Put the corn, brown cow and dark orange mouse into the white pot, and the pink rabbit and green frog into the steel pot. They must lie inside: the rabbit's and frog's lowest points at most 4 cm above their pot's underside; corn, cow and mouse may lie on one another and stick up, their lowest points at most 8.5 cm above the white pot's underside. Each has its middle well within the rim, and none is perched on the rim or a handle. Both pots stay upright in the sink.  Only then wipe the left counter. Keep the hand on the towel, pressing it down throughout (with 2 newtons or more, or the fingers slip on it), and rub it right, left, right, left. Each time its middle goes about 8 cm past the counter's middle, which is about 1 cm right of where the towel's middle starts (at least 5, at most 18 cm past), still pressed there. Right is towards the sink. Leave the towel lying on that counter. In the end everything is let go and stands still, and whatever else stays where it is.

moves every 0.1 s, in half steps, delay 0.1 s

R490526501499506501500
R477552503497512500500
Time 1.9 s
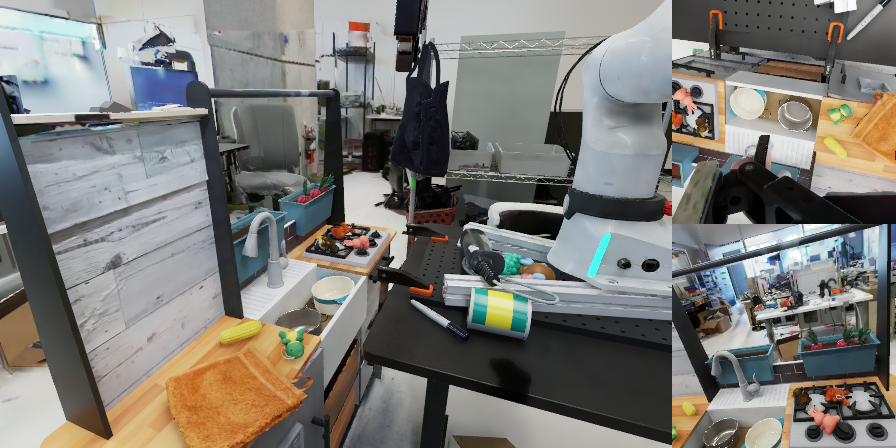C520 R526498397500598521474521406090e645420382

R467578504496516501500
R462596504496520501500
R460602505494522500500
R469580502496520501500
R469578502496520501495
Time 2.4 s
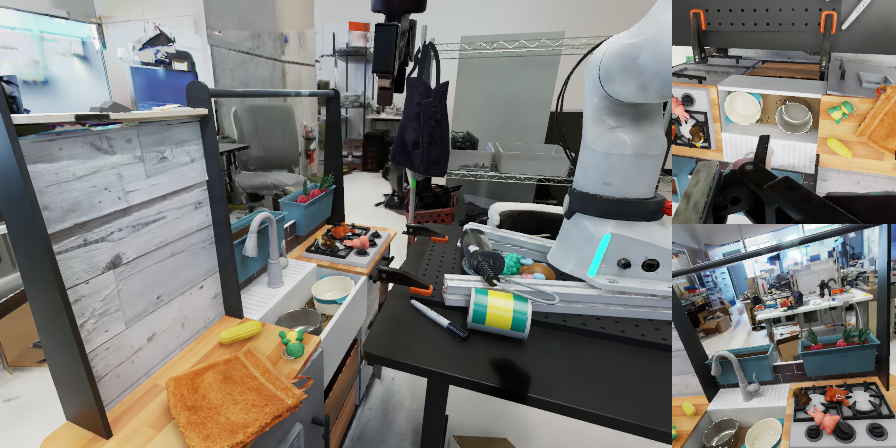C520 R521511397500598520466519408090e637417383

R467578501494520503495
R466588502494522503500
R472574502496518501500
R470578504496518501500
R467580504496520501500
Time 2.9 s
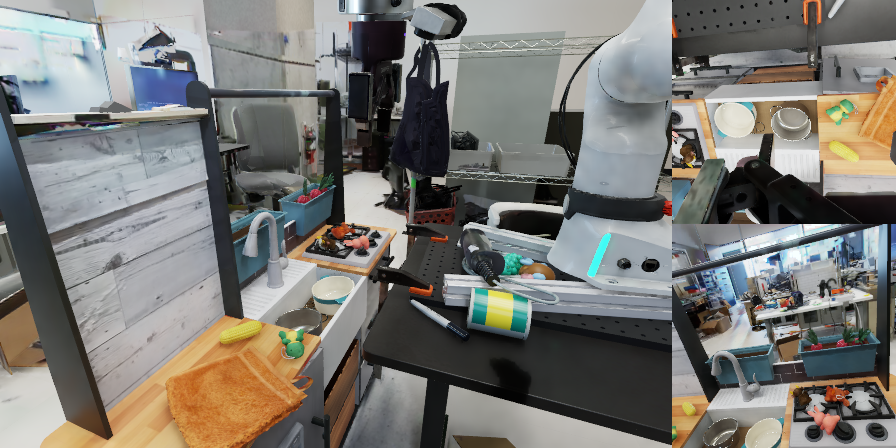C520 R515525398501599516456515411085e625414385

R465588507497522503500
R472574508499518501500
R469578508499516501500
R466582508499518501500
R462588507499520501500
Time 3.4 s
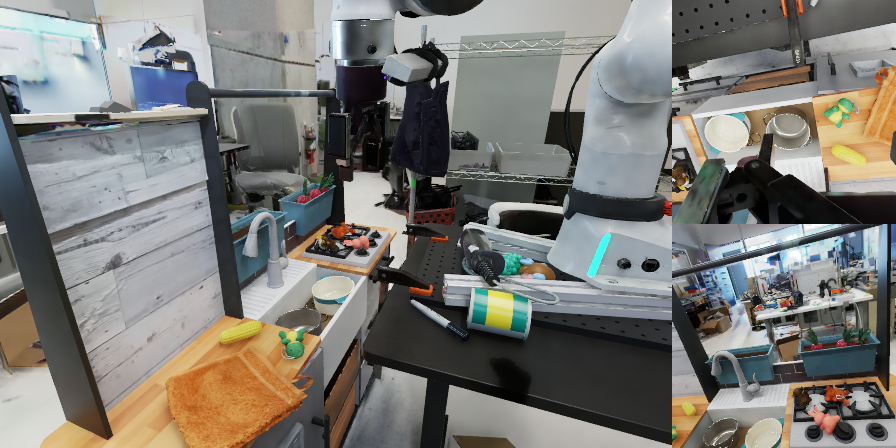C520 R509539398502599513446512416085e611413390

R467572504499516501500
R462576501497518500495
R458578502496518501495
R453586504496520501500
R460572502496518501500
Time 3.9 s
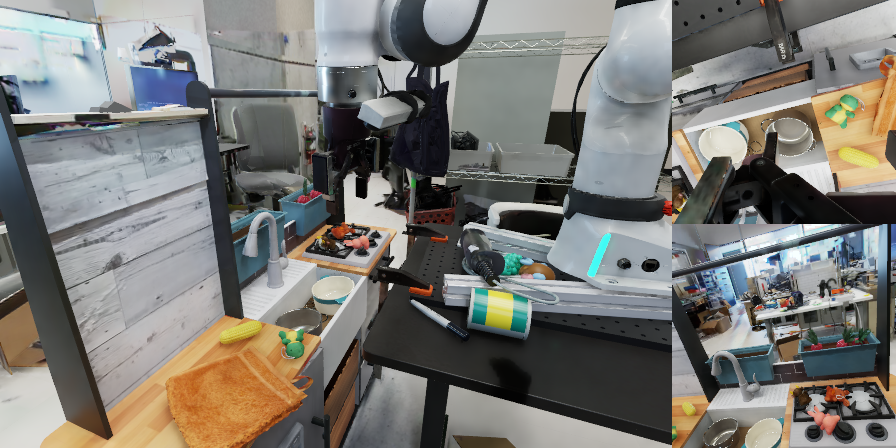C520 R504553399502599512438510422080e596415398

R459578501494518500500
R456580504496520501500
R453588507496520501500
R460576505496518501500
R460580502496518501500
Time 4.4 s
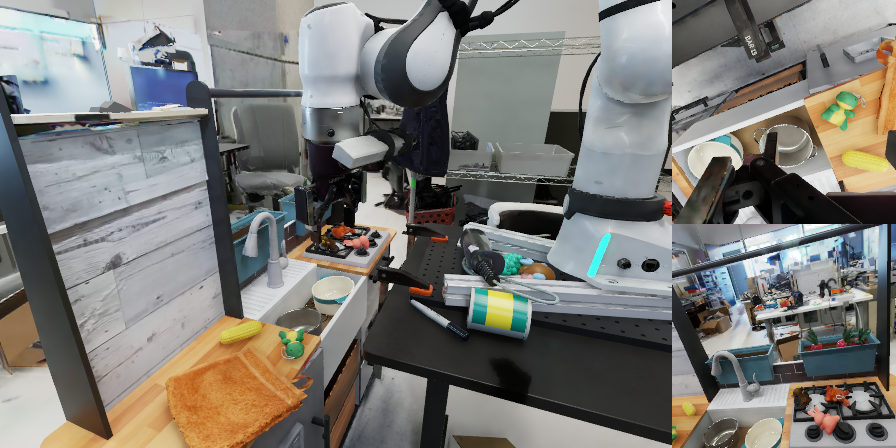C520 R498567400502600508430507429080e581421407

R458584502496518501500
R455590502497520503500
R462576501499516501500
R460580502499516501495
R458584502499518501495
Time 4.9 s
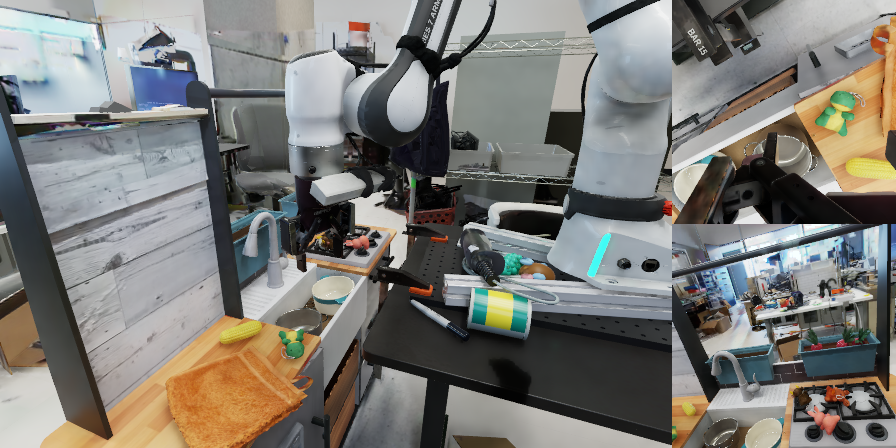C520 R492581400502600505423505437079e567430413

R455590505497520503500
R462576504499516501500
R460582505499516501500
R462580507500516503500
R462578507500516503500
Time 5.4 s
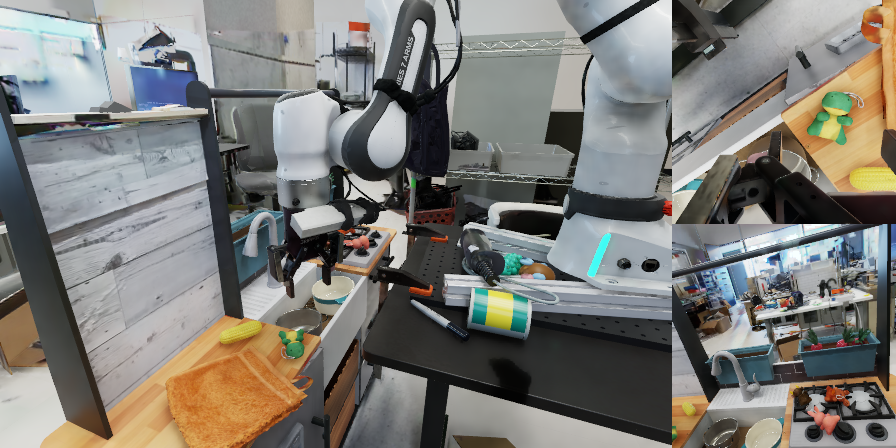C520 R486594401502600501416502445075e556440416

R466572505500516503500
R472556505501512501500
R474546505501510501500
R477538505503508503500
R482532504503508503500
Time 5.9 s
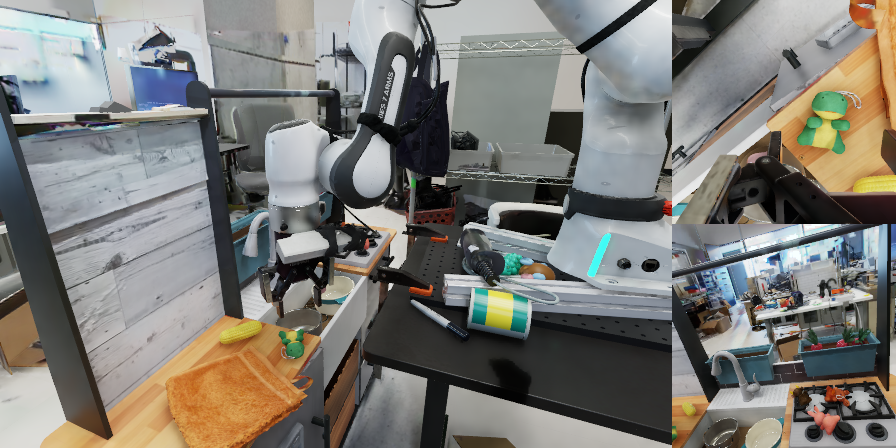C520 R482605401501600499412501452075e549449417

R486528505504506501500
R489526506503506500500
R489524506503506500500
R490522504501506501500
R490522504501506501500
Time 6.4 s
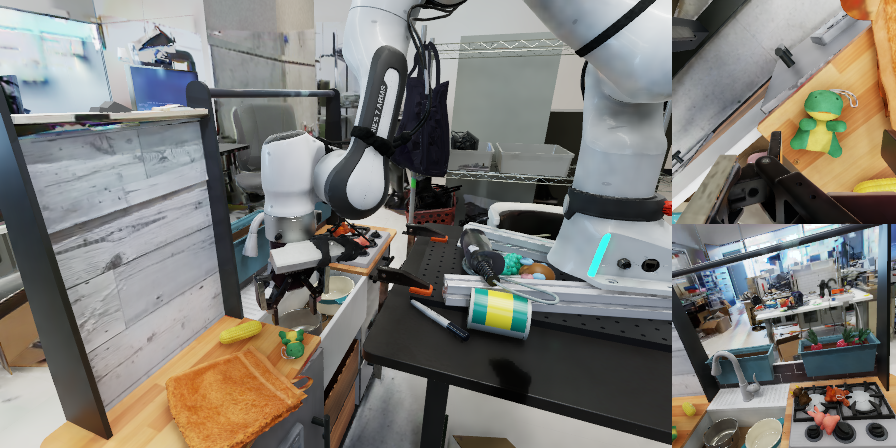C520 R479609401501600499411500455075e547453417

R494516503
R496512504
R499508504
R499504504
R500504503
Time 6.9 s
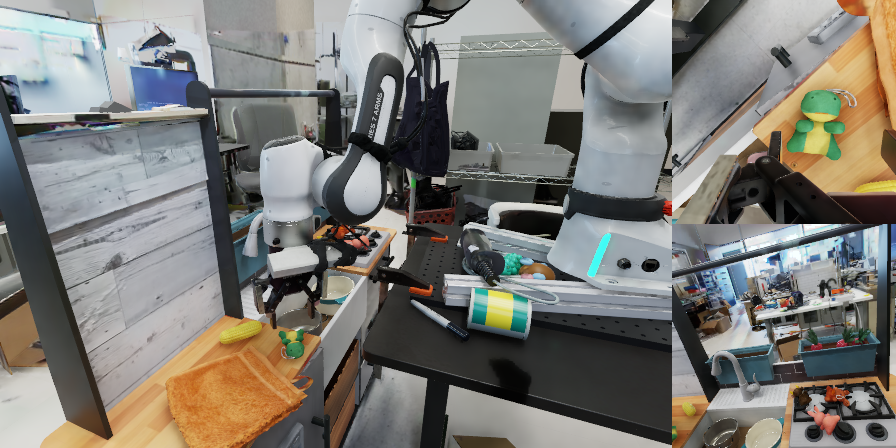C520 R478612401500600498410499456075e546455417

R500504503
hold
hold
hold
hold
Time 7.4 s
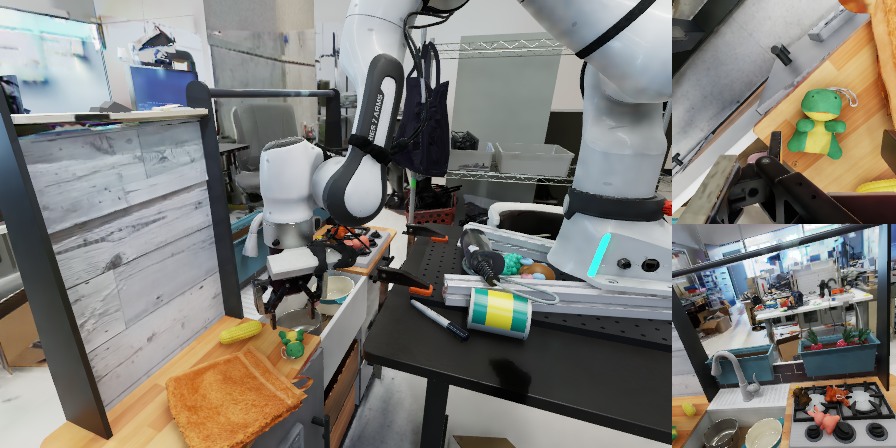C520 R478612401500600499410500457075e545455416

hold
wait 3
R499514504500512500494
R494528508500524500494
R493546510500530500494
R493558507500530500500
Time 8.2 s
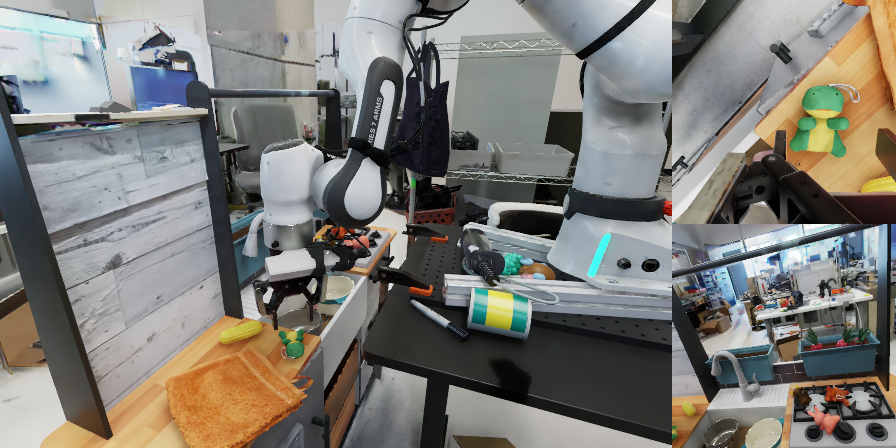C520 R478614403500600500407500463068e544457416

R493568501499520499500
R494572497499512499500
R496564496499506499500
R496556496
R496536496
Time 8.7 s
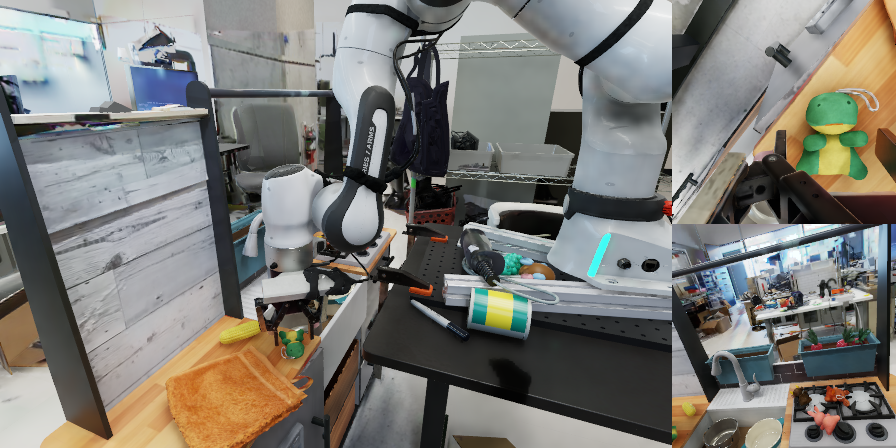C520 R478625404500600500404500471068e540465415

R496518496
R494506497500504500460
R496498499500504500460
R499498499500504500460
R501498499500502500460
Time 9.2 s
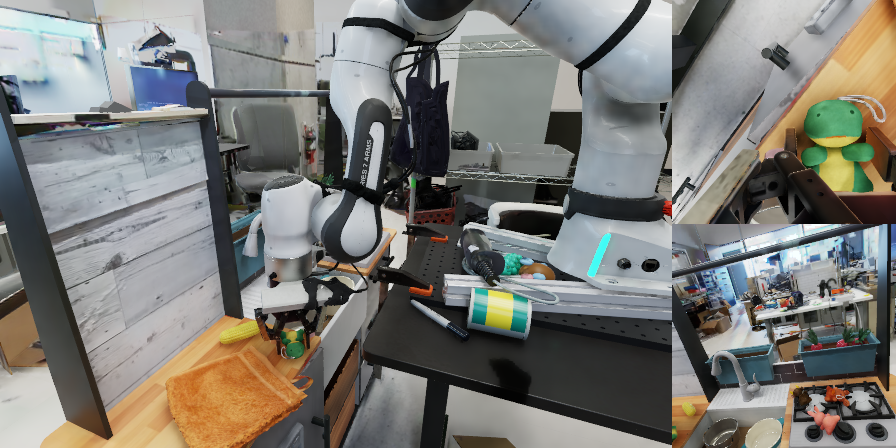C520 R477628403500600500404500472051e539469414

R503498497500502500460
R507500499499500499463
R507502499499500499466
R507502499499500499466
R507502499499498499466
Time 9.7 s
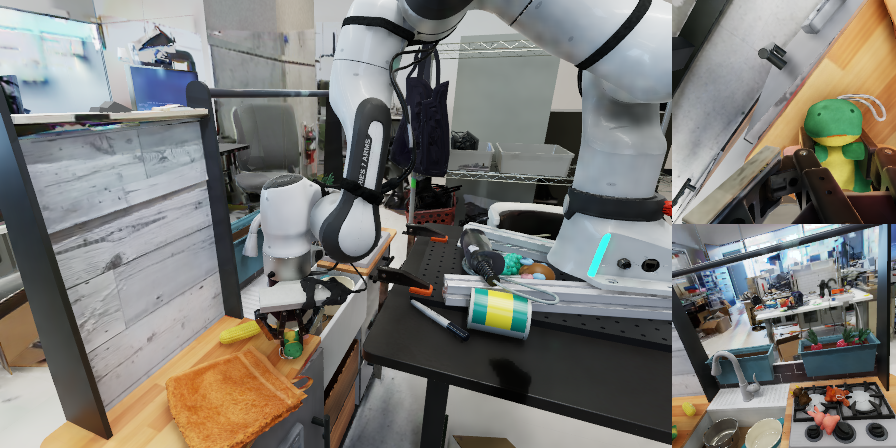C520 R477628403500600500404500474034e539468413

R507502499
R507502499
R507502499
R507502499
R507484499
R507466499
R507436499
R503406500
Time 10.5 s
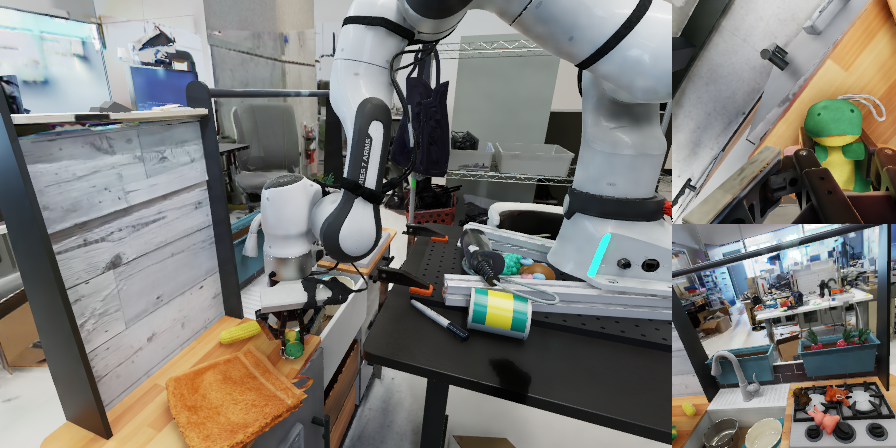C520 R478628403500600500404500473034e539467413

R499392501
R501390504
R506416506
R508442506
R507464504
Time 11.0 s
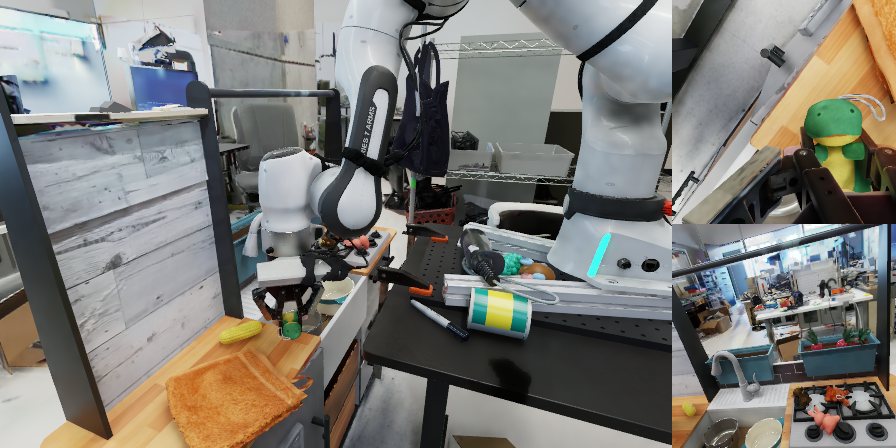C520 R477615403499600500404499473034e543458414

R504476504
R501480504
R499480504
R499482504
R499488501
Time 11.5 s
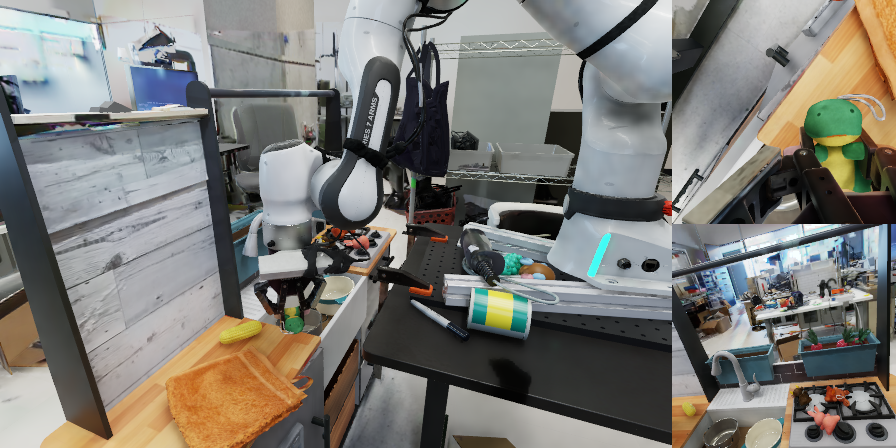C520 R478613403500600499404500473034e544456414

R500494500
hold
R499504499
R499504499
R497504500
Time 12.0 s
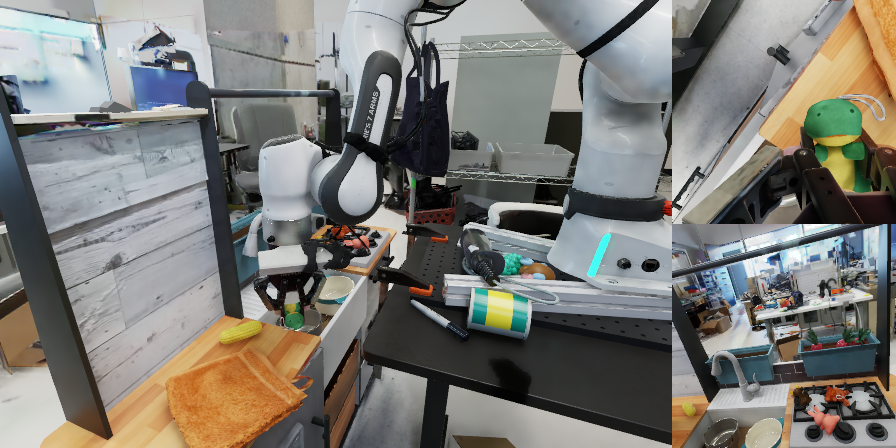C520 R478611403500600500404500473034e545454415

R497504500
R497504500
R497504500
R497504500
R497504500
R496506518501486501490
R494508540504470501490
R492510561506458503490
R489512575506450503490
R488512582507446504490
R485514582506444506490
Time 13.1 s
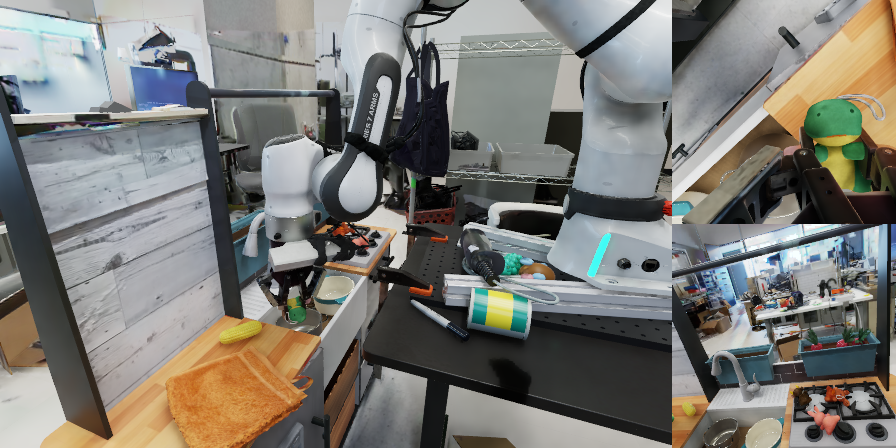C520 R478611410500600501411501454034e546455418

R484516575506442506490
R482516570506442506490
R479516568504442507490
R478516563503442506490
R477518562503442506490
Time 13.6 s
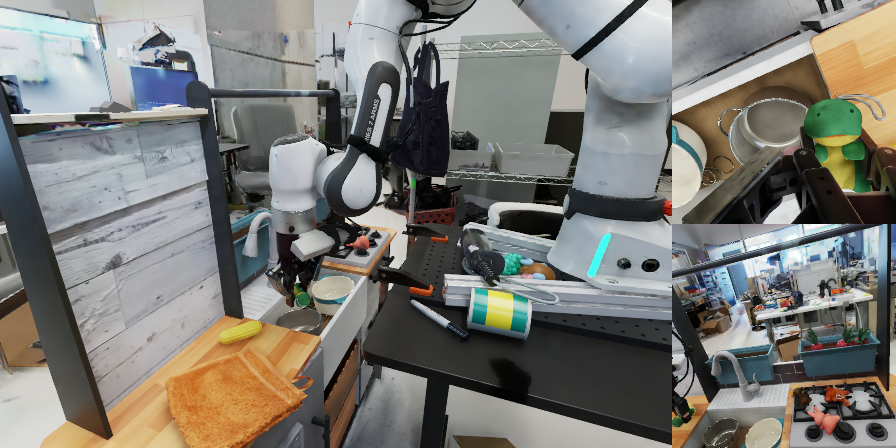C520 R478612425498600505432502427034e548456425

R478520561503442509490
R478524558503442509490
R478528552503440509490
R478534544503440509490
R477536539503442509490
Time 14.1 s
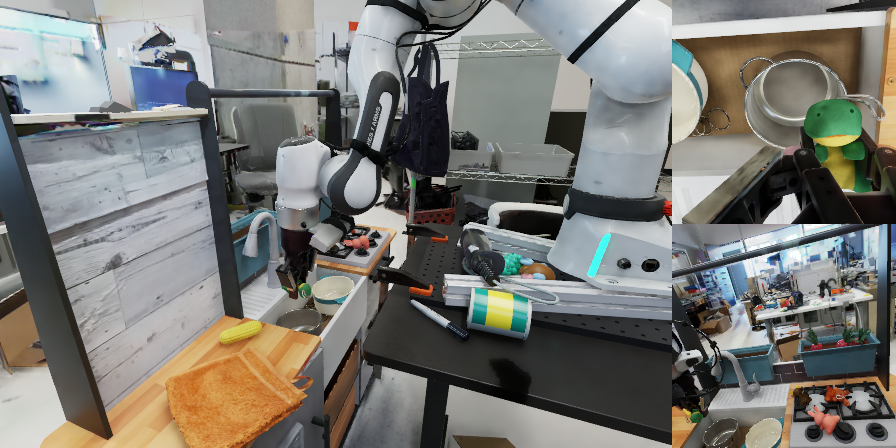C520 R477615436495600506462504408034e549460433

R478544535503442509490
R478550532503442509490
R478558527503442509490
R479562521503442509490
R479570512503442509490
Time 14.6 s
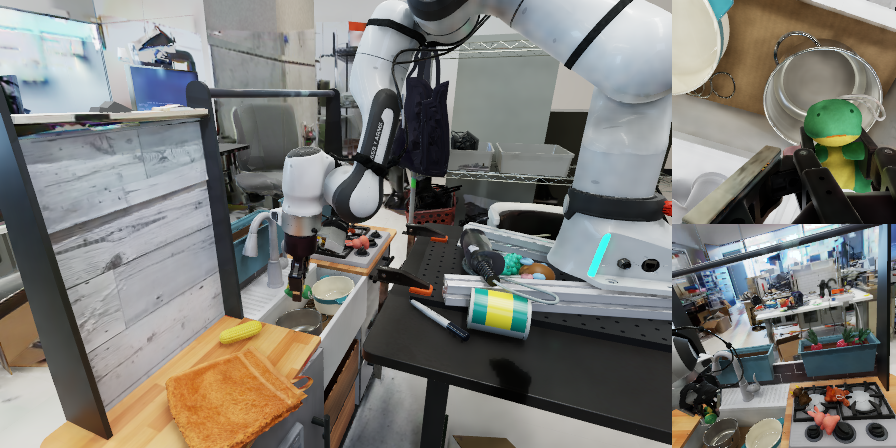C520 R477621443492600506496506400034e550467439

R479574507503442509490
R479586504501456507490
R479588501501470507490
R479574501500482508490
R480568503500490508490
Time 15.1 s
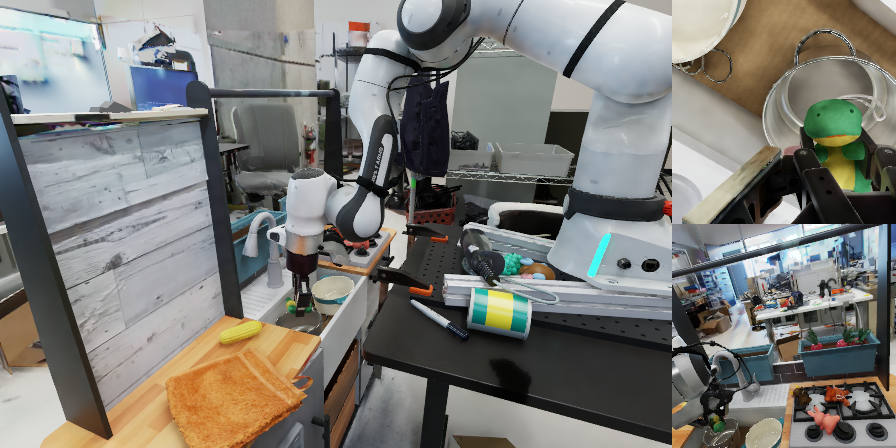C520 R477633444490599504523506403034e548477443

R480560505501492507490
R482554507501494507490
R482548504503494506490
R484542504503496506490
R484536504503496506490
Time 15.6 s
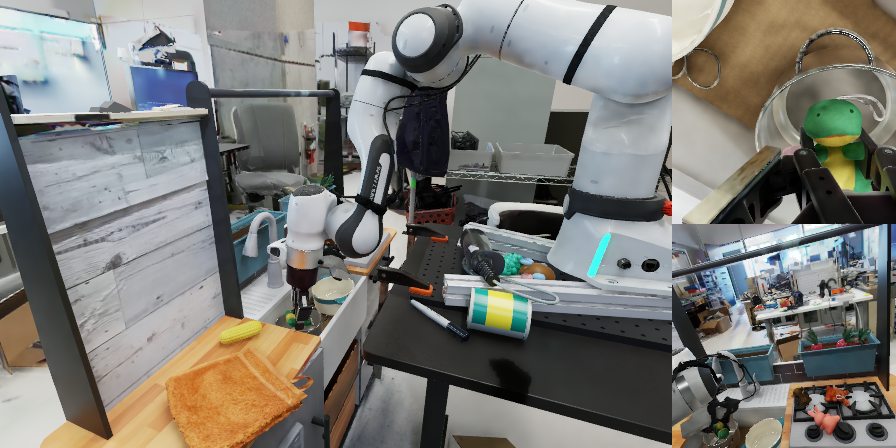C520 R476642444490599503525506403034e547486443

R484534504503496506490
R484532504503496506490
R487532504503496506490
R487530504503496506490
R489524503503496506518
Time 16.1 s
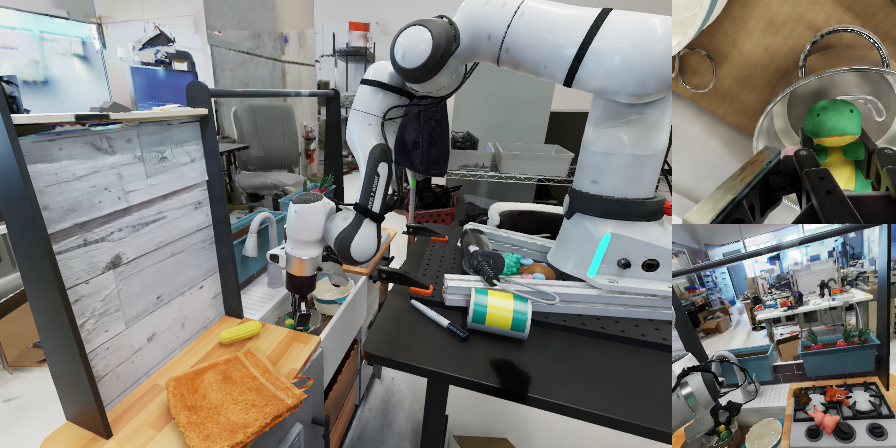C520 R475646445490599503525506403034e546490443

R489518503503496506518
R490512501503496506518
R490510501503496506512
R492510500503496506500
R494510500501496504500
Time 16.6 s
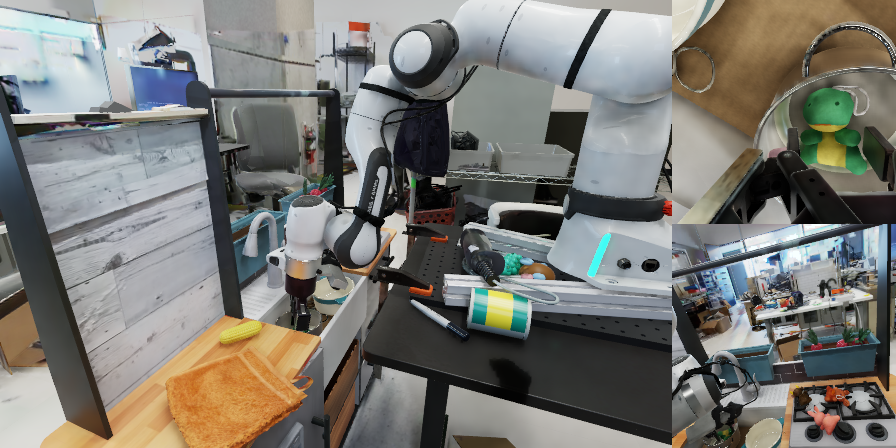C520 R474648445489599504525506404052e546492443

R497508500
R497504500
hold
hold
hold
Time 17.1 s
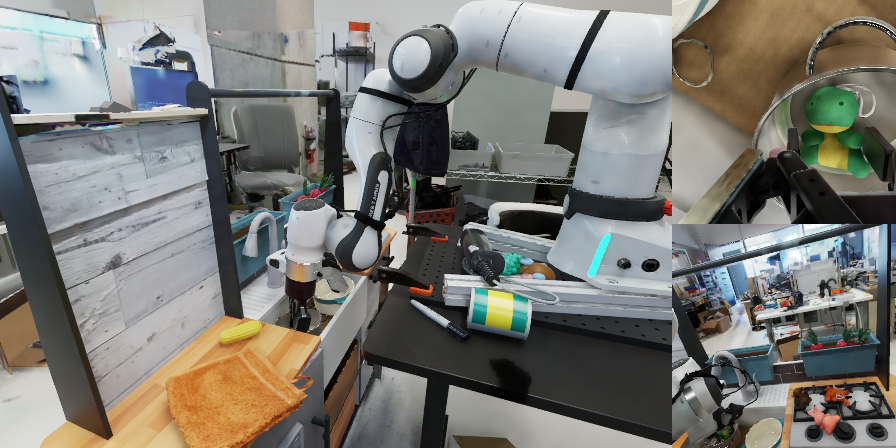C520 R474649445487599504528508404052e546494442

hold
hold
hold
hold
hold
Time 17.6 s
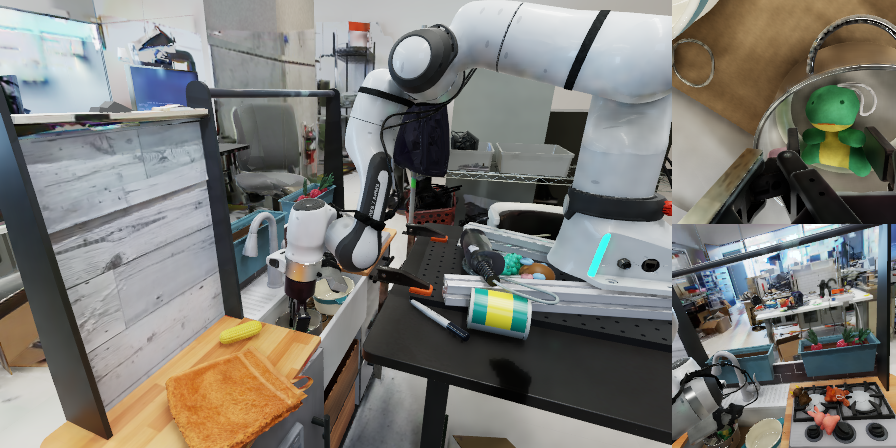C520 R473649445487599504527508404052e546493442

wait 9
R507478496
R513460493
R514430492
R513404493
R513382496
R514368497
R513358490501492501500
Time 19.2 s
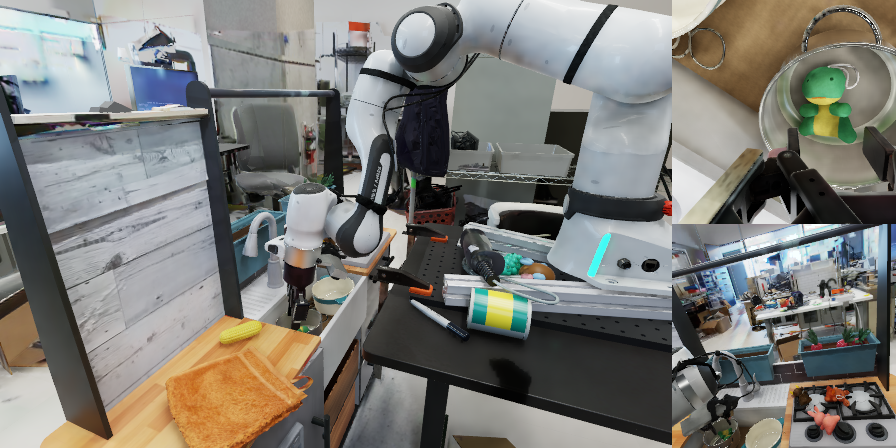C520 R473637444485599504527508404052e547483442

R512354483504484504500
R493370453507474507500
R474388428508466509500
R460426413507466510500
R453458409506470509500
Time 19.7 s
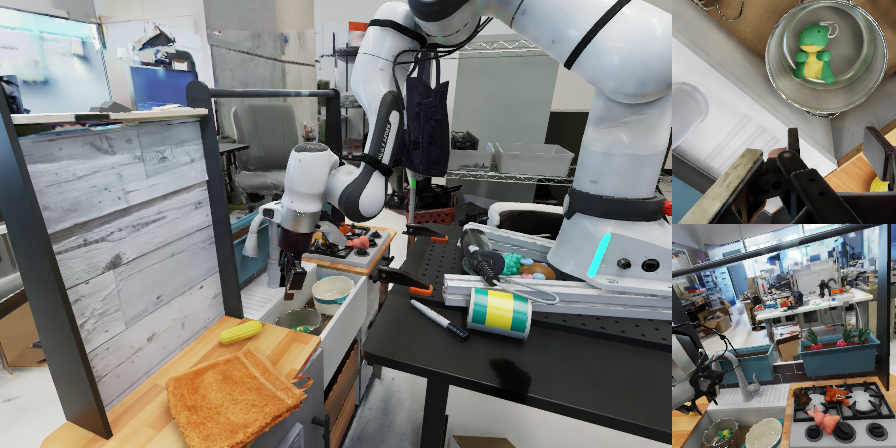C520 R469615438479598504536511407052e550466440

R450480415506474509500
R447494423506478509500
R446498439506480509500
R444498454506484509500
R447502463506488509500
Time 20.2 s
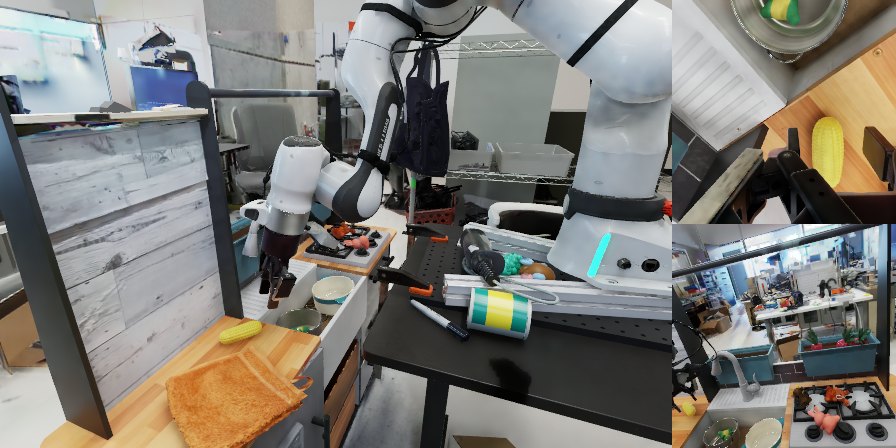C520 R462610421475597502549515414052e547463432

R454506475504492507500
R459510481504492507500
R462512484501494507500
R466512485501494507500
R466512485501496507500
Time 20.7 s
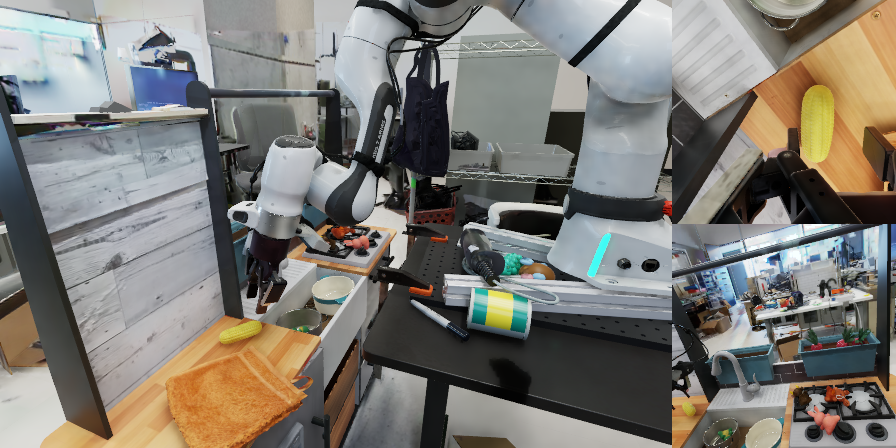C520 R457609415473596502553517417052e545463428

R468512487503496506500
R468512487503496506500
R466510485503496506500
R470510490
R473510495
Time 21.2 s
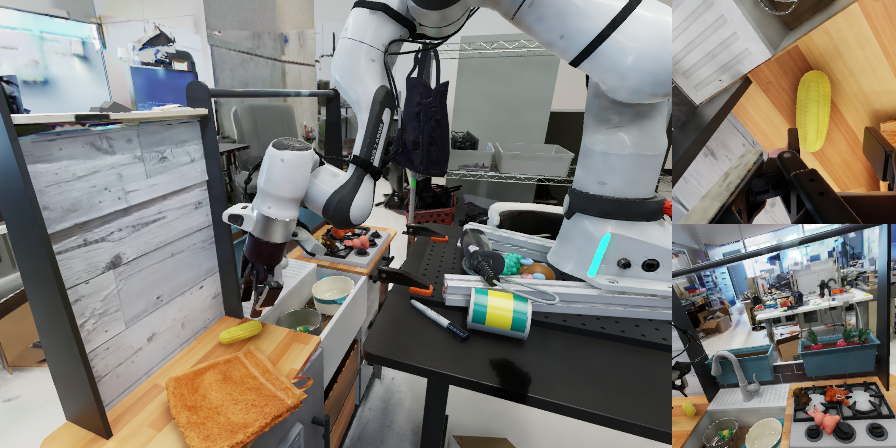C520 R455610412471596502555519419052e544465426

R477510500
R480510503
R482510504
R480510503
R483508500
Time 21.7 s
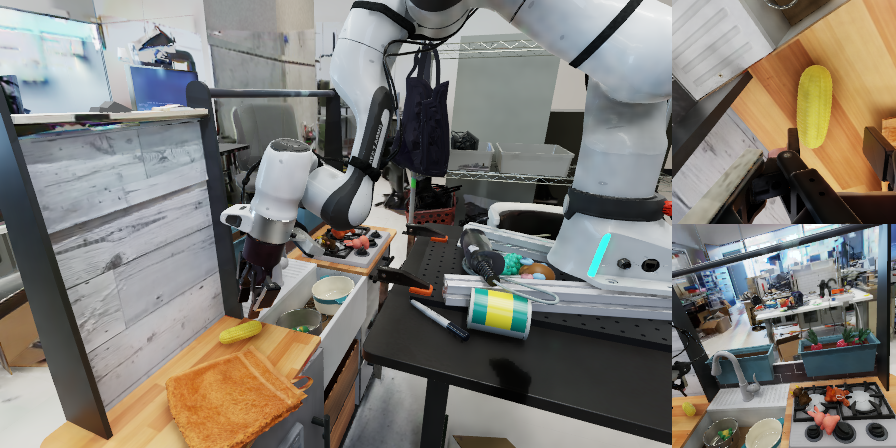C520 R454610412470595503555519419052e543465425

R487508498
R493504498
hold
hold
R503498503
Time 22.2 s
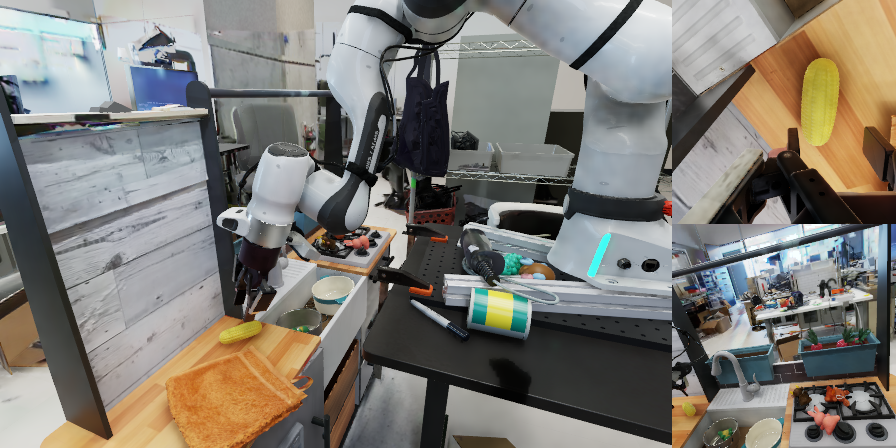C520 R452611412469595503555520419052e542468424

R504498501
R503498500
R503498500
R503498500
R503498500
R503498500
R503498500
R496520501
R487544504
R477568505
R469588505
R469588502
R470580501
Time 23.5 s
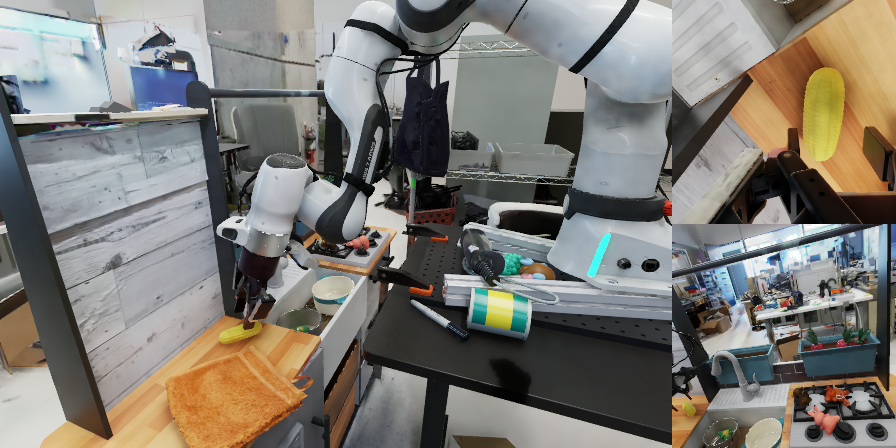C520 R451618413470595503554520418052e540473425

R475554500
R477532500
R480514500501496501460
R484506501501496501460
R487504501501496501460
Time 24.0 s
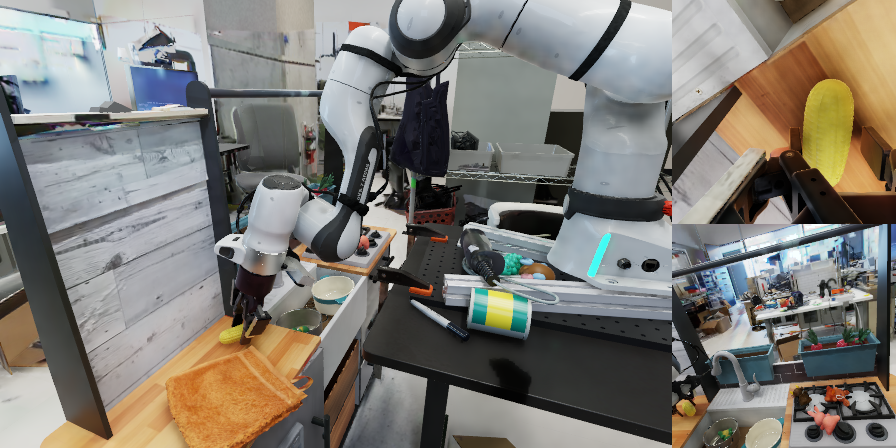C520 R449626412470595502554519418049e538481424

R492506500501496499461
R496508499501498499469
R499508499501498499471
R499508499500500500471
R499508499500500500471
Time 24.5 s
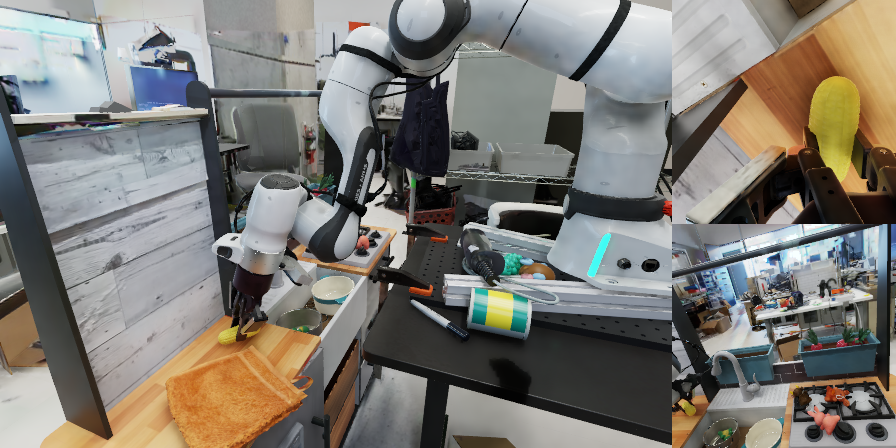C520 R447626413469595502555520419029e538482424

R500506500
R500506500
R500506500
R500506500
R503488497
R507472496
R514442492
R523414489
R530398490
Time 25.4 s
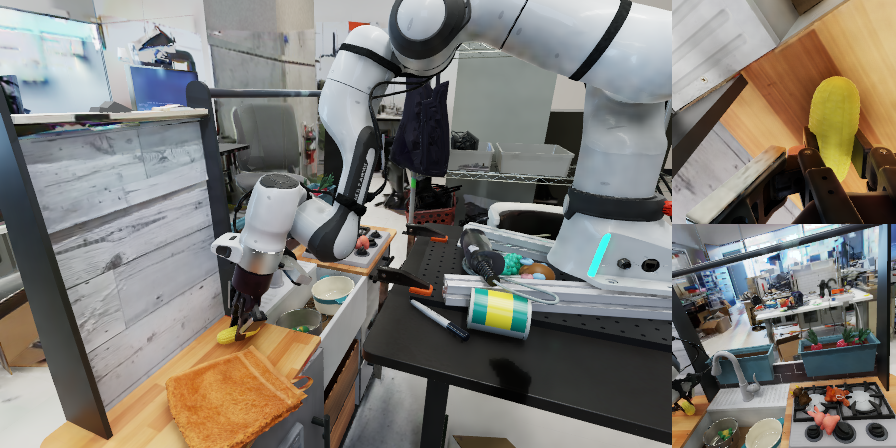C520 R447624412469595502556520419029e538480424

R537394492
R538414496
R540440498500504494490
R538462499500504494490
R535474502500504494490
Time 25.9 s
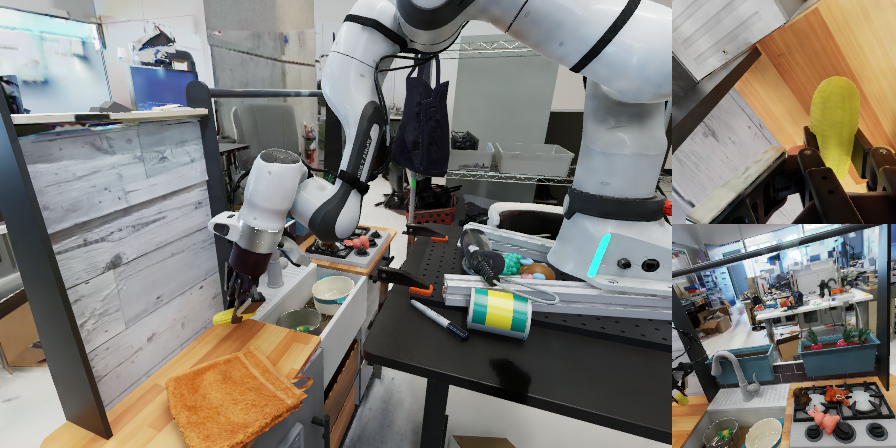C520 R447613411467594502556522420029e540471423

R531478503499504496490
R528476503
R524476505
R521482502
R516490499
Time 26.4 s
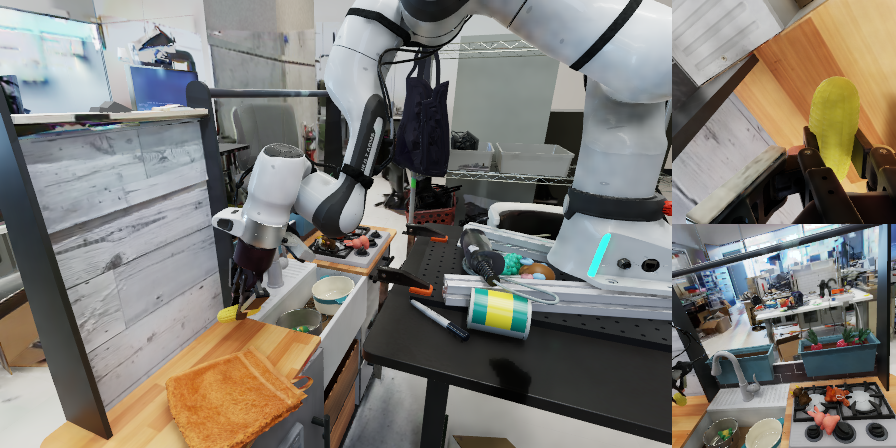C520 R449611411468595502556521419029e542468423

R510498496
R503504497
R497506497
R494506500
R493506501
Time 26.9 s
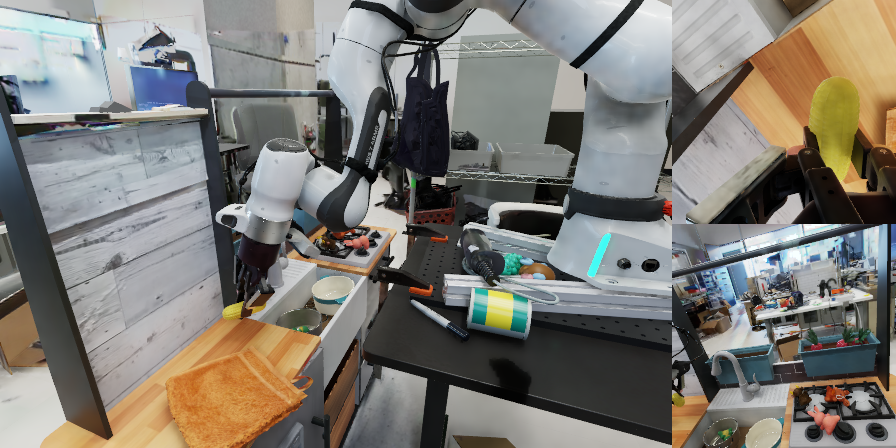C520 R452609411470595502555520419029e543466424

R493504501
R493504501
R493504501
R493504501
R493504501
R508506523500500497490
R524508544499504496490
R542508566499504493490
R554508576497504491490
R566506579496504490490
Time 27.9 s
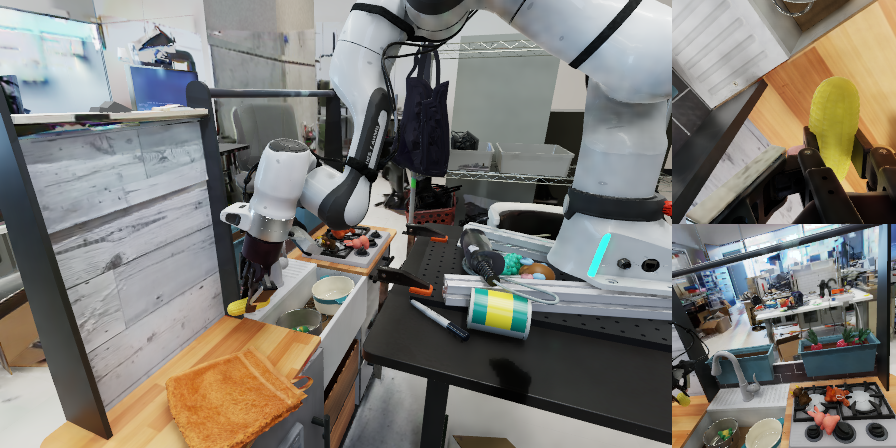C520 R454611418471596504553519417029e544466427

R553502554496502490490
R556498552496500490490
R559494552496500490490
R564494560496502487490
R555490547496502490490
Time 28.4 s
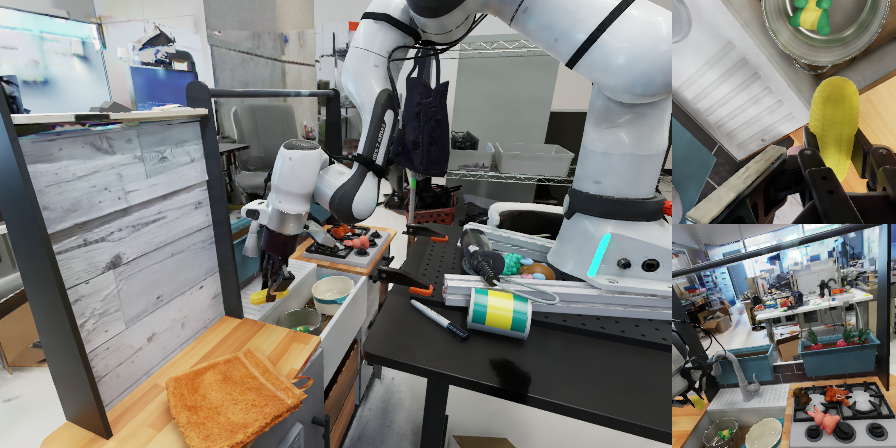C520 R462613431475597504550516415029e548466436

R557488550496502490490
R560486553496502490490
R569486562497502489490
R557486547496502490490
R557486550496502490490
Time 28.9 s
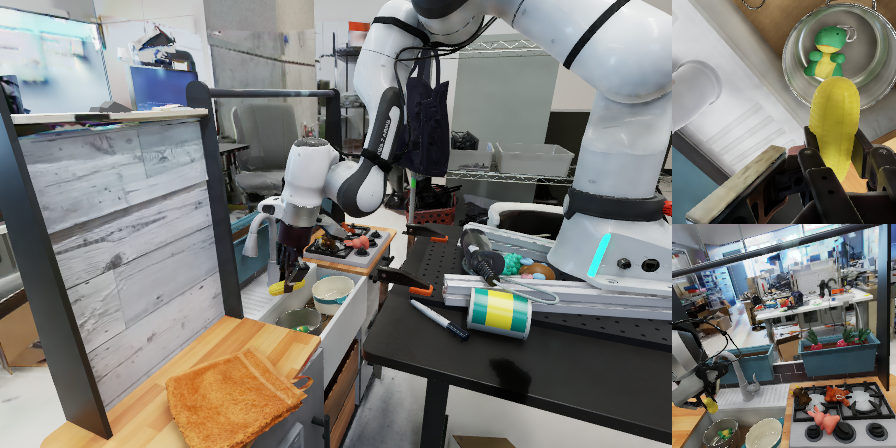C520 R470614444480598504548513413029e553465444

R560486553496502490490
R564486560497502489490
R556486546496502490490
R556486549496502490490
R559486552496502490490
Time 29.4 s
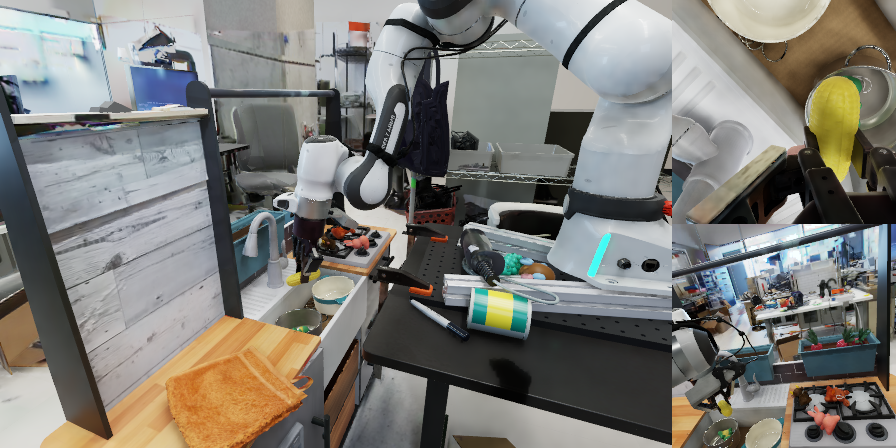C520 R479615456485599504545510411029e559464450

R564486560496502490490
R552486544494500491490
R553492546494502491490
R555500547494504489490
R559510554493504487490
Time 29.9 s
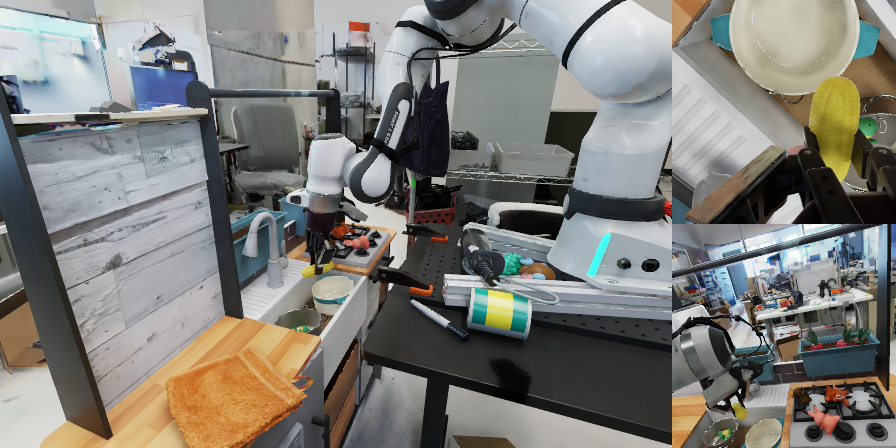C520 R487616468490599503542507410029e565464456

R545508540494502491490
R532530533493502493490
R524554524493504493490
R520574523493504490490
R513592516493504493490
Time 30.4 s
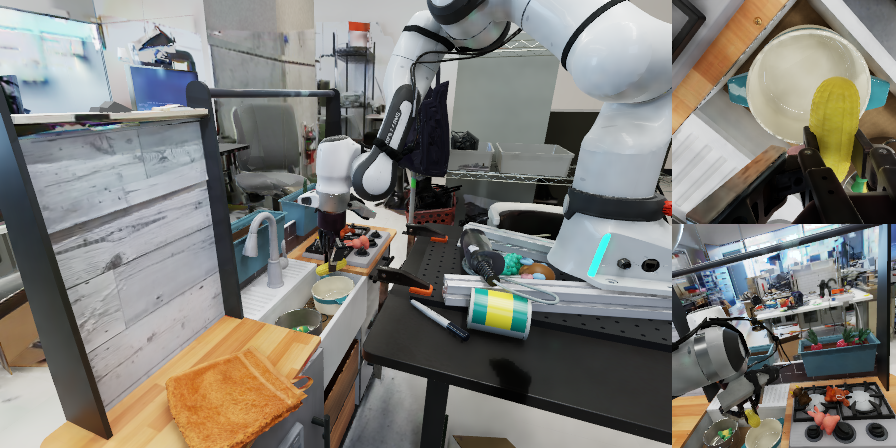C520 R496619477497600503538503408029e568466460

R504594510494502494490
R496580504
R490570501
R487558501
R489548503
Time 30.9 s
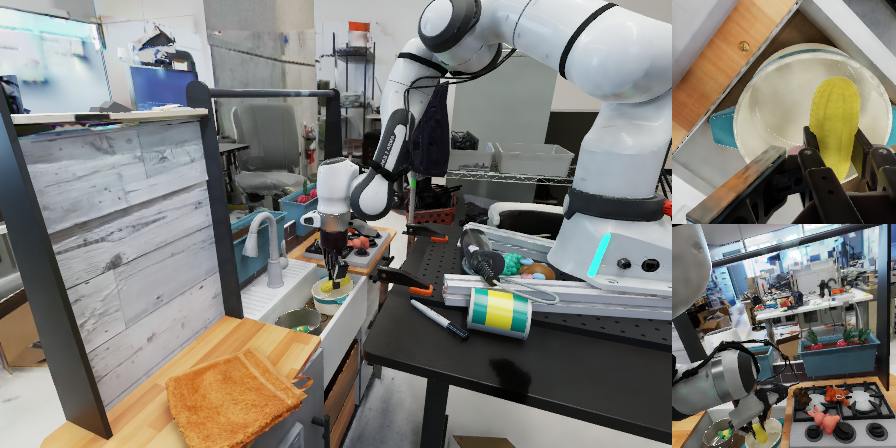C520 R498633478501600500536500407029e566477462

R491542503
R493534501
R493530501
R493528498
R493526498
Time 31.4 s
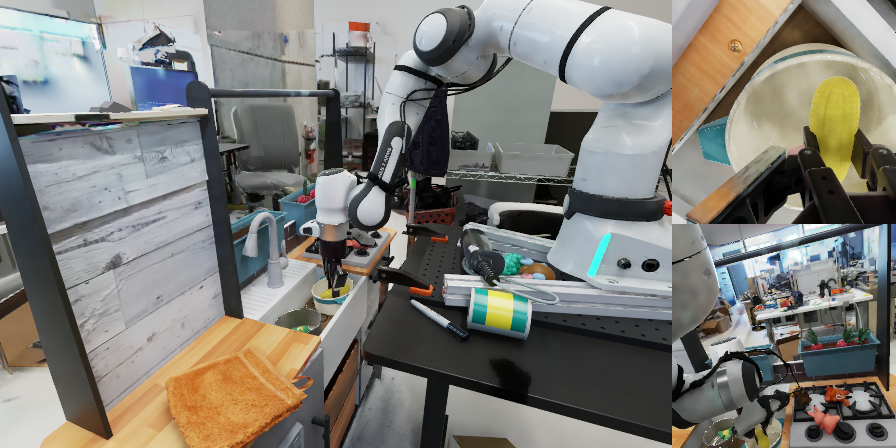C520 R498640478502600500536500407029e564483462

R494526497
R494522497499496504490
R494516497499496504514
R493512498499496504512
R494508500499496504512
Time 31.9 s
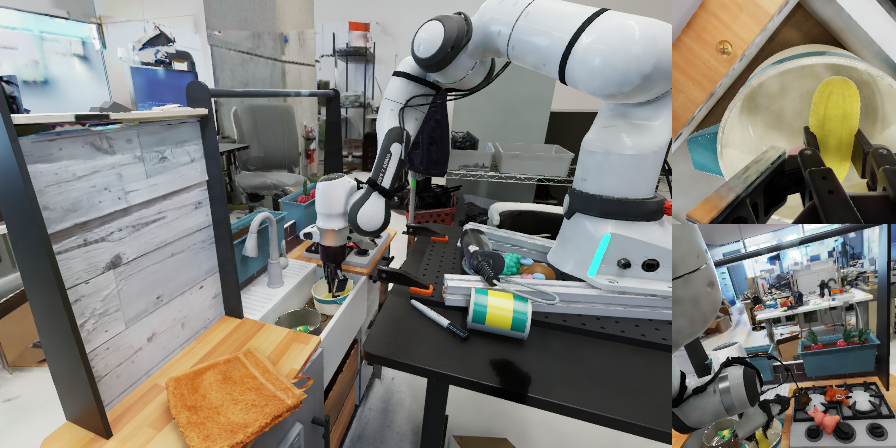C520 R498643477502600500536499407032e563486462

R493506501499496504506
R494504500
R494506500
R496506499
R497504497
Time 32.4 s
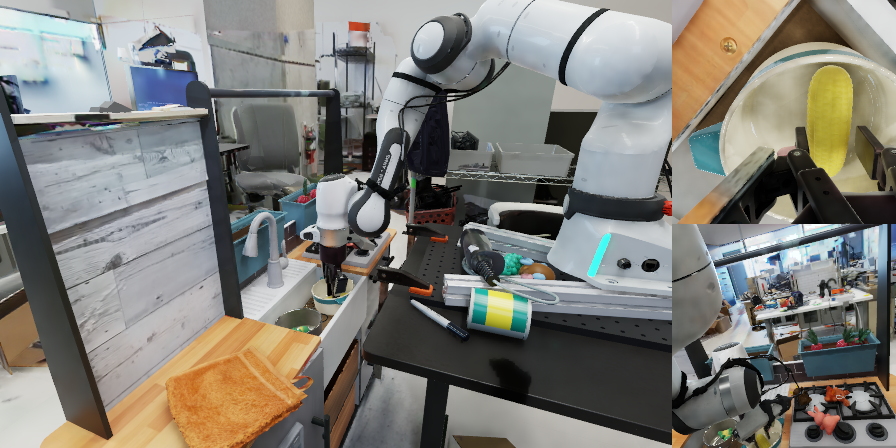C520 R498643478501600500537500407041e563486461

hold
hold
hold
hold
hold
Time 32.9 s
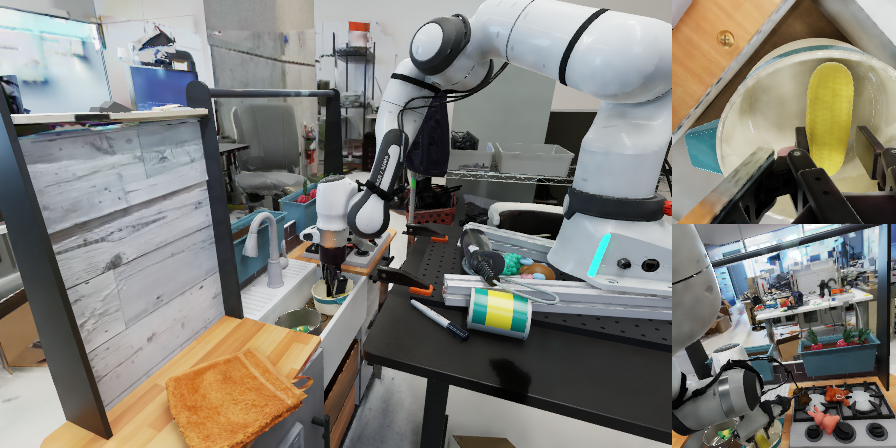C520 R497644477500600500537500407041e562486461

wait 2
R504480501
R507460502
R507426502
R510396499
R514368495500496500500
R520348489500494497500
R526336495500488497500
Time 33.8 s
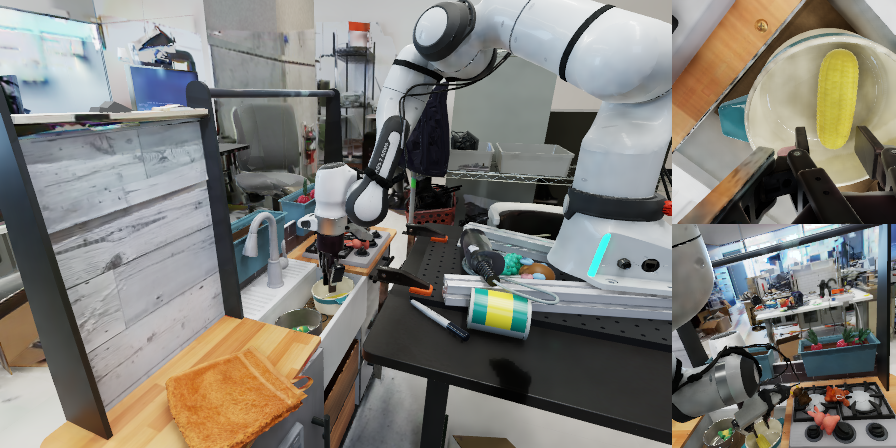C520 R495633480497600501538502407041e564478461

R531332500503486497500
R529350533504482499508
R529370564506480497508
R524412582504480496516
R519446588503484497509
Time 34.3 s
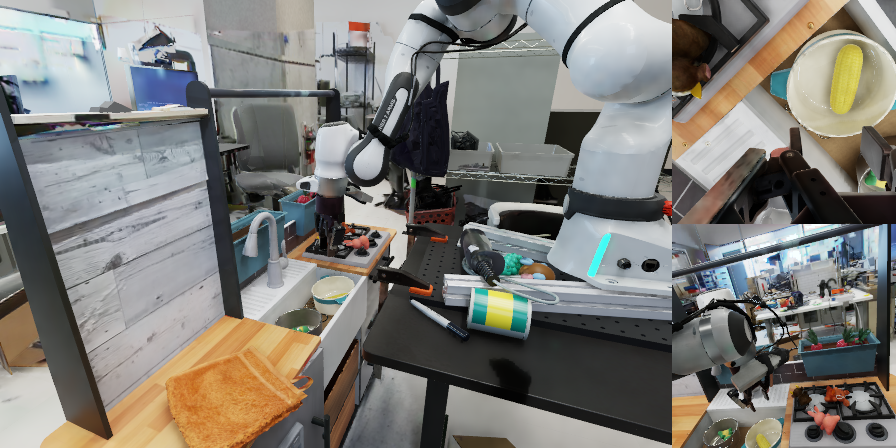C520 R494609487495600505546507411050e572461460

R510472585501486499508
R500488583500488500509
R492496578500488500509
R488502568500490500507
R487504558499492499500
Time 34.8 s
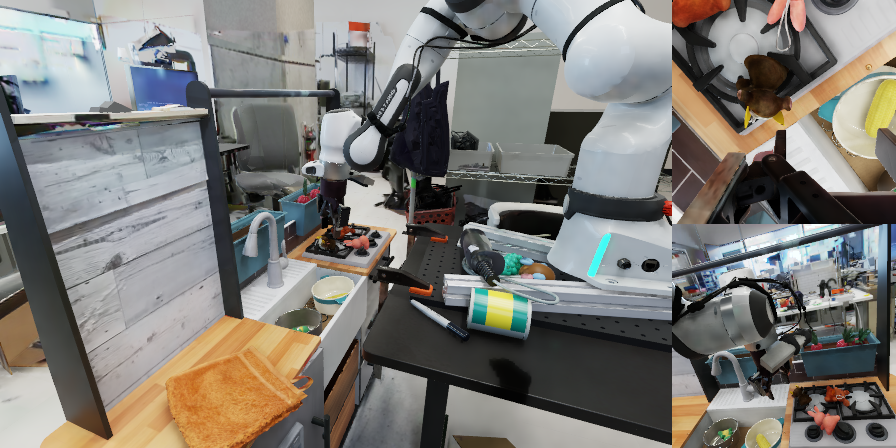C520 R495603504493600507553510416068e577460463

R488504542497494500500
R490504535
R493502530
R497500525499498499500
R498500524
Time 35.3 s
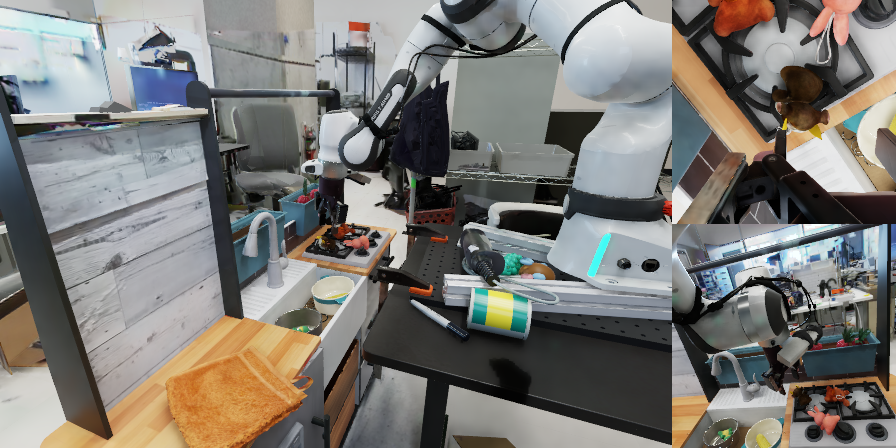C520 R493604512492599508556511418068e577465465

R498498521499496499500
R500498523
R501498521
R501500516
R501500510
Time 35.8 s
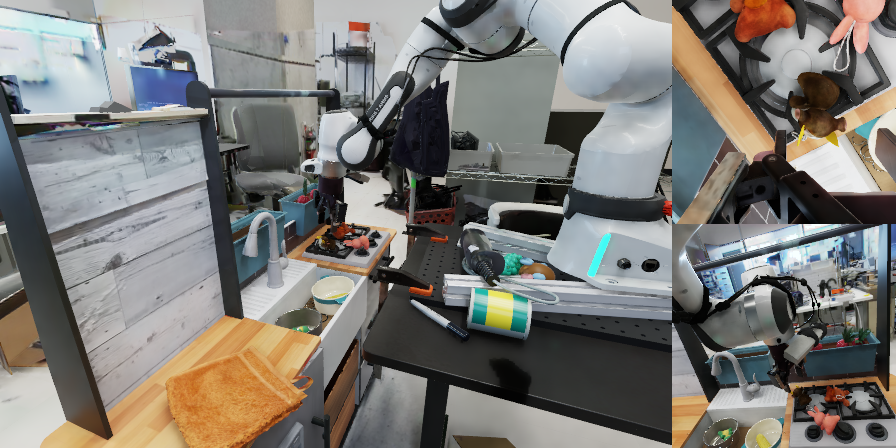C520 R493603516492599509558512419068e577466466

R501500504
hold
R503498500
R506498500
R504498501
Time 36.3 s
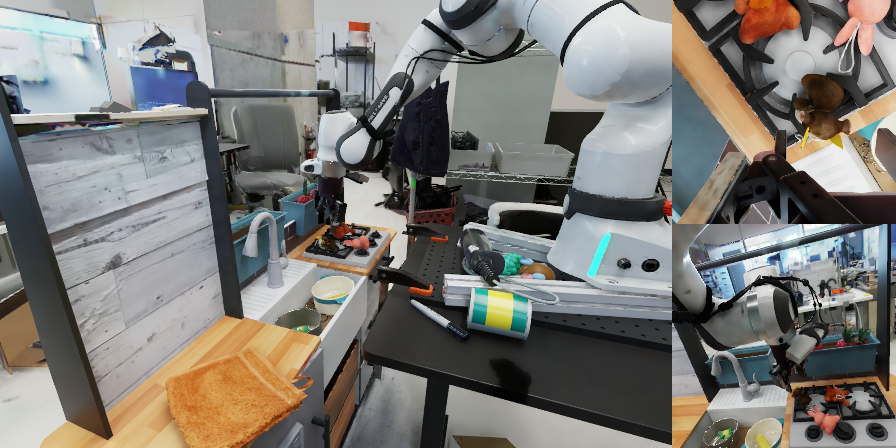C520 R492604517492599508558511419068e578467466

R504498501
hold
hold
hold
hold
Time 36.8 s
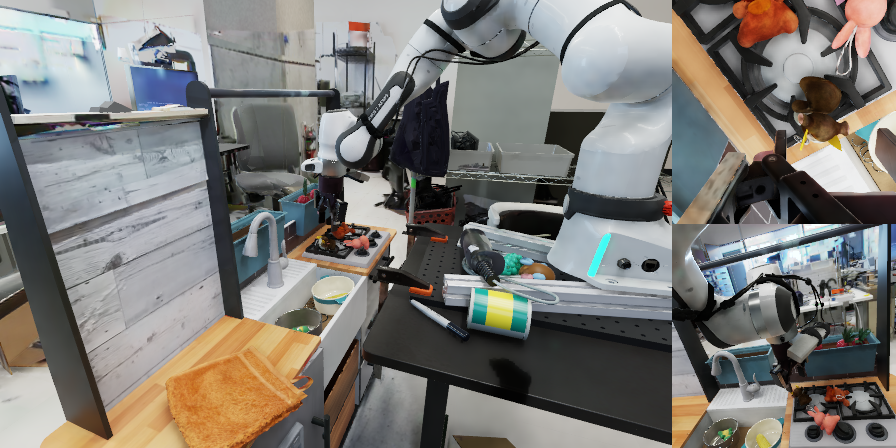C520 R493603517493599507558510419068e579468467

hold
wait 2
R496522504501490499509
R490546507501480499509
R489570508501482499508
R486588511501488499500
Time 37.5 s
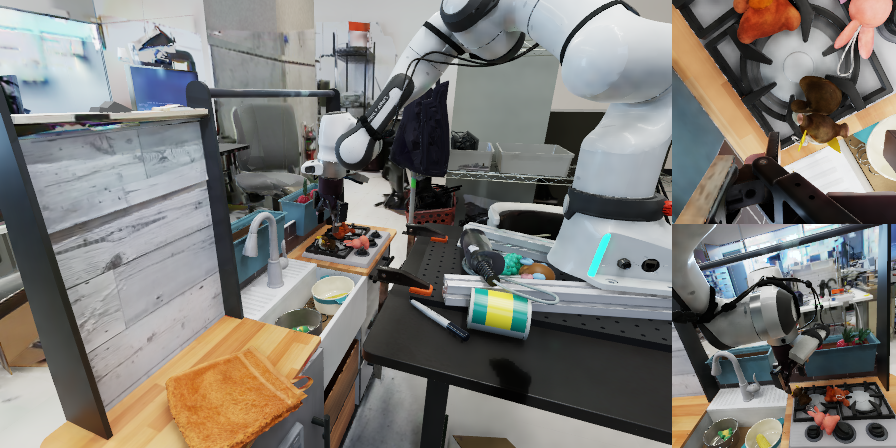C520 R493606517493600506561509422077e578470468

R489584511504494499500
R491574514506496500500
R491546517507496502500
R491524517507496502500
R493508518507498502460
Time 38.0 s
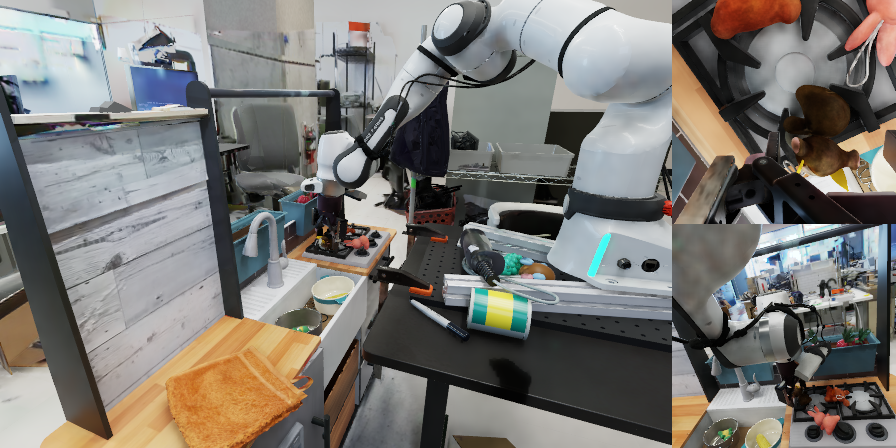C520 R492619516493600504564507423077e576480469

R494500517507498502460
R496500513507498502460
R496502510507498502460
R497504506506498500460
R500504503504500499460
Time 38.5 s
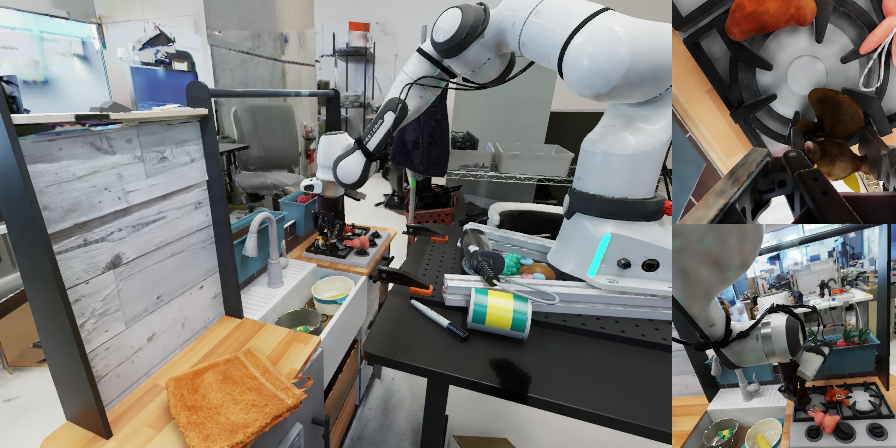C520 R491619518492600506565509424041e575481469

R503504500503500500463
R503502500501502499467
R503502500500502500467
R504500499500502500467
hold
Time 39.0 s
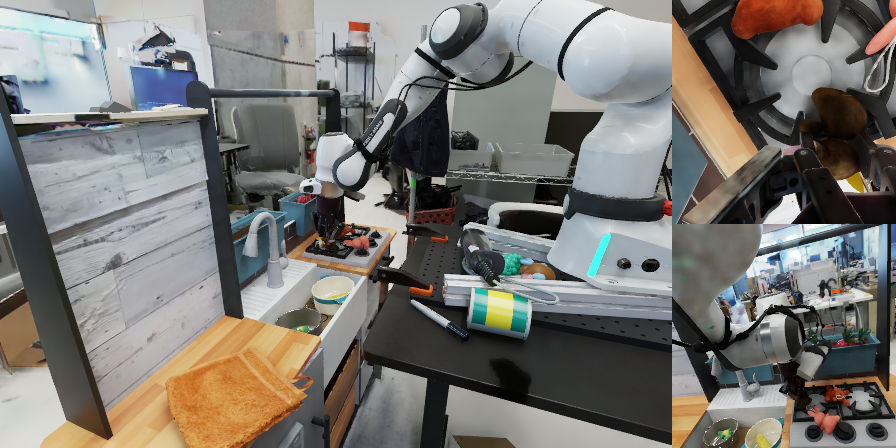C520 R491619518493599507566510425034e575481469

hold
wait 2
R506482497
R509464494
R513436493
R519408490
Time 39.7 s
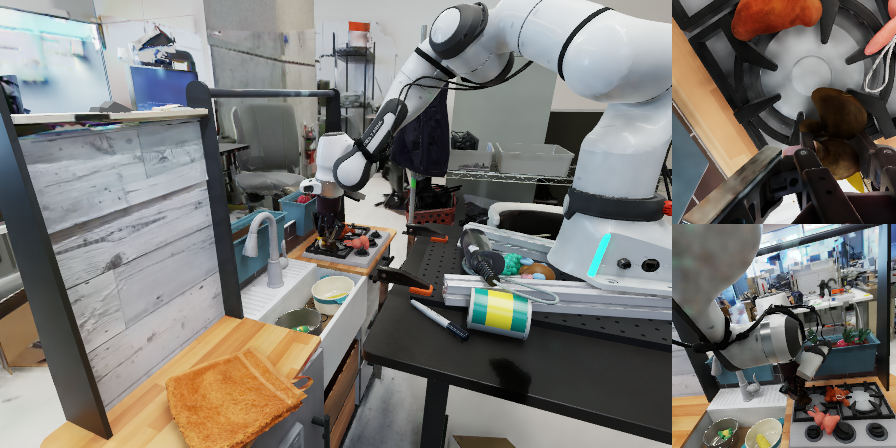C520 R491618518493599508565511425033e575480469

R521398488
R524396485
R523422480
R520448478494502497490
R513468476494502497469
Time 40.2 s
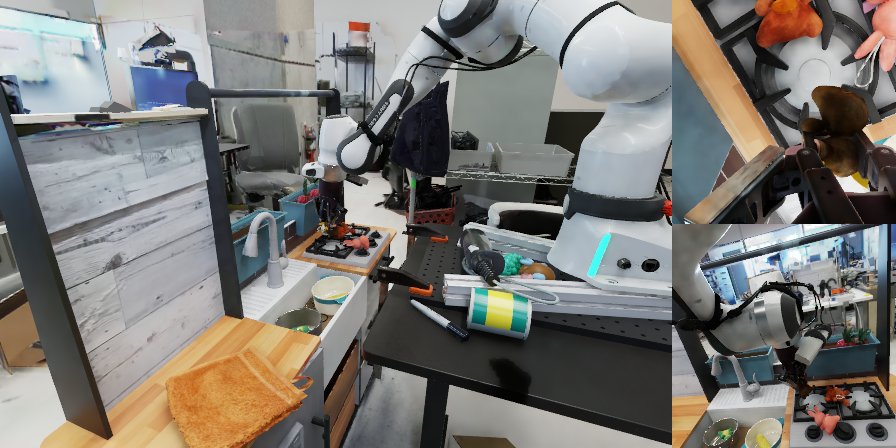C520 R493606520492599510565513425030e578471468

R509480477493502498470
R505482479493500498471
R503480483493500498490
R503480489
R502482493
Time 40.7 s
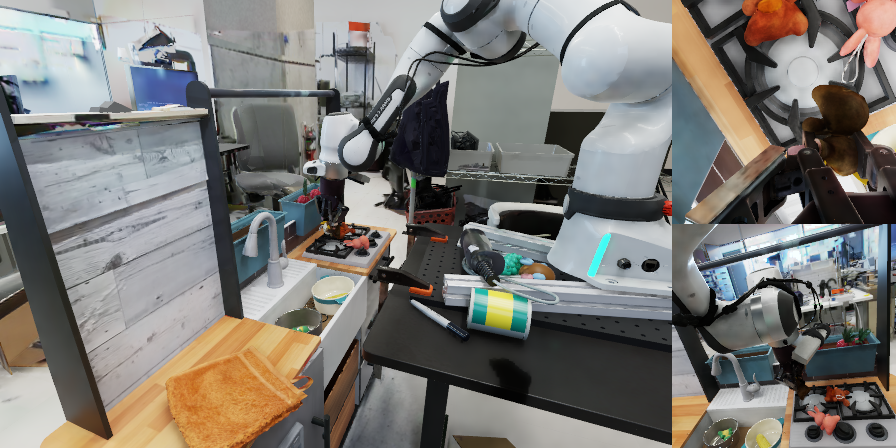C520 R494605517492599508564511424029e579468468

R503488497
R501496499
hold
R500506500
R499506501
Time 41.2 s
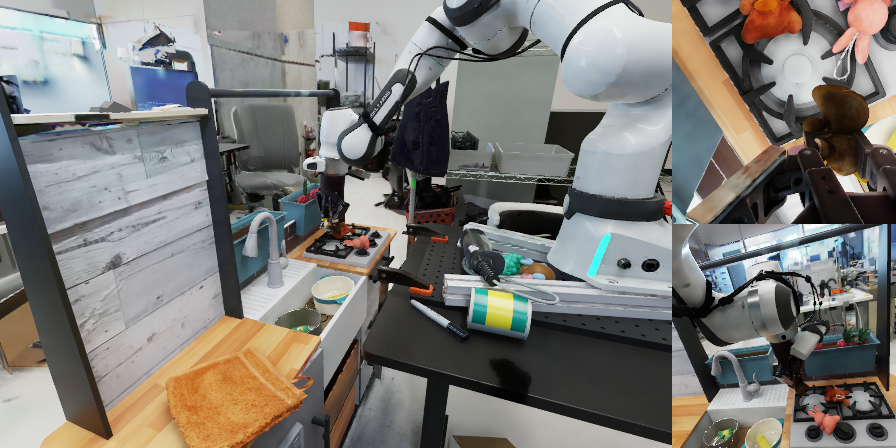C520 R494602517493600507565510424029e580466467

R497504503
R497504503
R497504503
R497504503
R497504503
R497504503
R495506477501498501490
R492510452501494501490
R488512425503490503490
R487510406504486501490
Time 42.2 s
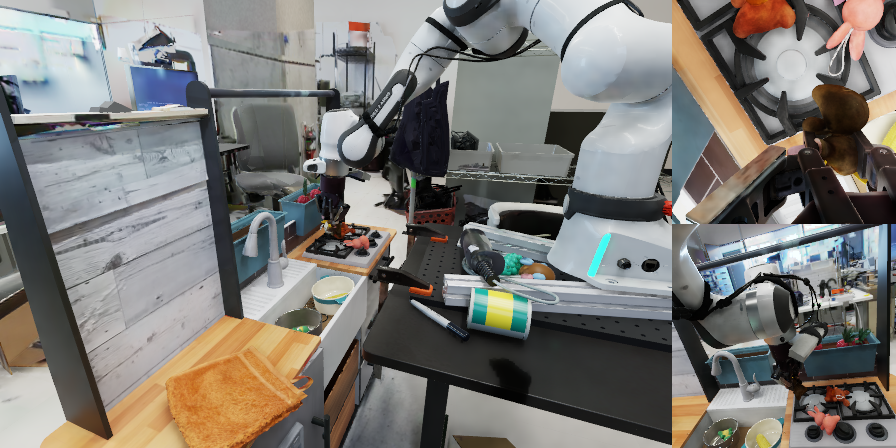C520 R494604513493600505566509425029e579466467

R488504399507486502490
R498496429508492500490
R502498434510492499490
R505502434511490500490
R504508424511488500490
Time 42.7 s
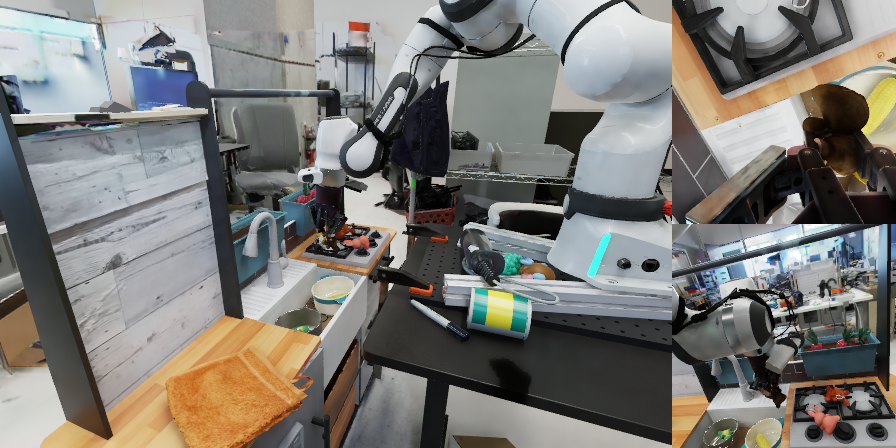C520 R491607497491600504572509432028e576464464

R504504441510492502490
R503522449508490500473
R502538459508488503473
R501556458508486503473
R498578466507488504490
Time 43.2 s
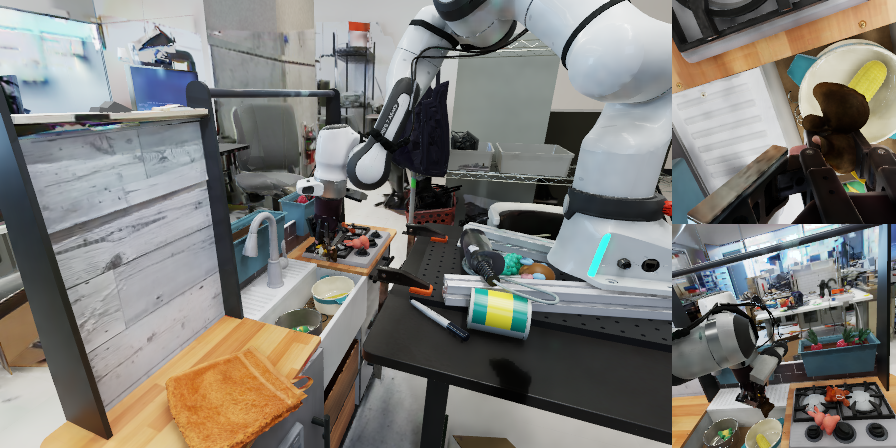C520 R491612486491599505578510439027e571464461

R493588476506490503490
R490584490506492503490
R484576501506496506490
R480564508506498506490
R480552508506500506490
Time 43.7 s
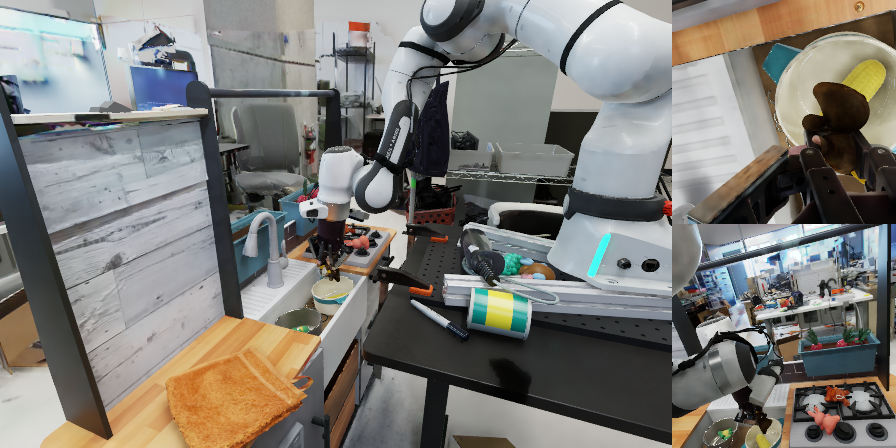C520 R493626481491599505582511444027e566472461

R480542508506500506490
R480534505506500503490
R482530504506500503490
R480528503506500503490
R483526503506502503490
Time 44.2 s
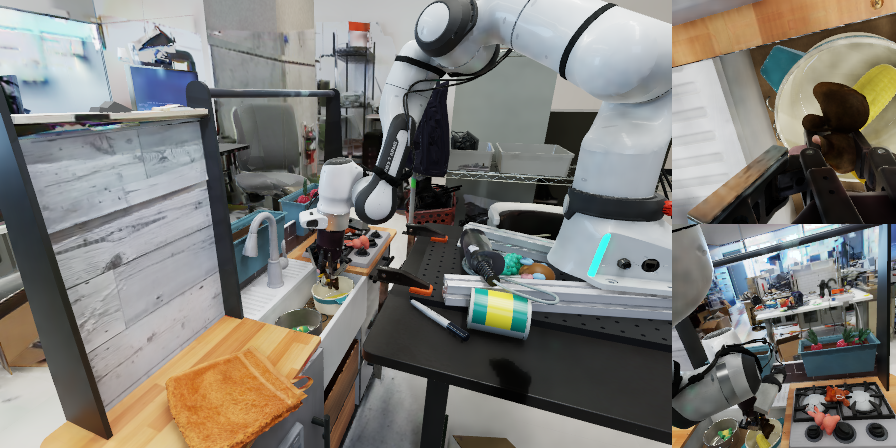C520 R492632482490599506582511444027e564478461

R483528503506502503490
R484524501504502504490
R486518503504500504529
R486512503504500504529
R487508504504500504529
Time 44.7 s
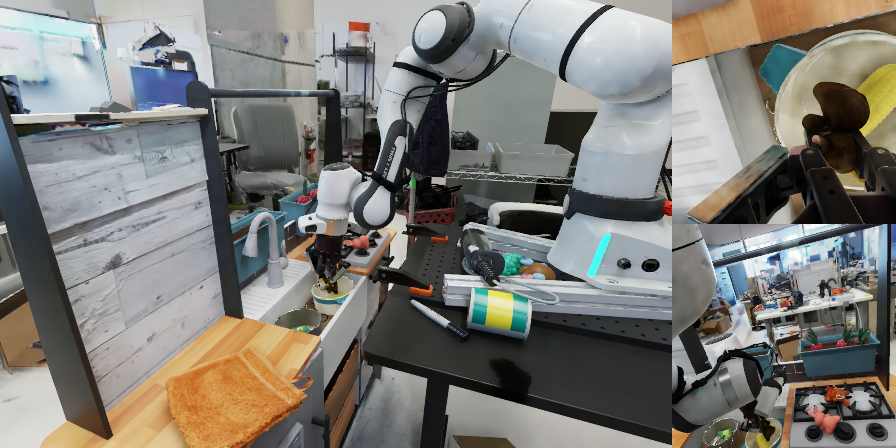C520 R492635481490599506582511444030e563481461

R489506503504500504521
R489506503504500504512
R492508500
R493506498
R496504499
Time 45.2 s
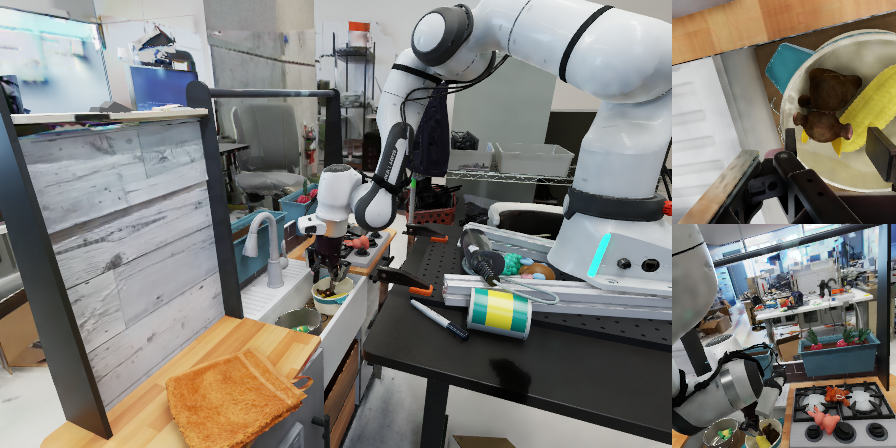C520 R491636482489599507582513444056e563482460

hold
hold
hold
hold
hold
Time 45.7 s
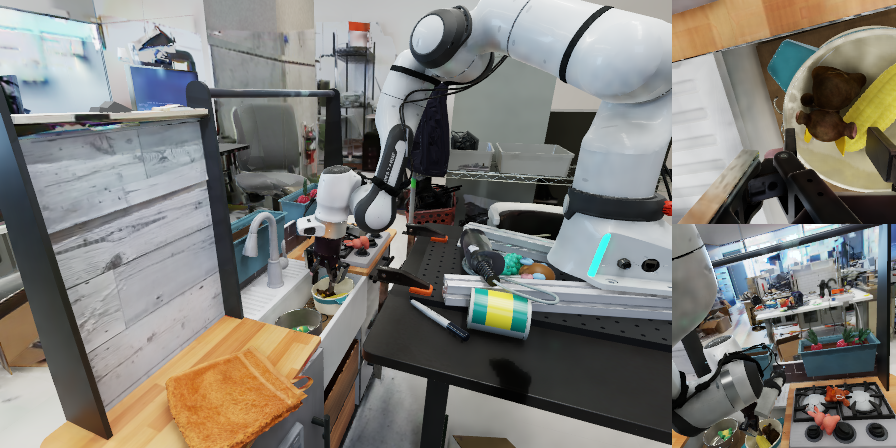C520 R490636482488599508582514444056e562482460

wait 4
R509478497
R517460495
R520426495
R523396495
R523362497499504496500
R523338497499508496500
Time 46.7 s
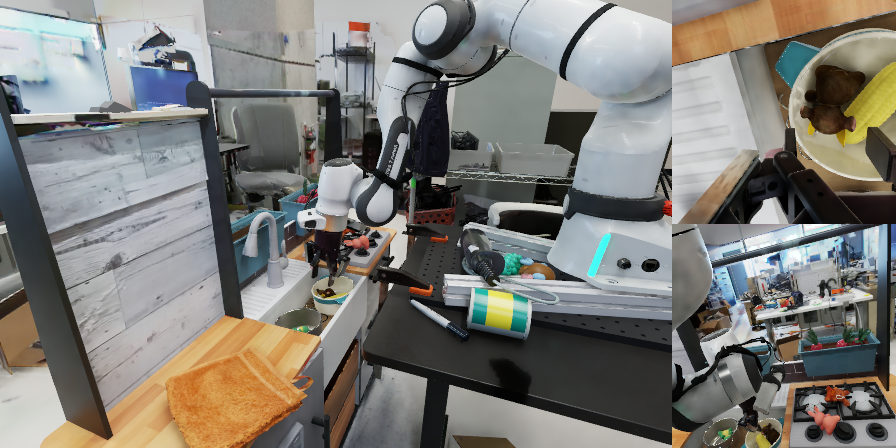C520 R489630483487599508582516444056e564477460

R535342524497510491500
R547354551497512489500
R554396570496510490505
R556436577494506491505
R551466576493504493500
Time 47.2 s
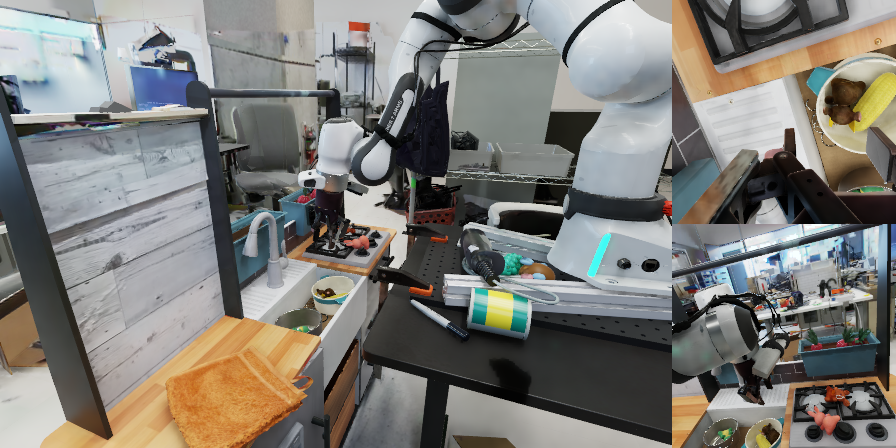C520 R491606493488599511577516438058e573460460

R538486544493500493500
R528494548493500493500
R519496557494500494500
R515498572493502496500
R509500558493500498500
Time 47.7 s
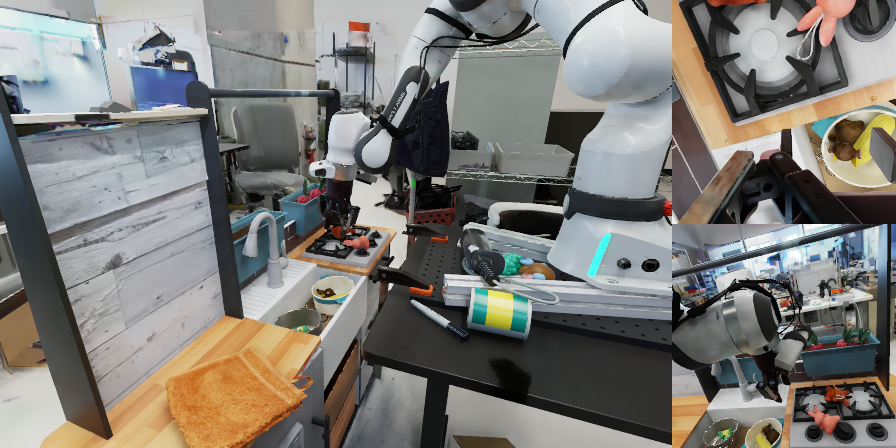C520 R499603505491599511575514436061e579459463

R511504562493500498505
R512506567492502497505
R513506577492502497505
R506506558492500497500
R506506561492500500500
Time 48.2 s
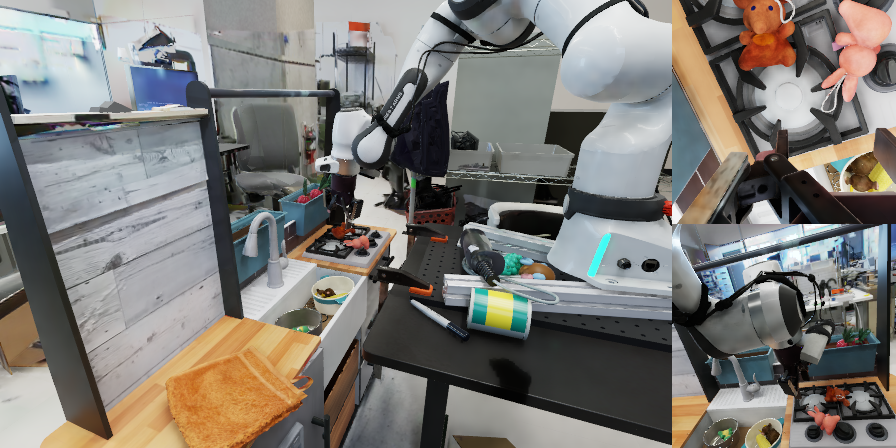C520 R503602521493599512573513433066e583462467

R505508557492500500500
R506506558492500500500
R505506554492500500500
R502506540492500500500
R500506531490500501500
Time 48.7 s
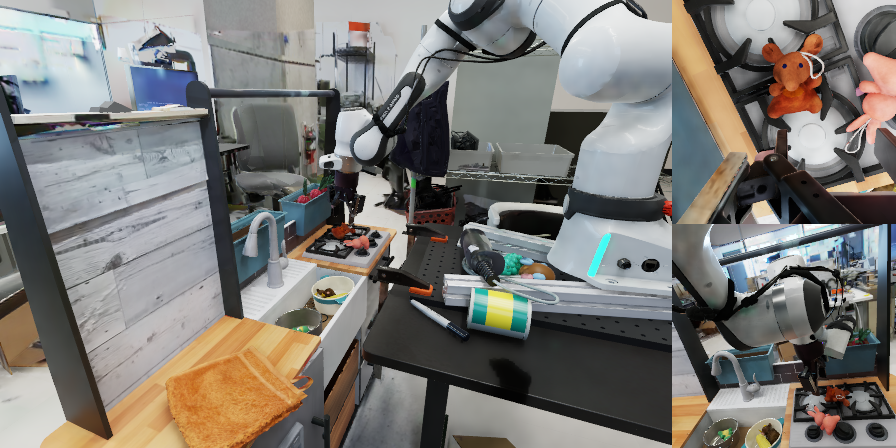C520 R506602533494599512572513431066e584467470

R498506521489498500500
R498506518489498500500
R498504516492498500500
R498504513492498500500
R500504511492498500500
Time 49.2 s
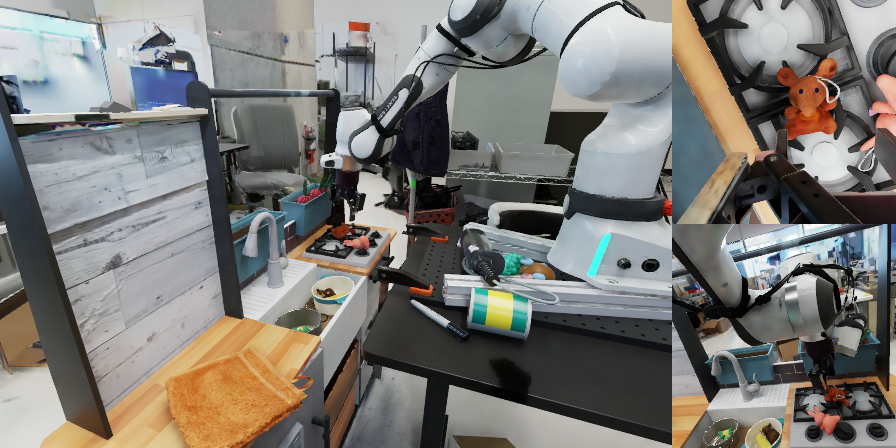C520 R507602538494599512571513430066e585470471

R500504511490498501500
R500504508490498501500
R500504503490498501500
R499504496490496501500
R497504491490496501500
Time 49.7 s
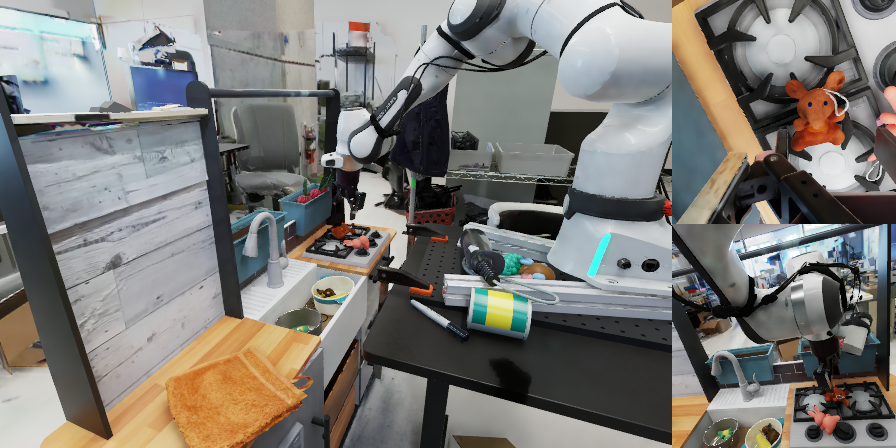C520 R507602542494599512570513430066e585472472

R496504490490496501500
R496502490490496501500
R497502494492496500500
hold
hold
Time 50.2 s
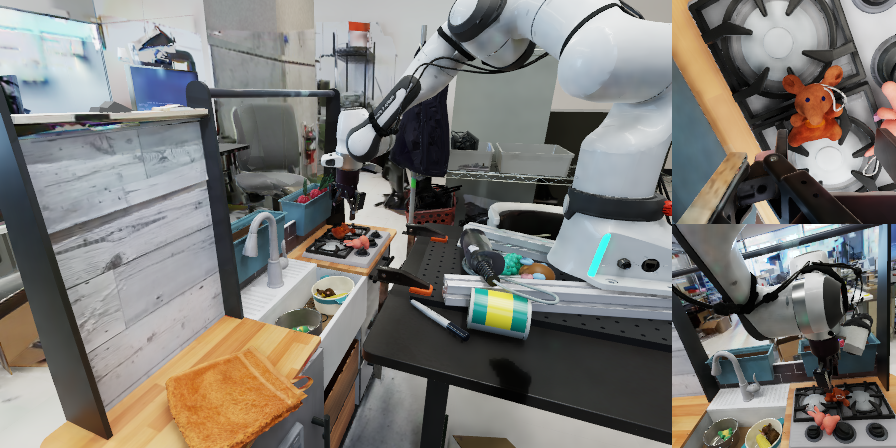C520 R507603541494599509571510430066e585473472

hold
hold
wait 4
R497522506
R494548511
R491574514
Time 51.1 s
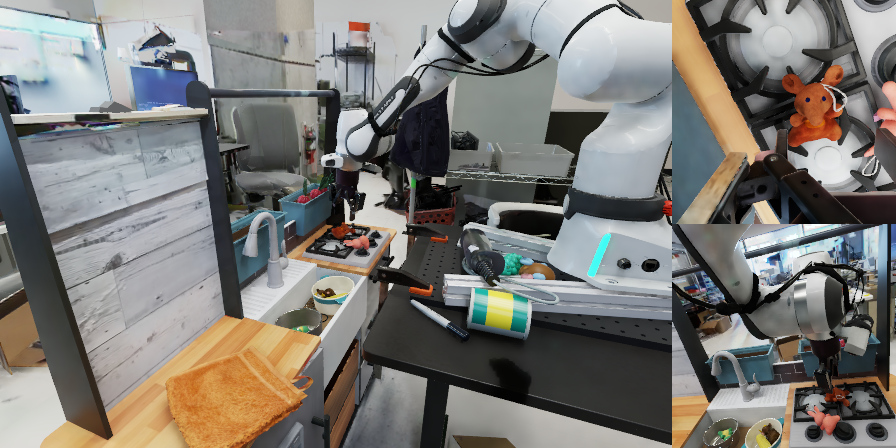C520 R507603541494600507571510431066e586473472

R490594515
R491590514
R493576515
R491548517506500500500
R491524520507500502500
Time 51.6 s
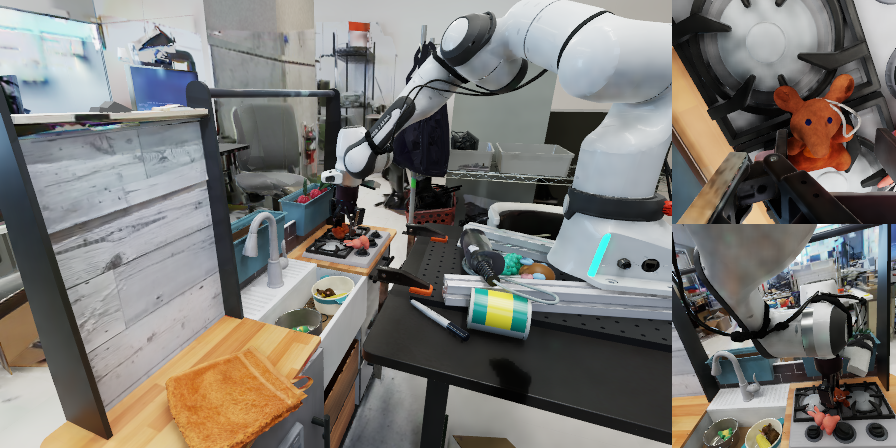C520 R507618540494600505571507430066e583485474

R493508518508500500460
R493502515508498500460
R496500513508498500460
R496502510507498502460
R498504507506500500460
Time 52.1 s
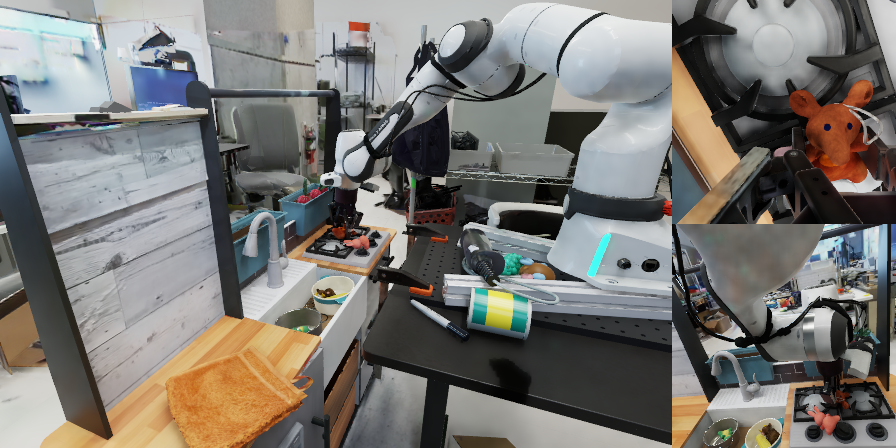C520 R506619542494600506571508430045e582488474

R503500506506500500462
R506500506506500500462
R506500503504500499462
R506500500
R506500500
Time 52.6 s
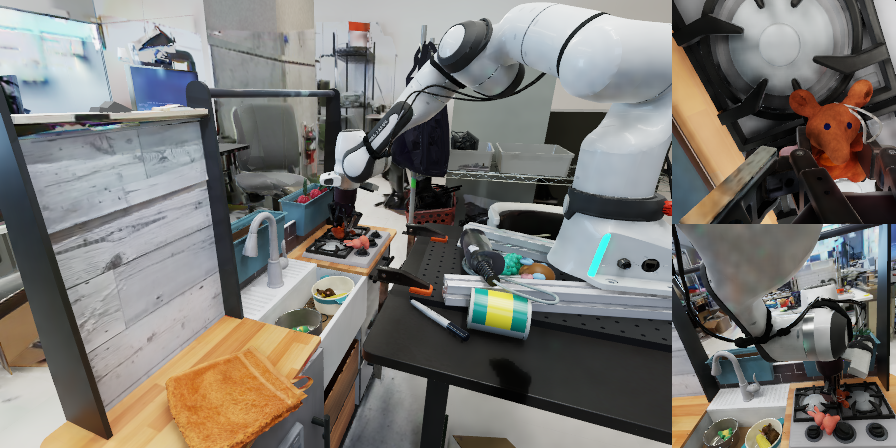C520 R505619542493600507571510430038e582487473

R506500500
R506500500
R510482499
R511464497
R517436492
R521410488
R524402485
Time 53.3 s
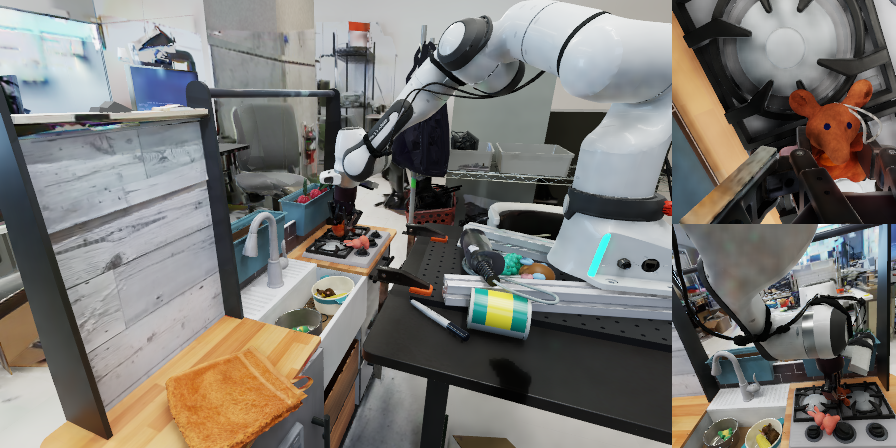C520 R505616544493599509572511431038e582485473

R527404479
R526430475
R519456471494504500490
R515476469492504500490
R509488472493504501490
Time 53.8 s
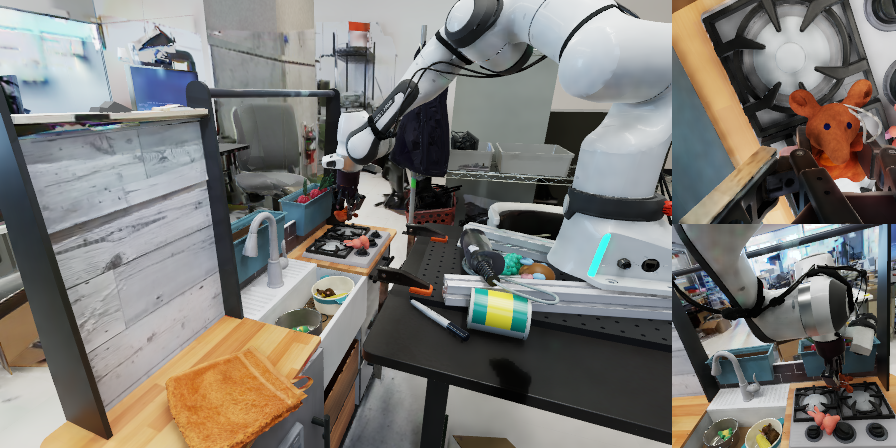C520 R508604545494599511572512432038e585475472

R506490475493504501490
R505488479493504501490
R503486483496504501490
R504486490
R504490493
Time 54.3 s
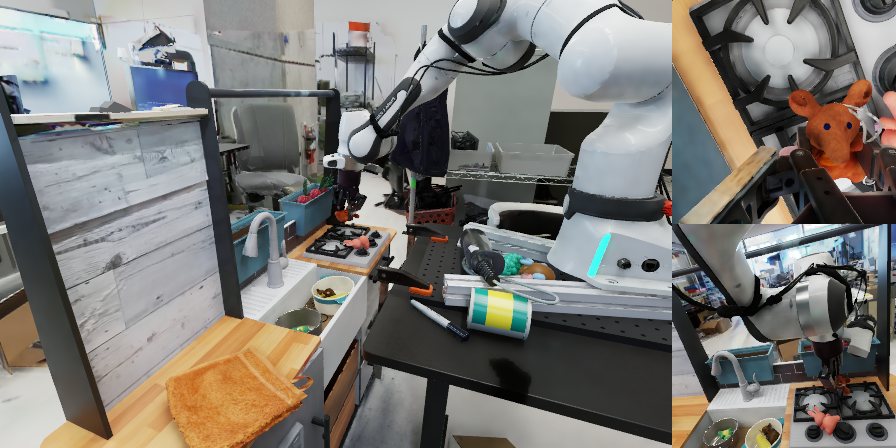C520 R508603542493599509571511431038e586473472

R501496496
hold
hold
R499504501
R497502503
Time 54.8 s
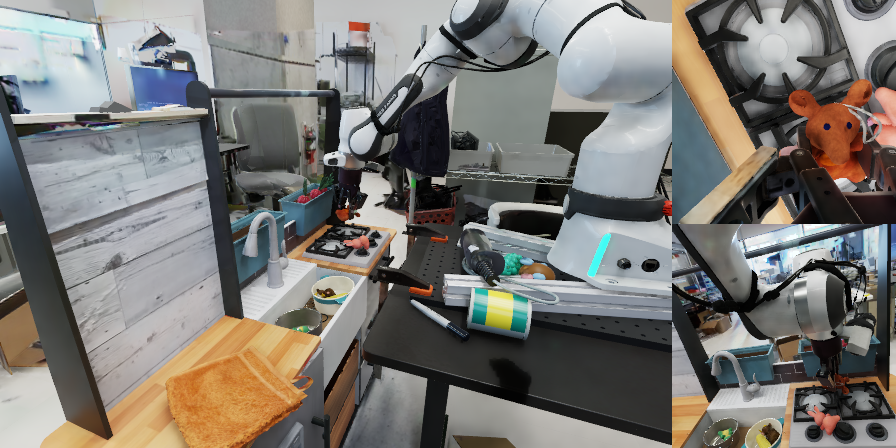C520 R509602541494599508571510430038e586471472

R497502503
R499502504
R499502504
R499502504
R499502504
R492504477499496499490
R488506450499494499490
R484506423497492497490
R484504404499490499490
R484498398499490499490
R491494422501492499490
R495492424504492499490
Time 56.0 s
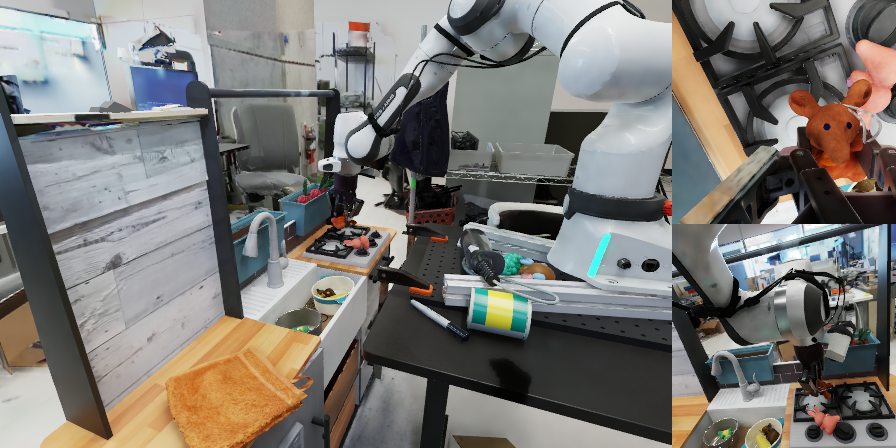C520 R505605527495600504574506433038e584469470

R495492424504492499490
R494494414504490499490
R497494431506492500490
R495492429506490500490
R495492426506490500490
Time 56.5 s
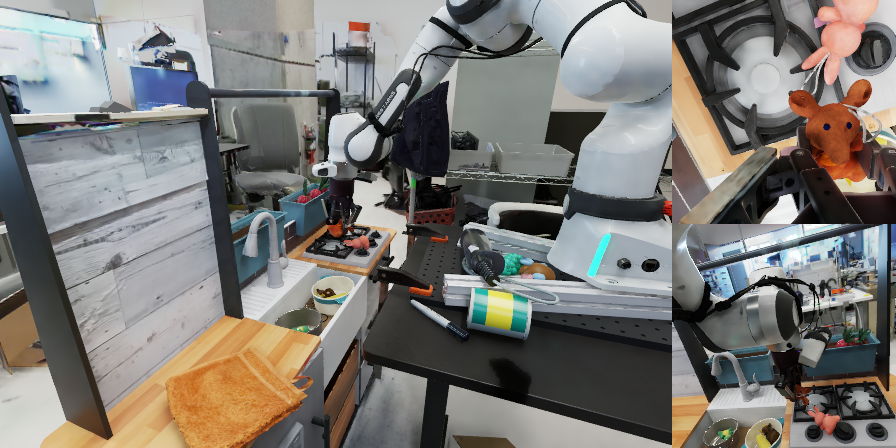C520 R502606512496600502577504436038e582464467

R494494416506490500490
R497494433506492500490
R494496431506490500490
R494498428506490500490
R490500418506488500490
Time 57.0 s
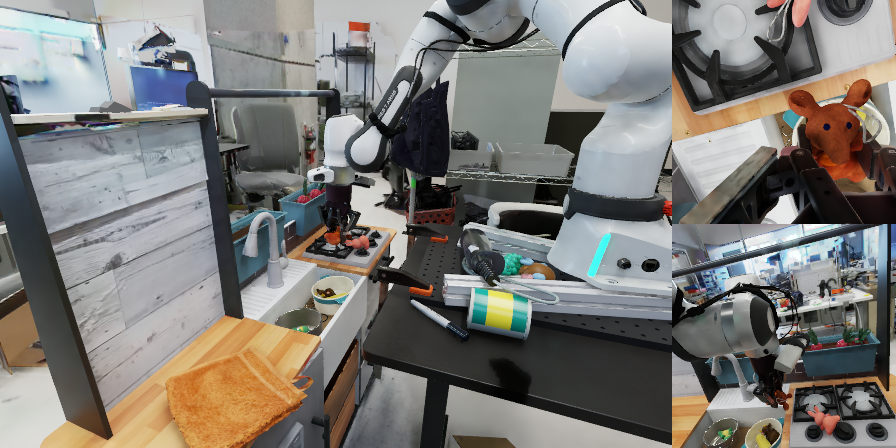C520 R500607498498600500579502439038e578461464

R492498435506490500490
R491514439506490500490
R491530445506488500490
R489546440504486501490
R489540455503488503490
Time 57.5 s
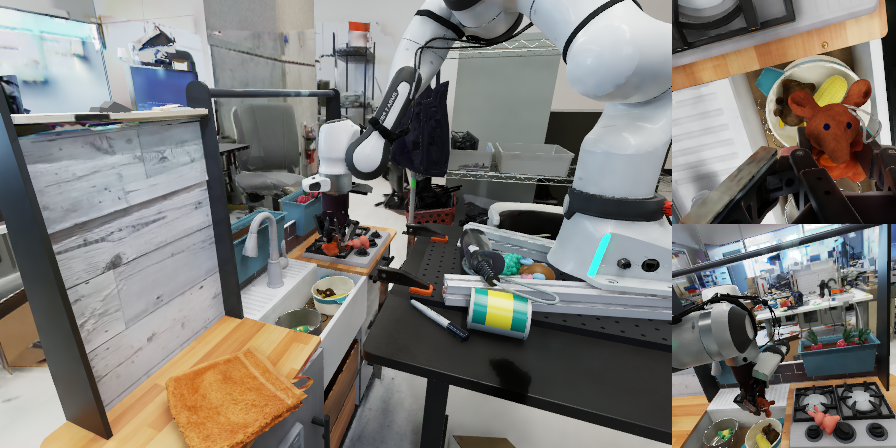C520 R499610484500600500583500444038e574460461

R486560469503490503490
R487574484501490504490
R486586494501490504490
R482578498501490504490
R479574504503492506490
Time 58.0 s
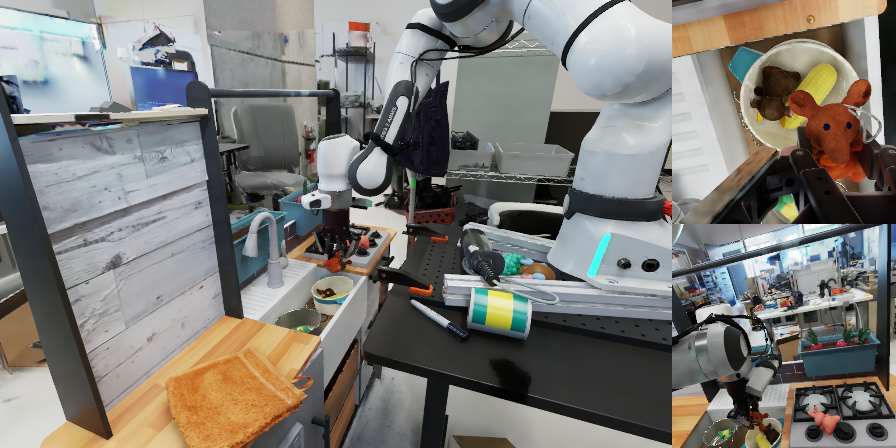C520 R501619478503600499585497447038e570465460

R477564505503492506490
R477556508504492507490
R479550507504492507490
R479544507504492507490
R482538504503494506490
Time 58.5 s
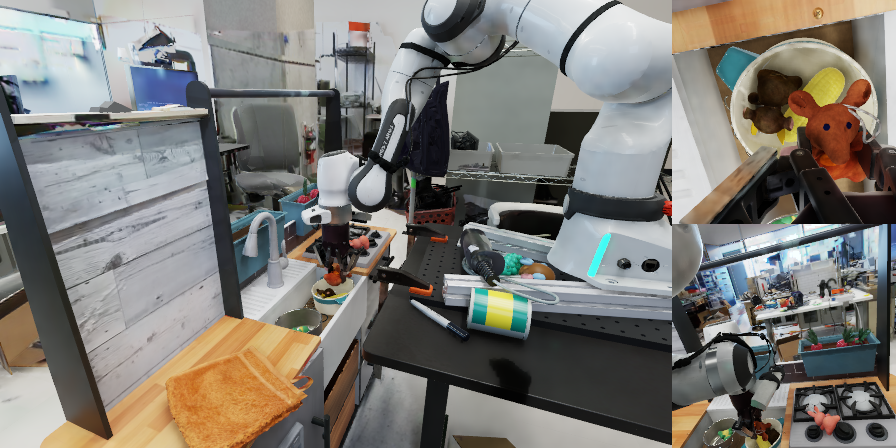C520 R501629477503600498586497448038e567473461

R482534504503494506490
R483532503503494506490
R484532501504494507490
R484530501504492507490
R484524501504492507518
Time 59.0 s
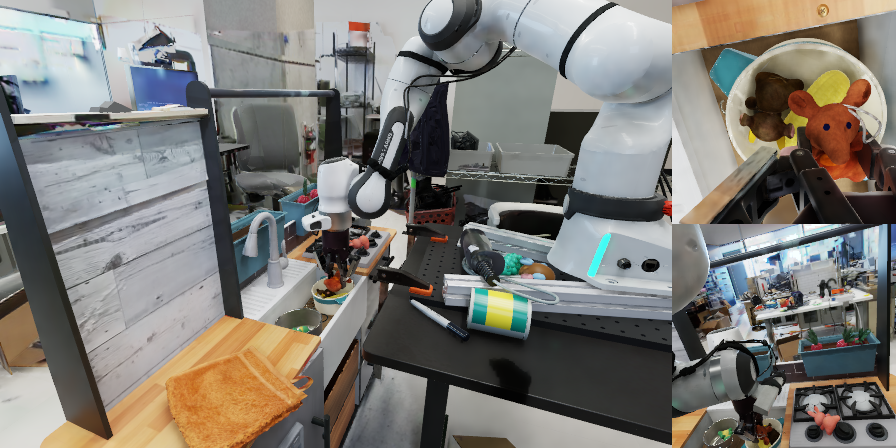C520 R501633477503600498586497448038e566476462

R484518501503494506518
R483514503504494504518
R483512503504494504512
R484512501504494504500
R487510501503496506500
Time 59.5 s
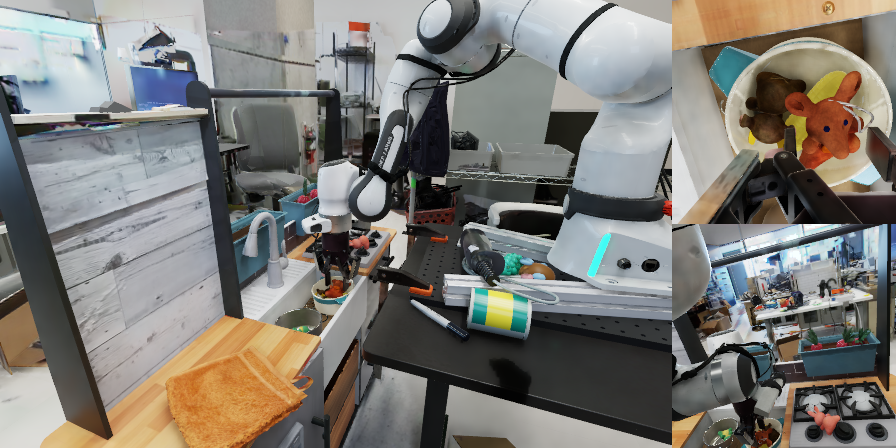C520 R500634477502600499586497449056e565477462

R492510500
R496506501
hold
hold
hold
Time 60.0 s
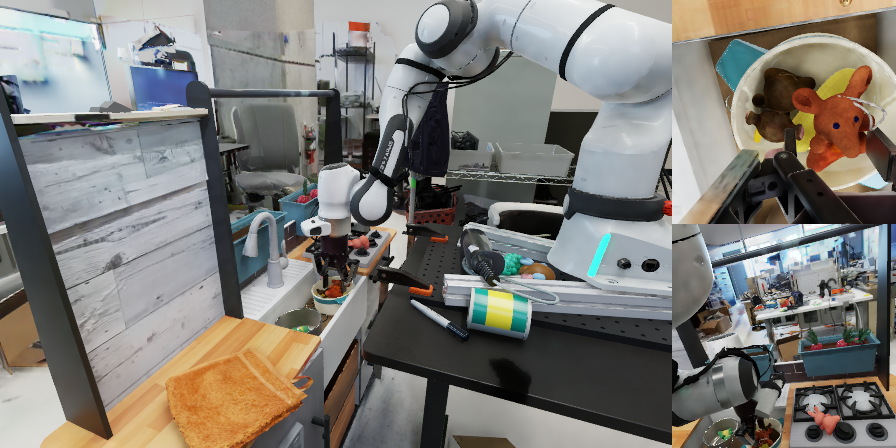C520 R499636477500600500587500451056e565479462

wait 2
R501496499
R501496499
R501496499
R501496499
R501496499
R501496499
R501496499
R501496499
R501496499
hold
R501496499
hold
R506476500
R510456499
R510424499
R513396499
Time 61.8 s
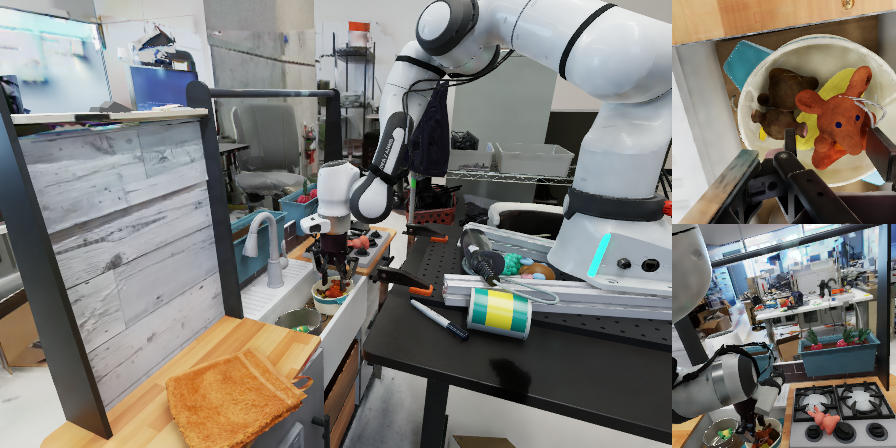C520 R498633478499600500587501451056e565476461

R520370509499504496500
R530354516499506496500
R541374536497506494500
R553402552497504494500
R559430563494502494500
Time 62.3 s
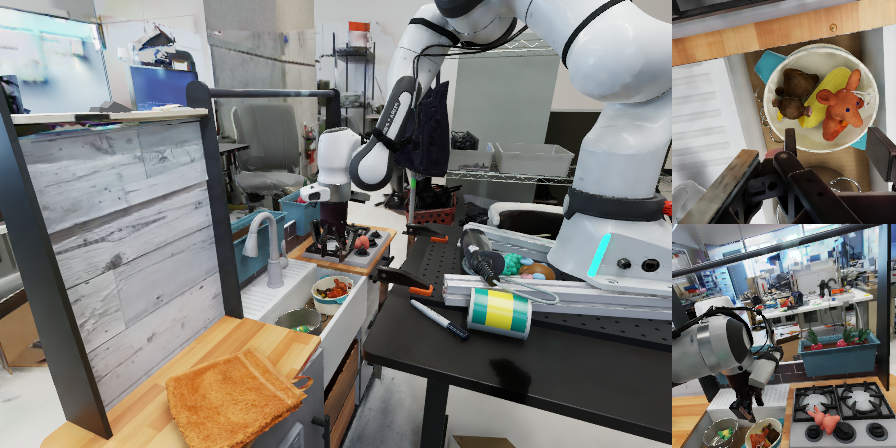C520 R498612483498600502585503448056e572462461

R557462570494502497508
R553482574493500498508
R549494576493500498506
R532498553493500498500
R526498558493500498500
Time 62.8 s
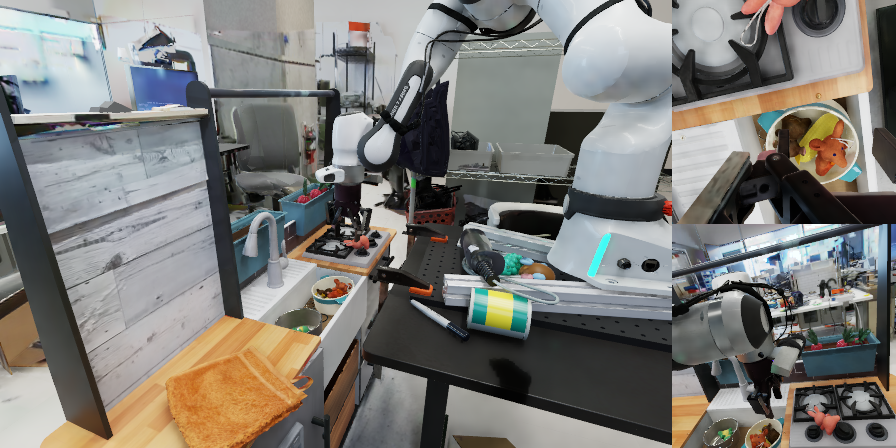C520 R509605497500600503584502446064e581456463

R522500565494498500500
R524502579494498500500
R518506564494498500500
R519510568493500501508
R516516562493500501508
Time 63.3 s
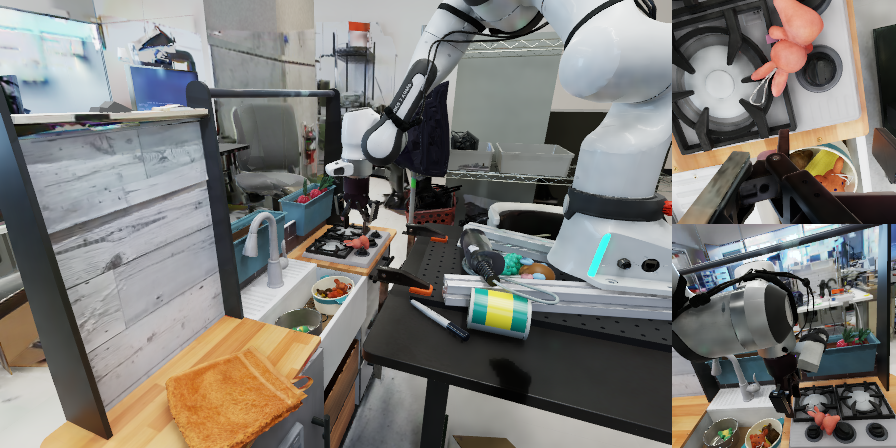C520 R515603509501600503583501445065e586456465

R515516564493500501506
R513516560491500503500
R508516548491500503500
R504516538491498503500
R500516531491498503500
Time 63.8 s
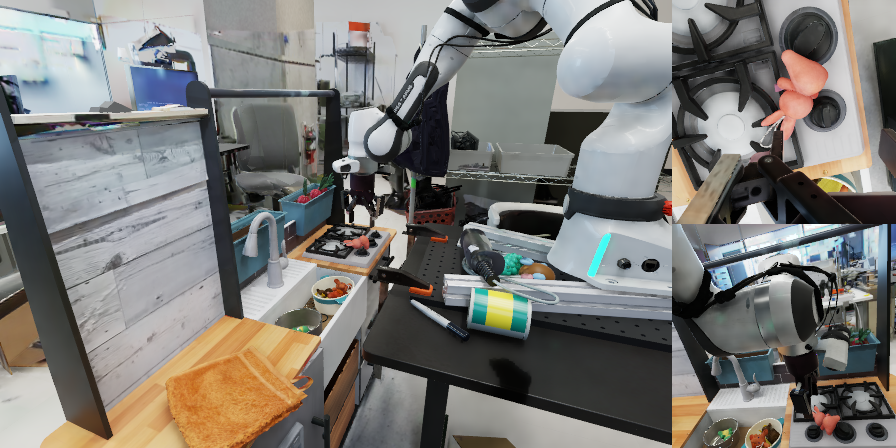C520 R520603520501600503582501443072e589458468

R498516527493498501500
R498516524493498501500
R498516521493498501500
R500514523491498503500
R501514521491498503500
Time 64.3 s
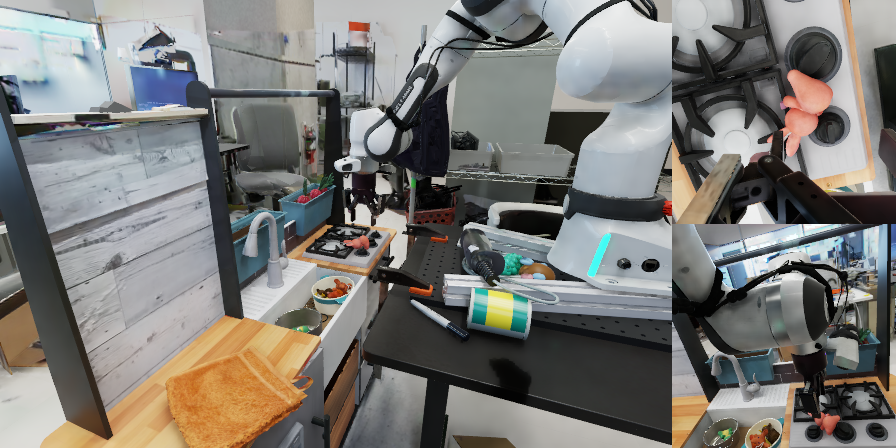C520 R521603524501600504582501443072e590460469

R500514520491498503500
R497514514491498503500
R494516508491498503500
R493516504491498503500
R491514503491498503500
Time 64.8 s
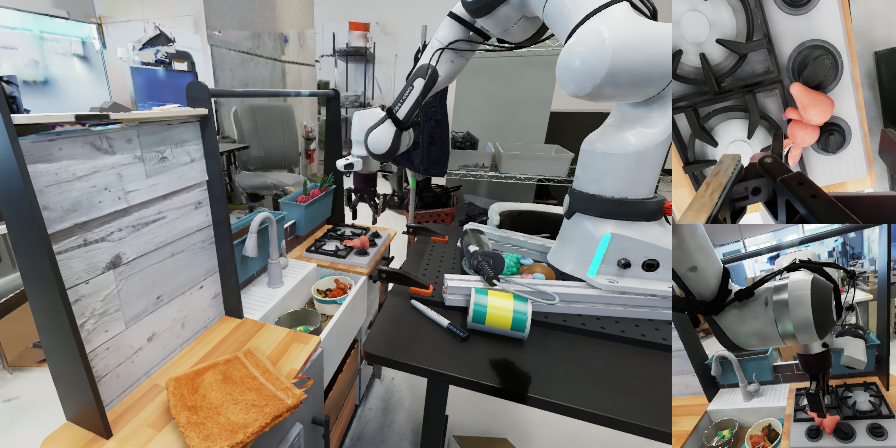C520 R523603526501600503582501443072e591461469

R491514503491498503500
R491514503491498503500
R493512504493498501500
R496510504
R497506503
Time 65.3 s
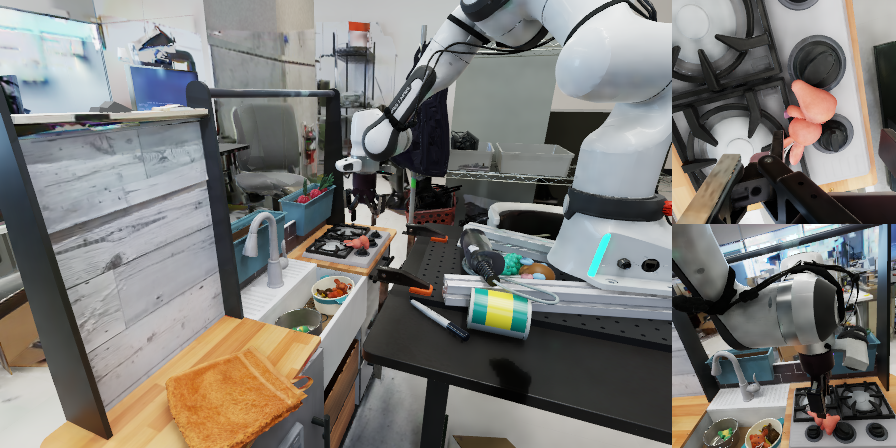C520 R522604526500600500582500443072e591462470

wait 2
R501496499
R503496497
R503496497
R504496499
R504496499
R504496499
R504496499
R504496499
R500522503501490499500
R497546506501480499500
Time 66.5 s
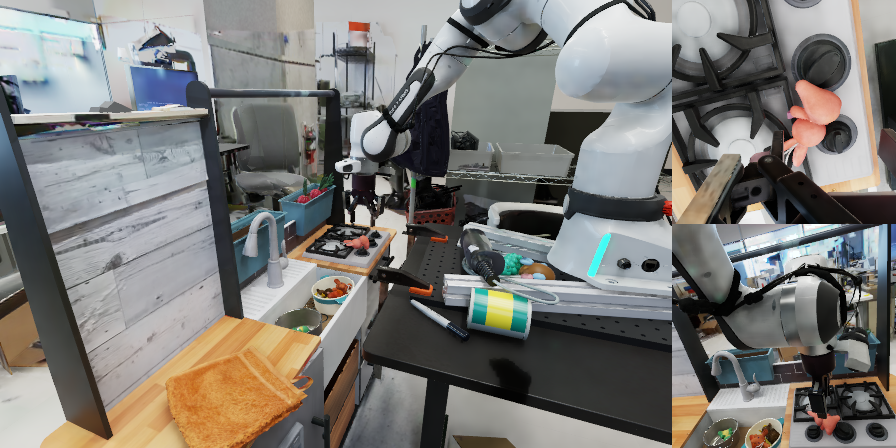C520 R521605527500600499583500444072e591465471

R496574507501482499500
R493598510503486500500
R493598513504492501500
R490590515506494503500
R490562518506496503500
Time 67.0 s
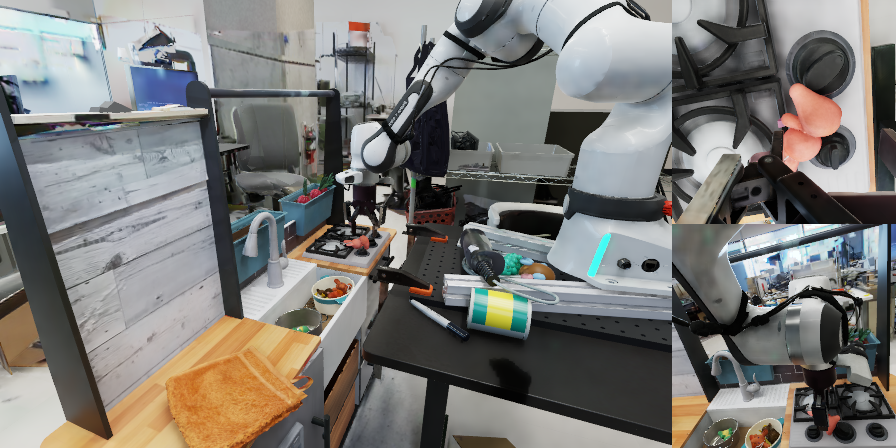C520 R522615525501600497586498449072e590470473

R488540520507496502500
R487522521507496502460
R488514520508496500460
R490514518508496500460
R491516514507496502460
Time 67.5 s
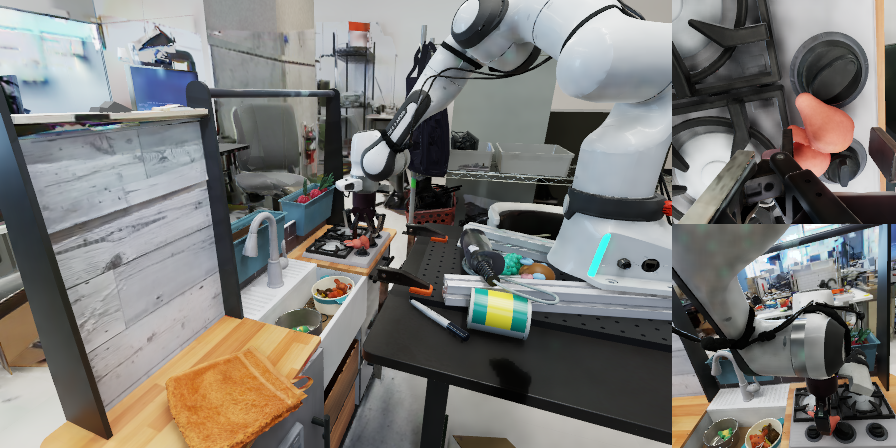C520 R522619526500600497587498450055e589475474

R494516511506498500460
R496514507504500501460
R499512504501502501469
R497510500501502501475
R497510500501502501475
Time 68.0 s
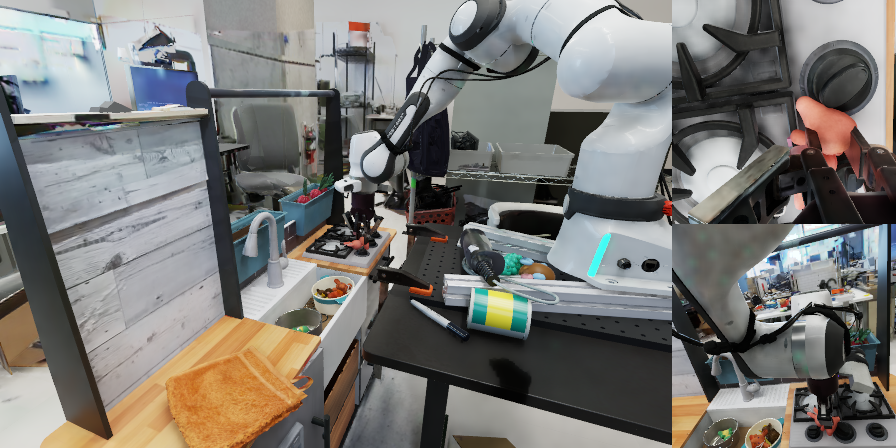C520 R521620527501600500588499452026e588475474

R499510499501502501475
R499510499
R499510499
R499510499
R499510499
R499492499
R499476499
R500446497
R500418497
R502402493
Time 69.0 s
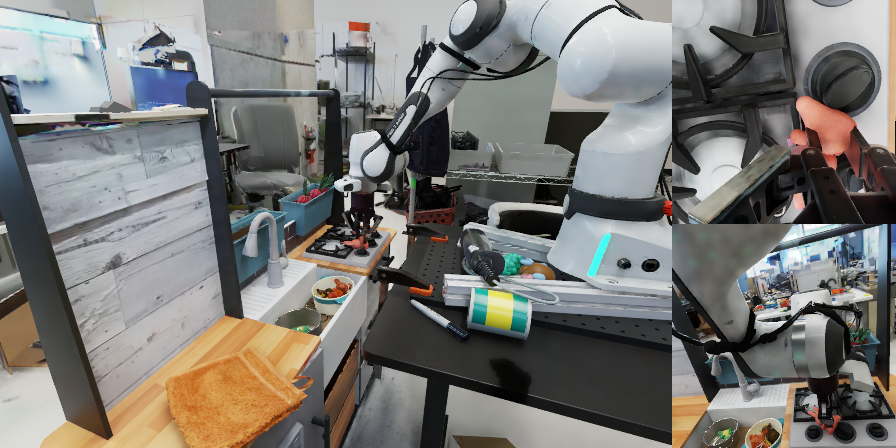C520 R521619529500600501588500452025e588475473

R506396486
R516418476494504497490
R522442471492506497490
R522464468492506497490
R520474466490506498490
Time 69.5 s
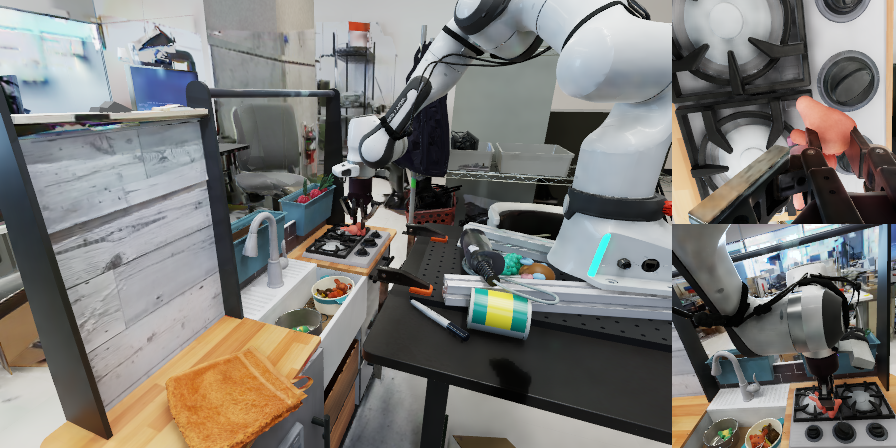C520 R519608531499600504588503453025e589468472

R517476469490506498490
R516476470492506497490
R513474476493504498490
R510480482
R506486489
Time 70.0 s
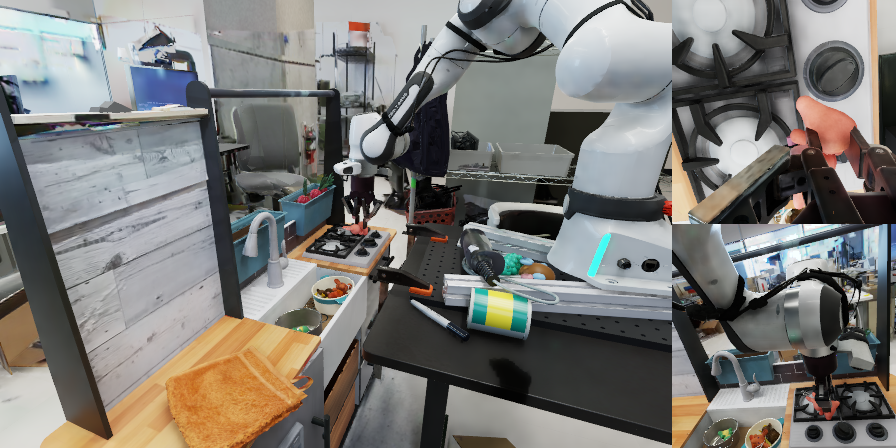C520 R520606528500600501587501451025e591466472

R504496496
hold
R497506503
R496506504
R496506504
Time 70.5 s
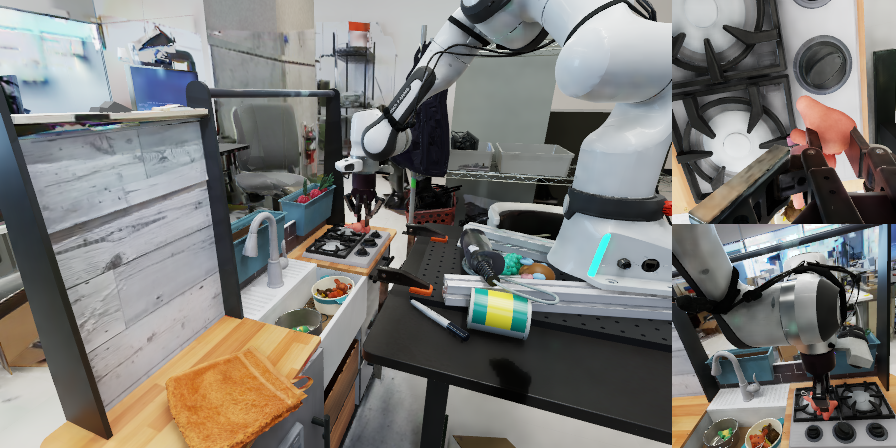C520 R522604527500600499587500451025e591463471

R496506504
R496506504
R496506504
R496506504
R494506506
R485506481500502500490
R472506457500506500490
R460506433500510500490
R452504413503512500490
R453502406503514500490
R471496428504510499490
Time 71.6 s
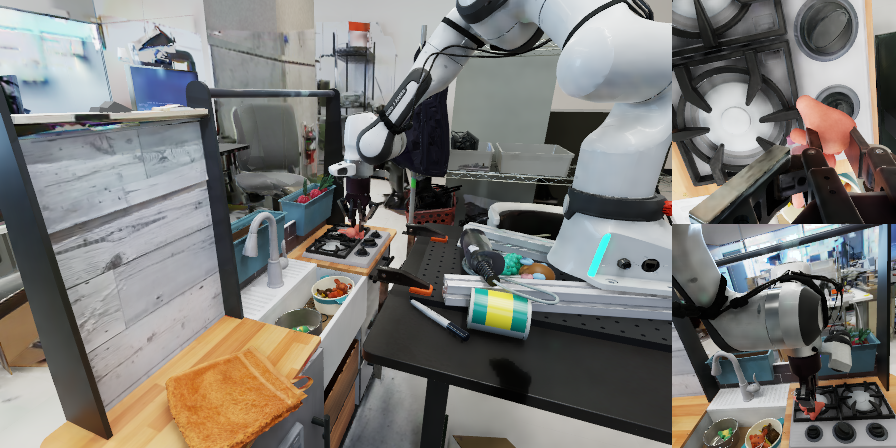C520 R515607518500600498585499447025e588463470

R480490433506510497490
R484486435507512499490
R481484426507514499490
R488484439507510499490
R484484435506510497490
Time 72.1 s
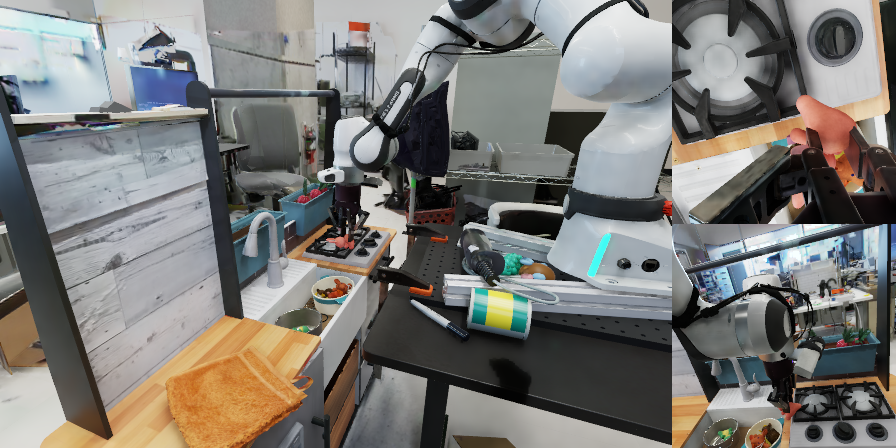C520 R507608503499600497581499441025e582462466

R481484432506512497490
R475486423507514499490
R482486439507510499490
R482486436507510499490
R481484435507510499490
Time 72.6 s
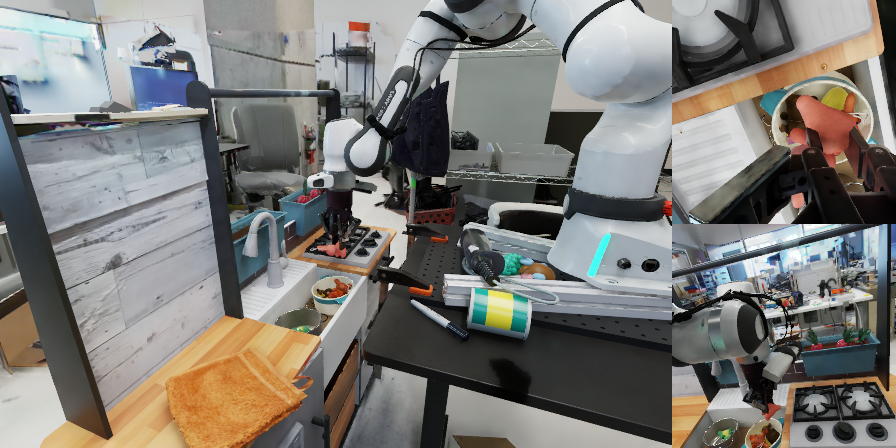C520 R501609490499600497577498436024e576460462

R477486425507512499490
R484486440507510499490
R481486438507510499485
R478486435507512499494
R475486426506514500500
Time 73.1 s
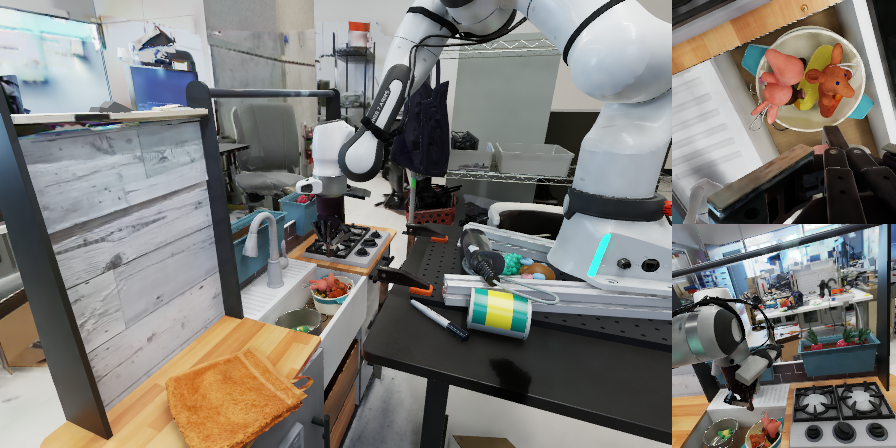C520 R495609477500600497573498431000e570458457

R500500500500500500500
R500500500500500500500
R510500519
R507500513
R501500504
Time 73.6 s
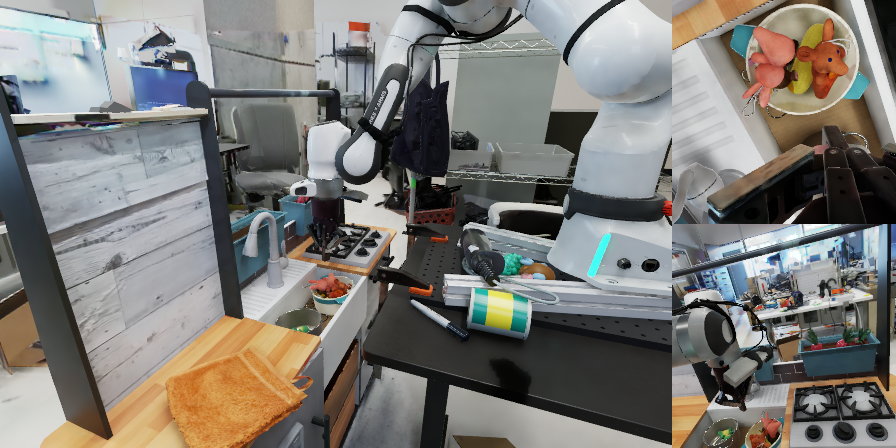C520 R493610472500600497570498429000e567458455

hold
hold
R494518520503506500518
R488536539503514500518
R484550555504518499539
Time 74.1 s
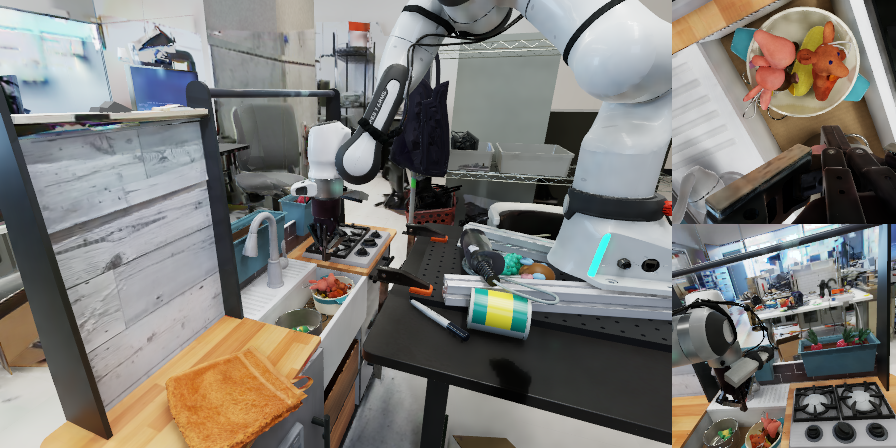C520 R493610473500600497569498428007e567459455

R480558556506520500530
R477556548506520500521
R478550538504518501512
R477538528504516501500
R480530522503512500500
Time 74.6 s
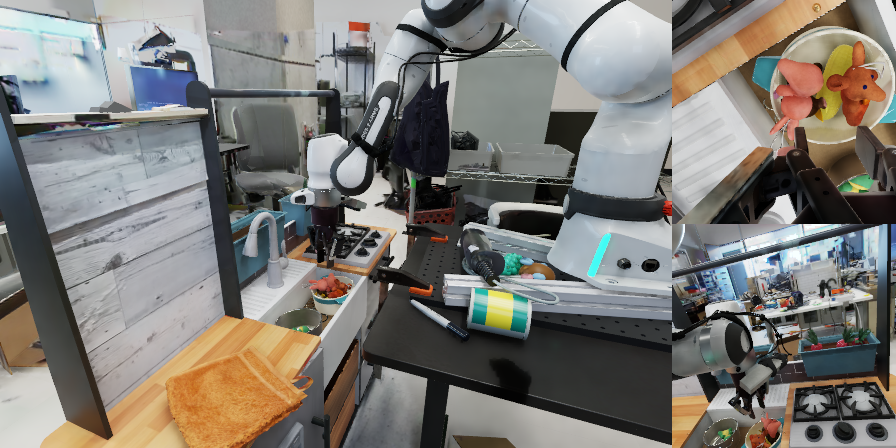C520 R492618482501600499562499422042e565467457

R484526518503508500500
R487524515503506500500
R491524514
R493524513
R493524513
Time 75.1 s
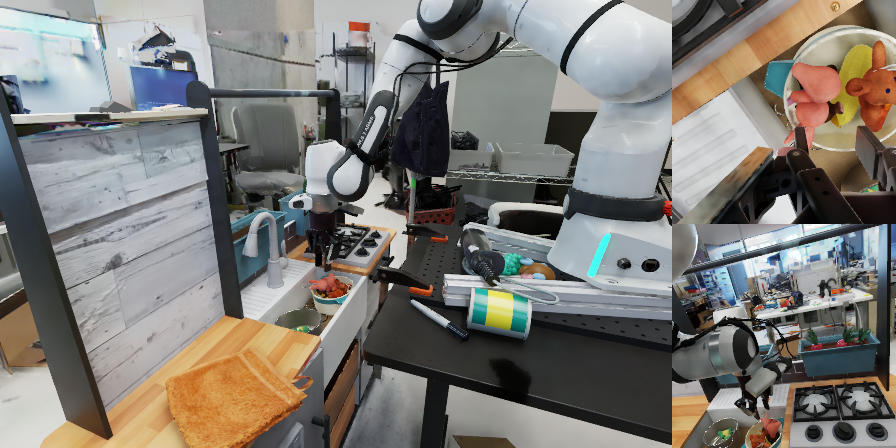C520 R490622484500600499560499420042e563471458

R493520510
R494516508
R494510506
R496506504
R496504504
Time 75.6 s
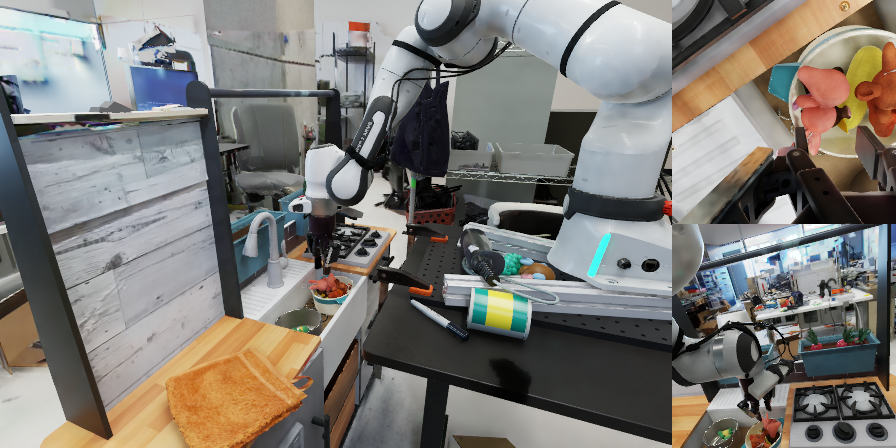C520 R490625485500600499559499420042e563474458

R499504504
R500504503
R499502501
hold
hold
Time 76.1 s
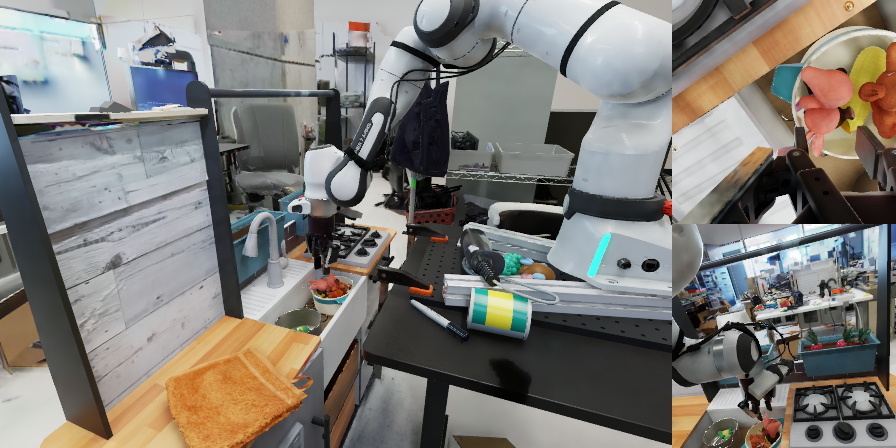C520 R489625486500600500559500420042e562475458

hold
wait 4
R501518499
R501536499
R500536497
R497542500
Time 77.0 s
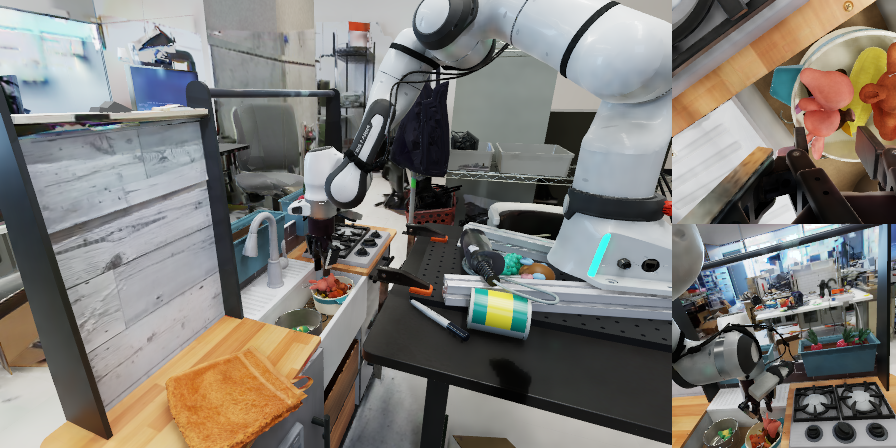C520 R490627486501600500559499419042e561476458

R494538500
R491534503
R491524503
R492520500
R496516496
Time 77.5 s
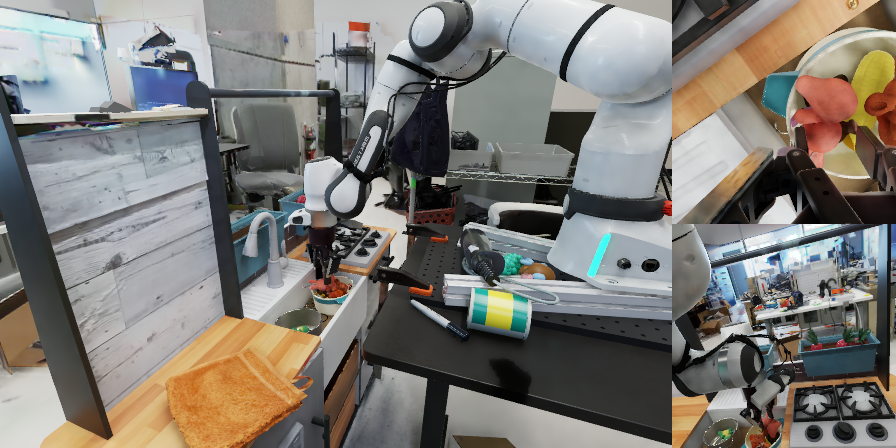C520 R491633485502600499558498419042e560481458

R499512496
R502508493
R504504490
R504502487
R506500489
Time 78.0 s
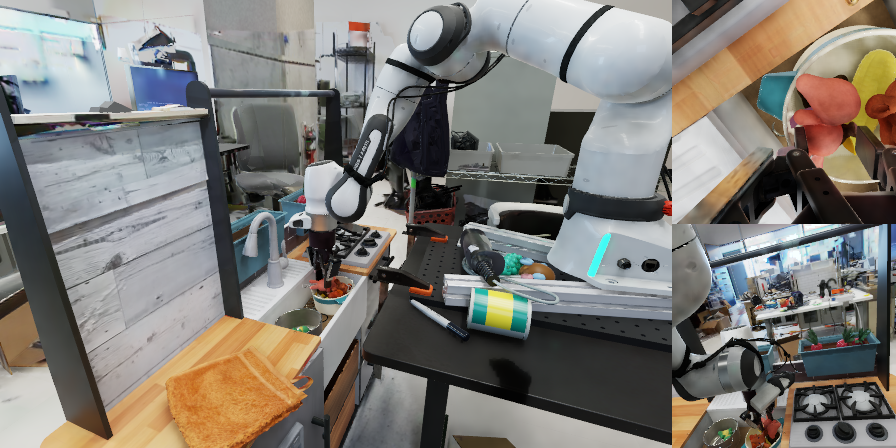C520 R491635484502600499558498419042e560482458

R506500489
R506498492
R504496493
R504496493
R504496493
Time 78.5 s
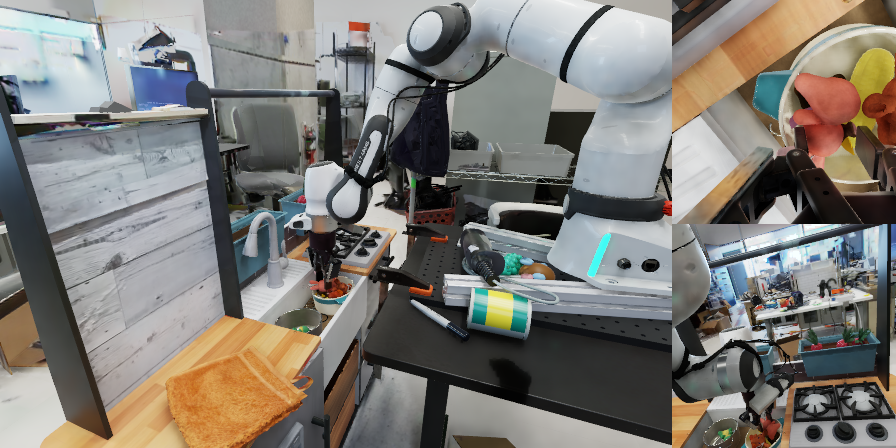C520 R491636484501600499558499419042e559482457

R506496494
R506494497
R503494500
R501492501
R501492501
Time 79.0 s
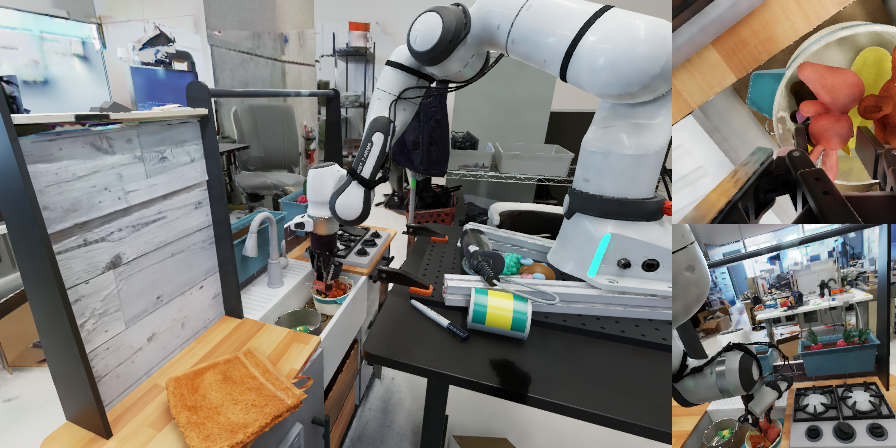C520 R491636483500600500559500419042e559482458

R501492501
R501496501
hold
hold
hold
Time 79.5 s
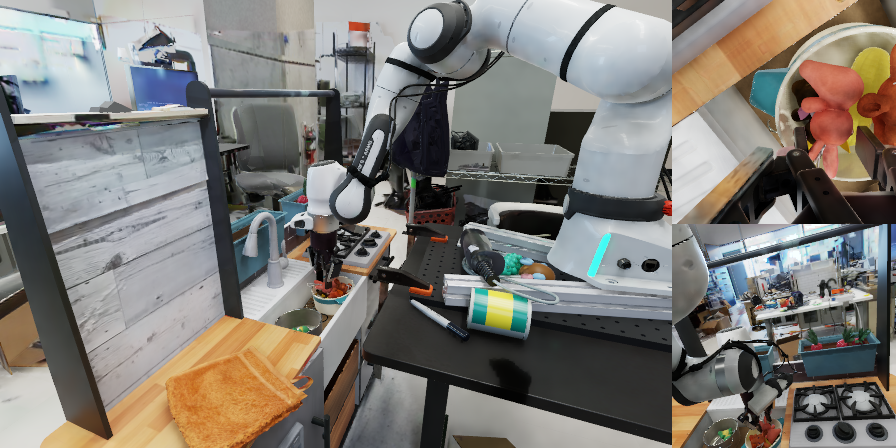C520 R491635483500600500559500419042e559481457

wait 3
R504508501
R506514503
R507518504
R504522501
R500526500
R497530500
R494528500
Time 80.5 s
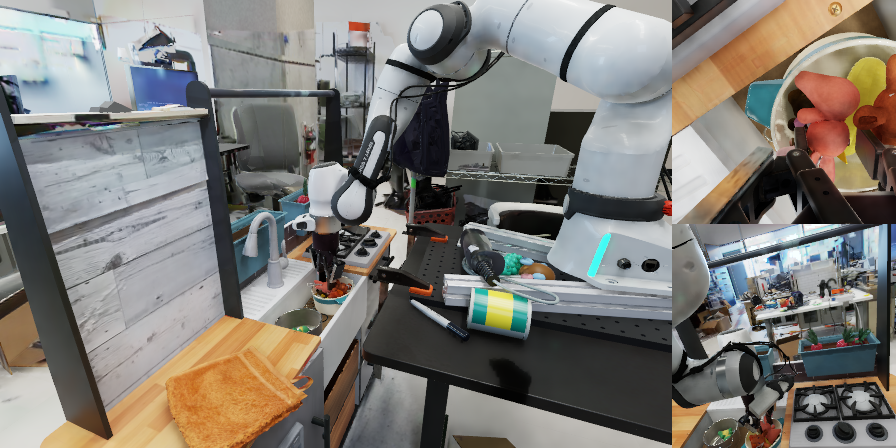C520 R493636483501600500559499419042e560481458

R491524503
R489520506
R487518507
R486516508
R487516507
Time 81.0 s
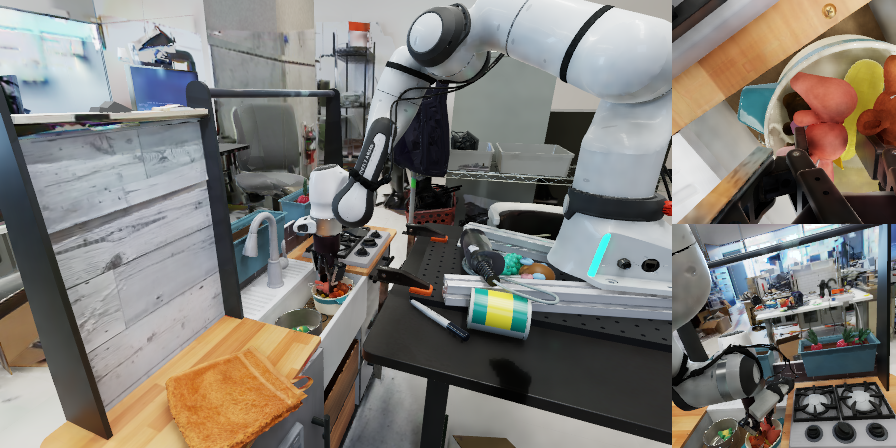C520 R494638483502600500559499419042e559483458

R490512504
R493508501
R496502501
hold
R499496499
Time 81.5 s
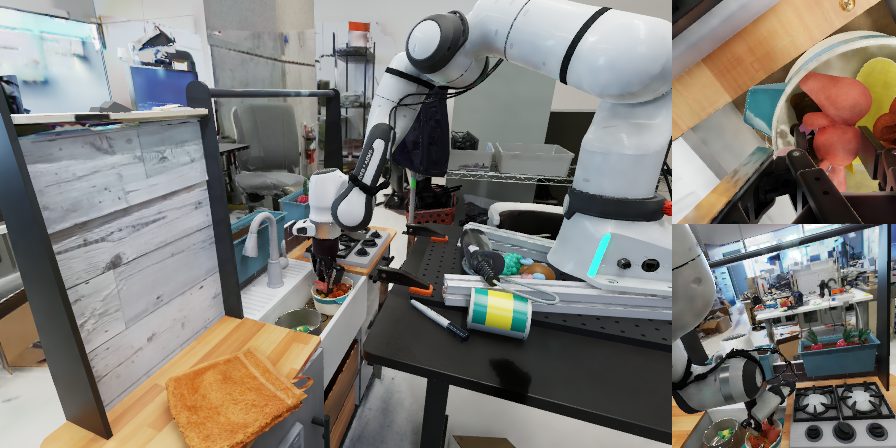C520 R492640484500600500558500419042e559485458

R500494497
R500496497
R501496499
R501496499
R503496500
R503496500
R503496500
R503496500500500500460
R503496500500500500460
R503496500500500500461
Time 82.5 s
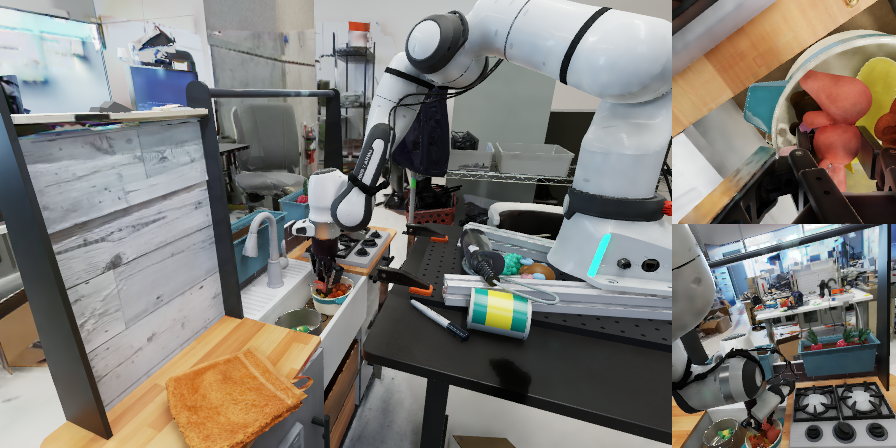C520 R492640483500600500559500419034e559485458

R503496500500500500471
R504496499500500500478
R503498497500500500478
R503498497500500500478
R504498496
R503498497
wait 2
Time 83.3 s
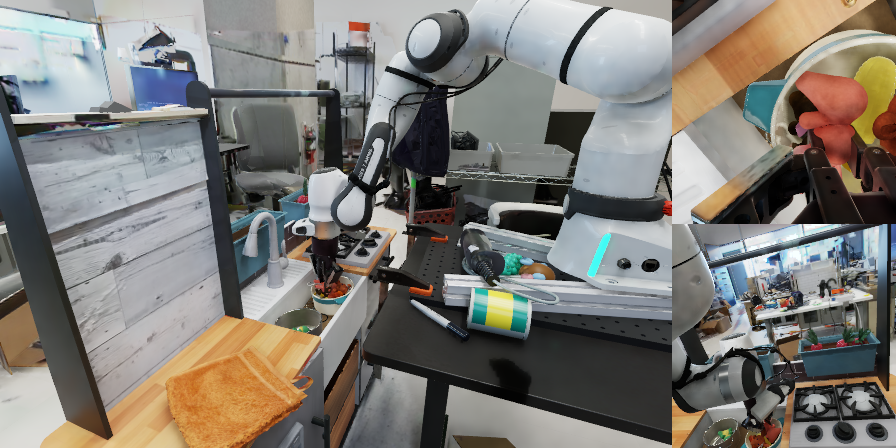C520 R492639483500600500559500419022e559485458

hold
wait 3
R500482497
R501464496
R502440493
R502422490
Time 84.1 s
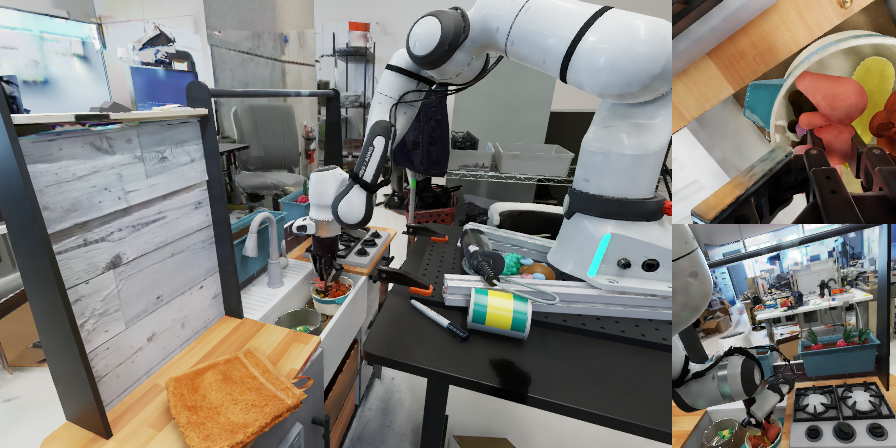C520 R492637483500600500559501420022e559483458

R504418487
R506420483
R509444483497504497490
R509466483494504497490
R509484486494506497490
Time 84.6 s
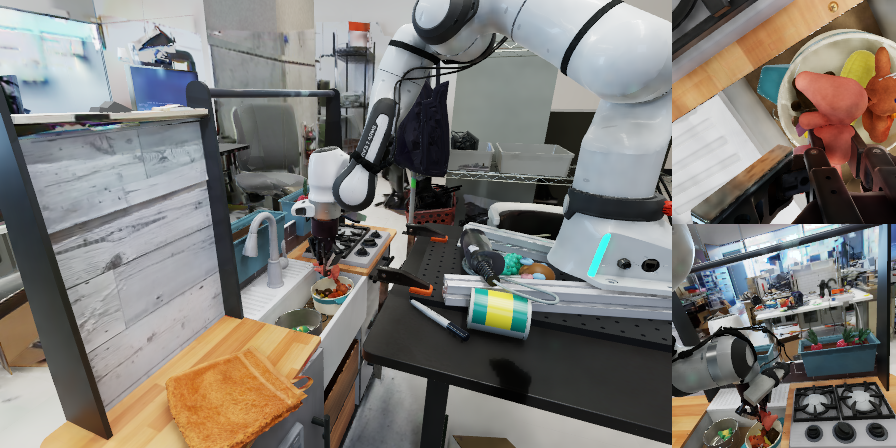C520 R492625483499600503561503421022e561472456

R507496487494506497490
R504500490494506497490
R500500492494506497490
R497498494496506499490
R497498497
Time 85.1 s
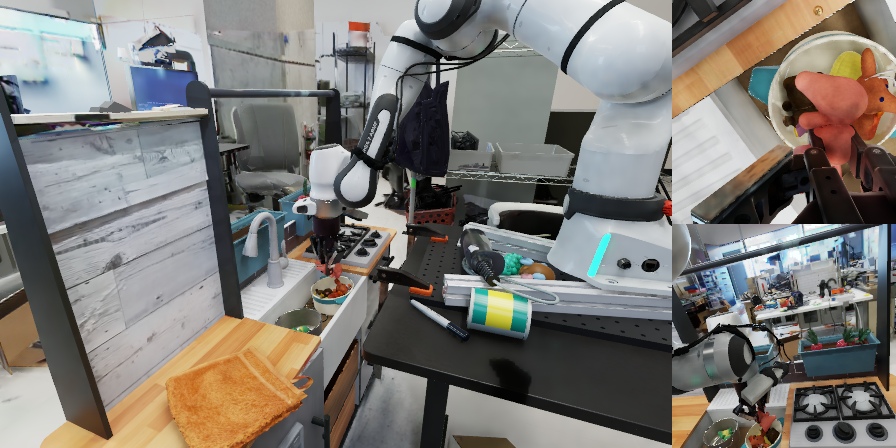C520 R493624482500600501560501420022e562470456

R496500501
hold
R497500503
R496500504
R496500504
R497502503
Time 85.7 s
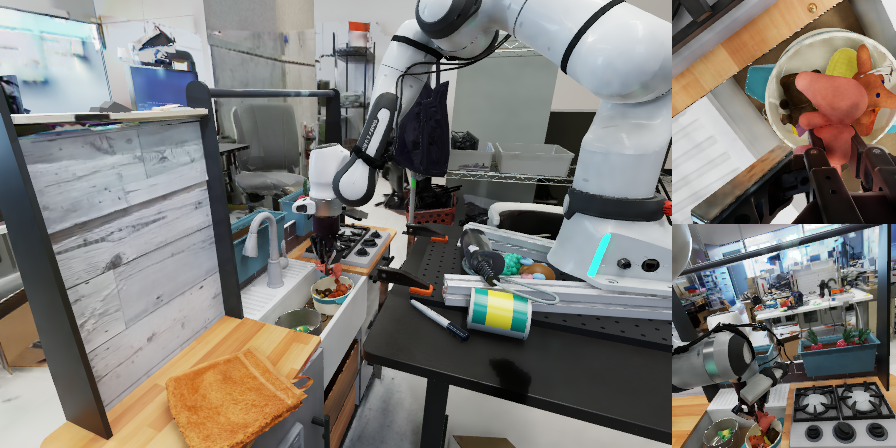C520 R493624481500600500559500419022e562470457

hold
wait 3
R493496473500510500490
R488488448500520503490
R480480422500528506490
R476472406501532507490
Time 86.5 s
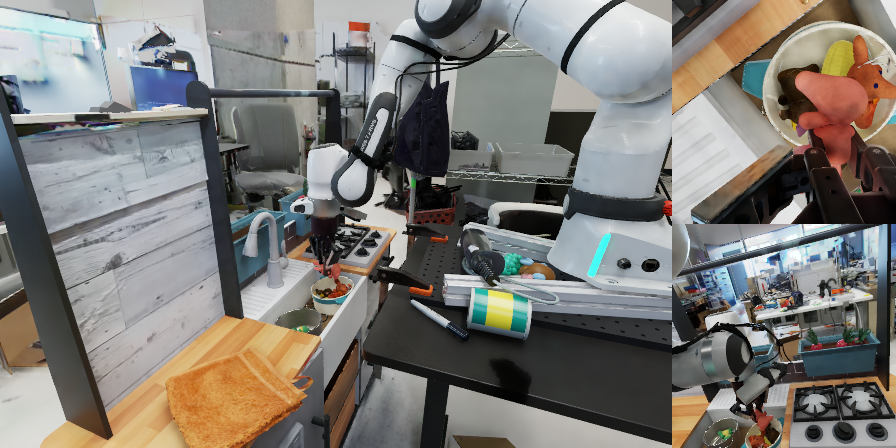C520 R491624478500600499554500416022e561470455

R479464406501532507490
R480460413503532506490
R481458418504534507490
R478458421503536509490
R491466445503526506490
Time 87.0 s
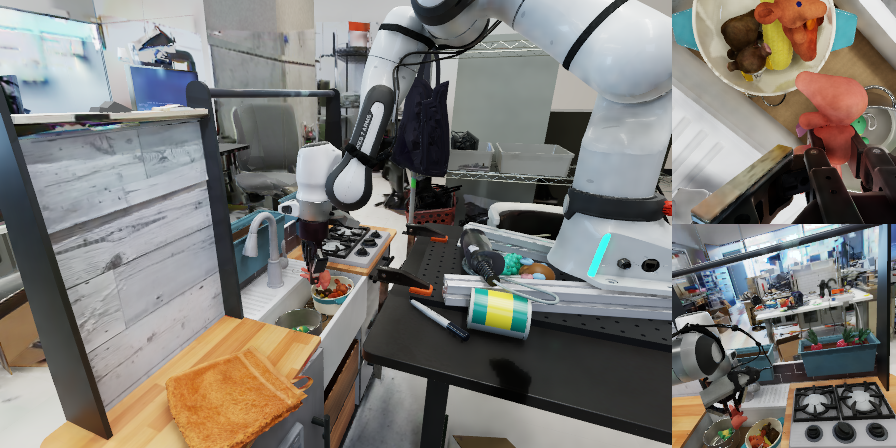C520 R484620461496600499535500406022e555465447

R488466445503526506490
R482466445504530507490
R474464436503532509490
R467484432503538509490
R463502433501540510490
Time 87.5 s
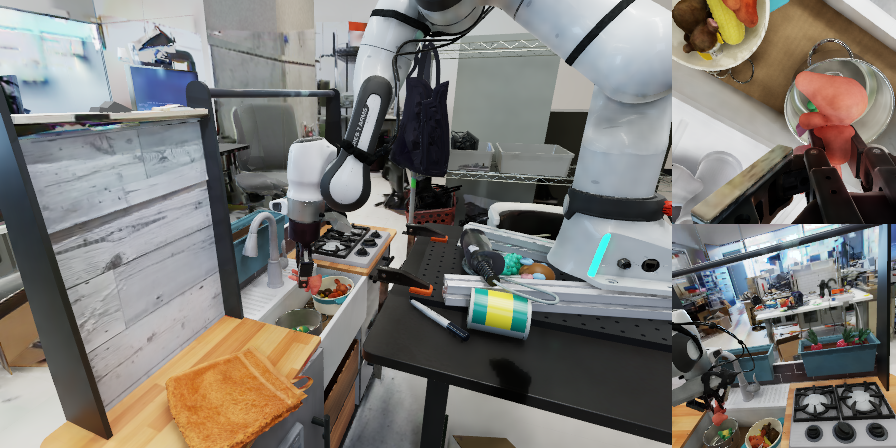C520 R478616448493600500517501401022e551462437

R474538456503544511490
R483568477503546511490
R493572496503538509490
R497586506503526509490
R493586510503516509490
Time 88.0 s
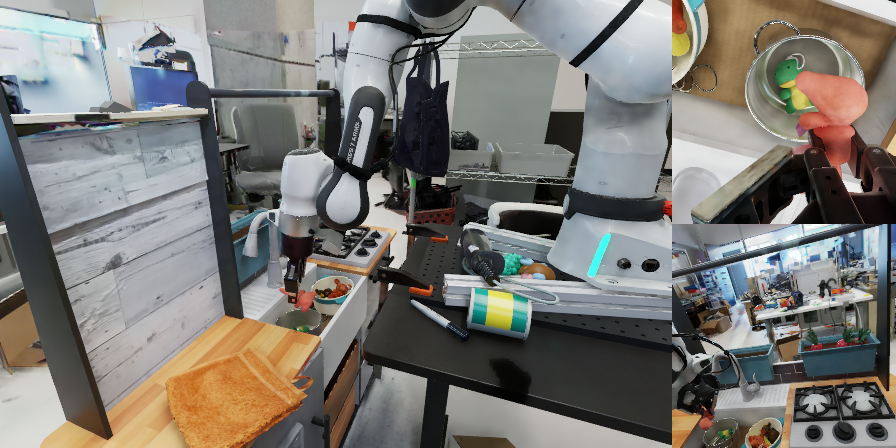C520 R475622439490599502491501400022e544465428

R490574513503510506490
R490570510503506506490
R489560508503502506490
R489554508503500506490
R490548507
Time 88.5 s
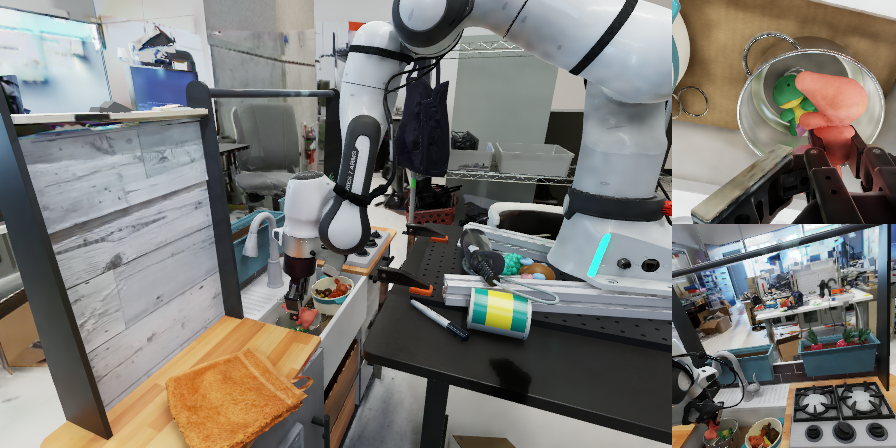C520 R475633440489599503485501401022e541475427

R491540506
R493534504
R496530504
R497530503
R500530503
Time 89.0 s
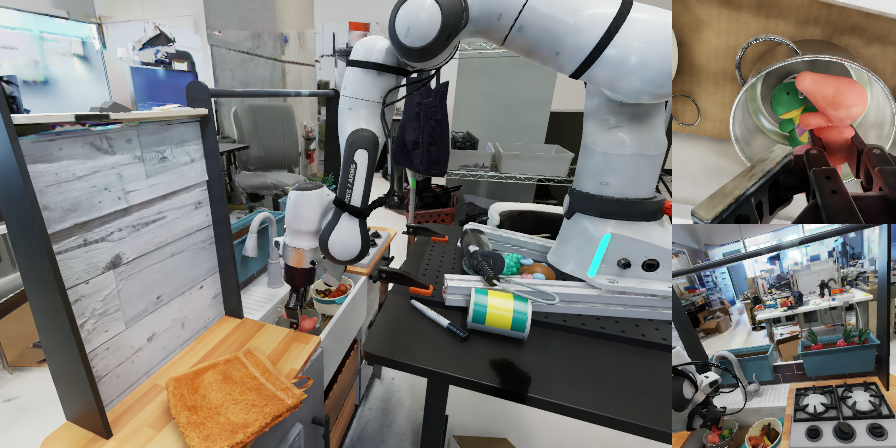C520 R475639440489599503484501401022e540480427

R500526503
R499522504504500504528
R496516504504500504528
R496512504503500503528
R496508504503500503520
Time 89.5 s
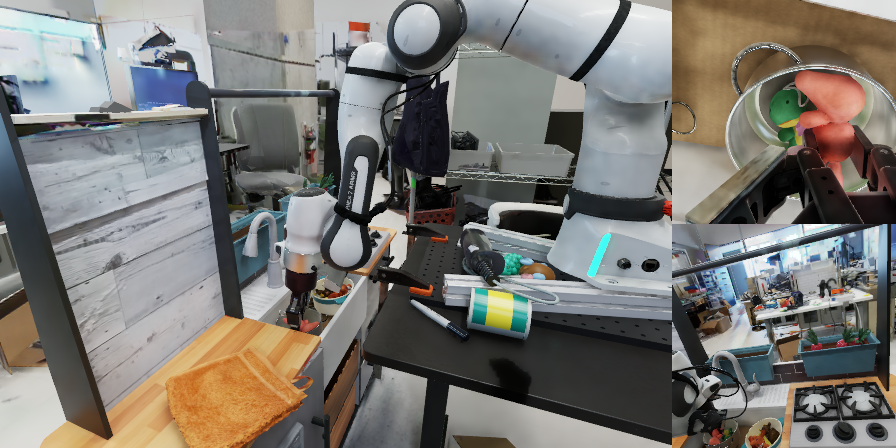C520 R475641439488599503484501401034e539482427

R497508506503498503511
R499508504
R499508501
R500506500
hold
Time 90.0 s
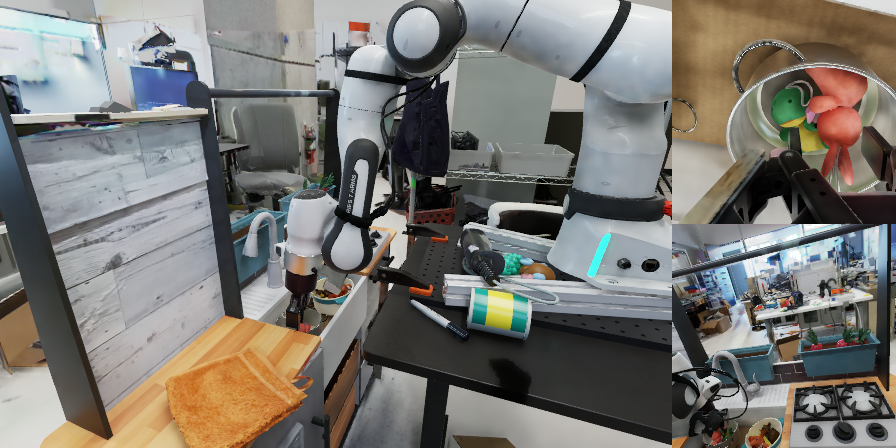C520 R475642440487599504485502401050e539483426

hold
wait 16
R507476502
R513456502
R513422502
R514392500
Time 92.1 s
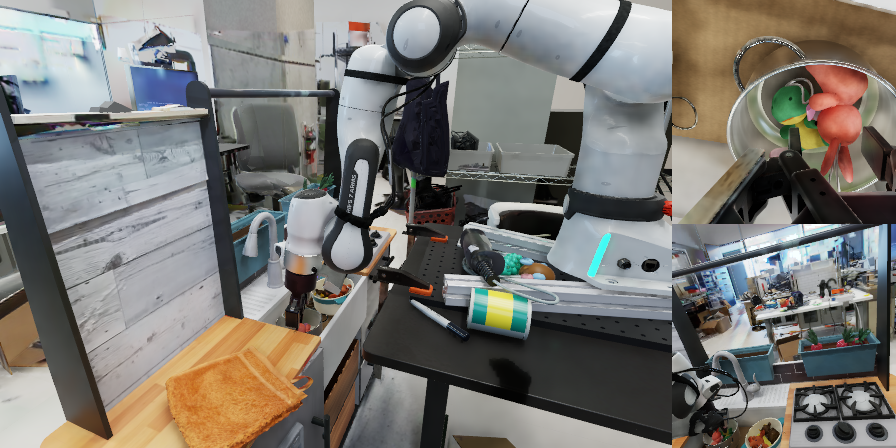C520 R475641440487599504485502401050e539482425

R513364496499504499500
R514346489497506494500
R510350453496508490500
R505360419494510489500
R500398397494510489500
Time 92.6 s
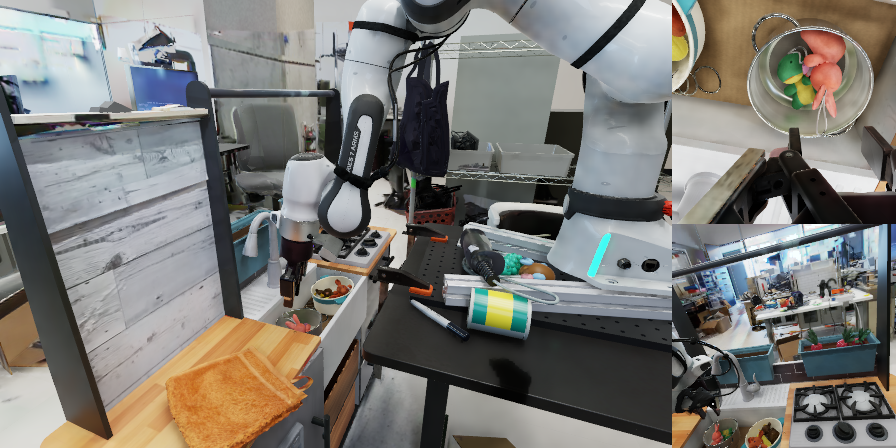C520 R472620439487599505482502402050e543465424

R497436388496510490500
R494468388497508491500
R498488421497506494500
R494496428497506494500
R490496432499508493500
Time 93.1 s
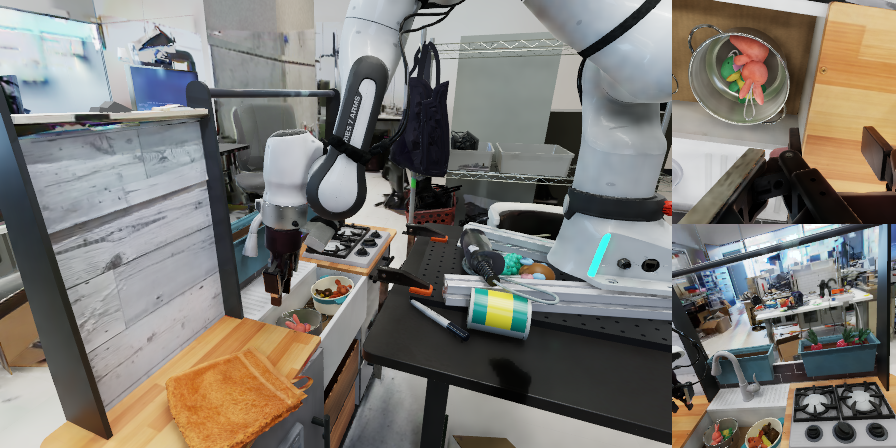C520 R470609420491600503478501403050e545455414

R483496422499508493500
R480494433500506494500
R473494426499506496500
R471498425499506496500
R468500416500506494500
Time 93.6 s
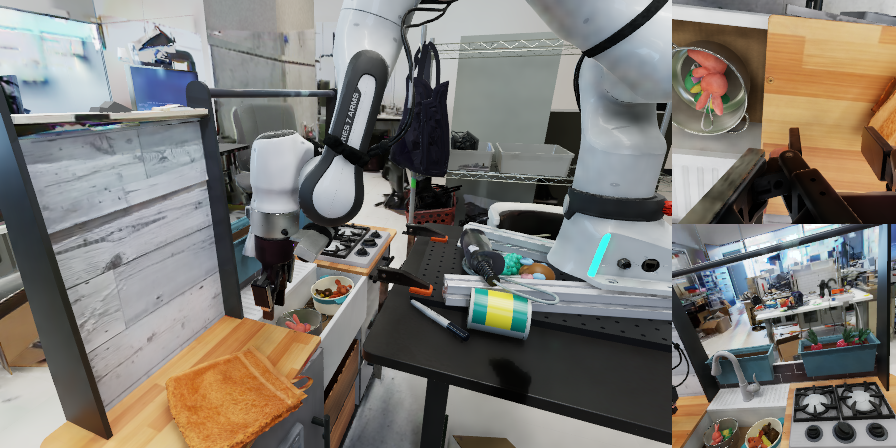C520 R468609407493600502474500403050e544455407

R473502432499506496500
R470506426499506496500
R468510425499506496500
R464512415497506494500
R468512430499506496500
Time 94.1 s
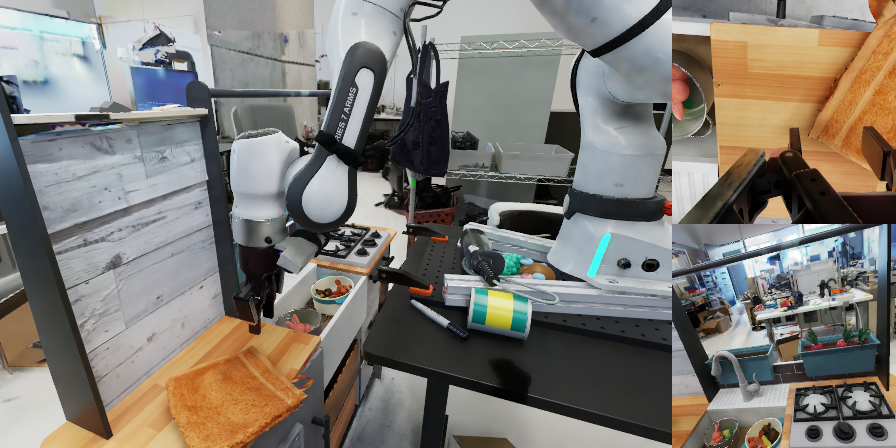C520 R465607394495600502471500404050e543456400

R468518425497506494500
R468524422497508494500
R464530412499510493500
R468528430499508496500
R471548439499506496508
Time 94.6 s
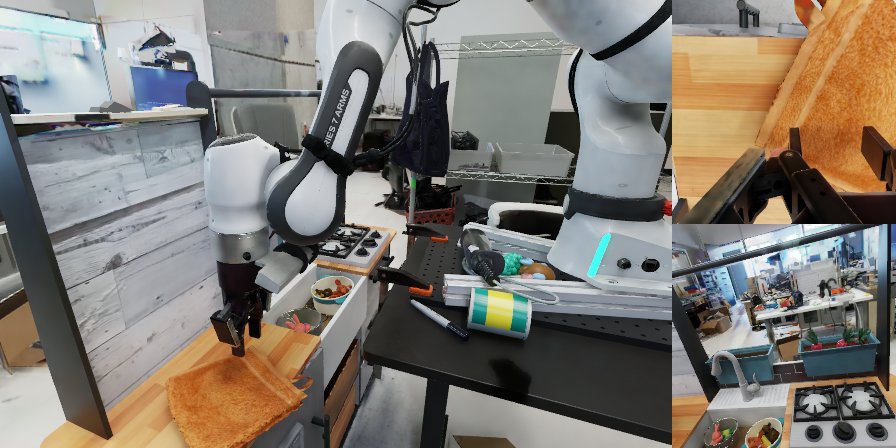C520 R461609380498600501467500406050e541460394

R474564453499506496508
R478568466497506494507
R480572477499504496500
R483566486
R485558490
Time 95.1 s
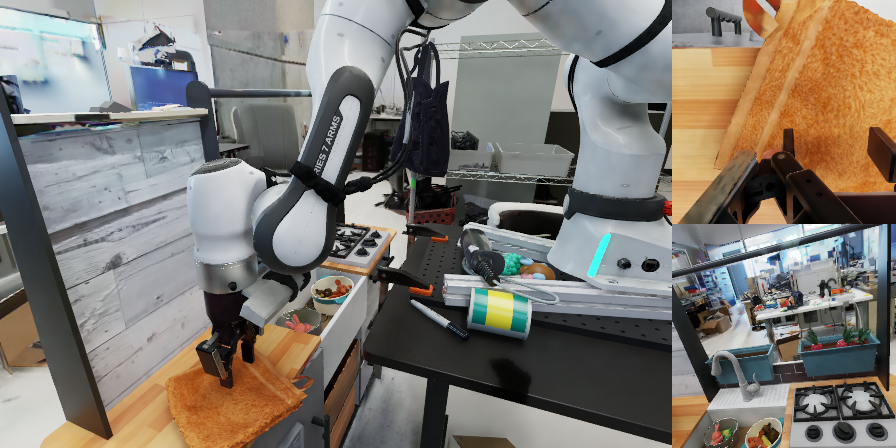C520 R459617372499600501464500407058e538468390

R486544491
R485538493
R486532491
R487530493
R487530493
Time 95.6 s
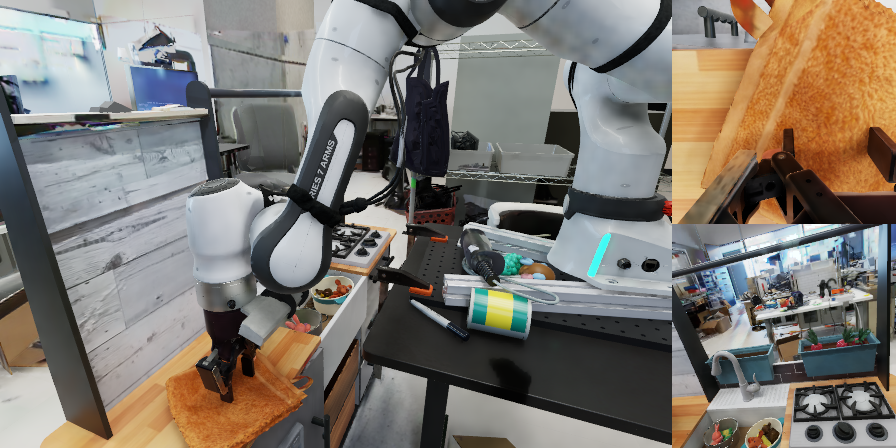C520 R458623372500600500464501407058e536474390

R490532493
R490532493
R490528493
R490526493
R490524493
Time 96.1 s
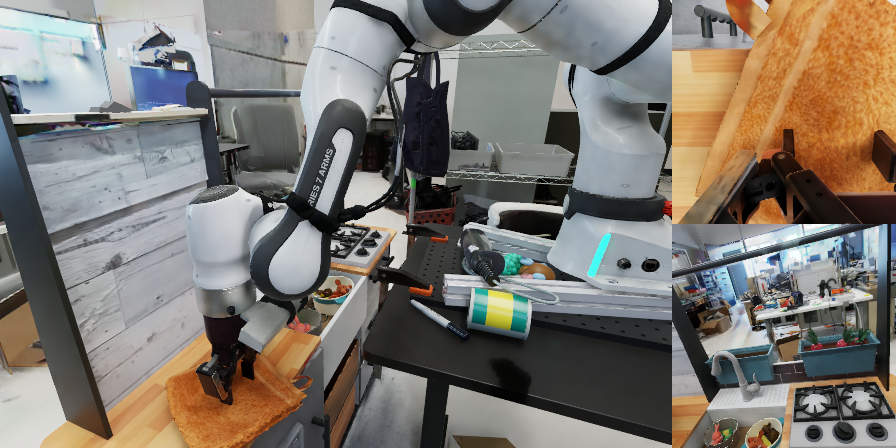C520 R458626372500600500464501407058e536476390

R492524494
R492524494
R493524493
R494522494
R496522496
R497522494
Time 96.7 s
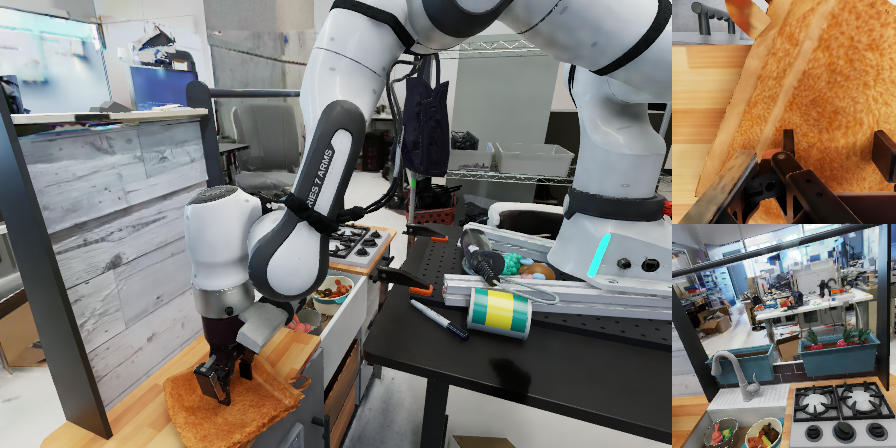C520 R457626372500600500464500407058e536477390

R499522496
R499522496
R499522496
R499522496
R499522496
R499522496
R499522496
R504522516
R511522537
R520524564
R530524591
R537524601
R548520609
R557518612
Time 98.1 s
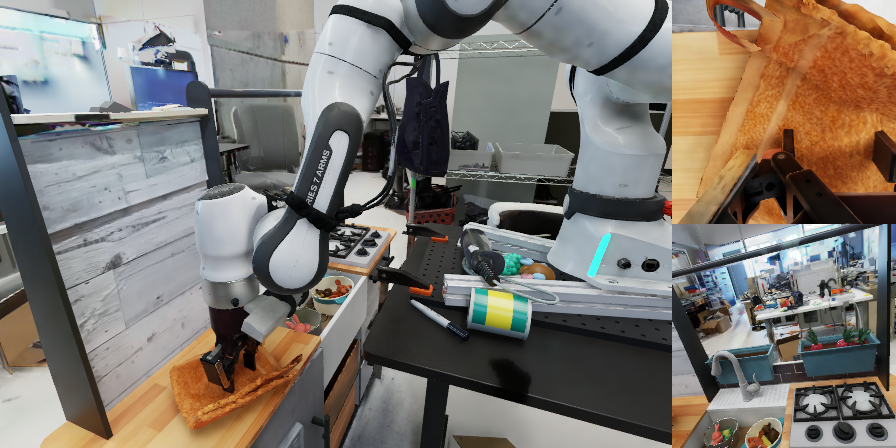C520 R457627381499600500462500408058e536476394

R557516604500494497500
R558516594501494496500
R557516587501494496500
R542516543501494496500
R527516505501492496500
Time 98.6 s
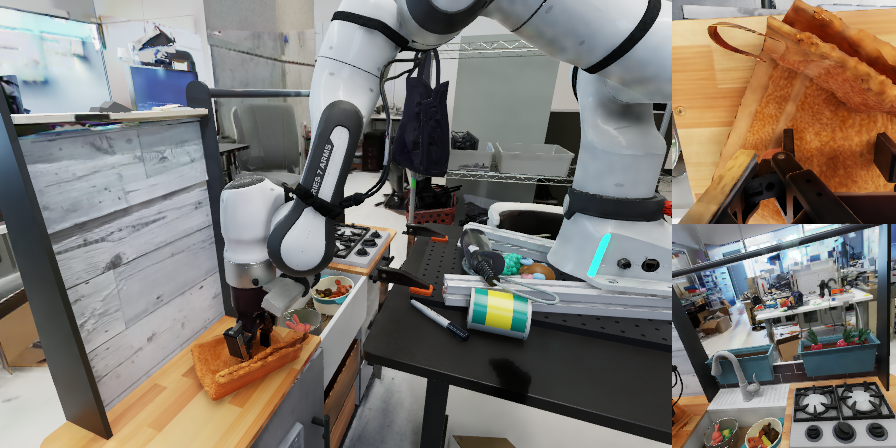C520 R462627396499600500461499408058e536474401

R510514462500492497500
R499514434500492497500
R492516421500492497500
R484516406501496496500
R474516402
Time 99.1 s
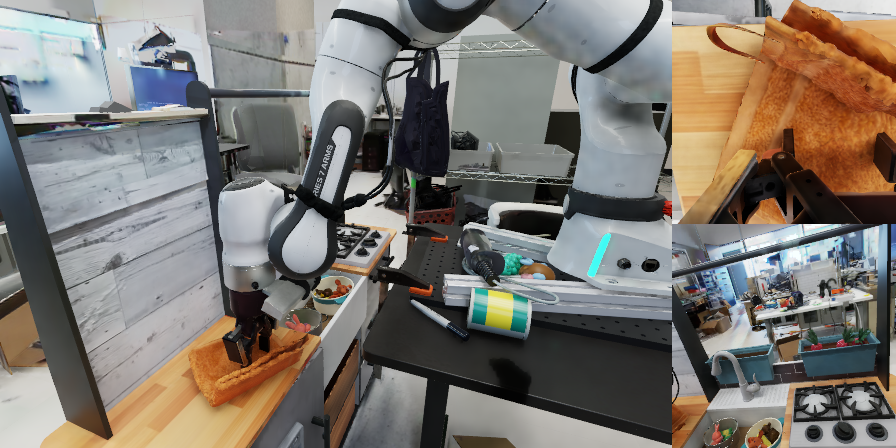C520 R461627390499600500463499407058e536474399

R469518402
R471518422
R470518423
R467518423
R464518415
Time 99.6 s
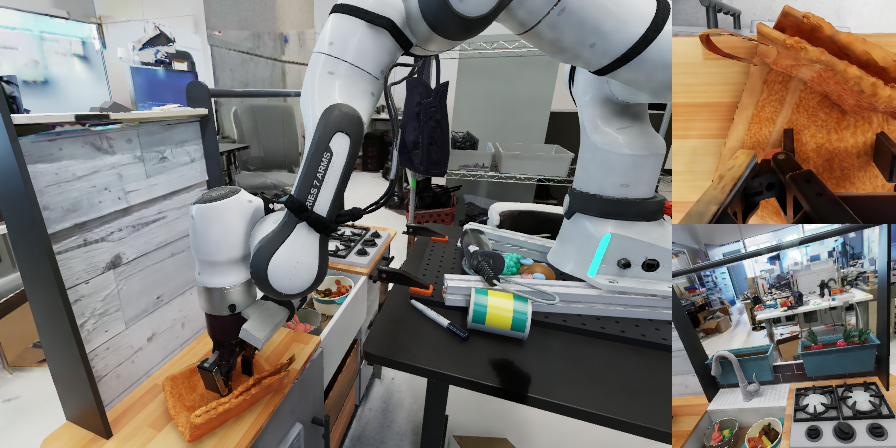C520 R457627374499600501464500407058e536478390

R468518425
R468520419
R467520418
R468520422
R468520425
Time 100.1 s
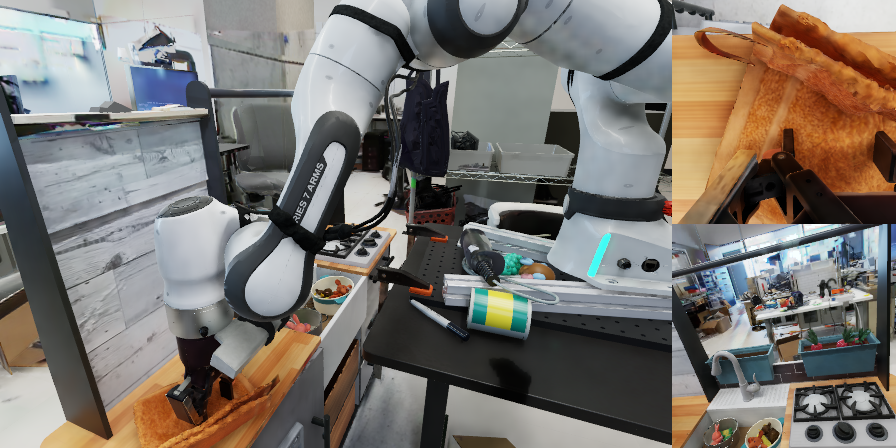C520 R451627361500600501464501407058e536483384

R471520428
R486520469
R501520507
R519520548
R532518578
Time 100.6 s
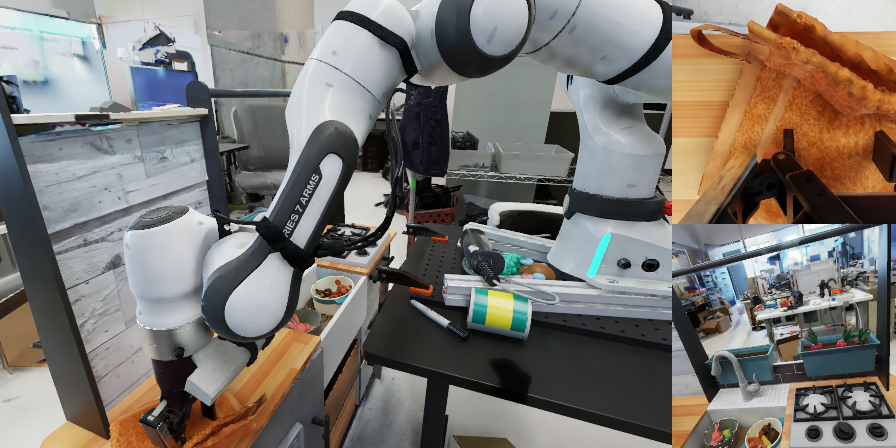C520 R447627352499600501464501407058e536488380

R539518588
R551516604
R562516610499496496500
R569516614499494496500
R567516597500494494500
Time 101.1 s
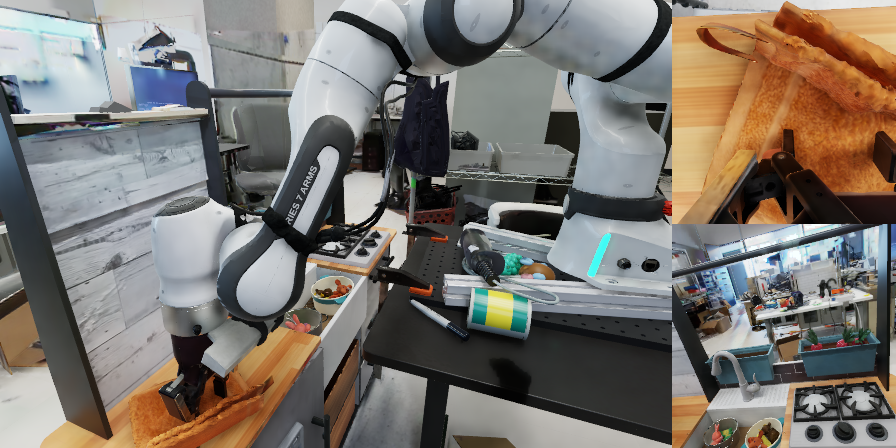C520 R449627365498600500461499408058e535484386

R571516596500494494500
R572516597500494494500
R574516601500492494500
R568516590500492494500
R570516594501492496500
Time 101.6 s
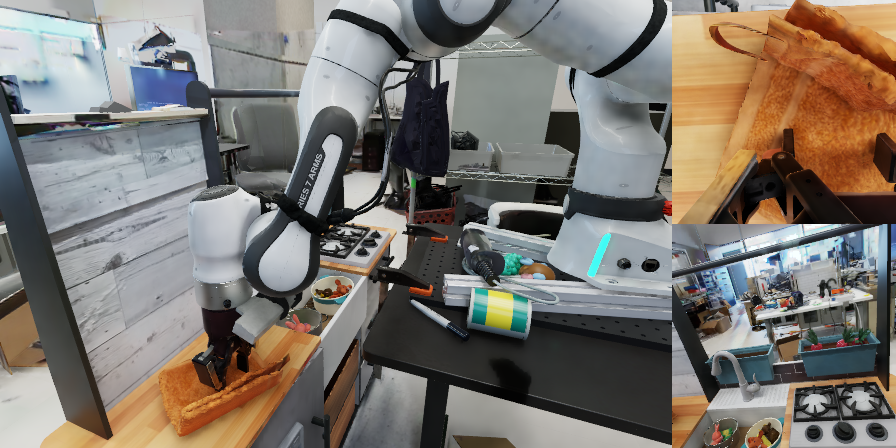C520 R454627380498600499461499408058e535478393

R571516596501492496500
R568516590501492496500
R565516587501492496500
R563516581501492496500
R548516543501492496500
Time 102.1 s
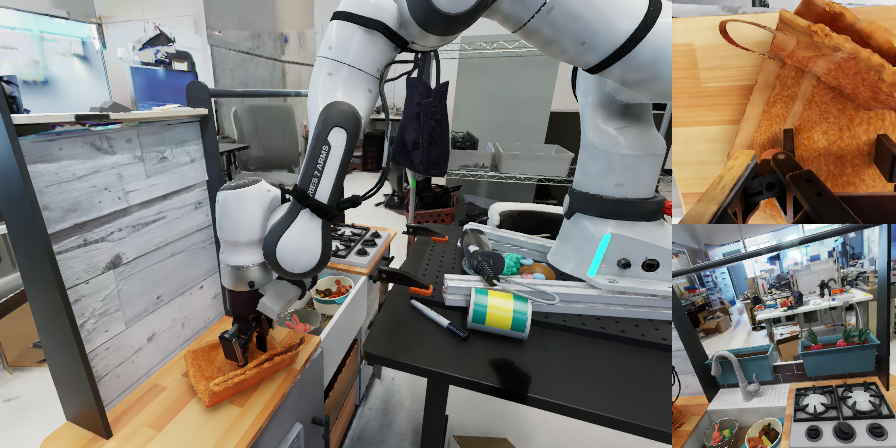C520 R460627394498600499461499408058e536474400

R532514507501492496500
R515514463501492496500
R502514434501492496500
R498514426501492496500
R487516412501496496500
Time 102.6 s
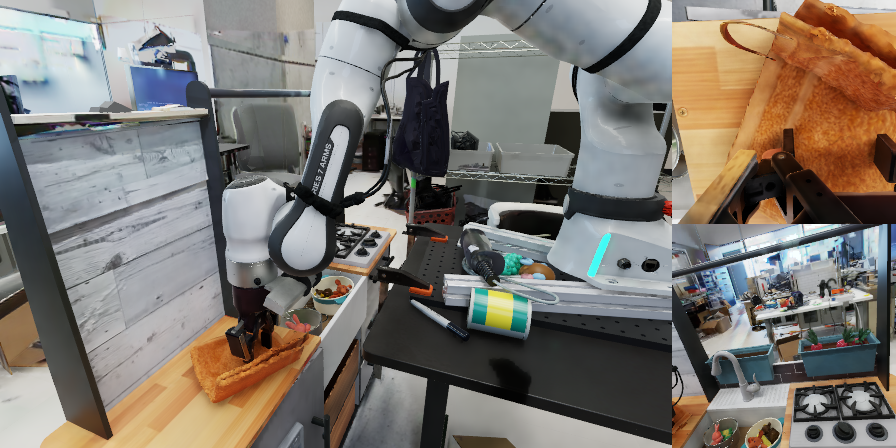C520 R462627394499600499462499407058e536474400

R477516411
R469518408
R474518433
R473518432
R470518429
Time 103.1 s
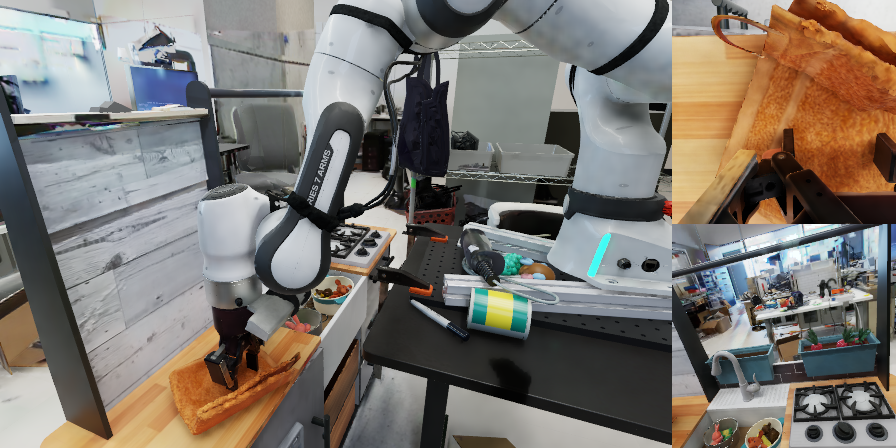C520 R458627378499600500464500407058e536476392

R467518420
R474518433
R474518433
R478518440
R478518446
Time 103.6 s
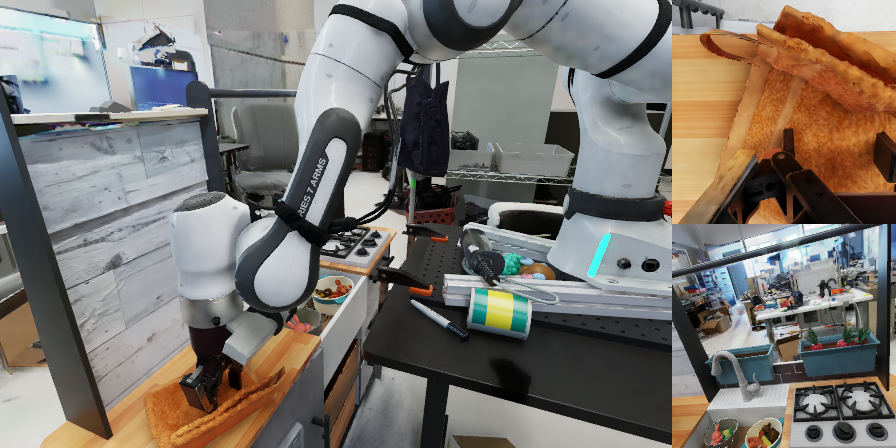C520 R453627367499600501464500407058e535481386

R482518450
R485518456
R488518464
R489518469
R492518472
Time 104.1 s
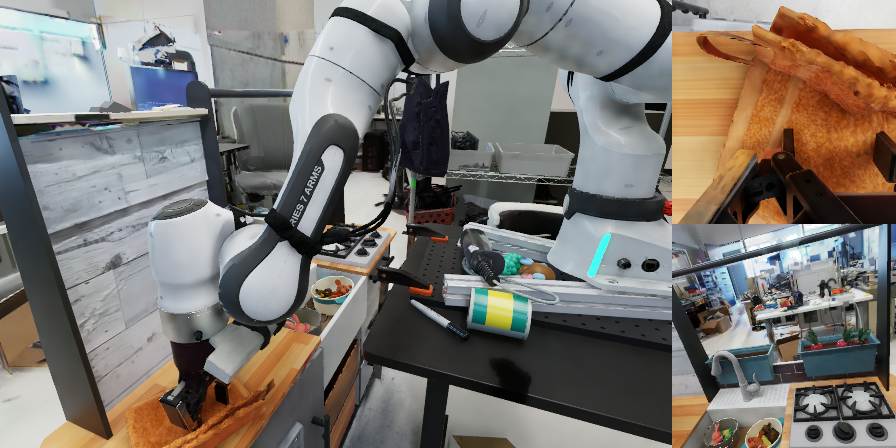C520 R450627360499600501464501407058e535484383

R493518473
R495518472
R496518473
R499518479
R500518483
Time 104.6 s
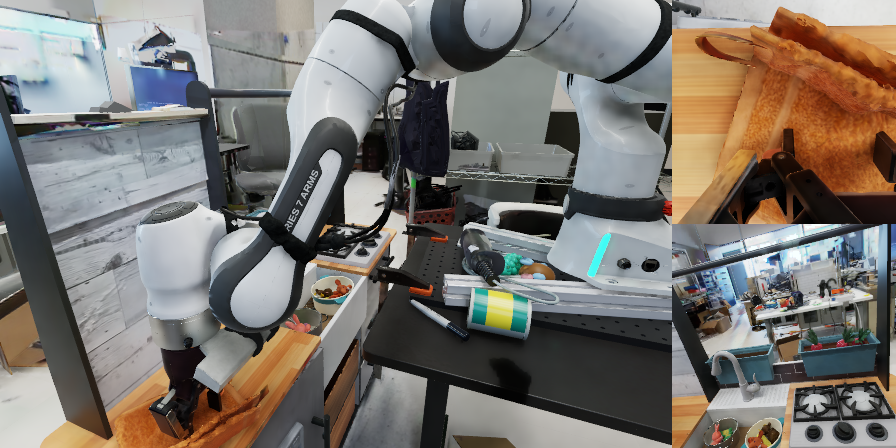C520 R448627356499600501464501407058e536486382

R504518487
R504518490
R504518490
R504516490
R504516490
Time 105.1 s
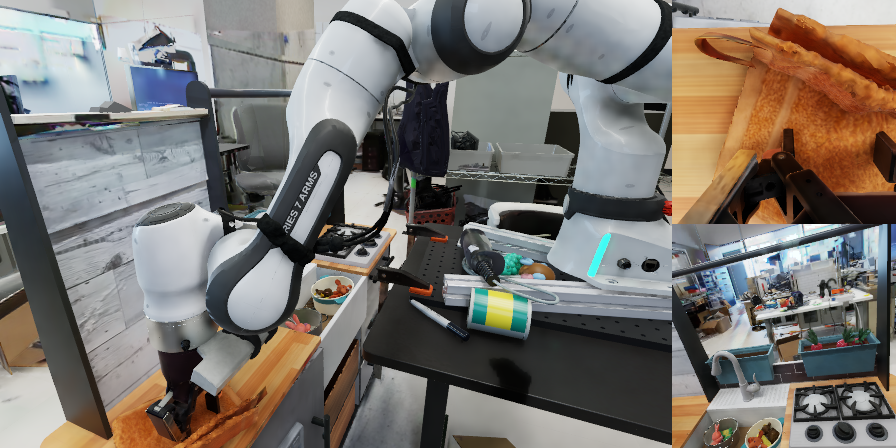C520 R448627356499600501464501407058e536487381

R506516492
R507516493
R507514493
R506514494
R506514494
R506514494
R506514494
R506514494
R506514494
R506514494
R506488494
R506460494
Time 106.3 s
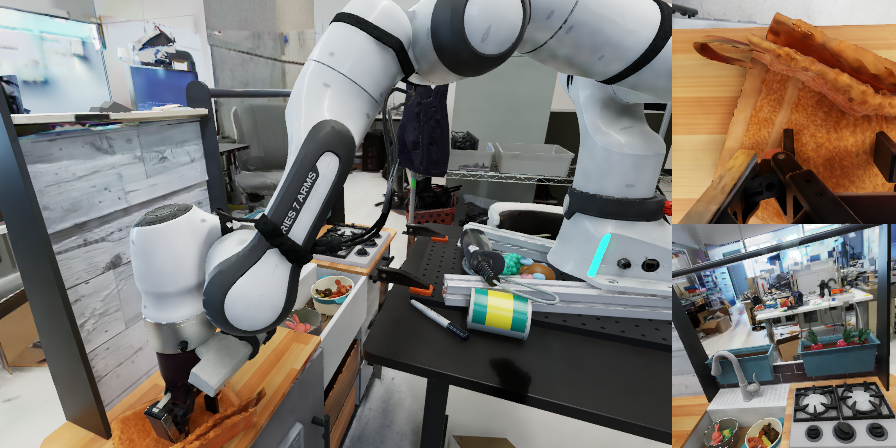C520 R448627355500600501463501407058e536487381

R516416499499500499505
R525372503499500499505
R554342518500500497521
R558364522501500496517
R582360532501500496515
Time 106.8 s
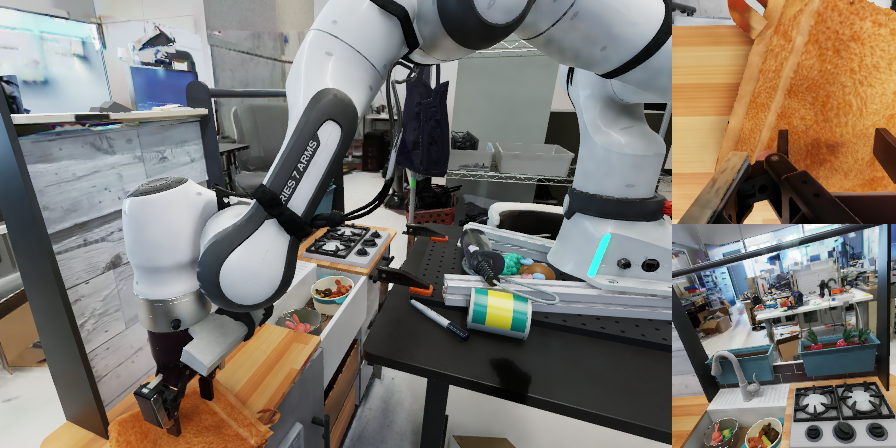C520 R446618353498600500464499407065e536481381

R589378536501500496515
R591386539501500496510
R573412532500500497508
R555436525
R539458517
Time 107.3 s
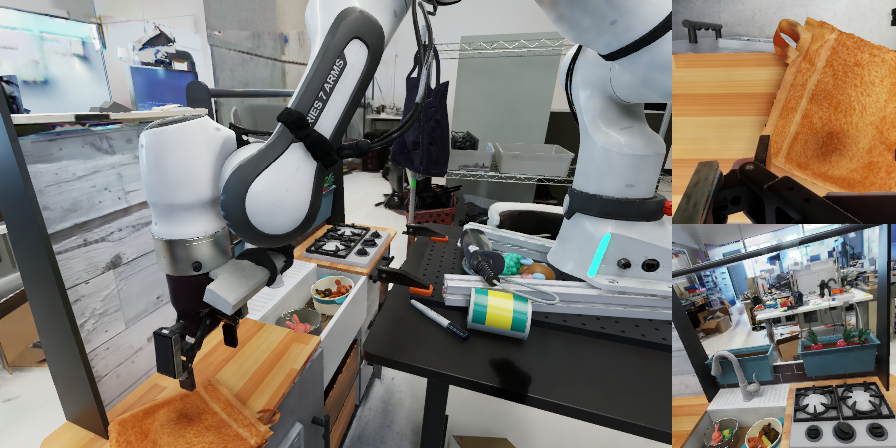C520 R456599357501600501464501407090e542460383

R528474514
R521478510
R517480509
R515486507
R513492504
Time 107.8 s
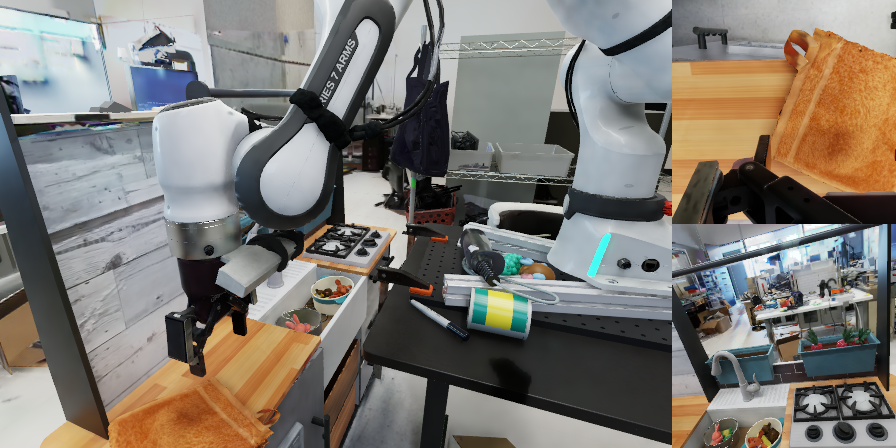C520 R459596358500600500463500407090e545455385

R507500502
R503504500
R497506500
R494506500
R493504498
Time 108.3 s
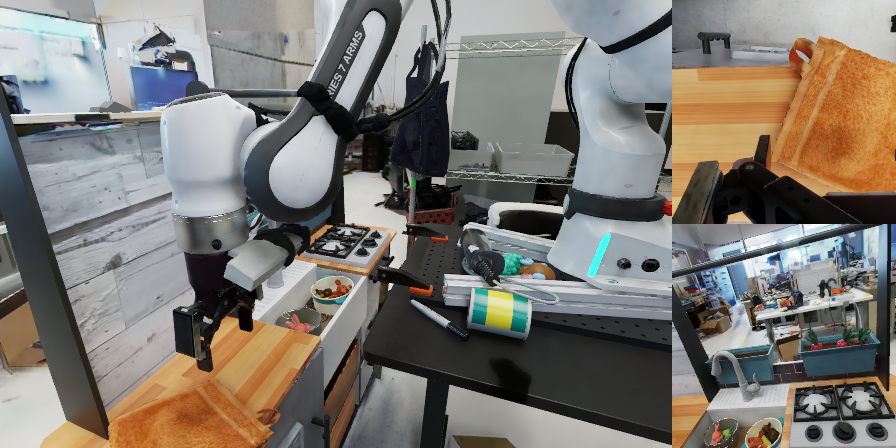C520 R461595359501600500463500407090e546453385

R493504498
R493504498
R493504498
R493504498
R493504498
R494504500
R494504500
R496504501
R497504500
hold
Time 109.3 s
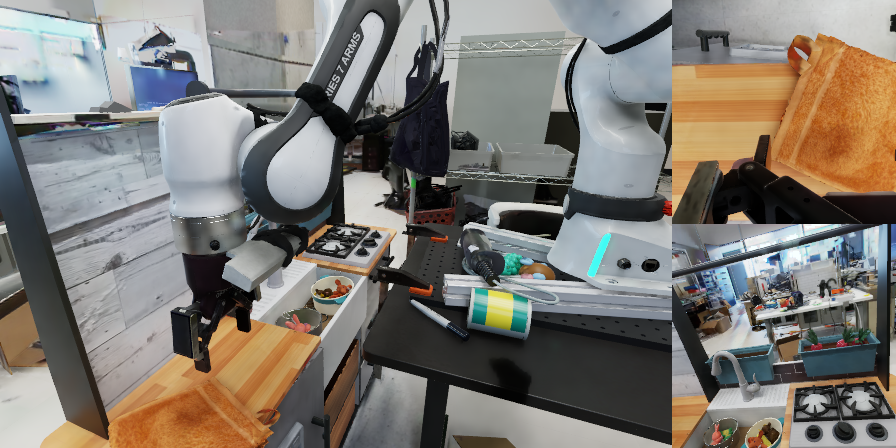C520 R460595359500600500464500407090e545454385

hold
hold
hold
hold
hold
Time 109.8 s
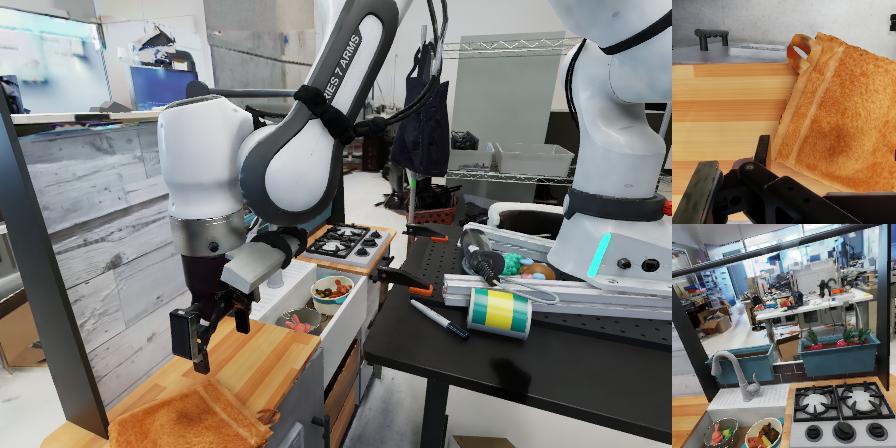C520 R460595359500600500464500407090e545454385

done
